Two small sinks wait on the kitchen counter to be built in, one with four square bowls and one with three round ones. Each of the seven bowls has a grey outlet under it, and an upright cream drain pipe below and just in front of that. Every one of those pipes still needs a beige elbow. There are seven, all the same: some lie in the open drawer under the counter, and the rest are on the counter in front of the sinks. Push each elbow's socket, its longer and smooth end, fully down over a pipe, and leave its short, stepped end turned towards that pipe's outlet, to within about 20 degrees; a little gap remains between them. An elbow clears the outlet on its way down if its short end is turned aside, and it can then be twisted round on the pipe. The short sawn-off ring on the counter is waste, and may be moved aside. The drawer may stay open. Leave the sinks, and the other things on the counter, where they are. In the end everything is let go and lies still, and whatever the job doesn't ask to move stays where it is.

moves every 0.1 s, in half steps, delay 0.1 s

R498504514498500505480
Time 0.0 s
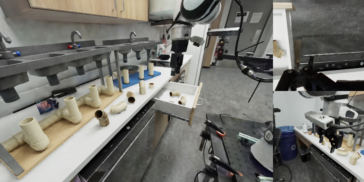C527 R547554392492598483447482417088e635453324

R495508526494500508480
R486524551477508523483
R477538573461516533492
R469564600450526535500
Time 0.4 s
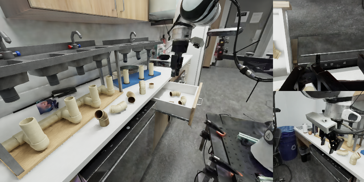C527 R547556394485596477447473420068e633453327

R463586619441532529500
R469602626442540514500
R471612631443544501500
R481618633447550486500
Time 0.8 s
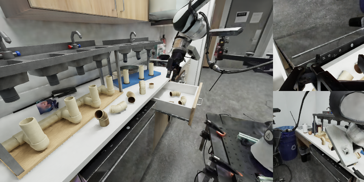C527 R545566407464583457439444444068e617457341

R491618634449556477500
R506618636455566467500
R518614637460572461500
R530608636469578456500
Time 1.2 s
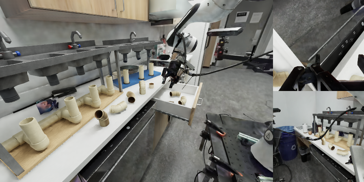C527 R546585425458576450421443480068e599470360

R538600632474580456500
R547590632480584456500
R554586635486586457500
R562580637491590461500
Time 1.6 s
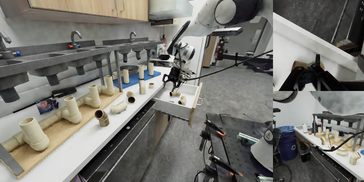C527 R553601443456579458410462521068e593482371

R569574635496592465500
R577566637500594470500
R584560637501596472500
R584550631503594479500
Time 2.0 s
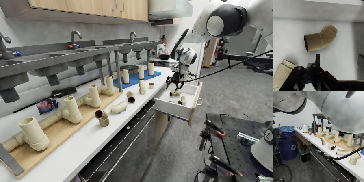C527 R565613462456587477424478561068e592489377

R584544627505590485500
R574534611506578492500
R566526599506568496500
R550516579504554500500
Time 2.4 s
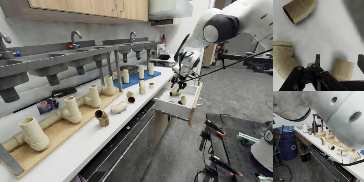C527 R578619478459591498454481587068e592494380

R540510563504544500500
R525504537502528501500
R513500515500516500500
R505498509499510502500
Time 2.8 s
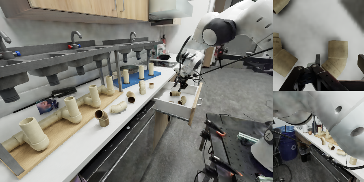C527 R584621485460591507471480593068e593496382

R503498508499508502500
R503498508499508502500
R503498508502506501500
R503498508502506501500
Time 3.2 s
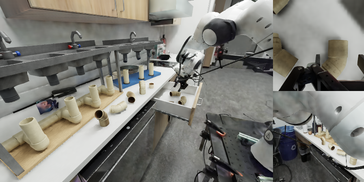C527 R584621485460591507472480594068e593496382

R503498508502506501500
R502500505
hold
hold
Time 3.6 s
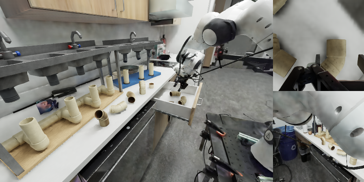C527 R584621486460591509474479594068e593496382

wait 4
R493514512500502500500
R486530522502504501500
R472550529
R461566533502504501500
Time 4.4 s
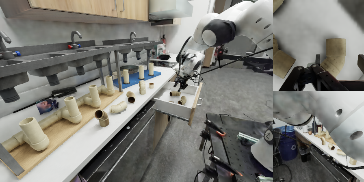C527 R584622487460591510476479595068e592498383

R460570532
R460570531
R467556525
R471542520501498503500
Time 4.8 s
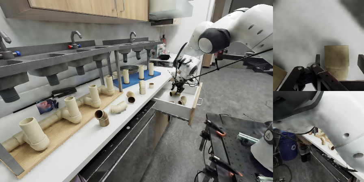C527 R579632489460591511478479595068e591504386

R482524505499496502500
R492512494
R495502496
R495498498
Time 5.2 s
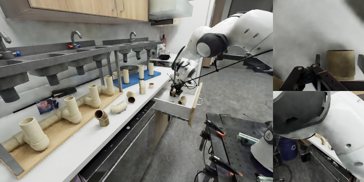C527 R577637488460591510477480595068e590508387

R495498498
R495498498
R495498498
R496498498
R498496499
R500496500
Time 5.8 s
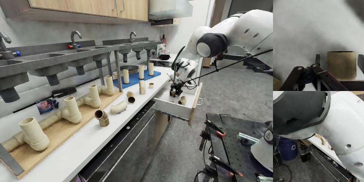C527 R577637488460591510477480595068e590508387

R499494502
R497494501
R497494501
R498496499
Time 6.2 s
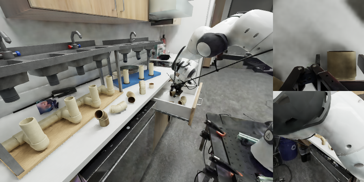C527 R577637488459591510476479595068e590508387

hold
hold
hold
hold
R501502498499500497460
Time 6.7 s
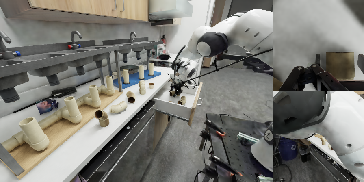C527 R576636488459591510476479595068e590508387

R501502498499500497460
R501504498499500497460
R501504498499500497460
R501504498499500497460
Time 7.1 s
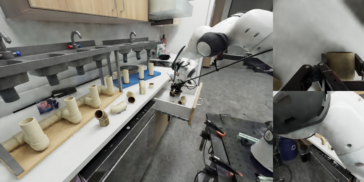C527 R576636488459591510476479595050e590508387

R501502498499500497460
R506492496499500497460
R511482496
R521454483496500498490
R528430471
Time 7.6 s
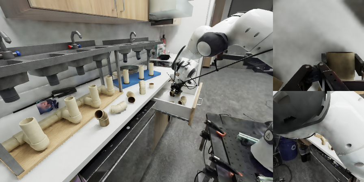C527 R577636488459591510476479595050e591507387

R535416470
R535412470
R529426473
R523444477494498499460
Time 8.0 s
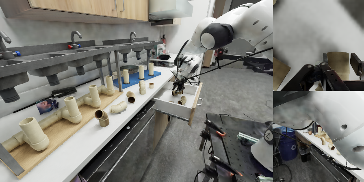C527 R582626487460591511477478595040e593500384

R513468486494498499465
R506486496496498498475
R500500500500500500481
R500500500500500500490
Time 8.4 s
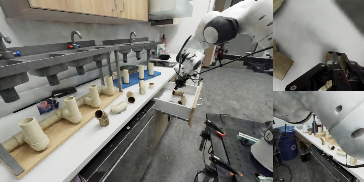C527 R584621487459591511476478595005e594495383

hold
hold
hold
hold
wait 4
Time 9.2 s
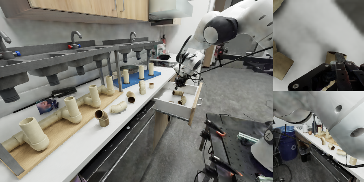C527 R584620487459591511476478595000e594495383

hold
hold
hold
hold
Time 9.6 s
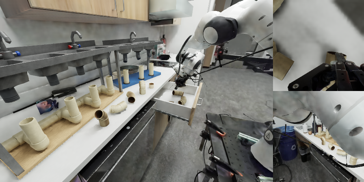C527 R584620487459591511477478595000e593495382

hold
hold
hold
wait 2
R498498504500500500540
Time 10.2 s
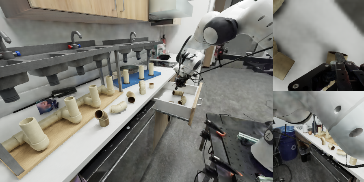C527 R584621487459591511476478595000e593496382

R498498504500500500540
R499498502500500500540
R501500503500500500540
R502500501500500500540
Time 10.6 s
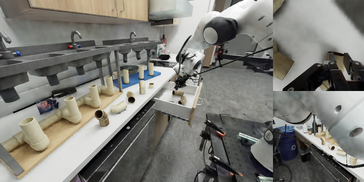C527 R584620487459591511476478595025e593496382

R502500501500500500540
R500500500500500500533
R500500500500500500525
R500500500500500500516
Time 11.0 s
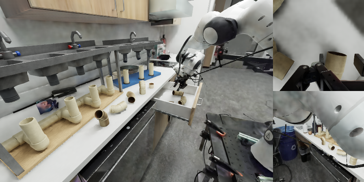C527 R584620487459591511476478595061e593496382

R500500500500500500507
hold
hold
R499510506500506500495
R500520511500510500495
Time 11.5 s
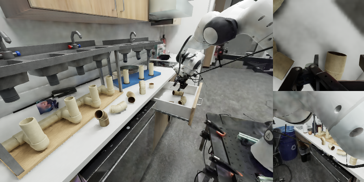C527 R584620487459591511476478595072e593496383

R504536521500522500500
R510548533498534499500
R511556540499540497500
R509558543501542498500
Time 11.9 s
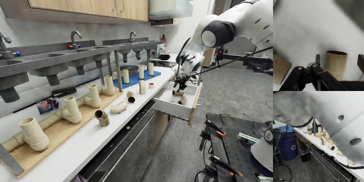C527 R584624489460590514485478596067e592499384

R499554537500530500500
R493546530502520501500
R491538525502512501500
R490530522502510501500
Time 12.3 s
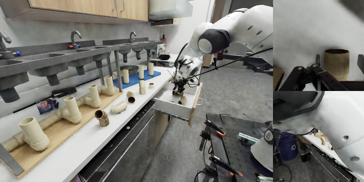C527 R584632492462591518495479598067e591505386

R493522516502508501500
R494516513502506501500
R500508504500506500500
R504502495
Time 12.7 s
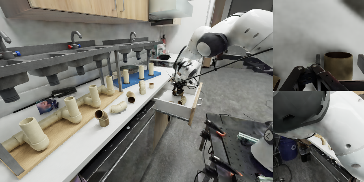C527 R583636492462591517495479598067e590508387

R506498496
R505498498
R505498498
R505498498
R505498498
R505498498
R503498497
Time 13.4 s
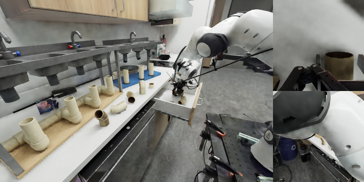C527 R583636492462591518496479598067e590508387

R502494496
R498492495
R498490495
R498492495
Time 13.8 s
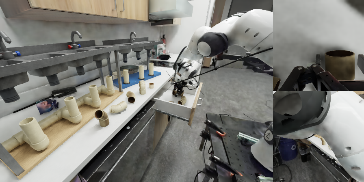C527 R583637492462591519498479598067e591508387

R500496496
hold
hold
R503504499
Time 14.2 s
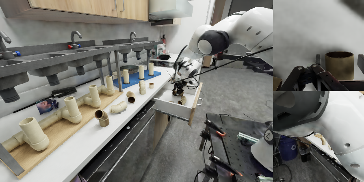C527 R583635492462590519499479598067e591506387

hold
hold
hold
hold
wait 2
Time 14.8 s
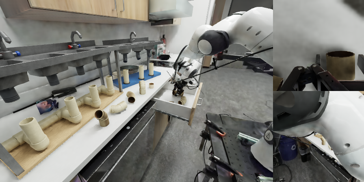C527 R583636491462591519498479598067e591506387

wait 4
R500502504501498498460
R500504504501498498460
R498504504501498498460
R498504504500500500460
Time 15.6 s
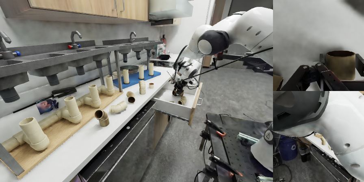C527 R583636491463591518498479598053e591506387

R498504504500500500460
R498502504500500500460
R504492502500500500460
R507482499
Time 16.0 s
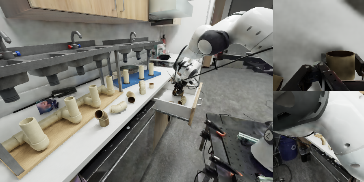C527 R583636491463591518498479598050e591506387

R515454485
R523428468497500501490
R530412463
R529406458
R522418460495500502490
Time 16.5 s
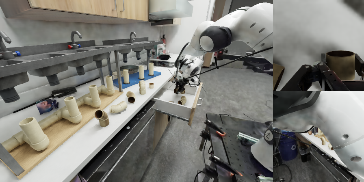C527 R587629492464591519497478598050e592502385

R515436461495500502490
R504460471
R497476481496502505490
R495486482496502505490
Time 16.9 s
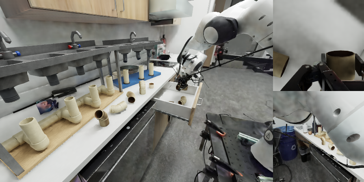C527 R590621491464591520497477597050e594495383

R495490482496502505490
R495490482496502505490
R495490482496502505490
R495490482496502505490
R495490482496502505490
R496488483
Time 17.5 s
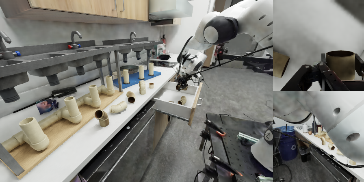C527 R590621490464591519497478597050e594495383

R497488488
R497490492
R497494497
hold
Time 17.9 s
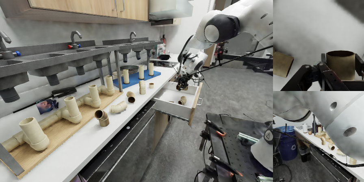C527 R590620488463591518497479598050e594494382

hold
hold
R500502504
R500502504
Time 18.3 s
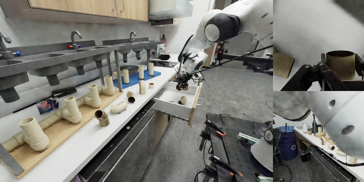C527 R590620488462591518498479598050e594493381

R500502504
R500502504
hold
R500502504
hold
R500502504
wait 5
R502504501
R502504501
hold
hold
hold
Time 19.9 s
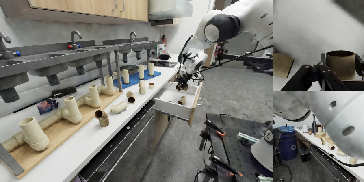C527 R590620488463591518498479598050e594494381

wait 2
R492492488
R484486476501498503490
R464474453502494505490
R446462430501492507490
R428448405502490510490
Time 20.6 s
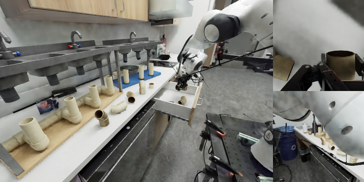C527 R587620487461590518496479598050e593493380

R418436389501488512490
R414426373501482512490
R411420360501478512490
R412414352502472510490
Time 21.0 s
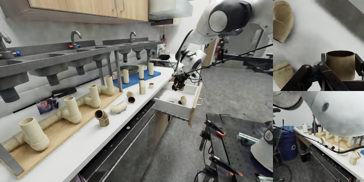C527 R575613475456588515490478597050e592484373

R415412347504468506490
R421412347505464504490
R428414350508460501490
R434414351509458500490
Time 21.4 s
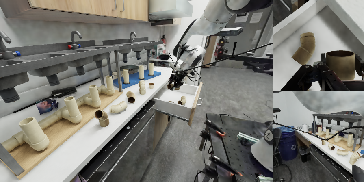C527 R560603458450586510476475594050e595473361

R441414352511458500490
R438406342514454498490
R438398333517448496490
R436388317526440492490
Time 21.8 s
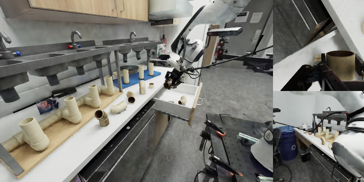C527 R549592440449586503455471585050e603463349

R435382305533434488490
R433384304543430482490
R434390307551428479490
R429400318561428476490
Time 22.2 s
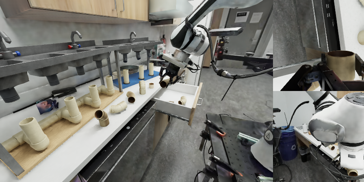C527 R536577416457590500426465558050e619455336

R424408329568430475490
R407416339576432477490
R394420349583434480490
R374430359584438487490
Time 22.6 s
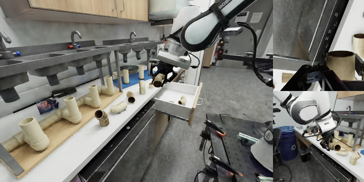C527 R521564390468593517407466512050e630453324

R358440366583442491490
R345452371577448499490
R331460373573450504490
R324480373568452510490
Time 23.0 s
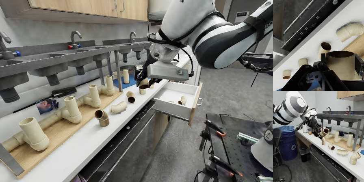C527 R500555367463582544408475469050e626453315

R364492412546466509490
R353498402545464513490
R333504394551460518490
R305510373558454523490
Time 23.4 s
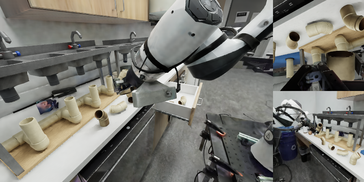C527 R480553352450565557418486445050e613455319

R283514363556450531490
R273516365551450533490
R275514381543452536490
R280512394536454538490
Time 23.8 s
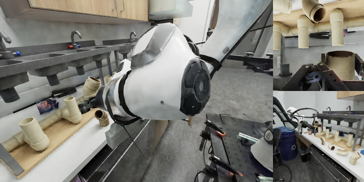C527 R453553335429537559435497424050e592463329

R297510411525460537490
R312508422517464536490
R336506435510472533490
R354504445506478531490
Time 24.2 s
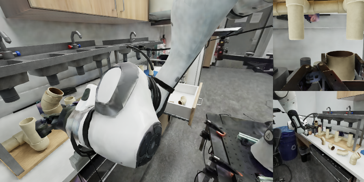C527 R426555325414516549451499413050e572479333

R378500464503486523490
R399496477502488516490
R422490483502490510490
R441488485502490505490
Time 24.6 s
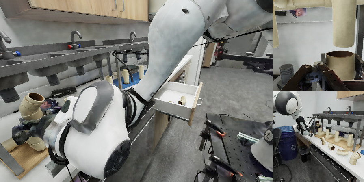C527 R410557324411507546454496411050e562491334

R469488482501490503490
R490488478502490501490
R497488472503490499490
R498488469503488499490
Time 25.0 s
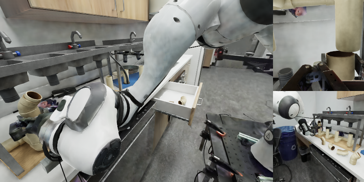C527 R406557327412506547453495412050e560495334

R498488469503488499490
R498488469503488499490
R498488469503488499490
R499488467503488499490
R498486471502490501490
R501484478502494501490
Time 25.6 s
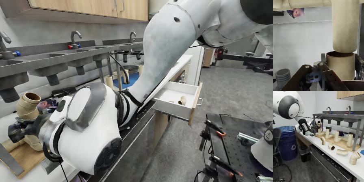C527 R406557325411506545455495411050e560495334

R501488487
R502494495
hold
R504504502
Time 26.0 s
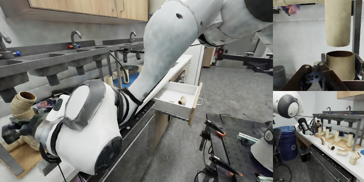C527 R406555323410506543457495410050e560494333

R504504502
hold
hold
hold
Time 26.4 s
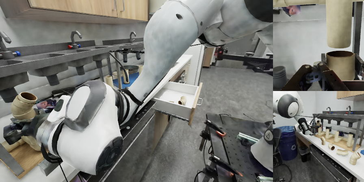C527 R406556323410506543457496410050e560494333

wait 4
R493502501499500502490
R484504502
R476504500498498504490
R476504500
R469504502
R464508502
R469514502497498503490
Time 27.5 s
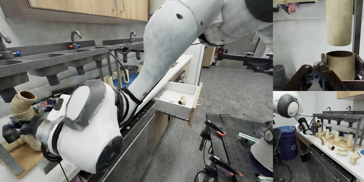C527 R405555323409504542458496410050e560494333

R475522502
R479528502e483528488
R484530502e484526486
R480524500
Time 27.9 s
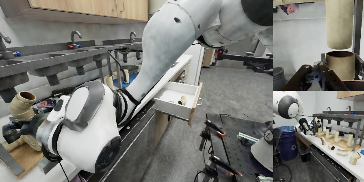C527 R404556324409503542458495409050e559495333

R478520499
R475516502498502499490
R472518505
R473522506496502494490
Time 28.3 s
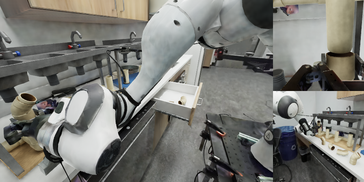C527 R403557324409503542458495409050e559496331

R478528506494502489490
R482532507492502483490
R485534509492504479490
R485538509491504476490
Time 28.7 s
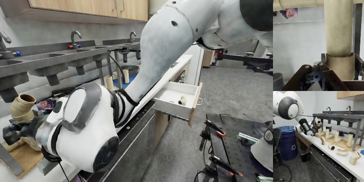C527 R402558324409506541458494409050e558497331

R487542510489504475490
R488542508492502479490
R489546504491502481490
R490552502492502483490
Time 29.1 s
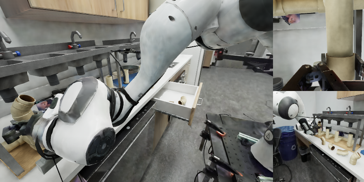C527 R402560325410514542457495410050e558497332

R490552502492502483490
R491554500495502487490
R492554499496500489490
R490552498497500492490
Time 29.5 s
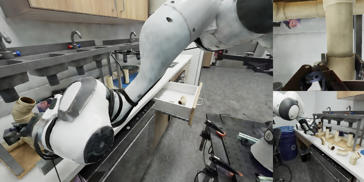C527 R402562325411517542457495410050e558498332

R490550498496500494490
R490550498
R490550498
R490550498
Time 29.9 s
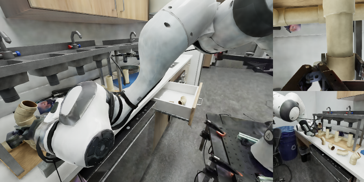C527 R402566325411518542457495410050e557500332

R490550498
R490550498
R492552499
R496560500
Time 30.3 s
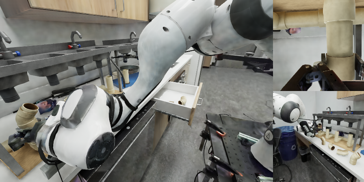C527 R401568325411518541457495410050e556501332

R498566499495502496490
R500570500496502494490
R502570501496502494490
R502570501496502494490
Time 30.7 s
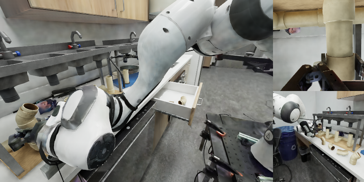C527 R401568325410518541458495410050e556501332

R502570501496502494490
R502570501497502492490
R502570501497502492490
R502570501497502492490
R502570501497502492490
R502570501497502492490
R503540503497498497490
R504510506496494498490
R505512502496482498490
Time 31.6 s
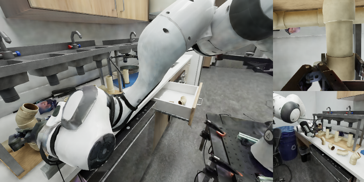C527 R401568325410517541458495409050e556501332

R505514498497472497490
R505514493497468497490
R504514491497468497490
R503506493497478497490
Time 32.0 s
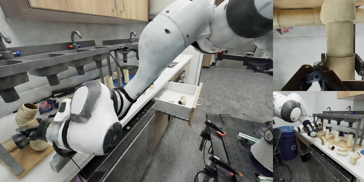C527 R401568324406516529470496405050e557500335

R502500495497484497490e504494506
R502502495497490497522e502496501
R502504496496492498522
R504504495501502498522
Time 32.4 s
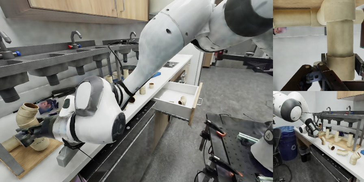C527 R401568324404517522477496403053e558499337

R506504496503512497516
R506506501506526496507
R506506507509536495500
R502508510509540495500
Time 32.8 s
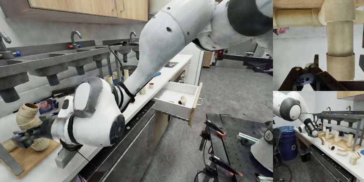C527 R402568324405518527472496404072e558498335

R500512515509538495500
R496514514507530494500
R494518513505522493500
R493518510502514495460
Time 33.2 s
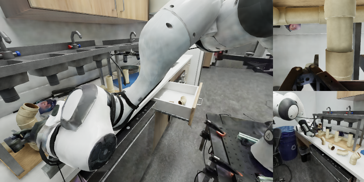C527 R403566324411517542457499410072e557499330

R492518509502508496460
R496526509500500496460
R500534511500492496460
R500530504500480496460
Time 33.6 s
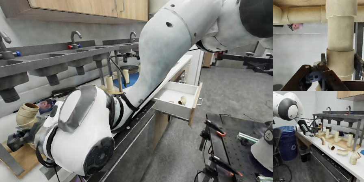C527 R403566325412517544455500411050e557498329

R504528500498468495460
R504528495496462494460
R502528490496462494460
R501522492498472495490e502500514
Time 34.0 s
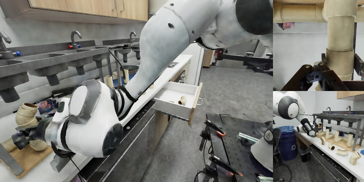C527 R402566324406516531469501405049e558497332

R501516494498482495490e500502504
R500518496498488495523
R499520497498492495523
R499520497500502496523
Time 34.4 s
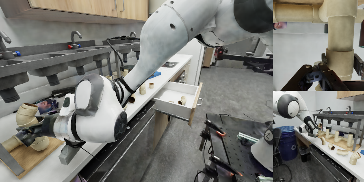C527 R403566324404517522478501402052e559496333

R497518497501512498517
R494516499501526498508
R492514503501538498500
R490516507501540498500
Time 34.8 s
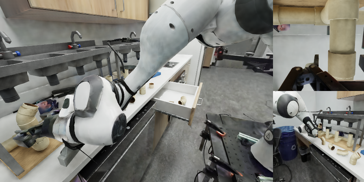C527 R403567325405518527472500404072e559496332

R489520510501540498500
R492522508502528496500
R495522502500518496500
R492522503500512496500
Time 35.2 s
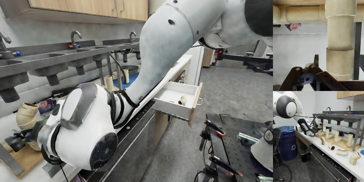C527 R403566324411517542457499410072e558497327

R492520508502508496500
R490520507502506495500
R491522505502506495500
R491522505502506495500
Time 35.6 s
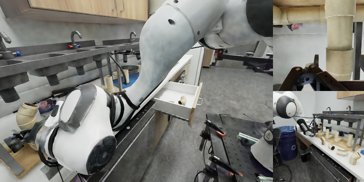C527 R403566324411517543456499410072e557497327

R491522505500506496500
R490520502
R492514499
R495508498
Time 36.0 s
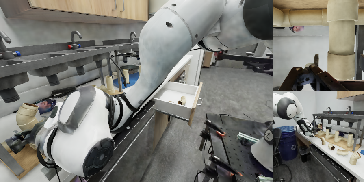C527 R403568325413518545454500411072e557499327

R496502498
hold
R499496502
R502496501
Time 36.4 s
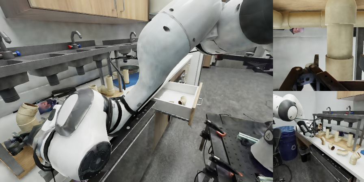C527 R402569325413518546453500412072e556500327

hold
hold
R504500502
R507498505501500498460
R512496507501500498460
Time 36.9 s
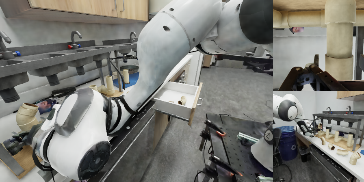C527 R402568325413518546453500412071e556500327

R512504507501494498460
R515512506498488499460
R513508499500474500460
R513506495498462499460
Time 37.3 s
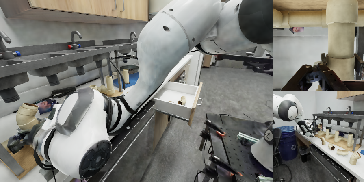C527 R402569325412518544455500411049e556500328

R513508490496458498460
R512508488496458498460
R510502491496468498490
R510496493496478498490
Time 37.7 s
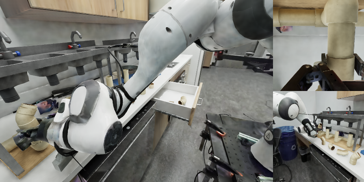C527 R401569324406517528471501404049e557499332

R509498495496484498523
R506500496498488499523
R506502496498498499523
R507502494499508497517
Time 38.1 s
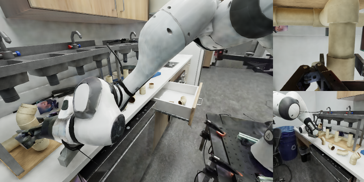C527 R402569324404518523477502403060e558498333

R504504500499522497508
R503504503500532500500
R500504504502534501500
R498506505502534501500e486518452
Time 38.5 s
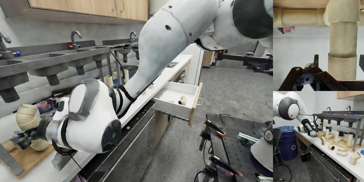C527 R402568325408519534465500406072e557499331

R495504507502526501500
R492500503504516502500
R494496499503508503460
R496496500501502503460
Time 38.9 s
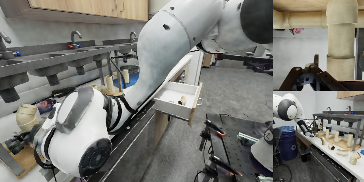C527 R402569325413519546453500412071e556500326

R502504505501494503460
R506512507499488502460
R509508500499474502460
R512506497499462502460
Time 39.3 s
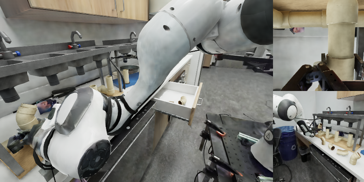C527 R402569325413518545454500411050e556500327

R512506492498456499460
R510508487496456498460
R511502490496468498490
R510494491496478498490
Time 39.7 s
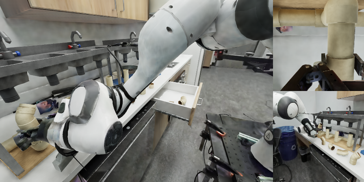C527 R402569324406517528471501404050e557498330

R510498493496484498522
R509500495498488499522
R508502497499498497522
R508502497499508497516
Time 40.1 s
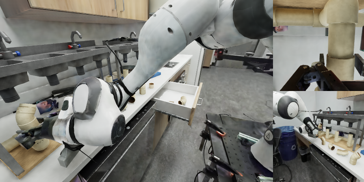C527 R402569324404518523476501403060e558498331

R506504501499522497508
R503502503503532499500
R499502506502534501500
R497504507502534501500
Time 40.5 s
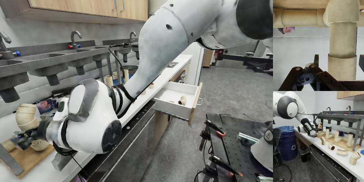C527 R402568325408519534465500406072e557498329

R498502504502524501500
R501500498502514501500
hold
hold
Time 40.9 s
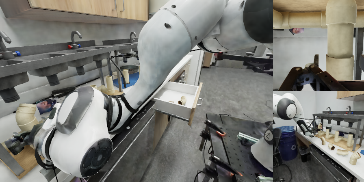C527 R403569324413520545454500411072e556499326

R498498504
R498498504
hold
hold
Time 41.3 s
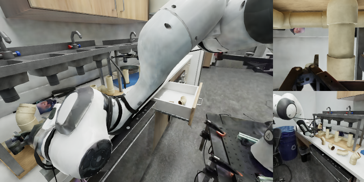C527 R403569325413519546453500412072e556499325

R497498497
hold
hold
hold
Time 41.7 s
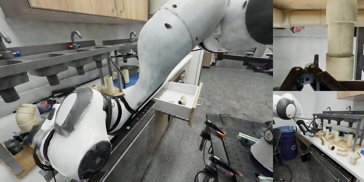C527 R402568325413519546453501412072e556499324

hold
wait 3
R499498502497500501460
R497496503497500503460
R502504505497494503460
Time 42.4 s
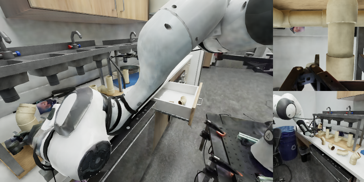C527 R402568325413518546453501412065e556500324

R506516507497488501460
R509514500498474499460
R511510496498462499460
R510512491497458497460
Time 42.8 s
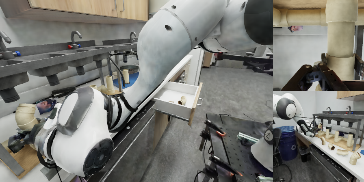C527 R402568325411517542458500409049e556499325

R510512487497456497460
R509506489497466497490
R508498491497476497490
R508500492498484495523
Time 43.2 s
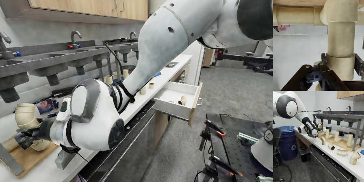C527 R401568324405516526474501403049e557498329

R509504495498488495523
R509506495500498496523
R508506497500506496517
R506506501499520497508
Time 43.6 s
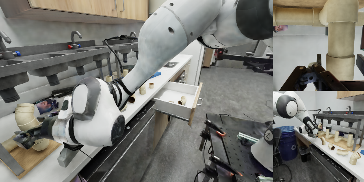C527 R402568324404517524476501403068e557498329

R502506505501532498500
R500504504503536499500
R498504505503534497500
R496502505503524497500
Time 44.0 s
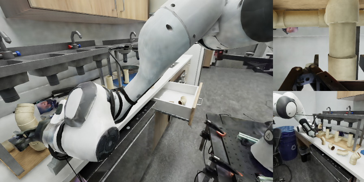C527 R402569325410518539460499408072e557499327

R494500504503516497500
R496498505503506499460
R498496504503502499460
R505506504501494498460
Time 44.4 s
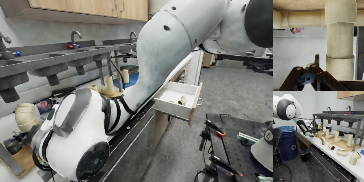C527 R401569325413518546453499412065e556500324

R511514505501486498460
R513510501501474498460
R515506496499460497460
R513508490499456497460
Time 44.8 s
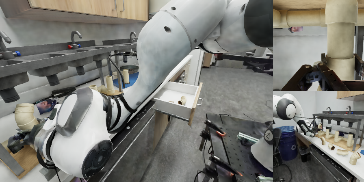C527 R401569325411517542457500410050e556500325

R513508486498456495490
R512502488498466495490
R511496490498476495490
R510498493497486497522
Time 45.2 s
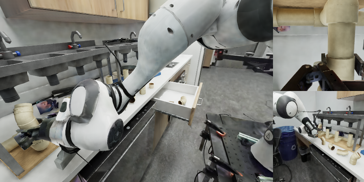C527 R401569324405517526474500404050e557498329

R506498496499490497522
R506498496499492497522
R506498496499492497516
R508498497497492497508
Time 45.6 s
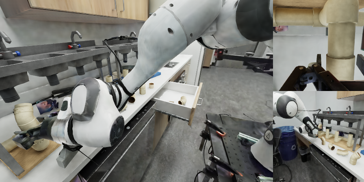C527 R401569324404517524476501403068e557498329

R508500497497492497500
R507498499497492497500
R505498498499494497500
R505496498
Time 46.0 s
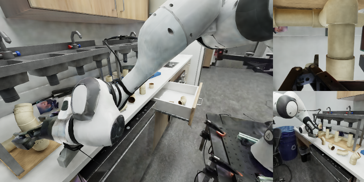C527 R401569324404518523477501403072e557498329

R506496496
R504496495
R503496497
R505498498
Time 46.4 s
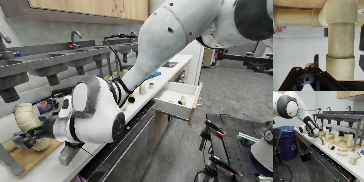C527 R401569324404518521478500402072e558498330

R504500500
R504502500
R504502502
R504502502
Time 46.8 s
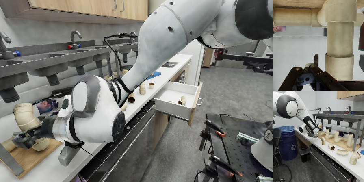C527 R401568324404518521479500402072e558497330

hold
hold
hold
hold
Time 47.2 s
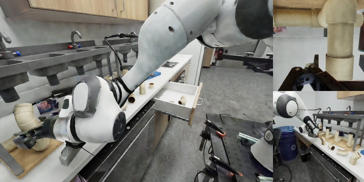C527 R402569324404519521479500402072e558497330

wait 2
R503494499502506501500
R507490499502510501500
R505496504502524501500
R502502505503536499500
R498506505505540498500
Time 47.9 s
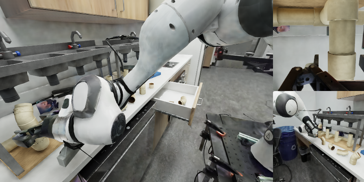C527 R402567325405518527472499404072e558496329

R493506506505538498500
R489508506505528498500
R486512507504520495500
R486512507504512495460
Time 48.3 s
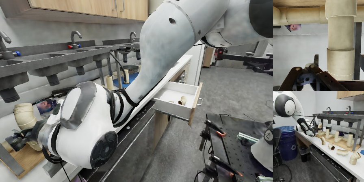C527 R403566325411518542457498410072e558496325

R487510505503508497460
R491518505503498497460
R495528507502490496460
R496524505502476496460
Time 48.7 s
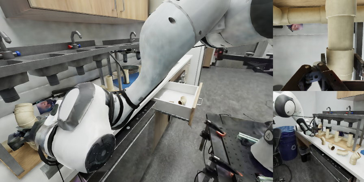C527 R403566324411518543456499410050e558497325

R499520502500462496460
R498520495500458496460
R494522489500458496460
R493514490500470496490
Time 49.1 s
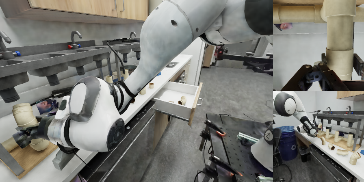C527 R403566324405517527472499404049e559495328

R493508490498480495490
R493512495498488495523
R493516497500490496523
R495518496502502496523
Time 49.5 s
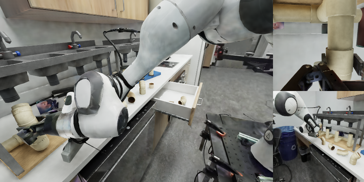C527 R403566324403517517482500402052e559495331

R495518496502512496517e493514497
R496516500502528496508e490516483
R493514506503542497500
R488514508505546498500
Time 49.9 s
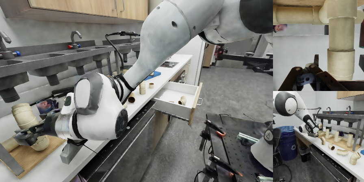C527 R403566325405518524475499403072e559495330

R486514507505544498500
R484514506505532498500
R482514505503522497500
R482512505503512497460
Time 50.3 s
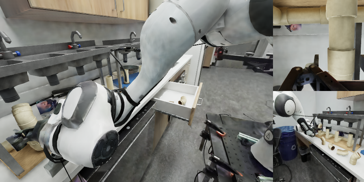C527 R404566325411518542457498410072e558496326

R484512506502508496460
R489520506502498496460
R495528507502490496460
R496524505502476496460
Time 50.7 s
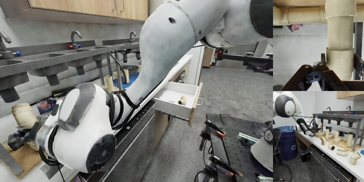C527 R403566324411517543456498410050e558496326

R497520501500464496460
R495520496500458496460
R491520490500458496460
R491514490500470496490
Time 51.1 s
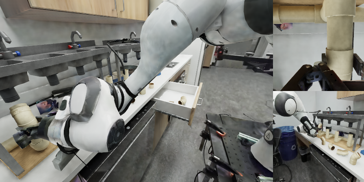C527 R403566324405517527472499404049e559495329

R491508492500480496490
R491510496500490496523
R490514502500494496523
R490514502499498497523
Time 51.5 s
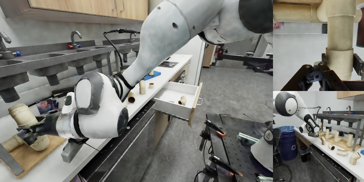C527 R403566324403517518482500402052e559495331

R490512502499498497518
R490510498499498497508e493518512
R488510497
R490510498
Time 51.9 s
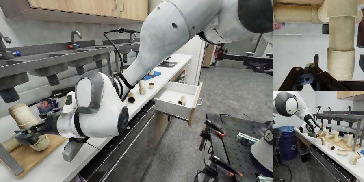C527 R403566324403518518482499402072e559495332

R490514498
R490512498
R488508497
R490502498
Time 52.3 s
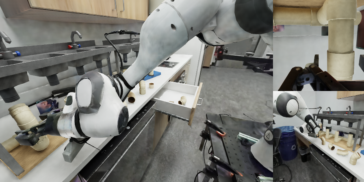C527 R403567324403519517482499402072e559496333

R492500499
R496498500
hold
hold
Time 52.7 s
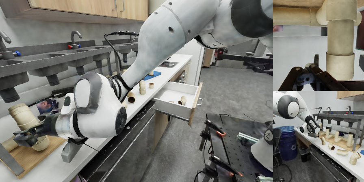C527 R402568324403519517483500401072e558497333

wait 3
R515494500
R527490499
R552486497499500502500
R574480495
R614470500500506500500
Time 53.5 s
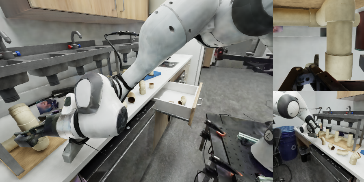C527 R403568323403519516484500401072e559495333

R646462505501512498500e595370502
R680468518500520491500e613358495
R703480535498528486500
R711498547499530482500
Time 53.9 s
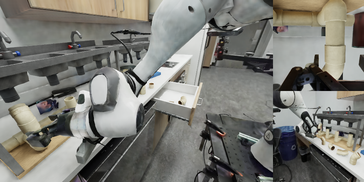C527 R418566322404523519481499402072e567484334

R708510554501530483500
R697524563500528485500
R686532573499528487500
R664546590498526490500
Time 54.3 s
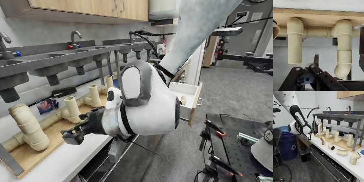C527 R442570325410533527471500404072e580470332

R645556603497526492500
R611564610495524496500
R583568613495522498500
R555556598494518499500e502508540
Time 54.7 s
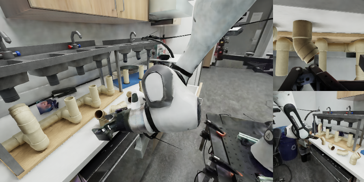C527 R460580337415541534463502407072e586466333

R535548583495514502500e495514546
R524530561497512503500
R519516546497510503500
R515504526498508504500
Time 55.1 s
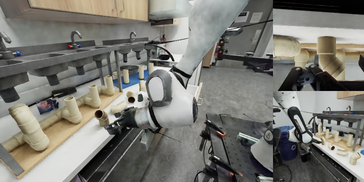C527 R465588349419544538458501409072e586468338

R509494515500506504500
R509494510500504504500
R508494512500504504500
R509494515500506504500
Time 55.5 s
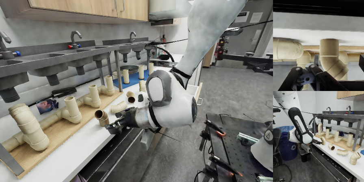C527 R465588349419544538458501409072e586468339

R509494515500506504500
R510494513500506504500
R511496509
R511498505
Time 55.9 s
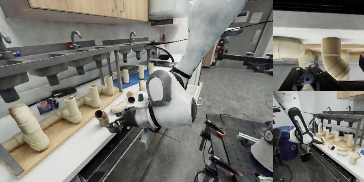C527 R465588351419543540456500410072e586468339

R507498503
R505496502
R504494502
R502494501
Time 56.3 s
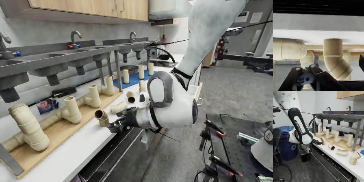C527 R466588351419542540455500411072e586468339

R502494501
hold
hold
hold
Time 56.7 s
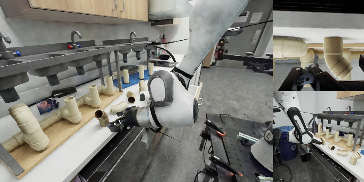C527 R466587351419542541455500411072e586468339

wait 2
R486518507499502497500
R471532516497504497500
R449544528497506497500
R426554535499506497500
R416556533e433574558
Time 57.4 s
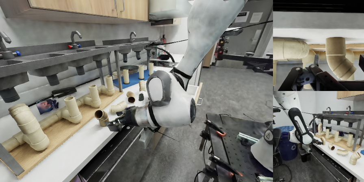C527 R464588354420542542453499412072e585469340

R412556527502498496500e437576560
R426548520
R438538516502496496500
R463524510
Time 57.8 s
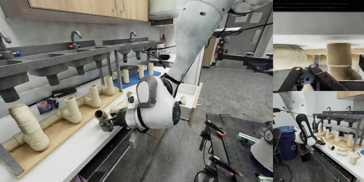C527 R456593358420543543452498413072e579476345

R482514507503496497500
R490510502
R491510500503496497500
R490510498503494497500
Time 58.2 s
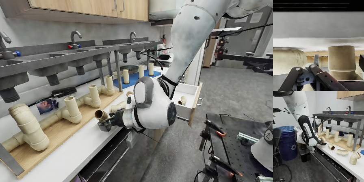C527 R454594359421543544451498413072e577478347

R490510498503494497500
R490510498503494497500
R490510498503494497500
R490510498
R492510499
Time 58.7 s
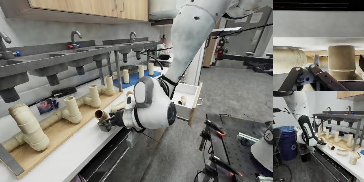C527 R454594359421543543452499412072e577478347

R492508499
R494506499
R496502498
hold
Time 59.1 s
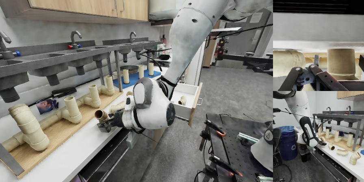C527 R453596359420543543453500412072e577479348

hold
hold
hold
hold
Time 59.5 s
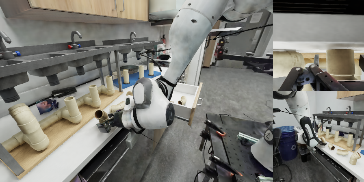C527 R452596359420543542453500412072e576479348

R502498501500500500460
R502496501500502500460
R502496501500502500460
R502496501500502500460
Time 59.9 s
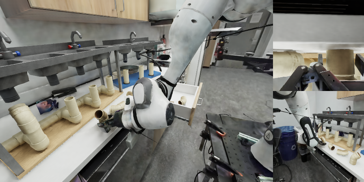C527 R452596359420543542453500412055e576479348

R502498501500502500460
R502498501500502500460
R502486501500502500460
R502476501500502500460
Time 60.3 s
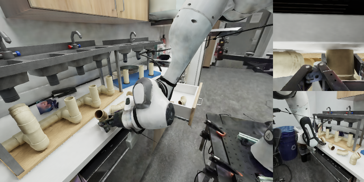C527 R452596359420543542453500412049e577479348

R508448501
R517422501
R517412501
R519412502e553448479
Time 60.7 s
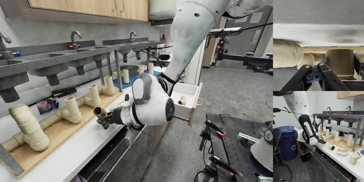C527 R452590359420543542453499412049e579476347

R519430502e544460484
R519450502
R513474501
R506488501
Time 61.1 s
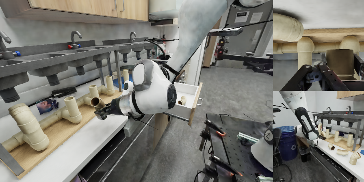C527 R452579359420542542453499411049e584471345

R506496501
R506500501
R505500502
R505500502
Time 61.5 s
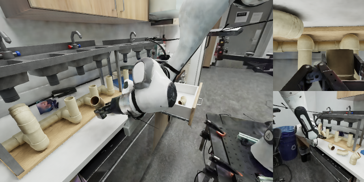C527 R452578359420542542453499412049e584471345

R505500502
R505500502
R505498502
R505498502
R504498502
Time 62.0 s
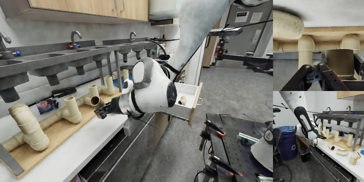C527 R452578359420543543453500412049e585471345

R510486507501498503490
R517472512
R509442530503498508490
R500414546506496511490
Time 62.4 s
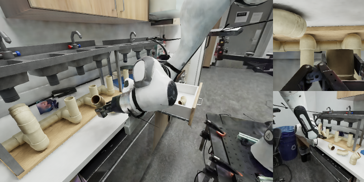C527 R453576360421543543452500412049e586470344

R498392560510494513490
R501380568511494514490
R488398582507494514490
R472420593504494515490
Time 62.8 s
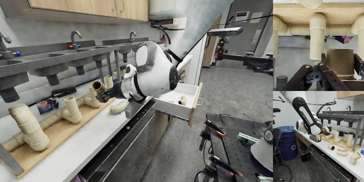C527 R453562370418537545453503412049e592466343

R440466587500494511490
R411504579495494507490
R397522560491496505490e433576582
R390530546492496503490e430582580
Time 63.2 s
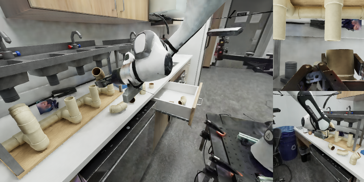C527 R449553383417532545454503412049e593466346

R404526539495496502490
R419518534
R440512528
R454510521
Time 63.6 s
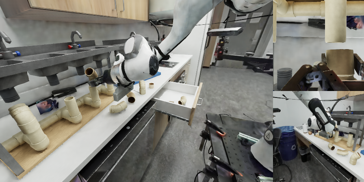C527 R438554388416532544454501411049e586474354

R474510515499500502490
R489510510
R492512508
R493510506
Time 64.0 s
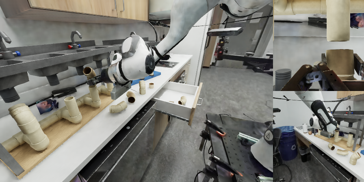C527 R436554390416532544454501411049e585476355

R491510505
R492510503
R492510503
R492510503
R492510503
R492510503
R492506503
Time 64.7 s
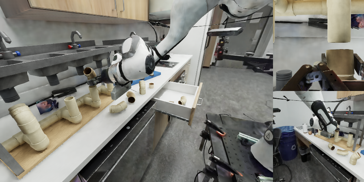C527 R436555390416532544454500411049e584476356

R492502503
R493498501
R496496500
R496496498
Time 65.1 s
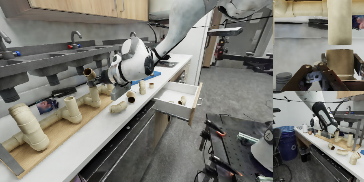C527 R435556391416532544454500411049e584477356

R499496497
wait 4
R499508497
R497516497
R495520496
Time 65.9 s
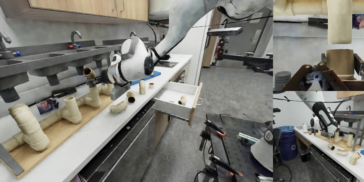C527 R435555391416532543454501411049e584477356

R496520498
R496518500
R494512504
R489506504
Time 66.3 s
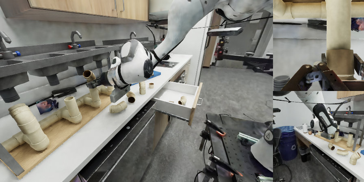C527 R434558391416532544454501411049e583478357

R486504507
R484504506
R486510507497500497490
R489514506497500492490
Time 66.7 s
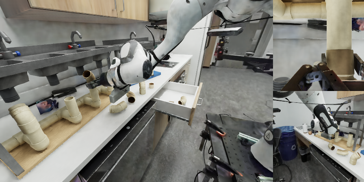C527 R434558391416531544454500411049e582479357

R487520505492500488490
R487526505490500483490
R487532505489498480490
R488538503490498478490
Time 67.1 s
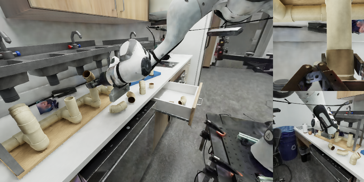C527 R434559391417536543454500411049e581480357

R488542501489498480490
R488544501490498483490
R490538502494498489490
R492530503498498495490
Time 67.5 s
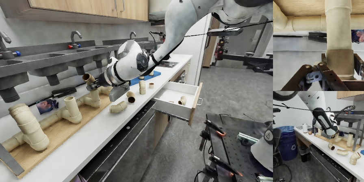C527 R434564391421545542453500411049e579482357

R490526502
R490526502
R490526502
R490530502
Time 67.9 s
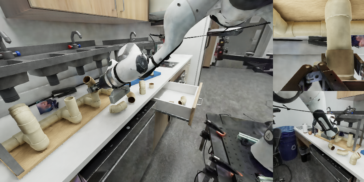C527 R434567391421546541454500411049e579483358

R490536502
R489542500
R491548500
R491554500e486534522
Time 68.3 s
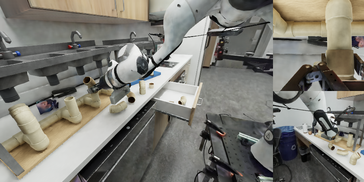C527 R434567391421545541455501411049e578483358

R500500500500500500490
hold
hold
hold
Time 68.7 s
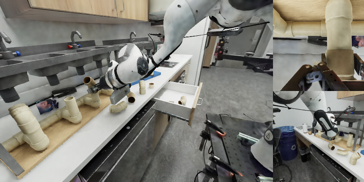C527 R434567391420545541455501411049e579483359

hold
Re498498495
Re496498494
hold
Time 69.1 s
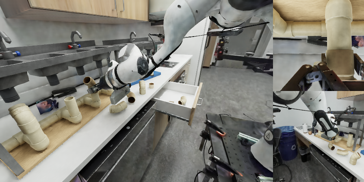C527 R434567391420545540455501411049e579483359

hold
R507508499503508497490
R513516495504516495490
R513514501503538497490
R513514506503558499490
R505518513503574499490
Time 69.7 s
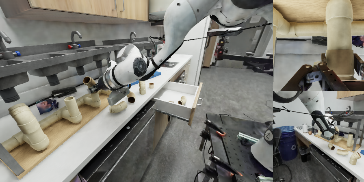C527 R434567392425545549446501416049e578483356

R496522520500580500490
R490524522500578500490
R487526525498574499490
R487514520498562499490
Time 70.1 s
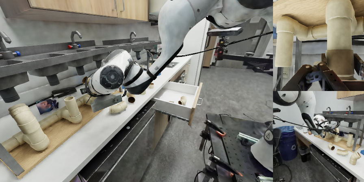C527 R434568392451544575417502445049e571485348

R487504519497552501490
R490504513497534501490
R494504508499522502490
R499502508499512502523
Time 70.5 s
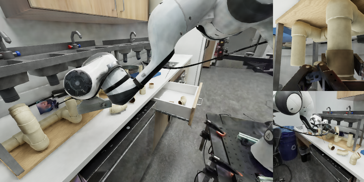C527 R435568393472545585405502467049e564492343

R504500506501508503523
R514496508502496501523
R525492509502486501517
R529490504502466501508
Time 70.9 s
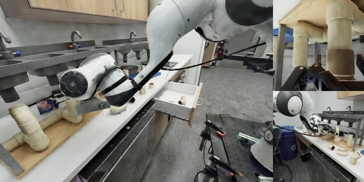C527 R435568393473545585405502469068e564492343

R531486498501446503500
R526484496501432503500
R523488493498426504500
R516492489498426504500
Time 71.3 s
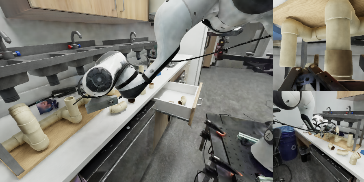C527 R434568392452545575416503445072e570486348

R507498488497430503500
R500500489497442503500
R494502489497452503500e510504522
R493500490496468505500e502506514
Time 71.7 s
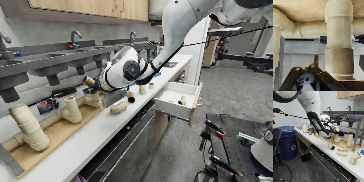C527 R433567392429545554441502420072e576482354

R492502494494478504500
R496504494495488502460
R501506498495492502460
R509516500496504500460
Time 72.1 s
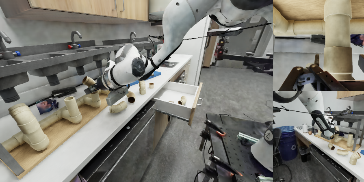C527 R432567391423544546449502414065e577483355

R516526498498512499460
R514522498498534499460
R515520500498552499460
R508522506498568499460
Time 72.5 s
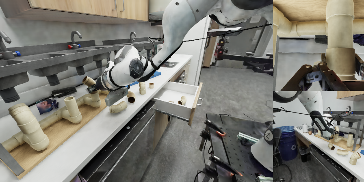C527 R433567392427544553442502419049e576483354

R501524512498576499460
R497524512497574501490
R492526514496570500490
R493516512496558500490
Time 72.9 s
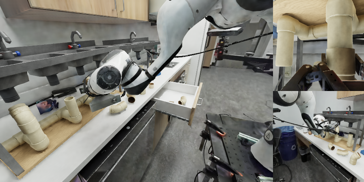C527 R434567393452544576415501447049e570485347

R495508507496548500490
R497506501497532501490
R499506497497520501490
R502504496499510502523
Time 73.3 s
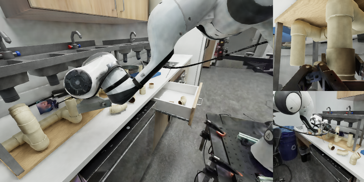C527 R435567394472544585405502467049e564492342

R507502494499504502523
R506502496499504502523
R506502496499504502517
R505500498501504503508
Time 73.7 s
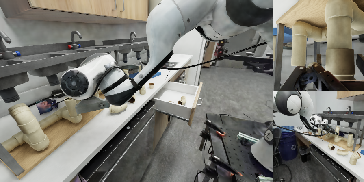C527 R435568393473545585405501469068e563493342

R505500498
R505498498
R505498498
R504498500
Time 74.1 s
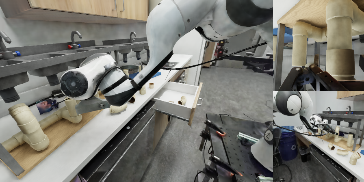C527 R435568393474544586405502470072e563493342

hold
hold
hold
hold
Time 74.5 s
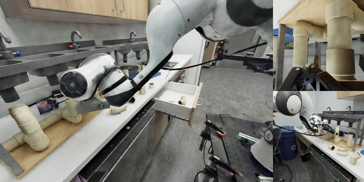C527 R435567393474544586404501471072e563493342

R513496490
R521492481
R530486456500502500500
R537478435
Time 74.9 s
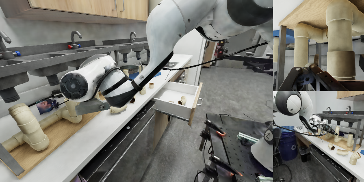C527 R436568392474544586404500471072e563492341

R542472435501496492500
R544470445504490482500
R547474473507482464500
R549478493509474445500
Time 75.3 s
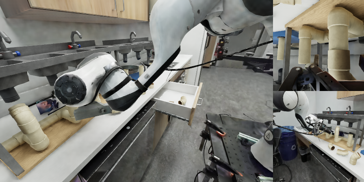C527 R440567383475545586405504470072e565488338

R553484504511468431500
R554488506513464421500
R554494506511462415500
R553498504510462413500
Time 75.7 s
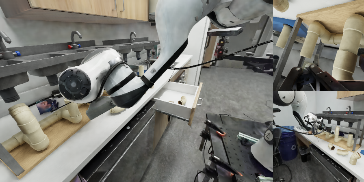C527 R447566383478547585416536459072e568483338

R551502503508462412500
R548506501506462411500
R543510501503462409500
R537512501498464410500
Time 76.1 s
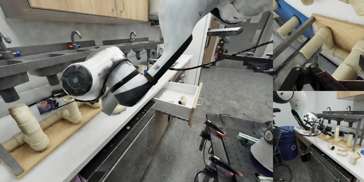C527 R454568384486551585447568449072e570481338

R532514501494464410500e497502501
R525518502491464411500e491510500
R519520502486464413500
R517520501485464415500
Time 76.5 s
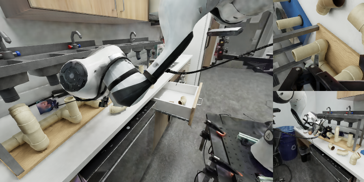C527 R460571383497558581491581442072e570482339

R517524496479464414500
R516528494474464414500
R517530490466464417500
R516530489461466420500
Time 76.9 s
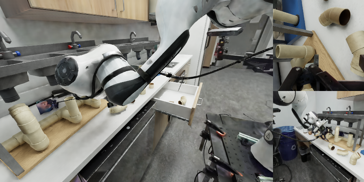C527 R466575383511564576535569437072e569484339

R517528490457470429500
R517526492456472435500
R515522496459478449500
R514518498463484460500
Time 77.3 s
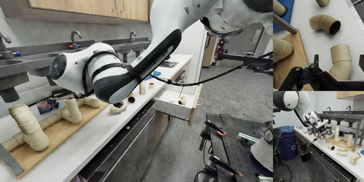C527 R472579380526570567564539434072e566488341

R508508506475488473500
R503498512487492485500
R497494512492494492500
R494494508495496498500
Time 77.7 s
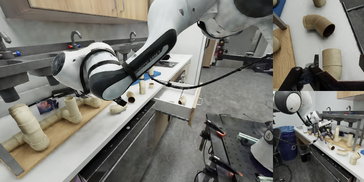C527 R475580381533572561572523434072e565490343

R490494507494496499500
R490496507496498500500
R490496507
R490496507
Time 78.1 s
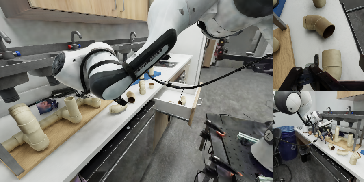C527 R475580381533572561572522435072e565490343

R490496507
R491498505
R494500504
R496502500
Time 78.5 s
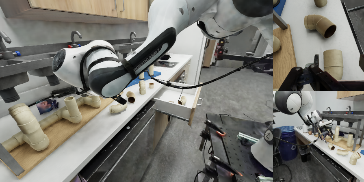C527 R475579382532573560573521435072e565490344

hold
hold
hold
R499496502
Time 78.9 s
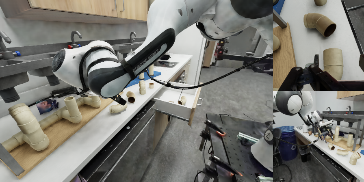C527 R474580381533574559573520434072e565491344

R499496502
R499496502
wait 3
R499512508500498500500
R499524517502496501500
R501548527
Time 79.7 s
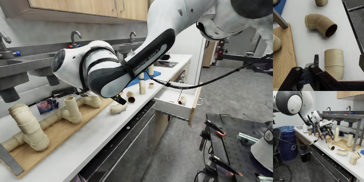C527 R474580382532573560573521435072e565491344

R504568535
R505576537
R505578537
R502564529
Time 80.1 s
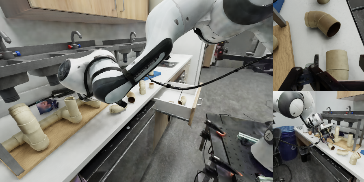C527 R475587386533572561574520436072e564494346

R501552522499500506500
R501534512499502506500
R503522503498502505500
R502514501498502505500
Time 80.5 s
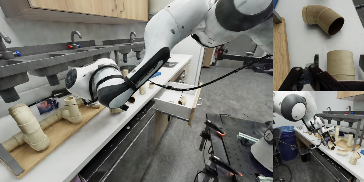C527 R476594389534572561575519436072e563497348

R499510502499502506500
R499510502499502506500
R499510502499502506500
R499510502499502506500
R502510501
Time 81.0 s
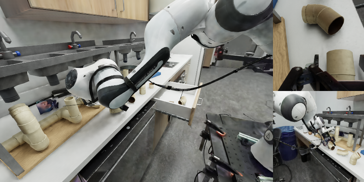C527 R475594389533572561574520436072e562497348

R504508502
R504506500
R504500500
R503496499
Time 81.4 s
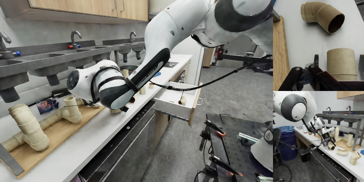C527 R475596389532573560574521436072e563497348

R503494499
R503494499
R503494499
R503496499
hold
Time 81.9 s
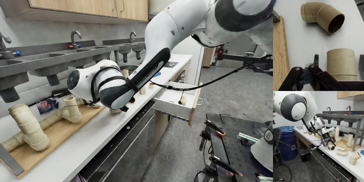C527 R475595389532573561574521436072e563497348

hold
hold
hold
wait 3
R499502497498500499460
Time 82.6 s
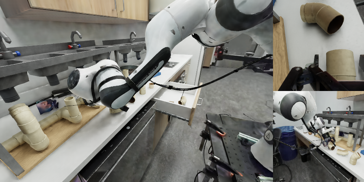C527 R476595389532573560574521436072e563496348

R500502500498500499460
R500502500498500499460
R499502502498500499460
R498502499500500500460
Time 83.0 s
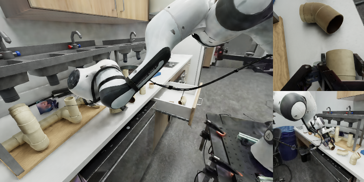C527 R476595389532573560573521435050e563496348

R498500499500500500460
R496490494500500500460
R496480489
R494456478498500499490
R493432466
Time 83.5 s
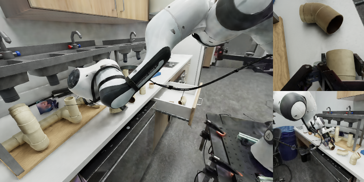C527 R476595389532574560573521435050e563496348

R493420462
R495414461
R499428467501500494490
R501442474501500492490
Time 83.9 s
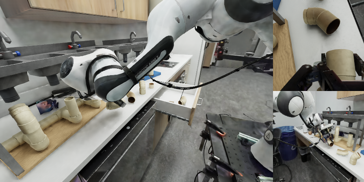C527 R474585384531575559573521435050e565492346

R502464486502500495490
R501480494
R501488498
R503490499
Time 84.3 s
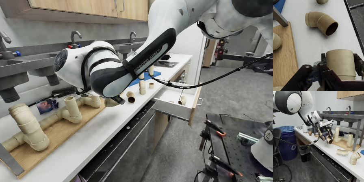C527 R474580382531575559573522435050e566490344

R503490499
R503490499
R503490499
R501492498
R497494497
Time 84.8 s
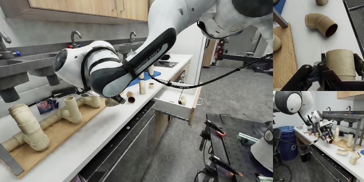C527 R474580382532574560573521435050e566490344

R497498497
R496502498
R496506500
R497508501
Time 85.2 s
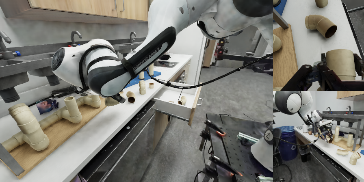C527 R474578382532573560573520435050e565490344

R497506501
R497504501
hold
hold
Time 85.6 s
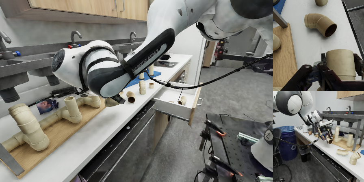C527 R474580382533574559573520435050e565491344

hold
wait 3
R511494516507502503490
R520490529512504507490
R532484556520518524490
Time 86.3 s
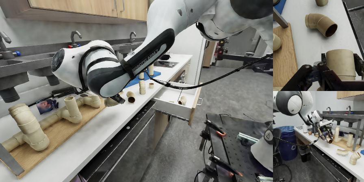C527 R474579382532573560573521435050e565491344

R547482582529530539490
R553478602536540557490
R557476613538544567490
R561476614539546576490
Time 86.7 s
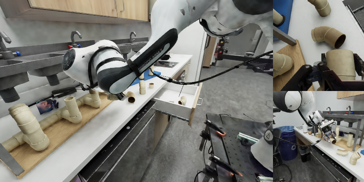C527 R477577393530570565557541429050e569487347

R562476612537546580490
R563476611534546581490
R564476609532546582490
R564476607528544585490
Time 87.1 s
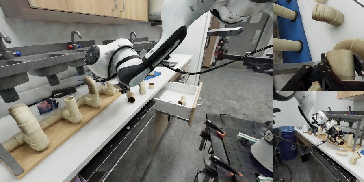C527 R482574412520566572518570431050e576480350

R565476605526544586490
R567476606521542586490e565444491
R570474605519540587490e563450491
R571472606516540588490
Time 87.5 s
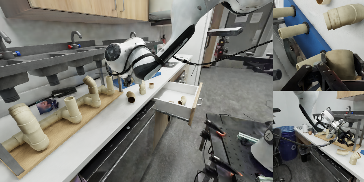C527 R488570431510562578472577443050e583475352

R573470607513540591490
R570470614510538592490
R565468620507538593490
R557472634503536593490
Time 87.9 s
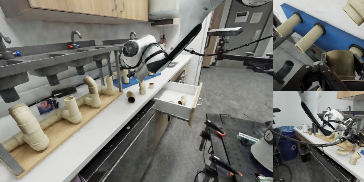C527 R495564450500556583430560460050e589472354

R548476644498536595490
R531482649493534591490
R516492651489532585490
R499504631489522561490
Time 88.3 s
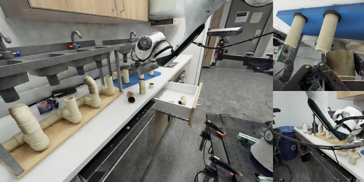C527 R502558473492553584405523477050e594473360

R488512611491512540490
R489516580492504523490
R492514558492502514490
R505512528492502508490
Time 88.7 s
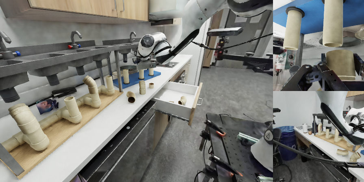C527 R503557489489552585401505484050e593479368

R516510509494500504490
R516510498494500504490
R515510496494498504490
R515510496494498504490
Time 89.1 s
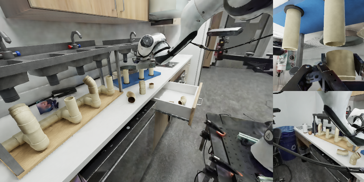C527 R503557492489552585401504485050e593481370

R515510496494498504490
R515510496494498504490
R515510496494498504490
R513510495494500504490
R512508492
R506502492
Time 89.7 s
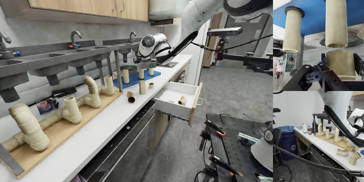C527 R504559492488553584401503485050e594481370

R504498491
R503494493
R502494495
R502496496
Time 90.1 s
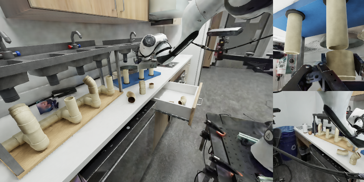C527 R505559491488554583401502485050e594480370

hold
hold
hold
hold
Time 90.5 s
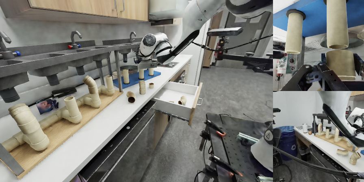C527 R505558491488555583401502485050e594479369

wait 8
R496504509
R493506516
R490508522499500497490
R489510526
R489510530
R491512526501498498490
R493516521
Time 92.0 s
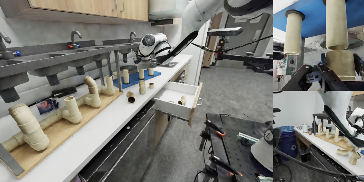C527 R505559492488555583401501485050e594481370

R495518515
R494518513503498499490
R495514517
R493508521
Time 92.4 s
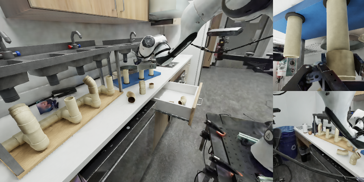C527 R505562493489556582401502485050e593482371

R491506525
R489506526504496500490
R488510523500496500490
R487514519496494500490
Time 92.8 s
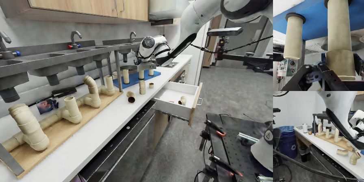C527 R505562494489556582401502486050e593483372

R488518517488496497490
R490522513484496497490
R490524513479496497490
R491528511479496497490
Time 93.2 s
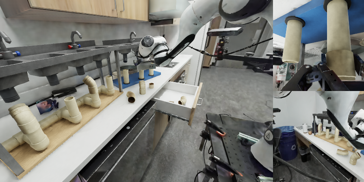C527 R505564494490560579401502486050e593484373

R492532509481496498490
R492534509484496497490
R492532509490498498490
R493530510
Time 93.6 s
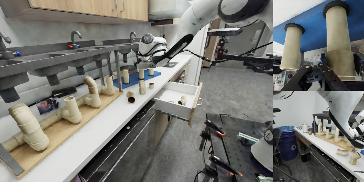C527 R505568494489567574401501485050e594486375

R493528510498498499490
R493528510
R493528512502498501490
R493528512
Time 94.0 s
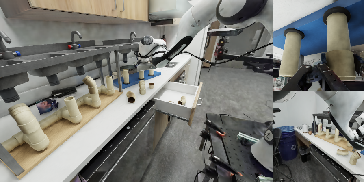C527 R505571494490568573401501485050e593487376

R493532512
R493538512
R493544512
R493550512
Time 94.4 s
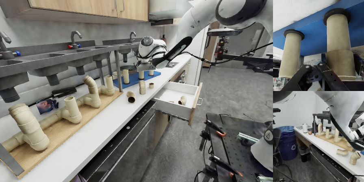C527 R505572494490568573401502485050e593488377

R496558509
R500500500500500500490
hold
hold
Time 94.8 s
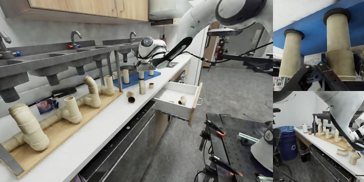C527 R505572494490567574401502485050e593488377

hold
R506510501501492498490
R513518501503486497490
R508516497503472497490
R503514493501460498490
R500514491498456499490
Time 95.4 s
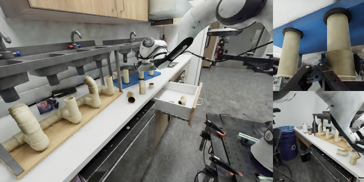C527 R505572494486566574402502479050e594487377

R495516487498456499490
R497508488498468499490
R498500486498476499490
R498500490498484499523
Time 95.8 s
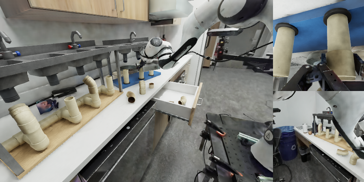C527 R504572494473566570407501463050e598487379

R500502491498488499523
R495500496500500500523
R496496500501512503516
R497496507501534503508
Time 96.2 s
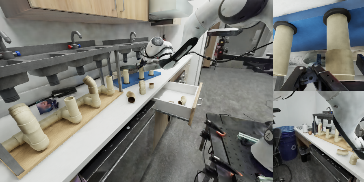C527 R504571494472566569408502460068e598487379

R498496514503552503500
R497498521505566504500
R496502524504574506500
R495504526504572506500
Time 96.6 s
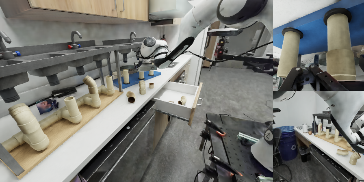C527 R505571494489566574401501485072e594488377

R494508528504568506500
R496508524504558506500
R499508522503548503500
R500508515503534503500
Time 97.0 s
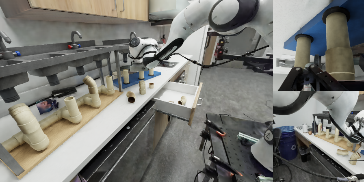C527 R505571494513566574402500518072e585493375

R502506510502522501500
R506504507502514501460
R512500503502508501460
R518506499501498498460
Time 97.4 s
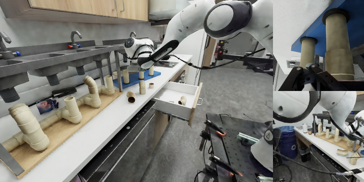C527 R505571494521566572404500527065e582496375

R525512493499488497460
R525510487499466497460
R527508483497448497460e556422483
R521510483497434497460e564424489
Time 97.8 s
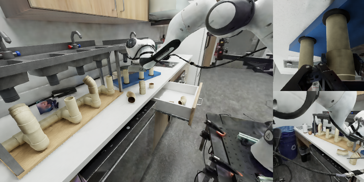C527 R505571494515566574402500520049e584494374

R515512480498426495460
R508514482498428495490
R500516485497430497490
R498510486499442497490
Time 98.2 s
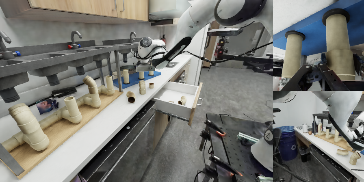C527 R505571494489566574401500486049e591487375

R495502487498450499490
R494504489498466499490
R495506491498476499490
R496504498500486500523
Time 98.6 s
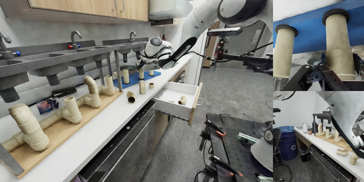C527 R505571493473567570406500465049e596486377

R498502505502492501523
R498502505502494501523
R498504505502494501517
R498504505502494501508
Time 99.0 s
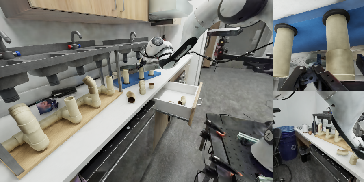C527 R505571493472567569407500463068e597486378

R498504505
R498504505
R498504505
R499504506
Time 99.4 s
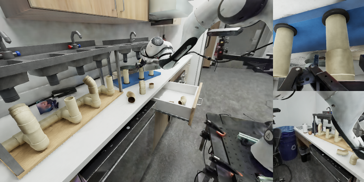C527 R504571493471566569407500462072e597486378

R499502506
R497502503
R495498502
R493498501
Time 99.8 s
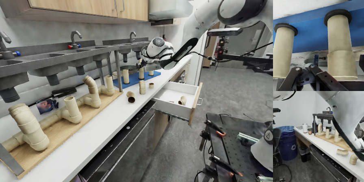C527 R505572494470566569408500460072e598487379

R496498500
hold
hold
hold
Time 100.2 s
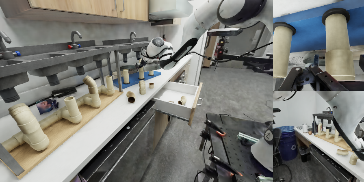C527 R504572494470566569408500460072e597487379

hold
R499494502500510500500
R497488503500518500500
R499492508500538500500
R499498508501554503500
R498504510501568503500
R496508514501576503500
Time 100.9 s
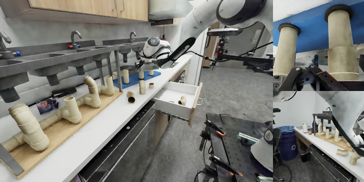C527 R505571496482566573403501475072e595488377

R498508514500576504500
R498506514502572505500
R500506509502560505500
R501504503501552503500
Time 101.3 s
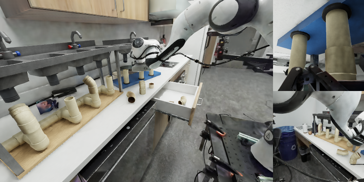C527 R505571497508565575401501510072e586493375

R502502495499538502500
R503500488499526502500
R507498484499516502460
R513498480498512499460
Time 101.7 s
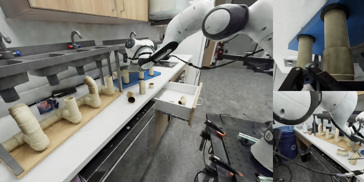C527 R505572497519565573403500525071e581498375

R521504477496502498460
R528510471496492498460
R524508465495470498460
R525506458495452498460
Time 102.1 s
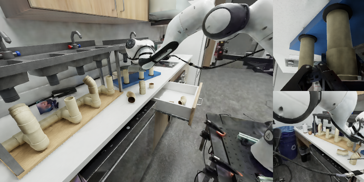C527 R506572497519565574403501524049e582497375

R518508460493438497460
R512510457493430497460
R507512459493432497490e552444492
R500514461493434497490e544464500
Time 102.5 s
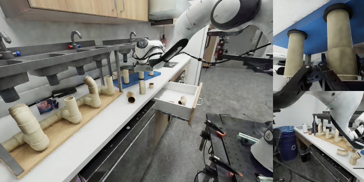C527 R505572497495565576400501493049e589490376

R499506462495446498490
R498500464495456498490
R501502468494472499490
R502504470494482499490
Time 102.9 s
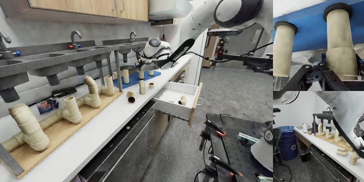C527 R504571496474565571406501465049e595488378

R506504476494492499523
R508502482496498500523
R508504482496500500523
R507502484496500500517
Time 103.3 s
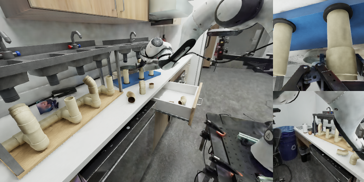C527 R503572496471565570408501460059e596488379

R509500484496502500508
R508498486
R508498486
R508498486
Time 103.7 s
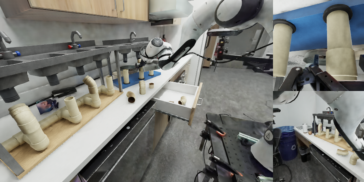C527 R503572496471565570408501460072e596488379

R508498486
R507496488
R507496490
R505496493
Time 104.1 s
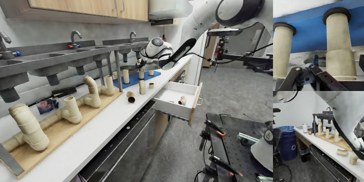C527 R504572495471567569408500461072e596487378

hold
hold
hold
R497502503
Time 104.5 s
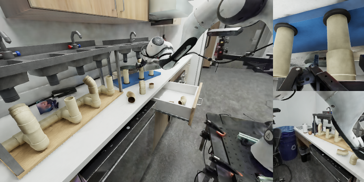C527 R505571494471567569408500461072e597486378

R497502503
R495500502
R497500503
R497500503
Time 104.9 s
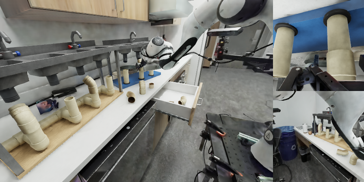C527 R505571494471567569408500461072e597486377

R498500504
R498500504
R497500503
R497500503
R497500503
R497500503
R498500504
R505498493
R514494482
R529490454
R544486425500504500500
R573474379499504488500
R596460341498502475500
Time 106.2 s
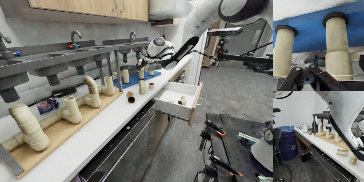C527 R506571490470566569408500460072e597483374

R612448320494498464500
R627442311491496457500
R628442314486490457500
R624446317482484461500
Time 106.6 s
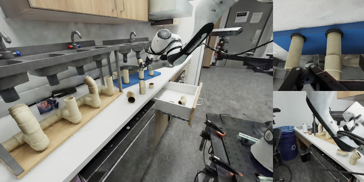C527 R516564470477571566410511458072e604468360

R608456333479478469500
R596464352477474477500
R576476376480472485500
R557484394482470492500
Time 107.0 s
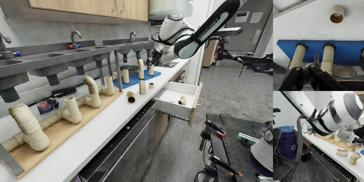C527 R526556449479580556416515447072e614457342

R546492411484470497500
R536494422484468502500
R526500431487468505500
R520504435488468508500
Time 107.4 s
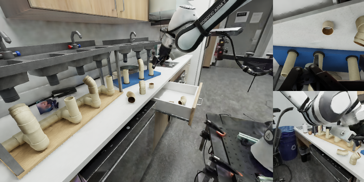C527 R530553439471585544424508435072e620454333

R512512444491468511500
R507518450492468514500
R497526462495470515500
R491532470498472514500
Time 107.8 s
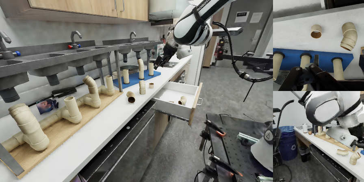C527 R531554433458584534434498425072e622453330

R482536481502474516500
R474540491502476514500
R467544496504480515500
R461546500507480514500
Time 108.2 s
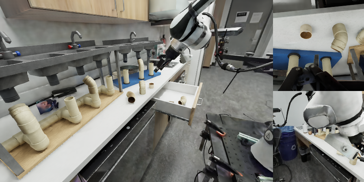C527 R529558431446580528444491418072e621454332

R457550503509484515500
R455554504511484514500
R452562505511488514500
R447566505514490513500
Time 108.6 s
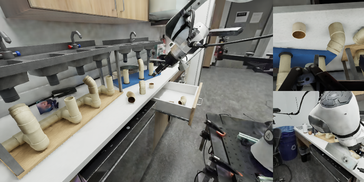C527 R525565431438574527449489414072e615455336

R445570506515492511500
R444572508518494508500
R448568510518498504500
R452564510519500502500
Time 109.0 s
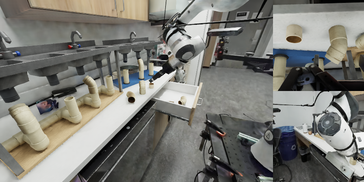C527 R520575431434568532450493413072e606459341

R460552506517500501500
R470540504514502498500
R480524496509500500500
R487512485
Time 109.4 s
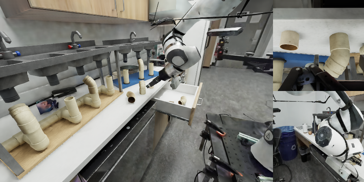C527 R516583431435565538448499414072e599462344

R493504486
R494500489
R497500492
R496500494
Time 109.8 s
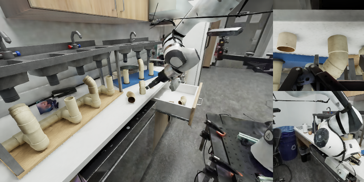C527 R515585430435565539448500415072e598463344

R497500492
R497500492
R497500492
R498500495
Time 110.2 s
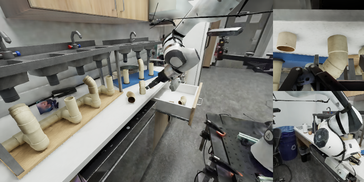C527 R515585430435565539449500414072e598463344

R500500496
hold
hold
hold
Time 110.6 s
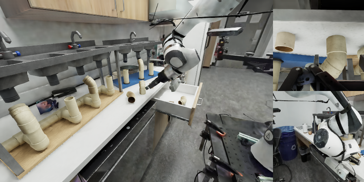C527 R514585429434565539449500414072e598463344

hold
R500496500
R500496500
R500496500
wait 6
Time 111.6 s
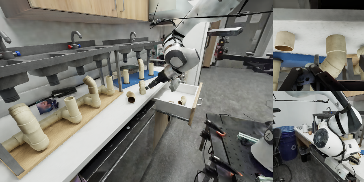C527 R514584429434564539449500414072e598463344

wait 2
R490514509
R476528516
R458546525498502499500
R445564537
R437568544
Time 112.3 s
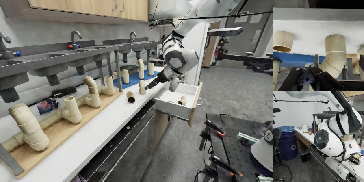C527 R512586430433564539450500414072e596464345

R433568547499504497500
R443556540
R451544531
R469532515
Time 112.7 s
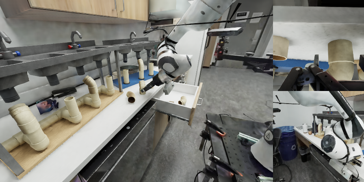C527 R506593435434564539450500414072e589470349

R482522501498502499500
R490516498
R492512499
R493512501
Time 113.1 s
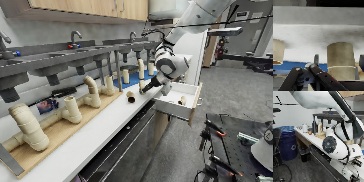C527 R504594435434564539450500414072e587472350

R493512501
R493512501
R493512501
R495512502
R496510505
R495506507
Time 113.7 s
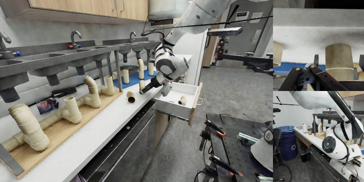C527 R504595434434564539449500414072e586472350

R495502507
R498500505
hold
hold
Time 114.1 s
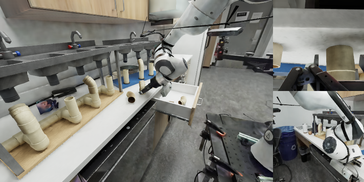C527 R503596435434564539449500414072e585473350

hold
hold
hold
R501500498498500499460
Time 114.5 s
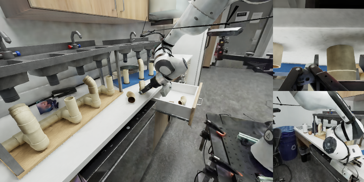C527 R503596435434564539449500414072e585473350

R501500498498498499460
R501500498500498500460
R501500498501498498460
R501500498501498498460
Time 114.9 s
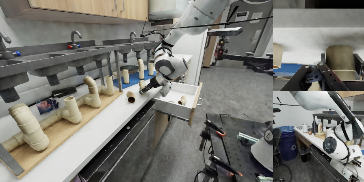C527 R503596435434564539448499414050e585473350

R501500498501498498460
R501488498501498498460
R501478498500498500460
R503450493
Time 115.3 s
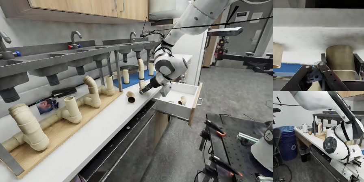C527 R503596435434565539449500414050e585472350

R508424486
R508408486497502501490
R511404485
R513420486
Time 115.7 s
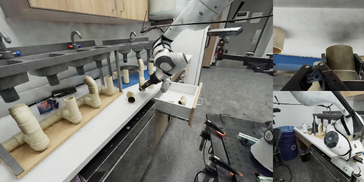C527 R502588436434565539450500414050e588470348

R515440487498500499490
R512464492
R509480495500500500490
R509490495
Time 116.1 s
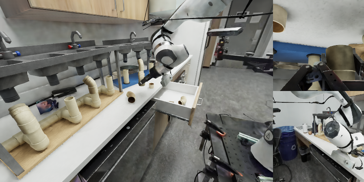C527 R502579436434565538450500414050e592467346

R511494496
R511494496
R511494496
R509496495
R509494495
R509494495
R509494495
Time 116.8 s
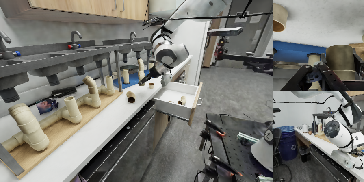C527 R502579436434565538450500414050e592466346

R506494496
R503496497
hold
hold
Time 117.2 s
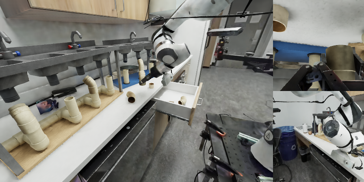C527 R503578435434565538449500414050e593466346

hold
hold
hold
R499498493497500503490
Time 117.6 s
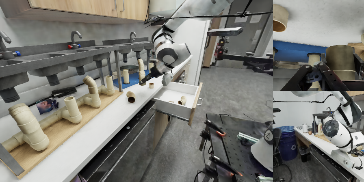C527 R503578435434565538450500414050e594465346

R500494485493498506490
R491482476487494505490
R482470470482490507490
R464460469475488507490
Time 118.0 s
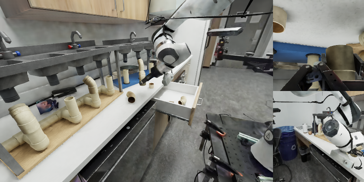C527 R503578434434565536451498413050e595465345

R454458466472488505490
R443456466470492500490
R436458467469496495490
R435460469472502490490
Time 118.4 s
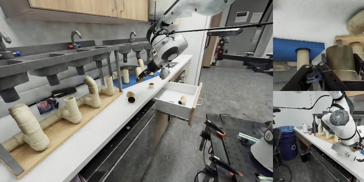C527 R497570431432568526456489411050e597463344

R433460473473506488490
R432460470476512485490
R435462469479516482490
R437466464487522481490
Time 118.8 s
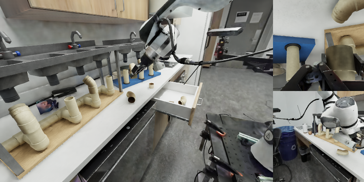C527 R488562427437575520453484413050e597463342

R442470459493526482490
R447478457501530487490
R451484457508534491490
R456494465517532496490
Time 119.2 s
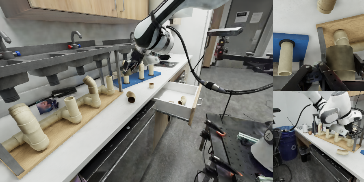C527 R479555421445579526443487419050e595462337

R461504470522528501490
R449514486528524510490
R437518499535522515490
R409518523540514522490
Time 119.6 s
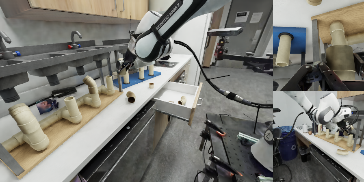C527 R472552416446574541434493426050e590464330

R383516542543508526490
R376510553538502523490
R378506558531498518490
R399506552518498508490
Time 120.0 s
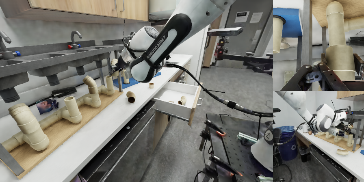C527 R459553419439557555432498427050e576473325

R419508541507498503490
R439510530
R454516519499498497490
R476518509
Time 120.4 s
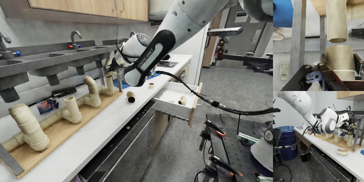C527 R450553425437552558432500426050e569480328

R490520502496502494490
R494518499496502494490
R493518497496502494490
R493516497498502495490
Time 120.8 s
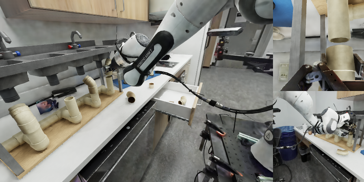C527 R450554426437552557433500426050e568481329

R493516497
R491516496
R491516496
R493512497
R492506499
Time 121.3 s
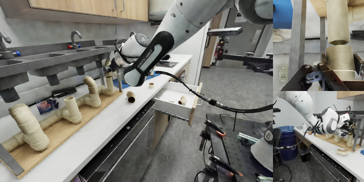C527 R450555426438554557432500426050e568481329

R493504501
R495502502
hold
hold
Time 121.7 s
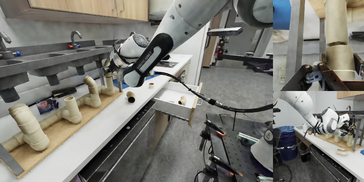C527 R449556426439554558432501427050e567482328

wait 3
R502506501501500503490
R501514503502500505490
R502518505503500508490
R500518504503500508490
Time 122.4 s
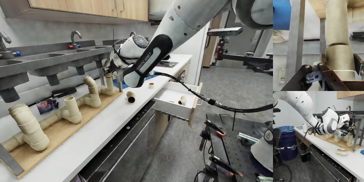C527 R449557426439554558432501427050e567483328

R498514504504498506490
R494508508502498505490
R491502511
R486498511
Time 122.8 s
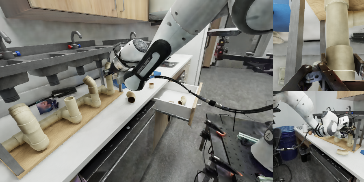C527 R448559426438553558432501427050e565485329

R484500512
R486502507499496502490
R488504508496496498490
R489508506492496492490
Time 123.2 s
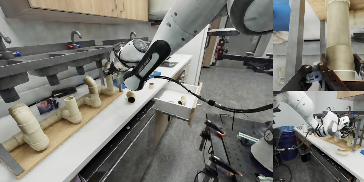C527 R448559427438553558432501427050e565485329

R491512505488498488490
R492518503486498487490
R492520503484498486490
R493512501489496491490
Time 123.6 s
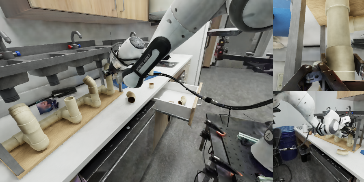C527 R448562427442560555432502427050e566484332

R493510501492496494490
R492510503493496495490
R492512503495496496490
R492516503
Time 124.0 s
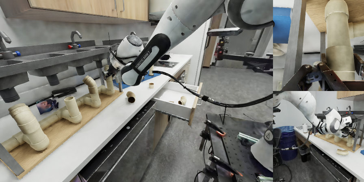C527 R448565427445565553431500427050e567484334

R489518504
R489526504500496500490
R500500500500500500490
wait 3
R503500497505498504490
R504502495511496509490
R508504492514496513490
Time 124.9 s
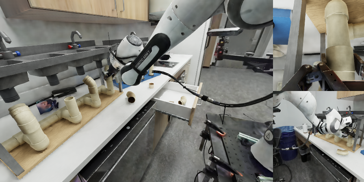C527 R448565427445565553431500427050e567484334

R510510491513498515490
R507518494506500507490
R503522497496500498490
R503518499493500497490
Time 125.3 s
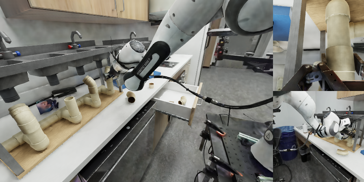C527 R448566427442559555432502427050e565486332

R500522500492500494490
R499526502490500493490
R499528502492498494490
R499536502492498494490
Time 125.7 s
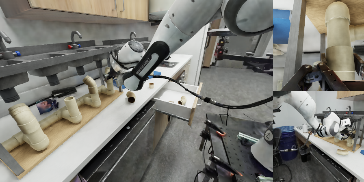C527 R448568427443562554431501427050e565486333

R499542502493498495490
R499550502496498494490
R499558502496498494490
R499566502496498494490
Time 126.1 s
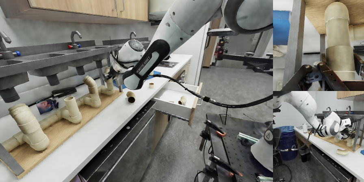C527 R448568427443562553432500427050e566486334

R499566502496498494490
R500500500500500500490
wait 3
R495508502500504500490
R489514506501506498490
R490514507501512498490
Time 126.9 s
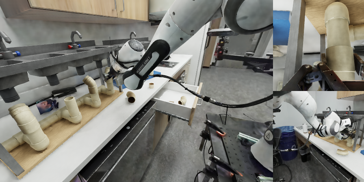C527 R448568427443562554431500428050e565486334

R493514510501516498490
R495506511500514500490
R498500510500512500490
R495500507501506503523
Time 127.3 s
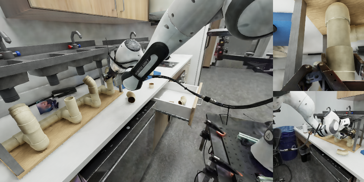C527 R448567427447563557427501432050e564487330

R494502504501502503523
R488500503501508503523
R484500502503516503516
R486502507504532506508
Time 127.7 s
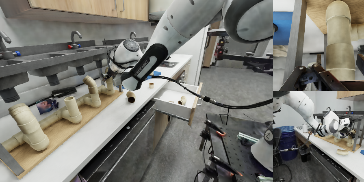C527 R448567428449562559425502434068e562489327

R487506510504546506500
R490506513504554506500
R492506518505558504500
R495504515503552503500
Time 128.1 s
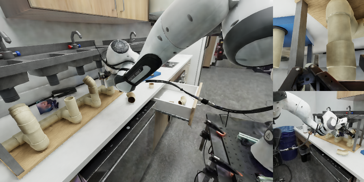C527 R448566429463562570412501452072e558496317

R499504513500546504500
R504508506498532504500e481554483
R506510501497522503500e488534488
R510516498495512502460
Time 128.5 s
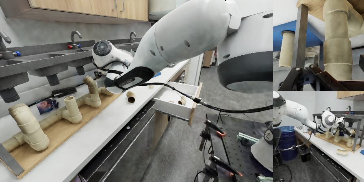C527 R448565429479560577404501473072e554505312

R514520493491506500460
R518530493489494500460
R524538491487486501460
R518530484487464501460
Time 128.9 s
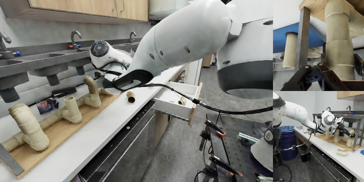C527 R449566428481560577403502475050e554506310

R518524479485448500460
R514522478485438500460
R513520475485434500460
R511524474487440499490
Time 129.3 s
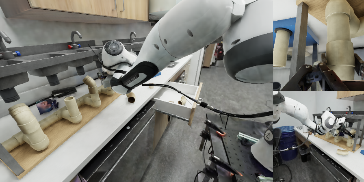C527 R448566428464561571411501454049e557499314

R509528475490448498490
R507524479493462497490
R505518483495474496490
R503520488497484497523
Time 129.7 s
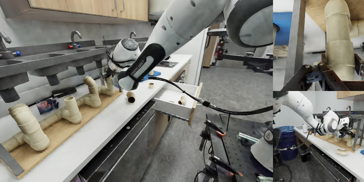C527 R448565428450562560423499436049e562489325

R501520492501488498523
R493518495502500501523
R486510498505510502517
R485504509507530503508
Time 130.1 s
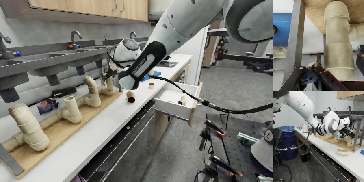C527 R448567428449563558425500434068e562489326

R486504516507546505500
R488504517507556505500
R489504519507558505500
R495504515505552504500
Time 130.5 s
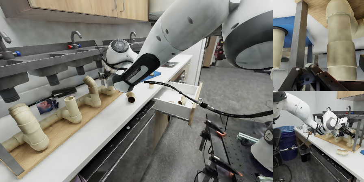C527 R448566429464562569412501453072e557497316

R501504513503546503500
R507512503497530503500
R510518493493516501500
R511520496493508501500
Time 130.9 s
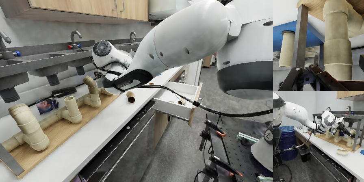C527 R448565428479560577404502472072e554507310

R512516499493504501500
R512514503493504501500
R511514505493504501500
R511514505493502501500
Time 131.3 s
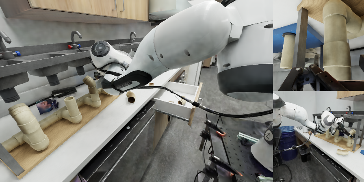C527 R448566428480561577404501474072e554507309

R509514504493502501500
R507512503
R507510503
R503508503
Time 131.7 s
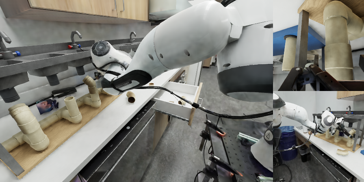C527 R449567428480562576403500475072e554507309

R501506503
R500504500
hold
hold
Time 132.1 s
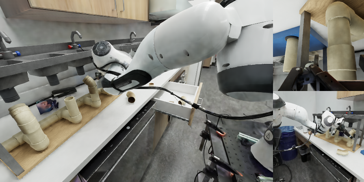C527 R450568428481563575403500475072e554507310

R496500498
hold
R498498499
R498496499
R496496498
R496496498
R496496498
hold
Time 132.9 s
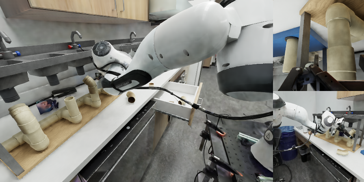C527 R449568428481563575403501475072e554507310

hold
hold
hold
hold
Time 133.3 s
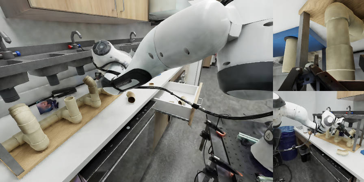C527 R449567428480563575403500475072e554507310

hold
R502500501503502499460
R504500500501502498460
R510510498498494499460
R513518495496486498460
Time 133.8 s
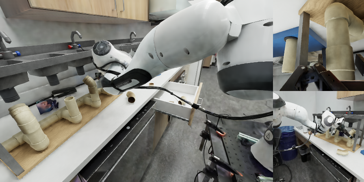C527 R449568428480563575403500474055e554506310

R515512491496468500460
R515506485496454500460
R514504484496444500460
R511502481496442500460
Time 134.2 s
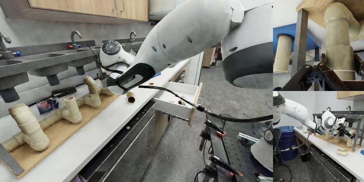C527 R449568428468563571409500459049e556501313

R508506482496448498490
R505512483499454497490
R504508486501468498490
R503502488502478496490
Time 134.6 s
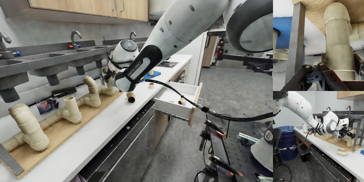C527 R448567427450563560422498437049e561490324

R501504494503488497523
R499506497503492497523
R491508500507504499523
R488512503507516499517
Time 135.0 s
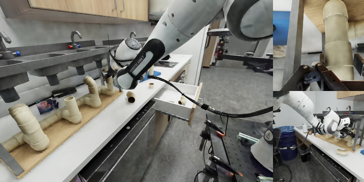C527 R447565427446562557427498432059e563488328

R492520514507536499508
R495528522507554499500
R496526524509562500500
R495518526511566500500
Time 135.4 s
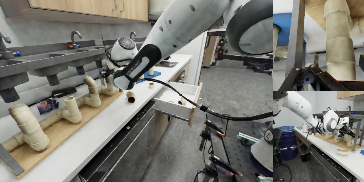C527 R448565429455563564417498444072e560493321

R496510518511558500500
R500502511509552500500
R503500503506538501500
R506498496504528500500
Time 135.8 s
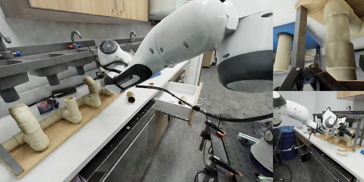C527 R448567430474563573406500467072e554505312

R510500493504518500460
R516502489503512499460
R519512487500502500460
R524522484498492499460
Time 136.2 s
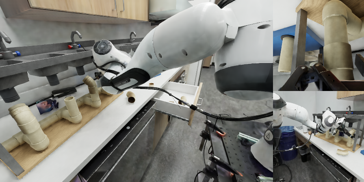C527 R448567429479563574404500472055e553507311

R518514479496472500460
R519508476494456499460
R517508472494446499460
R515506472494442499490
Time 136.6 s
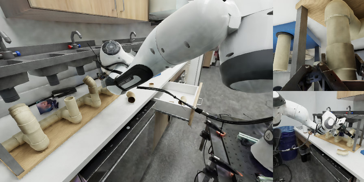C527 R448567429468562571409500459050e555503313

R512510473495448498490
R511516474497454497490
R510512478498468495490
R510506482501478494490
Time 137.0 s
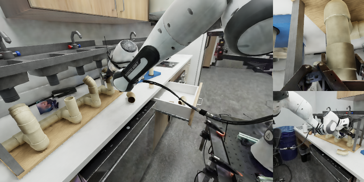C527 R447567428450562560422498437050e560492323

R508508486502488495522
R507514490502492495522
R499518493503506497522
R493520497505518498516
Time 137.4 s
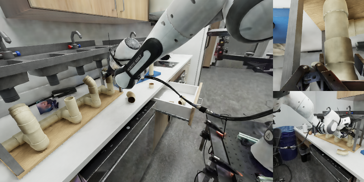C527 R447565428446562557427499432060e562489327

R495522511507538499507
R496528520507554499500
R496524524509562500500
R497516527511564500500
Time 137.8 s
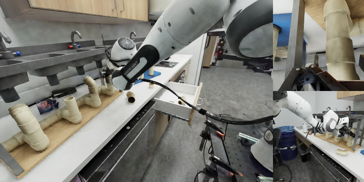C527 R448565429456563564417498444072e559494320

R498508519511558500500
R501500512509550500500
R505502498504534500500
R508504486503522499500
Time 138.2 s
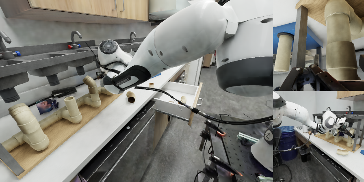C527 R448567430474563573406500467072e554506311

R510502487503514499500
R510500491503512499500
R510498498504510500500
R509498500504510502500
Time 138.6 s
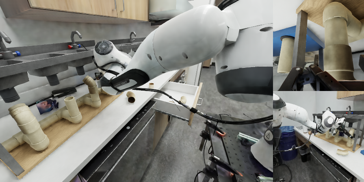C527 R448568428477564574404500470072e553508310

R509498500504510502500
R509498500504510500500
R507498499504508500500
hold
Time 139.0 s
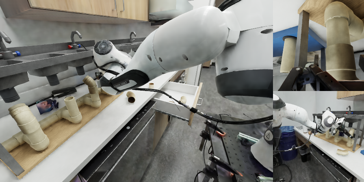C527 R449567428479564574404500473072e553509309

hold
hold
hold
hold
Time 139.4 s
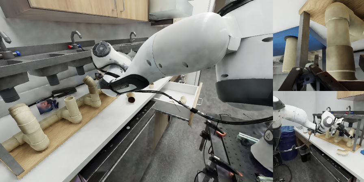C527 R449568428481562576403500475072e553511307

hold
hold
hold
hold
R499504497496500500460
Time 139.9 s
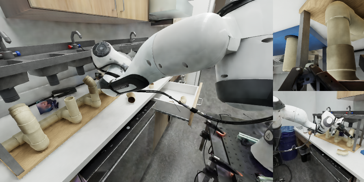C527 R449567428481562576403500475072e553511308

R501504494491500500460
R505512493491492500460
R508518492491484500460
R509512489491464500460
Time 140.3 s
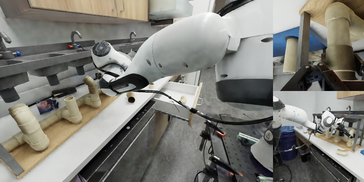C527 R449568428481563575403500475050e553510308

R514506484491448500460
R511504481493438501460
R510500478494434499490
R507506479496440498490
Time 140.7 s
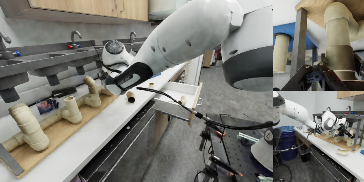C527 R449568428464563569411499455050e556502312

R506510481499448497490
R505508485502462496490
R503504488503472497490
R501502494505484498523
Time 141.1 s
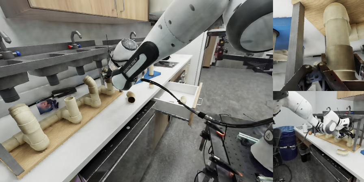C527 R448567427450564558423497437050e561491324

R500500500507490499523
R500500500507492499523
R498502499507492499516
R496504494508492497508
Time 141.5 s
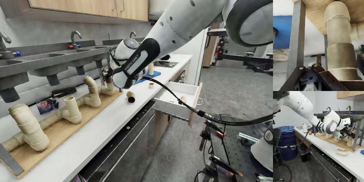C527 R448567428449564557424497435068e562489326

R495504491507492499500
R496504489507492499500
R496504489507492499500
R500508491505494498500
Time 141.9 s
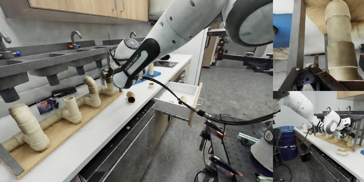C527 R448566428448563557425498434072e562489326

R502510495
R505508498
R504504500
hold
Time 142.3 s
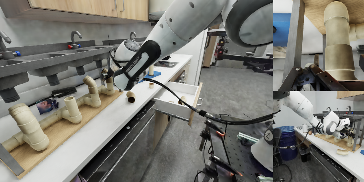C527 R448568427447563557426500433072e562490326

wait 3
R512496492
R522494484
R541490466
R556486448
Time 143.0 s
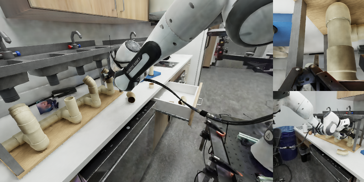C527 R449568427447562558426500433072e562489326

R567482433488504497495
R573478427477508497495
R562490444454518495500
R550506461433530493500
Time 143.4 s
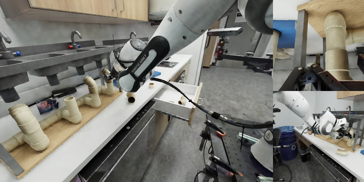C527 R455567420448564556426499433067e566483322

R545518478422536490500
R538526484418538488500
R536528487418540488500
R538532488419540486500
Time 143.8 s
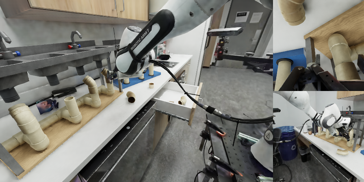C527 R463570418461584537416484449067e572477327

R543534486419540486500
R547534483417538485500
R551532479417536485500
R552530477416536487500
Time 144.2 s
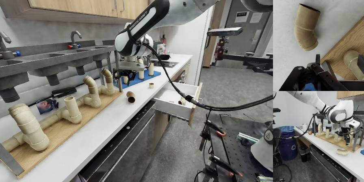C527 R473575417473596506407476473067e574477336

R547526473421532487500
R542524468424530489500
R532516468437524490500
R523512468447520492500
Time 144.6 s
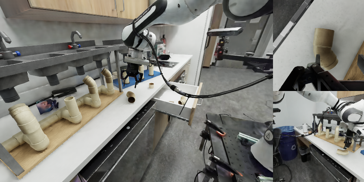C527 R484579415478594473403476495067e575480347

R519508476464514493500
R520506480476510494500
R507502484485508495500
R497498481488506497500
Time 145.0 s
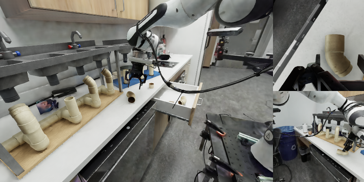C527 R490581414479589460403478503067e576482352

R491498481490506498500
R491498481490506498500
R491498481490506498500
R491498481490506498500
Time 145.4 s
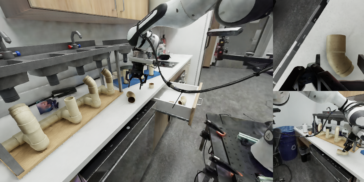C527 R491581414479589459402478504067e576482353

R492500488493506497500
R493500495
R494500499
R495500502
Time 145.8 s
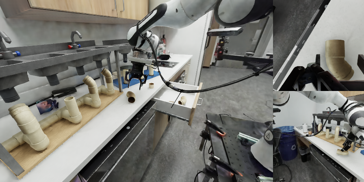C527 R490581411478587456402479507067e576483353

hold
hold
hold
hold
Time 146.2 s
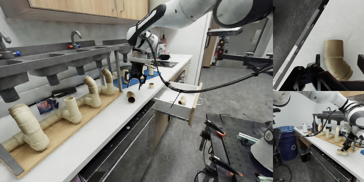C527 R490581412479587456402480507067e575483353

hold
hold
hold
hold
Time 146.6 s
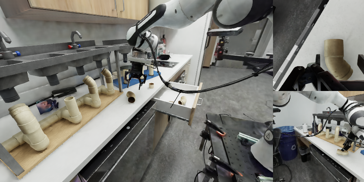C527 R490581412479587456402480507067e575483353

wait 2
R500514491501498503500
R497524481
R492546473
R488562467
R485570469504498506500
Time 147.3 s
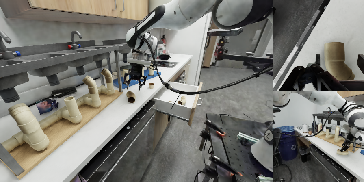C527 R489583409479587455402480507067e574484352

R484570471504498506500
R486558476504498506500
R488546482504498506500
R493528490505498504500
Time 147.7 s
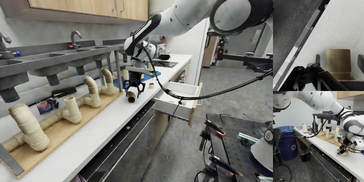C527 R487593405479587455402481508067e571486351

R499514497504498502500
R502506501
hold
hold
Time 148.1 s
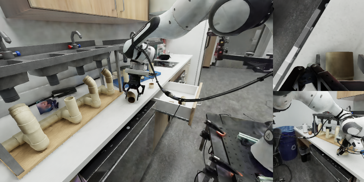C527 R486595404480587455402481507067e570487350

hold
hold
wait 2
R503500497
R503498497
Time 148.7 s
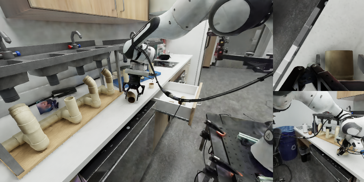C527 R486596404479588456402480507067e570487350

R505496498
R505494498
R504494500
R504494500
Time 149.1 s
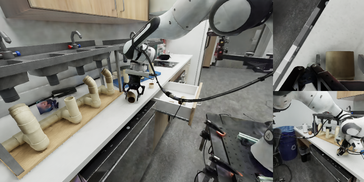C527 R486596404479588456402480506067e570487350

R503496499
hold
hold
hold
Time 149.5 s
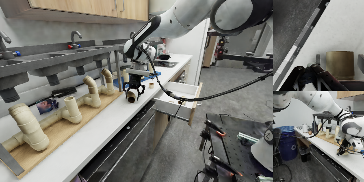C527 R486595404479587456402480506067e571486350

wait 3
R499502502500500500460
R497504501500500500460
R497504501500500500460
R497504501500500500460
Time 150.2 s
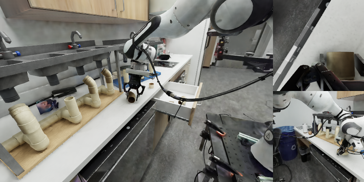C527 R486595404479587456402480506053e571486350

R497504501500500500460
R497504501500500500460
R501494507500500500460
R504484511
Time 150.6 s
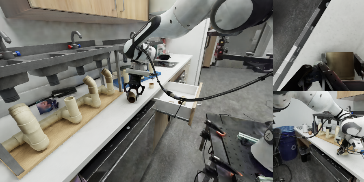C527 R486595404479587456402480506049e571486350

R510460522
R516436533
R518420539
R521414537497500497490
R518426528
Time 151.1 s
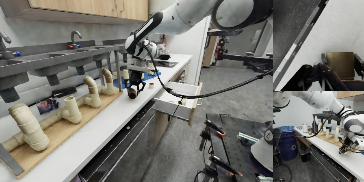C527 R488589408478588458402479506049e573485351

R515440520
R508462508
R502478501497502497490
R500488496
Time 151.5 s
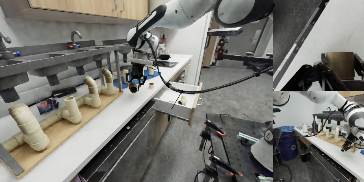C527 R490582412478588457403478505049e575483352

R500490496
R500490496
R500490496
R500490496
R500490496
R501490498
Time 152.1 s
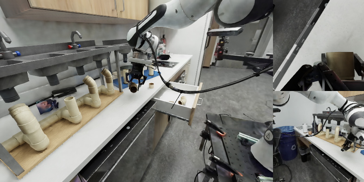C527 R490581412478587457403479506049e575483352

R500494500
hold
hold
hold
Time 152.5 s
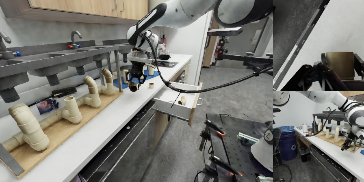C527 R490580412479587456402479507049e575483352

hold
R500504500
R501504503
R501504503
R501504503
R500504500
hold
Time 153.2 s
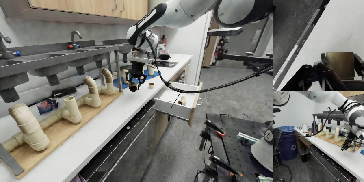C527 R490580411479587456402480507049e575483352

hold
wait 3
R504498495499502508490
R511494490496506514490
R504496500500518530490
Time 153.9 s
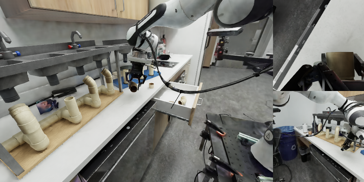C527 R490581411479587456402480507049e575482352

R496494509502532549490
R488492527514542563490
R488492538523548567490
R484490552538548563490
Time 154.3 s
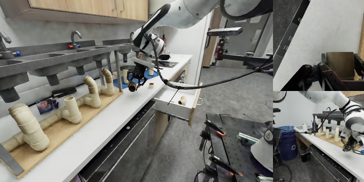C527 R487582417454582465411459520049e578479351

R480490561548548556490
R480486570561542540490
R481486579569540526490
R488480582577532510490
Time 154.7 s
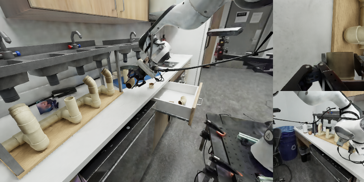C527 R480580430427569498433430525049e581475347

R493478585581528499490
R501474581583520486490
R507474578582516477490
R518472569580510467490e444540458
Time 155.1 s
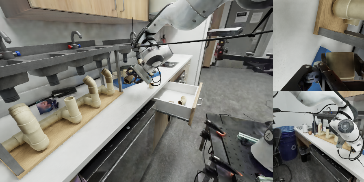C527 R478575441427560534437422503049e577476343

R526470560580506463490e438546438
R530470550577502459490
R533470543576498457490
R535474539572494455490
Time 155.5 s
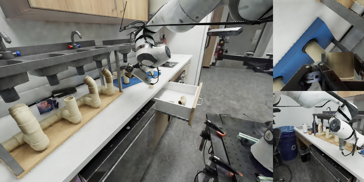C527 R479568449435550557428435475049e569482334

R536478538570492454490
R528480541568488455490e423618396
R523480547567486457490e424640405
R504486561567484457490
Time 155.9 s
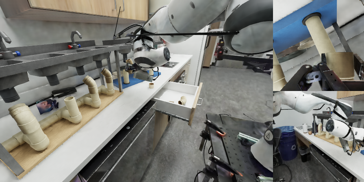C527 R481560453439540568421462452049e560492320

R486492571567482457490
R474500580554484462490
R467502590542488470490e459636543
R474502585525496483490e472598558
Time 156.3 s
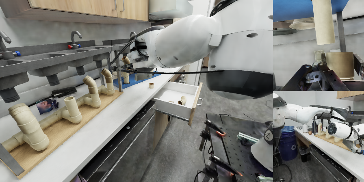C527 R475557459437530571424492436049e552510314

R482500580512502492490
R495508566502506496490
R504508554499508497490
R520508539496510498490e498510530
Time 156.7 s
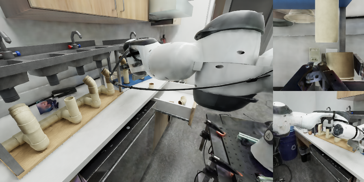C527 R469557466435528570427500432049e549521319

R532512527496510500490e499506513
R536514522496510498490
R536512522498510499490
R536508522498510499490
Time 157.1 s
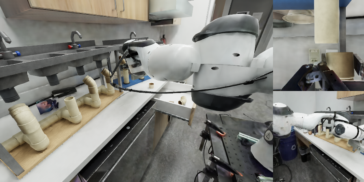C527 R468557467435529570427499432049e549522321

R536506522498508499490
R536504522499508497490
R536504522499508497490
R532506521500508500490
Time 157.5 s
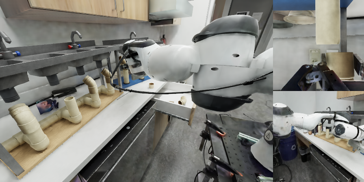C527 R469558467435529570426499433049e549522321

R523504517500506500490
R515502511
R507500505
hold
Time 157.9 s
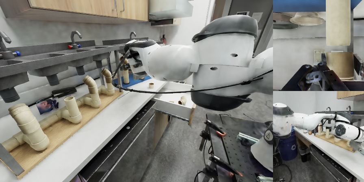C527 R472558470437530572425499434049e549522321

hold
hold
R496500498
R496500498
R496500498
R496500498
R496500498
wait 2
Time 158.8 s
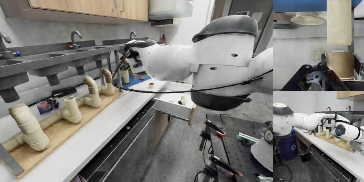C527 R472558470438529572424499435049e549522321

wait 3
R499508502
R499516502
R498522504
R498520504
R498518505
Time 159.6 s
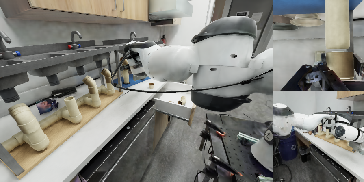C527 R472560469437529572424498435049e549523321

R495510511
R495504515503500499490
R492504518
R491506520
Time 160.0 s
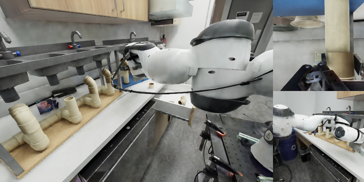C527 R472561470438529572424498435049e549524322

R492508514497500497490
R492512509493500495490
R490514507488498493490e504484521
R490518507482496490490e506470527
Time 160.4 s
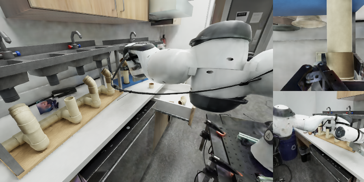C527 R472562471439530573423499436049e549524323

R491524505479496489490
R493530506477496488490
R493534506481496489490
R493534506484498493490
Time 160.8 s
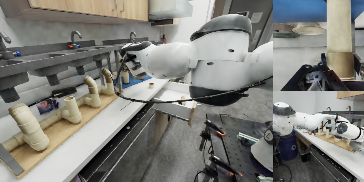C527 R472564471441539571423500436049e550521325

R494526504487498494490
R494526504493498497490
R493528506
R493532506
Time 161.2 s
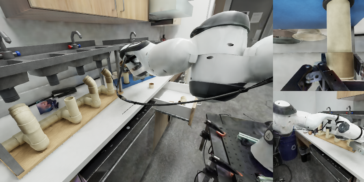C527 R472567471442543569423500436049e550519327

R492536508
R492536508
R492538508
R492540509
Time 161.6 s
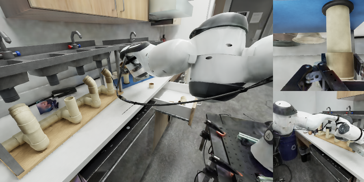C527 R472570471442544568423499436049e550520327

R492542509
R492546508
R492554508
R496560505500494496490
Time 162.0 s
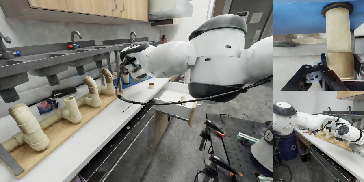C527 R472571471442543569423498437049e550520328

R497568501498494495490
R497568501496494494490
R497568501496494494490
R497568501496496494490
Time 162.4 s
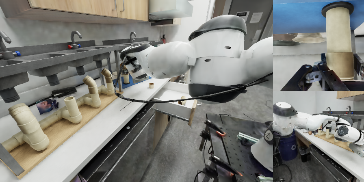C527 R472571471442542570423498437049e550521328

R497568501494496493490
R500500500500500500490
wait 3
R495510502498502499490
R490518507499504497490
R492514508498514499490
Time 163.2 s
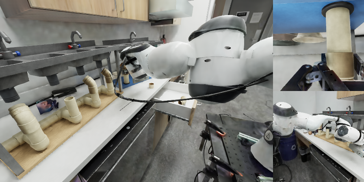C527 R472571471442542570422498437049e550521328

R492512509498520499490
R494504508498518499490
R497496507498514499490
R500498504496508498523
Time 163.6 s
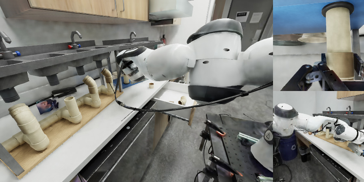C527 R472571471449542575417498444049e550522328

R503500503497506497523
R509498500499496497523
R515498496499486497517
R515502491499462497508
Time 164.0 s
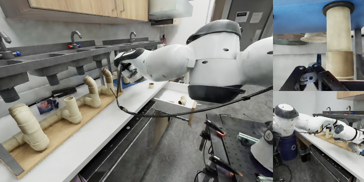C527 R472570471451541577416499446068e550522329

R517504486500442496500
R513502486502426496500
R509498489503416497500
R497498488503412497500
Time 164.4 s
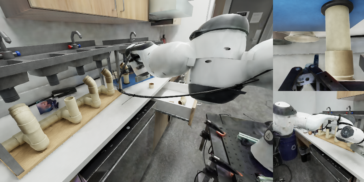C527 R471570470431542559435499424072e550520328

R487498490503410497500
R484504491503416499500e529480618
R482510490501422498500e536490627
R487512490501436498500
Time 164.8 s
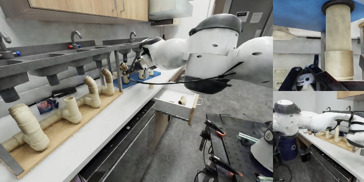C527 R469571470413542525472500404072e552520339

R490510487499446497500
R498508486499464497500
R504508486499474497500
R506506485499484497460
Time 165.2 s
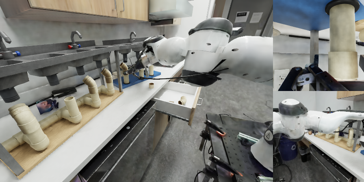C527 R469570470409542505495501400072e556520352

R512506483496490498460
R513512480494502499460
R516516474493512501460
R522514479493536501460
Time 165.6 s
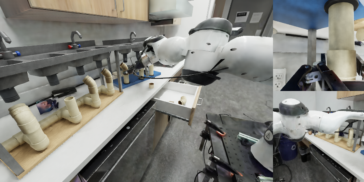C527 R469570469409542503498501400050e556520352

R526512481493558501460
R526514492491576500460
R527516499491586500460e479468384
R521520507491588500490e484490412
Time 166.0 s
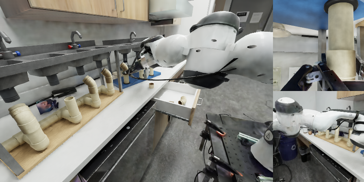C527 R469570470413541528470501405049e553517341

R515522515493584501490
R511522520495576502490
R507520523495568502490
R506512516496554500490
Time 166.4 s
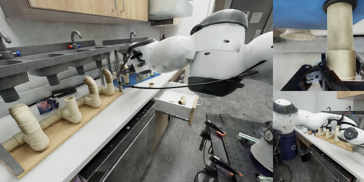C527 R470570472433541562432500426049e550518330

R506502511496544498490
R505504504496528498490
R505506498496518498490
R505506493496508498523
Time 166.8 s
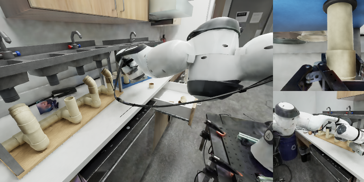C527 R471570473449541575418500443049e550521331

R507508490496504498523
R507508490496502498523
R507508490496502498517
R505508489496500498508
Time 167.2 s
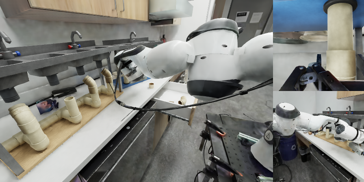C527 R471570472451541577416501446068e550521332

R504508491
R506508492
R506508492
R506506492
R507504494
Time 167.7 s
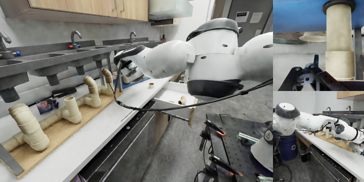C527 R471570472451541577416500446072e550521332

R506502496
R505500498
hold
hold
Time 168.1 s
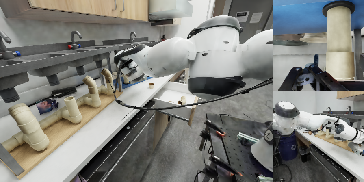C527 R472571471451542576416500446072e550520331

hold
hold
hold
hold
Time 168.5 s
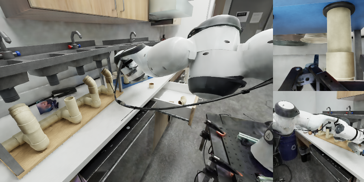C527 R472571471451543576416500446072e550519331

hold
R505500498501494498500
R515500496502488496500
R514500493501466498500
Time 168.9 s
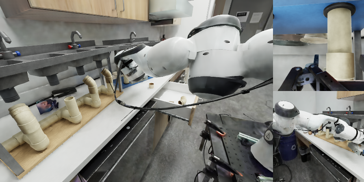C527 R472571471450543575417502444072e550519331

R510496491499446502500
R502486495500428504500
R497478497502418505500
R486476496504414506500
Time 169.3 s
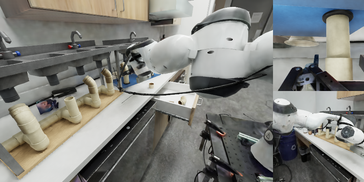C527 R472573469432546557436501423072e551517329

R474474499503414508500
R469478502504422506500
R470488504503428503500
R474496504503440499500e533518613
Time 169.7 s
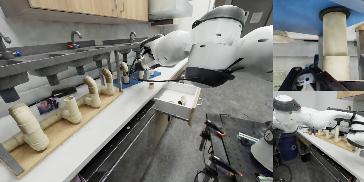C527 R471572468413543523474499403072e553515340

R479508504503450497500
R486512502502466496500
R492510503501478498500
R496508500499488497460
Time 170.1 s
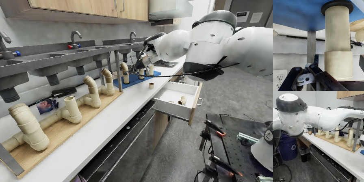C527 R470570468409542503497500400072e557515352

R498508499499494497460
R499514493496506498460
R501518487496516500460
R506516485494538499460
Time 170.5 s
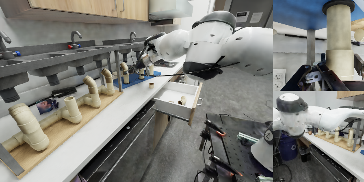C527 R470570469409542502498500400050e557515353

R511516485493558501460
R511518494494576499460
R512520503492586499460e473490388
R507522514494588499490e477514413
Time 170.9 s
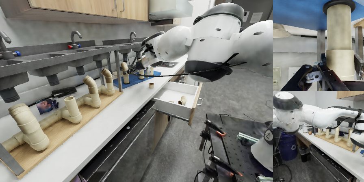C527 R471570470413541527471501404050e554512342

R500524524496588500490
R497524527497580501490
R494522533499572502490
R494512528499558502490
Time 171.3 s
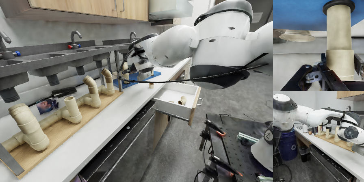C527 R471570471432542560434500425050e552513331

R496504524499548502490
R495506517498532504490
R495508511499520506490
R496508505499512506523
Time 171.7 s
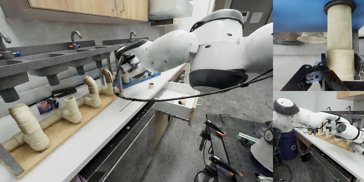C527 R472570471448544574419502442050e551516332

R499510502498508504523
R497510501499506502523
R498508504498506504517
R499500508500506504508
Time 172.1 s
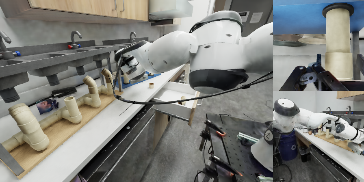C527 R472571470450544575418502443068e551516332

R500496511500504504500
R500496511500504504500
R500496511500504504500
R500496511500504504500
R498496510
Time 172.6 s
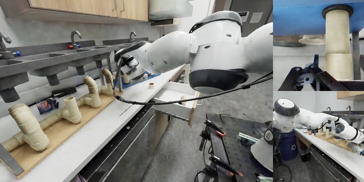C527 R472571470450544575417501444072e551516332

R497500507
R498502505
R499506502
R500508500
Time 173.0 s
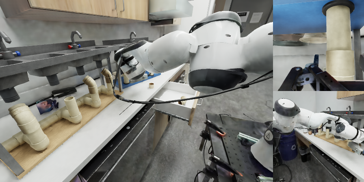C527 R472570471450543575416500445072e551517333

R500506500
hold
hold
hold
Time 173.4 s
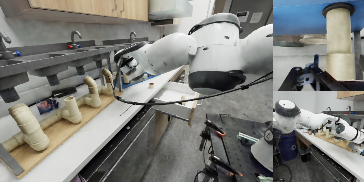C527 R471571471451543575416500445072e551517333

hold
hold
hold
hold
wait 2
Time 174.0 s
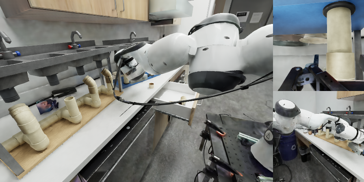C527 R472571471451543576416500445072e551517333

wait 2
R505500489
R511498481
R526496461
R540496443497500501500
R554494423493494495495
R565490411491490492495
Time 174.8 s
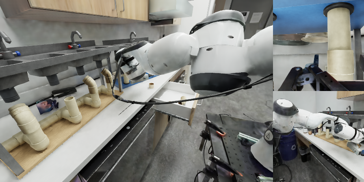C527 R474570468451542577415500447072e551516328

R581494415484480476500
R594498421480472461500
R612508434481464444500
R623518438481458435500
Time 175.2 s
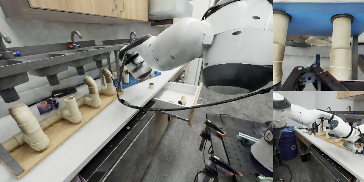C527 R484567461454550574419512442067e553507319

R633532445484454427500
R641544448487450420500
R646554457489448416500
R649558465490448415500
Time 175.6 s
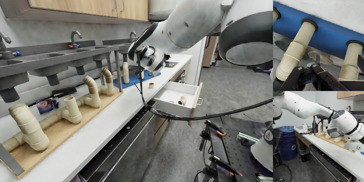C527 R502569460465567565441538429067e559493319

R650564476490446415500
R651566485489446416500
R649570489486444417500e511484516
R647572493485442419500e506490522
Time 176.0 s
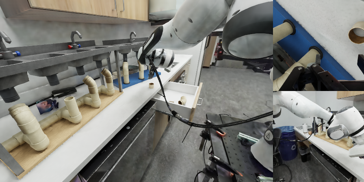C527 R523576461483580557482554418067e561491319

R643580493480440421500
R638584489477438424500
R635588485473436427500
R632592484472434431500
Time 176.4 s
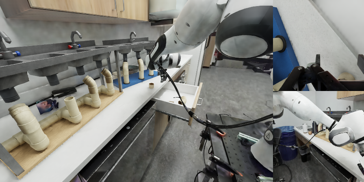C527 R544585462503587550528547416067e561491323

R632596479470432434500e506496551
R634598478467430435500e510494557
R633602476467428442500
R630602472467426446500
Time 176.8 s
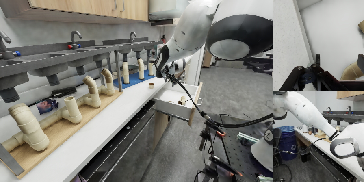C527 R564598462520588542567519428067e560493329

R619598467467430455500
R608594462469432460500
R584578463473444471500
R566564464477454479500e545460566
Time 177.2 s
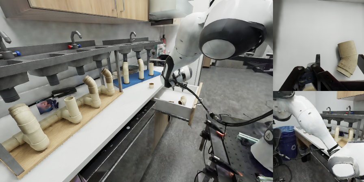C527 R582613461530587539588490454067e560495339

R547542473484470486500e542460553
R533528480487484494500
R516510479492494503500
R504504476493498506500
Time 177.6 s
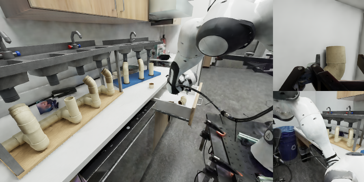C527 R591620461534585539592477468067e563496346

R499502473493500506500
R498502471493500506500
R502502470493500506500
R502502470493500506500
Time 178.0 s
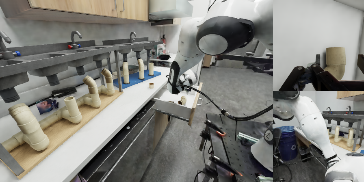C527 R591620461534585539592478469067e563495347

R502502475494500504500
R503500484494500504500
R501498492
hold
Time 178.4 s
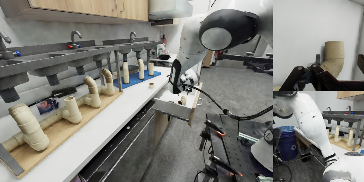C527 R591620458532587537593479469067e565492347

hold
hold
R502504501
R502504501
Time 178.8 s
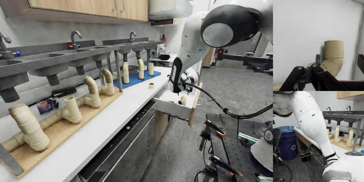C527 R591620457531588536593480469067e566491347

R502504501
R502504501
R504502502
R504502502
R503502503
R503502503
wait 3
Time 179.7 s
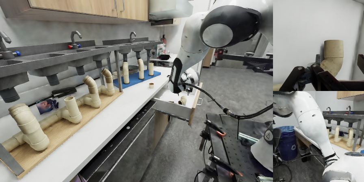C527 R591620457532588536593479470067e566491347

hold
R497498503
R497498503
hold
hold
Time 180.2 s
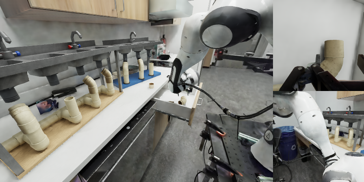C527 R591620457532588536593479470067e566492347

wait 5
R501514512503502499500
R505528524504502500500
R509550534
R513570541
R515576541e514546578
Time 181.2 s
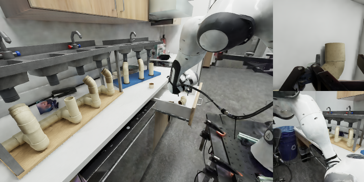C527 R592623459533587536592478469067e565495350

R515576541505498502500e520542579
R510562533505498504500
R505548524504498506500
R502526510503500503500
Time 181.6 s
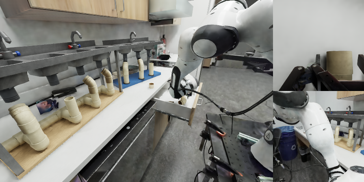C527 R595634464533587536592477469067e566501359

R501510498
R498502495
R493500495
R493500495
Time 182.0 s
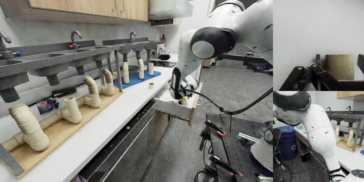C527 R597636464533587535592478468067e567502361

R493500495
R493500495
R493500495
R496500494
R499500493
R501500494
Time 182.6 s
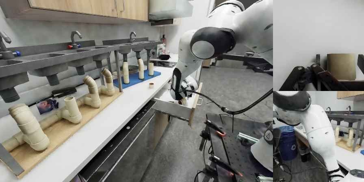C527 R596636464533587537592478469067e567502361

R501498498
R498496499
R498494499
R498496499
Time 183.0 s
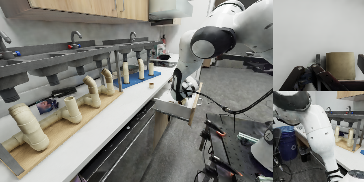C527 R596636464533587537593479468067e567502361

hold
hold
hold
hold
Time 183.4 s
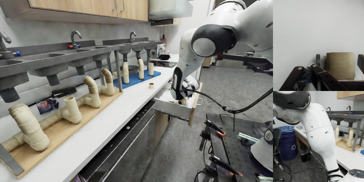C527 R596635464532587537593480468067e568501362

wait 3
R502502501498498499460
R502504501496498498460
R502504501498498499460
R502504501498498499460
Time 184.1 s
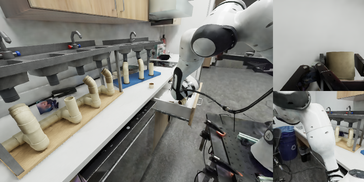C527 R596636464532587537593479469053e568501362

R500502500498500499460
R500502500498500499460
R497492497498500499460
R492482492
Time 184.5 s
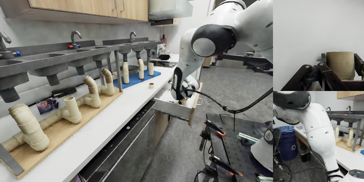C527 R596636464532587537593479469050e568500362

R487458475
R482432457497502501490e508434447
R478416451e507424433
R477410448
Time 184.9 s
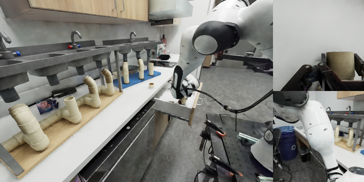C527 R595632462532587536593478471050e568498359

R482424457500506500490
R486438468
R490462483504506500490
R491480496504504500490
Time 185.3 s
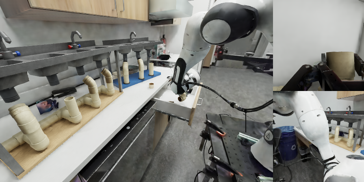C527 R591622458532588535593478471050e569490352

R496488500504504500490
R499490502504504500490
R499490502504506500490
R499490502504506500490
R499490502504506500490
R499490502504506500490
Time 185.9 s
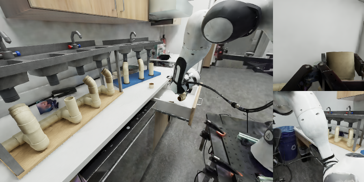C527 R591622457532588535593478471050e569489351

R499490502
R498492499
R499496497
hold
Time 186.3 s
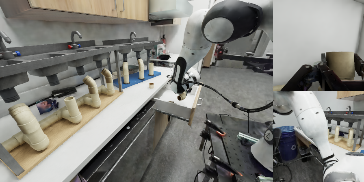C527 R590620457532588536593479469050e569489350

hold
R504502502
R503502503
R503502503
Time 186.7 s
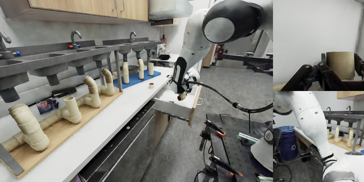C527 R590620457532588536593479469050e568489349

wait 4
R498500504
R498500504
R498500504
R498500504
R498500504
R498500504
R498500504
R494490499502504505490
R488482497503510508490
R477464497507530518490
R467448494509548530490
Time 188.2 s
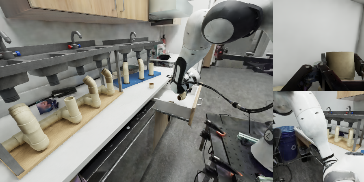C527 R590620458533587537592480466050e568489349

R455436489508566541490
R447428486506574551490
R440426487506578557490
R438428488504580561490
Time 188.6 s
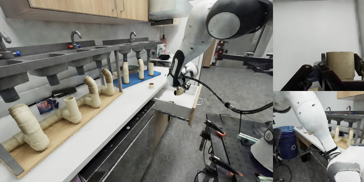C527 R586611460528590534579499439050e570485346

R437428490503580563490
R434430491502578564490
R433430494500576565490e563440495
R431430498499576567490e566442499
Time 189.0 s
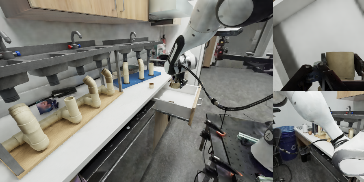C527 R579601462515594531546521414050e575478344

R430430504498574569490
R430428511497574571490
R430428515499572572490
R428428519498570574490
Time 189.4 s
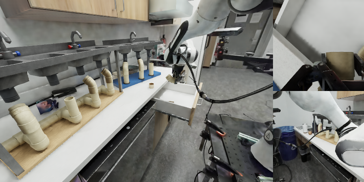C527 R571591465497595532503533405050e582473344

R427428522500568574490
R427426527500566574490
R431422537505566574490
R434418545507564573490
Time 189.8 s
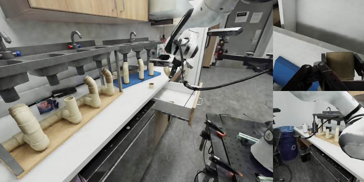C527 R562581470477589539459527413050e587469345

R437422553511560568490
R441426559513554565490
R446438564516546557490e509506528
R451448566519540550490e496516533
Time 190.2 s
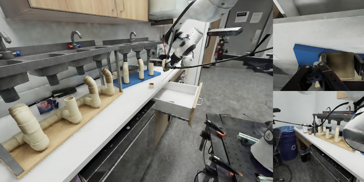C527 R554569479463576553427512432050e591468347

R455454572522532545490
R457460577524528539490
R453466593529520533490
R442474603535514531490
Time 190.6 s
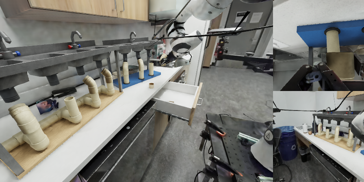C527 R548561489456559568415497448050e589470351

R428484615540502522490
R421494620546492514490
R419502611542486503490
R420508598537482496490
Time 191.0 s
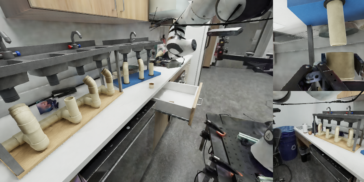C527 R539556503450539577415493448050e582479356

R431510577524488495490
R443506560512494497490
R457504542505498498490
R465504530
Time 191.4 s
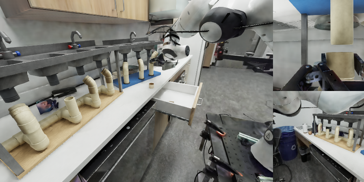C527 R531557514445531578418500442050e575490362

R477506512500500500490
R488508497
R492508492
R492506492
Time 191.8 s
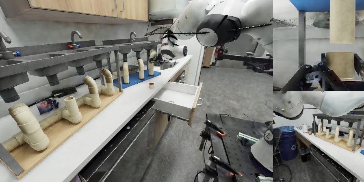C527 R529557516444530577419500441050e574493364

R492506492
R492506492
R492506492
R492506492
R494506493
R495502496
R497498497
R498494499
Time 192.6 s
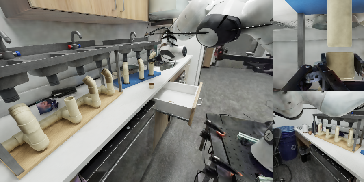C527 R528559515445531577419500442050e574493364

R500494500
R500496500
hold
hold
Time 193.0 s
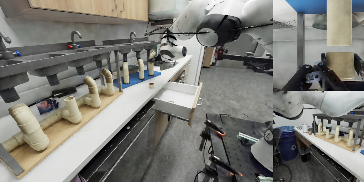C527 R528558515445531577419500442050e574493364

hold
R506498492499498502490
R508498486
R507506488
R505516489
R501516492
R500520496
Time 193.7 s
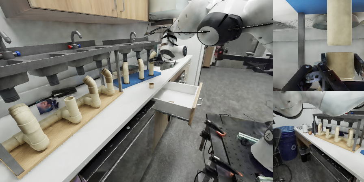C527 R528558515445531577418500442050e575492364

R500522500
R499518508
R498516514504498502490
R496514520
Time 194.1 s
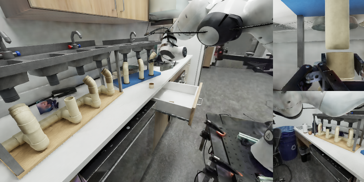C527 R528560514445532577418499442050e575492364

R493514525
R492518523498498499490
R493520521495498496490
R495526517490500493490
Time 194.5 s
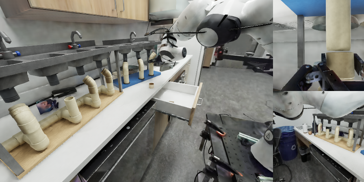C527 R528560515445531577418499442050e575493364

R498528514484500491490
R499534513483500488490
R499536513481500487490
R499540513482500490490
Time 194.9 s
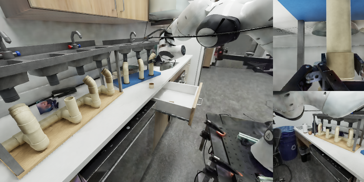C527 R528562515447539575419500442050e575494366

R499544513486500492490
R498540510489500495490
R498542510493500497490
R498542510
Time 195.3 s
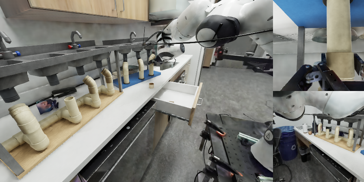C527 R528565515448544573419501442050e576495367

R498542510
R495544511497500501490
R495544511
R495546511
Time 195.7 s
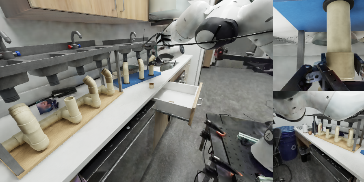C527 R528568515448545573419501442050e575496368

R495546511
R495546511
R495544511
R496550509
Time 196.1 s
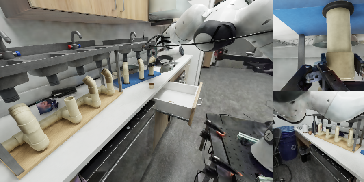C527 R528571515449545573418500443050e575498368

R498556505
R499564502
R499566502
R499566502495496496490
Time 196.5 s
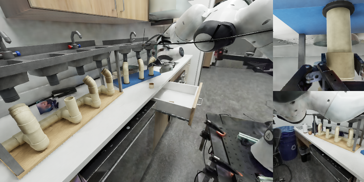C527 R528571515449544574418499443050e574498368

R499566502495496496490
R499566502495496496490
R499566502495496496490
R499566502495496496490
R499566502495496496490
R499566502495496496490
R499566502495496496490
R506534496496488498490
R515502491500482500490
R508506491500460500490
R502508490500442500490
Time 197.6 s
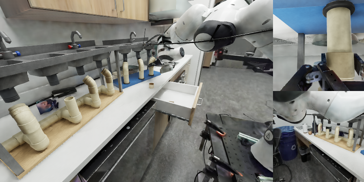C527 R528571515446543572420500440050e575497369

R491514496498426499490
R480520500498418499490
R477524503499420497490
R473530506499424497490
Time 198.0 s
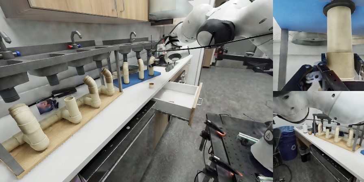C527 R527570515425543550445501416050e582497375

R478524506497436497490
R481514505495446496490
R485516504495464496490
R490516502493478497490
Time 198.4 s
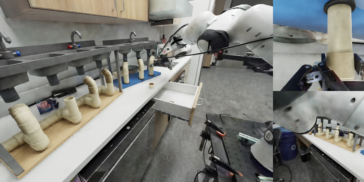C527 R527569514413543524474502403050e589503384

R492518499492488499523
R495516496492492499523
R496512485491504500523
R499514473489516500516
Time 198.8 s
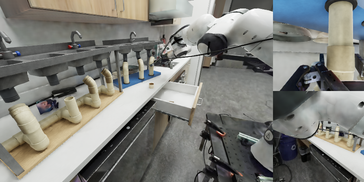C527 R526568514411542520480503402060e591505386

R507520468487538501508
R512524462487556501500
R514526467487570499500
R519530471489578500500
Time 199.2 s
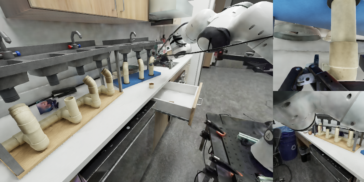C527 R527567516416541536461502408072e587500381

R520530485492576499500
R519532497494572499500
R515530506494560499500
R511528516496550498500
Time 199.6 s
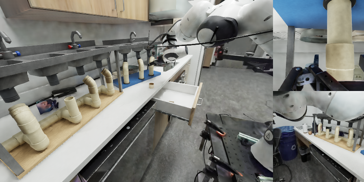C527 R527568515437542565428501430072e578495370

R507524518498534499500
R503522519497522501500
R503524512497512501460
R506522507497508501460
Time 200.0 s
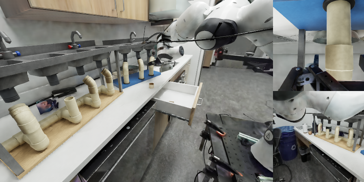C527 R528568516449543575418501443071e575496368

R509526500497496501460
R511534494496486500460
R505530489496462500460
R502528486496442500460
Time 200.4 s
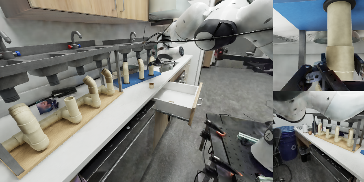C527 R528568516448543574419501442050e576497368

R491532492496424500460
R482538496496416500490
R477542498496418498490
R474546504497420497490
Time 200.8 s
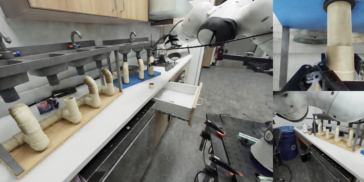C527 R527568515425542551443501418050e582496374

R477536503496432494490
R479526504496444494490
R484524502495462496490
R489524500493476495490
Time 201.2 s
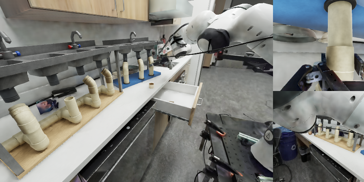C527 R527568514413542525473502404050e589503384

R495524498493488497522
R499522497493496497522
R499522497493498497522
R500524496493498497516
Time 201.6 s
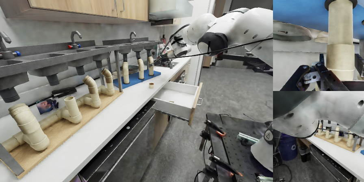C527 R526567514411542520479503402060e591505386

R502530495491498496508
R505532493491498496500
R505534493491498496500
R505534493491498496500
R505532493491498496500
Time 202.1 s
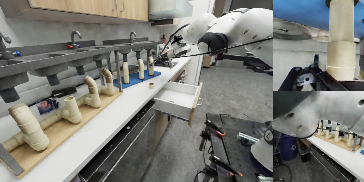C527 R526567514411542520479503402072e591506386

R502528495493498497500
R501516494495498498500
R500506496
hold
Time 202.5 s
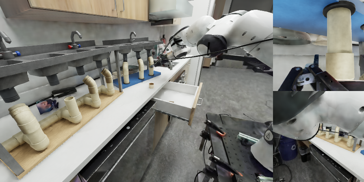C527 R526571514412543519479500402072e591507387

R500496500
hold
hold
hold
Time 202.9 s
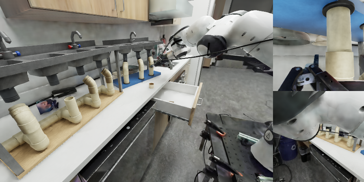C527 R526571514412544518480500402072e591508387

hold
hold
hold
hold
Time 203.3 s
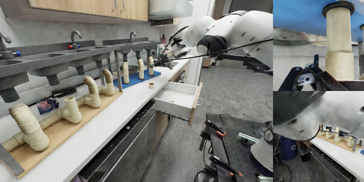C527 R526571514412544518480500402072e591507387

hold
R513494490
R523490482500498500500
R550486472500496500500
R573480462502494501500
R565478456497512512500
R547480453494530524500
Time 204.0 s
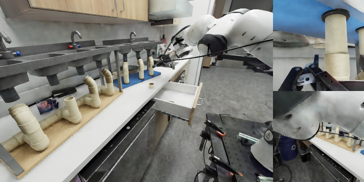C527 R533571512412545516481499402072e592505386

R523482449487552534500
R505486448481568538500
R494494438471578535495
R491500431461582533495
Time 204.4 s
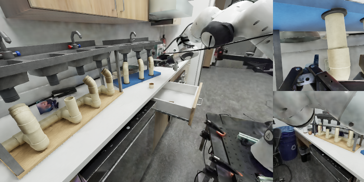C527 R537569512412534534460488409072e591496381

R489506416451582531500
R488512407443578530500
R489516390435572528500
R490520380429566528500
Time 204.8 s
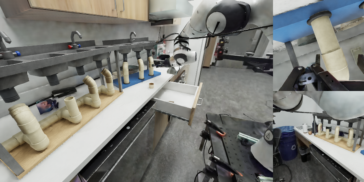C527 R534570505426532560432462437067e587486370

R497522359420558528500
R503522344415550528500
R515522332417538525500
R526522326419526519500
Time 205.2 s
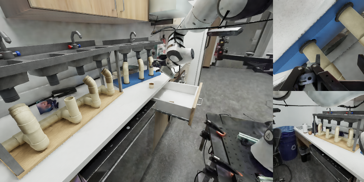C527 R530573490439547564427435478067e588477361

R533520331426512513500
R537518337433504508500
R543518348441496500500
R545518358446492494500
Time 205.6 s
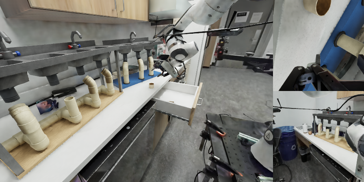C527 R532576472439563548431428508067e595469356

R547518368451484487500
R550520376453480482500
R557526385458474475500
R560530393462470468500
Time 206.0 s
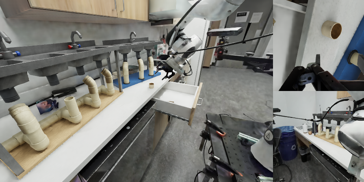C527 R538579459442577527424437518067e602464352

R564540404466460459500
R565550413470450450500
R566560424477438444500
R563568440485430441500
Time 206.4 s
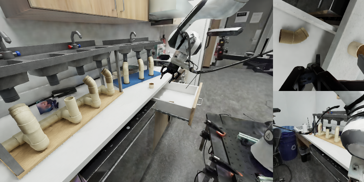C527 R549585448459591502409459508067e605463352

R558576458492422444500
R553582469496418446500
R541586481500410454500
R532586492502406461500e445544530
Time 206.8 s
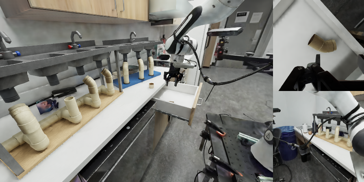C527 R559594443489599488404486474067e599467355

R518590504500402470500e447550536
R508592512499400478500
R495590522495404487500
R489588530495410491500
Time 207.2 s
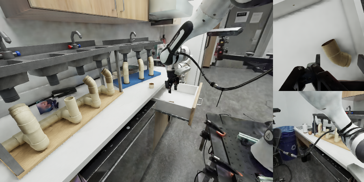C527 R564606444512599490425502433067e592474359

R484576526493424497500
R480564522494436499500
R483542499493458501500
R487524481495474502500
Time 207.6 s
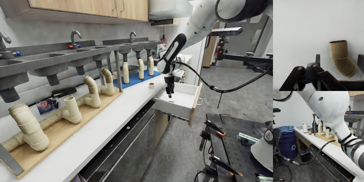C527 R564617449519598492452502412067e587481365

R488510477497484503500
R487504479496488505500
R488502482498490505500
R490502483498490505500
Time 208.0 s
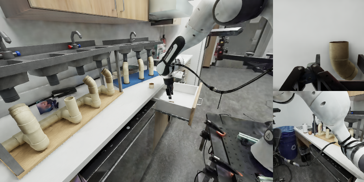C527 R563619448520598492457502410067e586482366

R490502483498490505500
R490502483498492505500
R490500483498494504500
R496498485
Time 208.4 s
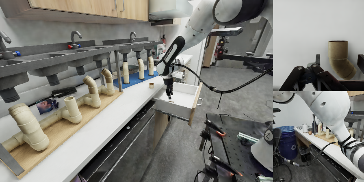C527 R563620448520598492460501409067e586482366

R499496487
R501494492
R502494495
R501496498
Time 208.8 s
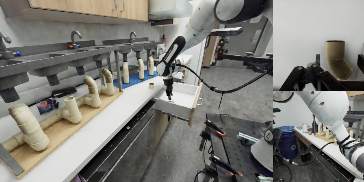C527 R562620446519598492461500408067e586482366

hold
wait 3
R499518502499500502500
R498536504498498505500
R501558503496498509500
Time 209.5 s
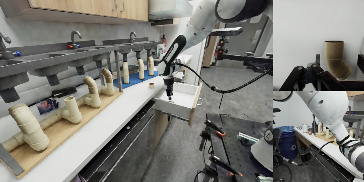C527 R562619446518598492461499408067e587481366

R505578504495498511500
R503586503496500509500
R501586503498500505500
R498572504
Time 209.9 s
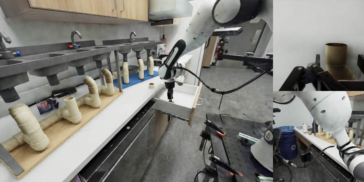C527 R564628445514598490462497407067e587484369

R496560505
R499538502500502500500
R504524500499502497500
R504514502
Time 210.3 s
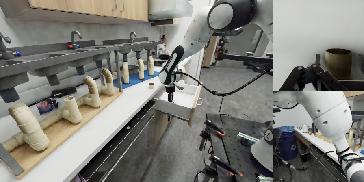C527 R565635444515598490463496407067e586488372

R501510503
R500510504
R500510504
R500510504
R500508504
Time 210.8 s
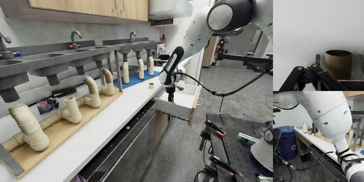C527 R565636444515598490463496407067e586489372

R498504505
R496502505
R497500503
hold
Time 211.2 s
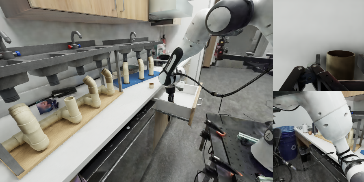C527 R565637445515598490462497408067e585490372

hold
hold
R502498496
hold
hold
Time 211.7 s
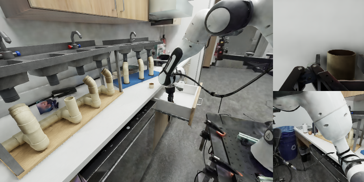C527 R565637445515598490462497408067e584490372

hold
hold
R500498500499500502460
R500500500499500502460
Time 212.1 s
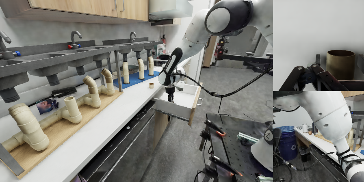C527 R565637445516598490462496408066e584490372

R500500500500500500460
R500500500500502500460
R500500500500502500460
R500500500500502500460
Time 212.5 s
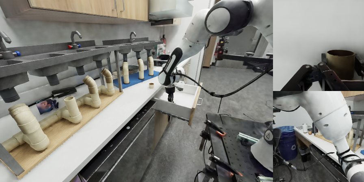C527 R565637445515598490462496408049e584490372

R499488502500502500460
R497476503
R497448501
R499422497
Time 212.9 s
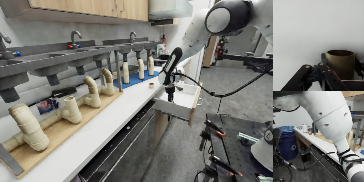C527 R565636445515598489462496408049e585489372

R497410497501502498490
R497406497
R498422495
R502438496
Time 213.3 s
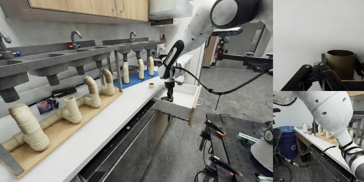C527 R563625446514598489461495408049e587485369

R503464497
R503482499502500496490
R504492500
R504494500
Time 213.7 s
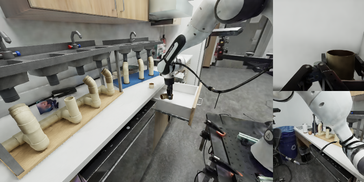C527 R562620446513598488462494408049e588482367

R504494500
R504494500
R504494500
R504494500
R503494499
R501496498
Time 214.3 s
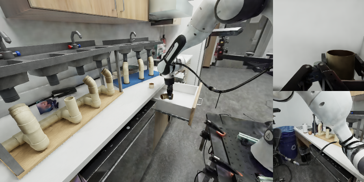C527 R563620447514598489462495408049e588482367

R499496497
hold
hold
hold
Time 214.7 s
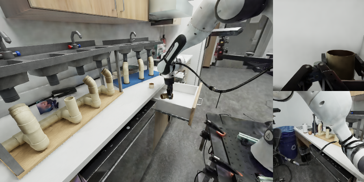C527 R562619447515598489462496408049e588481367

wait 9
R502482486503500503490
R503464469502500505490
R496424450506500511490
R491390437510500517490
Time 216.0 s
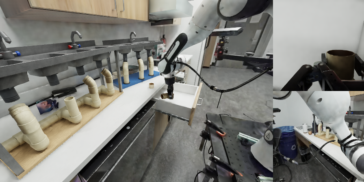C527 R563617444514598489461495408049e590478364

R479364423513498519490
R473350412517498521490
R460350402522498519490
R448358399526500516490
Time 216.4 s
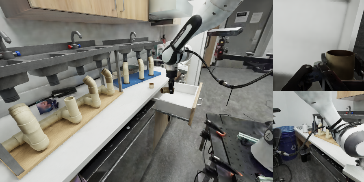C527 R558599435507600494463497407049e600466353

R437370396531500514490
R426378395536500512490
R415390399543502510490
R406400400547502512490
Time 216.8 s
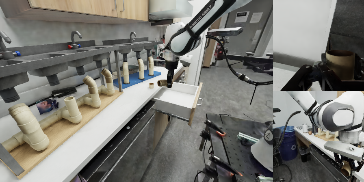C527 R548578420503599510463511408049e615456337

R392412402552504516490
R384422405555504520490
R370434408556504527490
R358442411555504533490
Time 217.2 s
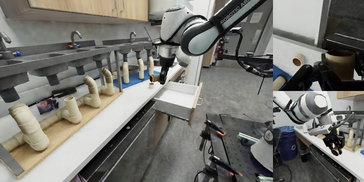C527 R532564404498593538461534414049e625453327

R344454414552500540490
R333462418548498545490
R324472418541494551490
R315480419537492555490
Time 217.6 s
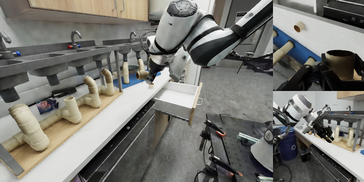C527 R512555390481574564453550428049e624453322

R307490417530486561490
R303498416526484564490
R301506417519478567490
R298512418511474568490
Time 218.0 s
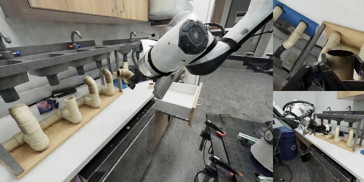C527 R487551376454550574443547433049e614454323

R295520421503468569490
R293526424497464566490
R293532433490462563490
R293536439485460559490
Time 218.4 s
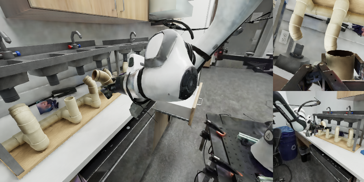C527 R460549363427524564442528424049e598460326

R309540457480462550490
R322542472479464543490
R351544491481470533490
R371544505482476525490
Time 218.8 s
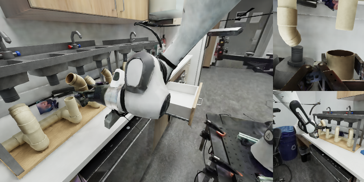C527 R436550354411505545455507411049e582469331

R396540522488486512490
R412534531495494502490e443572551
R432532531e457560549
R448532529499502493490
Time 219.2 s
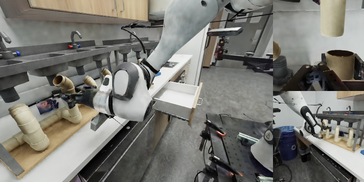C527 R423551355407498537463499407049e573477335

R470532528501504492490
R488530523501504492490
R495530517502502490490
R495528515502502490490
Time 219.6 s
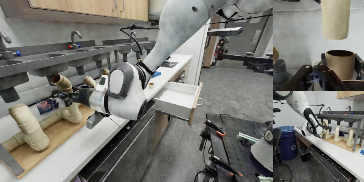C527 R420551357407497538462497407049e571480338

R494528513502502490490
R494528513502502490490
R494528513502502490490
R494528513502502490490
R494526513501502492490
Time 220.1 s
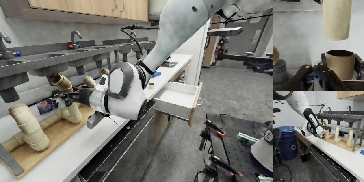C527 R420552357407498538462498407049e571480338

R493522510
R491514505
R493508501
R496502498
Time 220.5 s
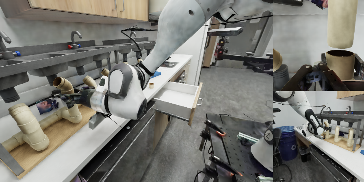C527 R419555359408500538462500408049e571481340

hold
hold
hold
hold
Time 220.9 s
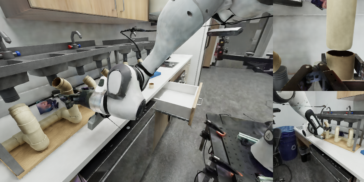C527 R419555359408501539461500408049e570482340

hold
R504506502
R503512503499500502490
R503514503
R501516503
R499516502
R495510502e495514517
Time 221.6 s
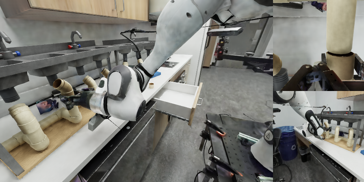C527 R419557359408502539461500408049e570483340

R489506504e493516521
R486504507
R482504507
R486508507502498501490
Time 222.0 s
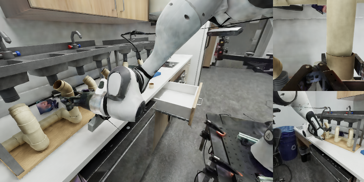C527 R418558359408502539461499408049e569484342

R489510506500498496490
R489516504498498490490
R489520504494500484490
R489528504492500483490
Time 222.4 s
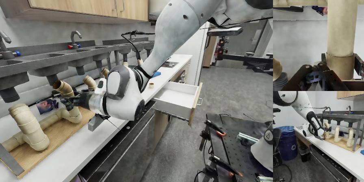C527 R418559360408505539461500408049e569484342

R490532502490500483490
R490530502493498486490
R490534502494500489490e491520520
R493534501495500491490e489522519
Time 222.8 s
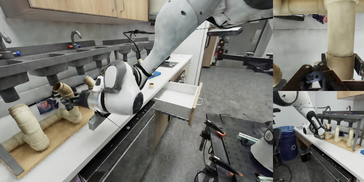C527 R418562360409514539461500408049e569484343

R493528501496500494490
R493526501
R493522501500500500490
R491522500
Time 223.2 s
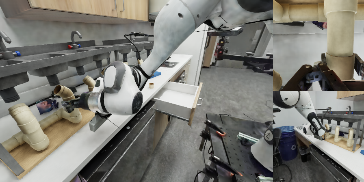C527 R418565360409518538461499408049e569486345

R491524500
R491526500503498503490
R491528500
R491532500
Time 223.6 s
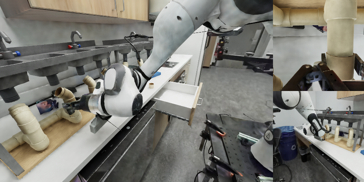C527 R418567360409519538461499408049e568487345

R491536500500498504490
R491544500
R500500500500500500490
hold
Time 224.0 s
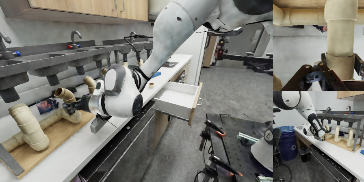C527 R418568360409518538461500408049e568487345

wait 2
R499512497503506503490
R499522493506510507490
R494520499506532507490
R489518504506552507490
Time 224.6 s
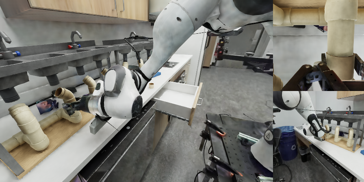C527 R418568360410517541458500409049e567488344

R486524511503570503490
R484528517502580501490
R483532519500584500490
R480534520500584500490
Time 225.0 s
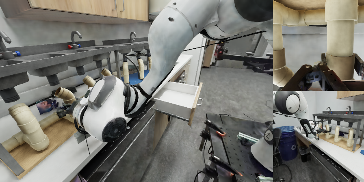C527 R419568361430516569430499429049e562493338

R484532517500578500490
R487530514500570500490
R492518509497556501490
R495508507497546503490
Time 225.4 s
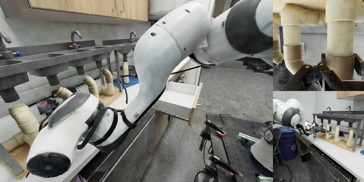C527 R420568362461515591408500460049e553509328

R498506504497532501490
R500506500502520501490
R502502501504510502523
R505500502504506502523
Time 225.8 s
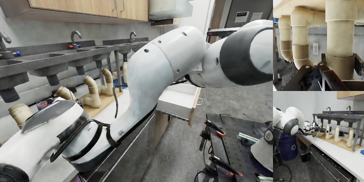C527 R420568362475517595403500475049e549521321

R514494504506494501523
R521486507508482501517
R526482501508464501508
R534474497510452502500
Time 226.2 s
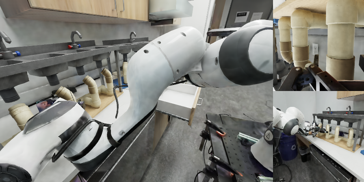C527 R420569362473517595404501472072e550519323

R536474494509444504500e568328558
R537480490507442503500e570344548
R532488492507450503500
R527494499507458503500
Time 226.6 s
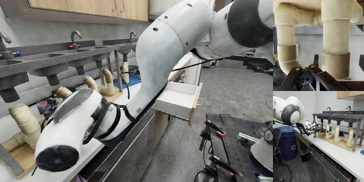C527 R418567360449517584414500448072e555503331

R518498504507470505500
R511500505504480506500
R505498502504490506460
R502496501504494506460
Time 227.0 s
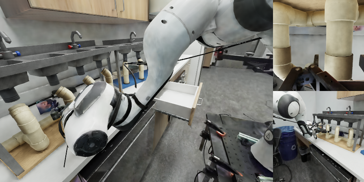C527 R419568361438517577422501437071e559496334

R496506498504504506460
R490516498505512504460
R487520499505528504460
R485522500503544503460
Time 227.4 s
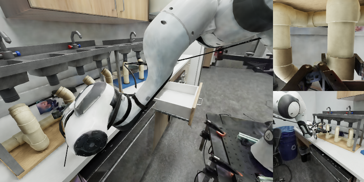C527 R419568361440517578421501439049e558497334

R486522502503554503460
R488522508501558503460
R491520505501552503490
R495518502500546504490
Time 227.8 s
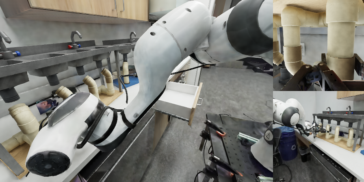C527 R420568362461516591408501460049e553509327

R498506499501532503490
R502496496501520503490
R502496496503508503523
R502494496505502502523
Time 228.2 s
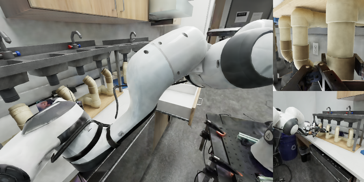C527 R420568362475517595403501475049e549521320

R502494496505500502523
R502494496505500502517
R502494496505500502508
R502494496505500502500
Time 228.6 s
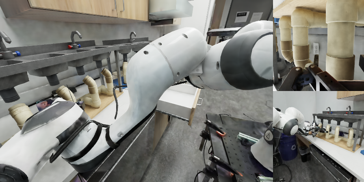C527 R420568362476517596403501475072e549522320

R502494496505500502500
R502494496505500502500
R502494496505500502500
R503494499505500502500
R504496502
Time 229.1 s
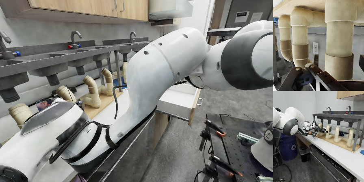C527 R420568362475516596403501475072e549522320

R505498502
R504500502
hold
hold
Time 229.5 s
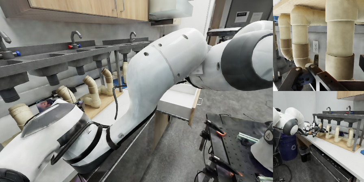C527 R420568362475514596403501475072e549522320

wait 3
R507498490
R513496480
R524488460500502500500
R533480445
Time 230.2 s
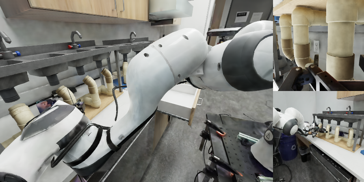C527 R421568361476513596403500475072e549521319

R552470437498494499515
R566464435497488497515
R582454442497472497514
R599446449498460495500
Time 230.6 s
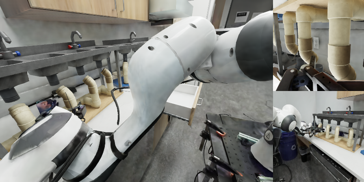C527 R425565351473511596404499473086e551513318

R606446462498452495500
R615460463499444488500
R618502465501446483500
R620534465502450481500e617356521
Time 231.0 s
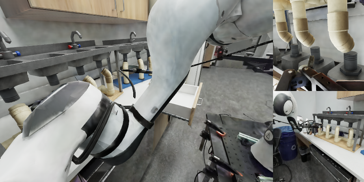C527 R431549346456509589410494456088e561491323

R589548476500464485500e583406510
R548526490498476490500
R519504497496486494500
R503496497495490496500
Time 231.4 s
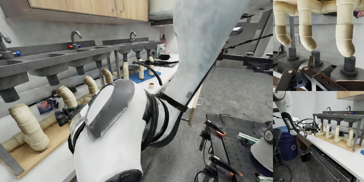C527 R442556343443512582418500443088e571478325

R499494497495492498500
R500496496496492498500
R500496496496494498500
R502496496496494498500
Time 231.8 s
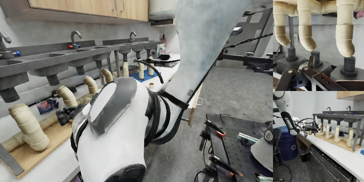C527 R443556343442512581419500442088e572477325

R501494498496494498500
R503494499
R503496499
hold
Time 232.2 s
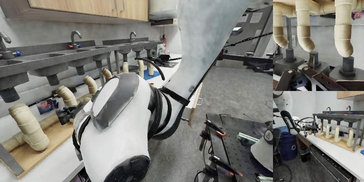C527 R443555343440514579420500440088e573476326

hold
R499502497
R496502498
hold
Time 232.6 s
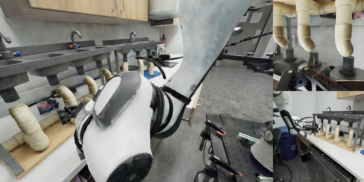C527 R443555343440514579420500439088e574475326

hold
hold
hold
hold
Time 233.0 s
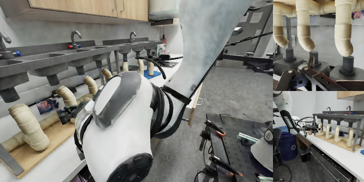C527 R443555342440514579421500439088e574475326

hold
hold
hold
hold
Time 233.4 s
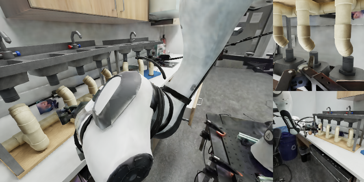C527 R443555342440514579421500439088e574475326

hold
hold
hold
hold
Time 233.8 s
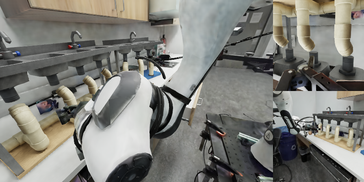C527 R443555342440514579421500439088e574475326

done
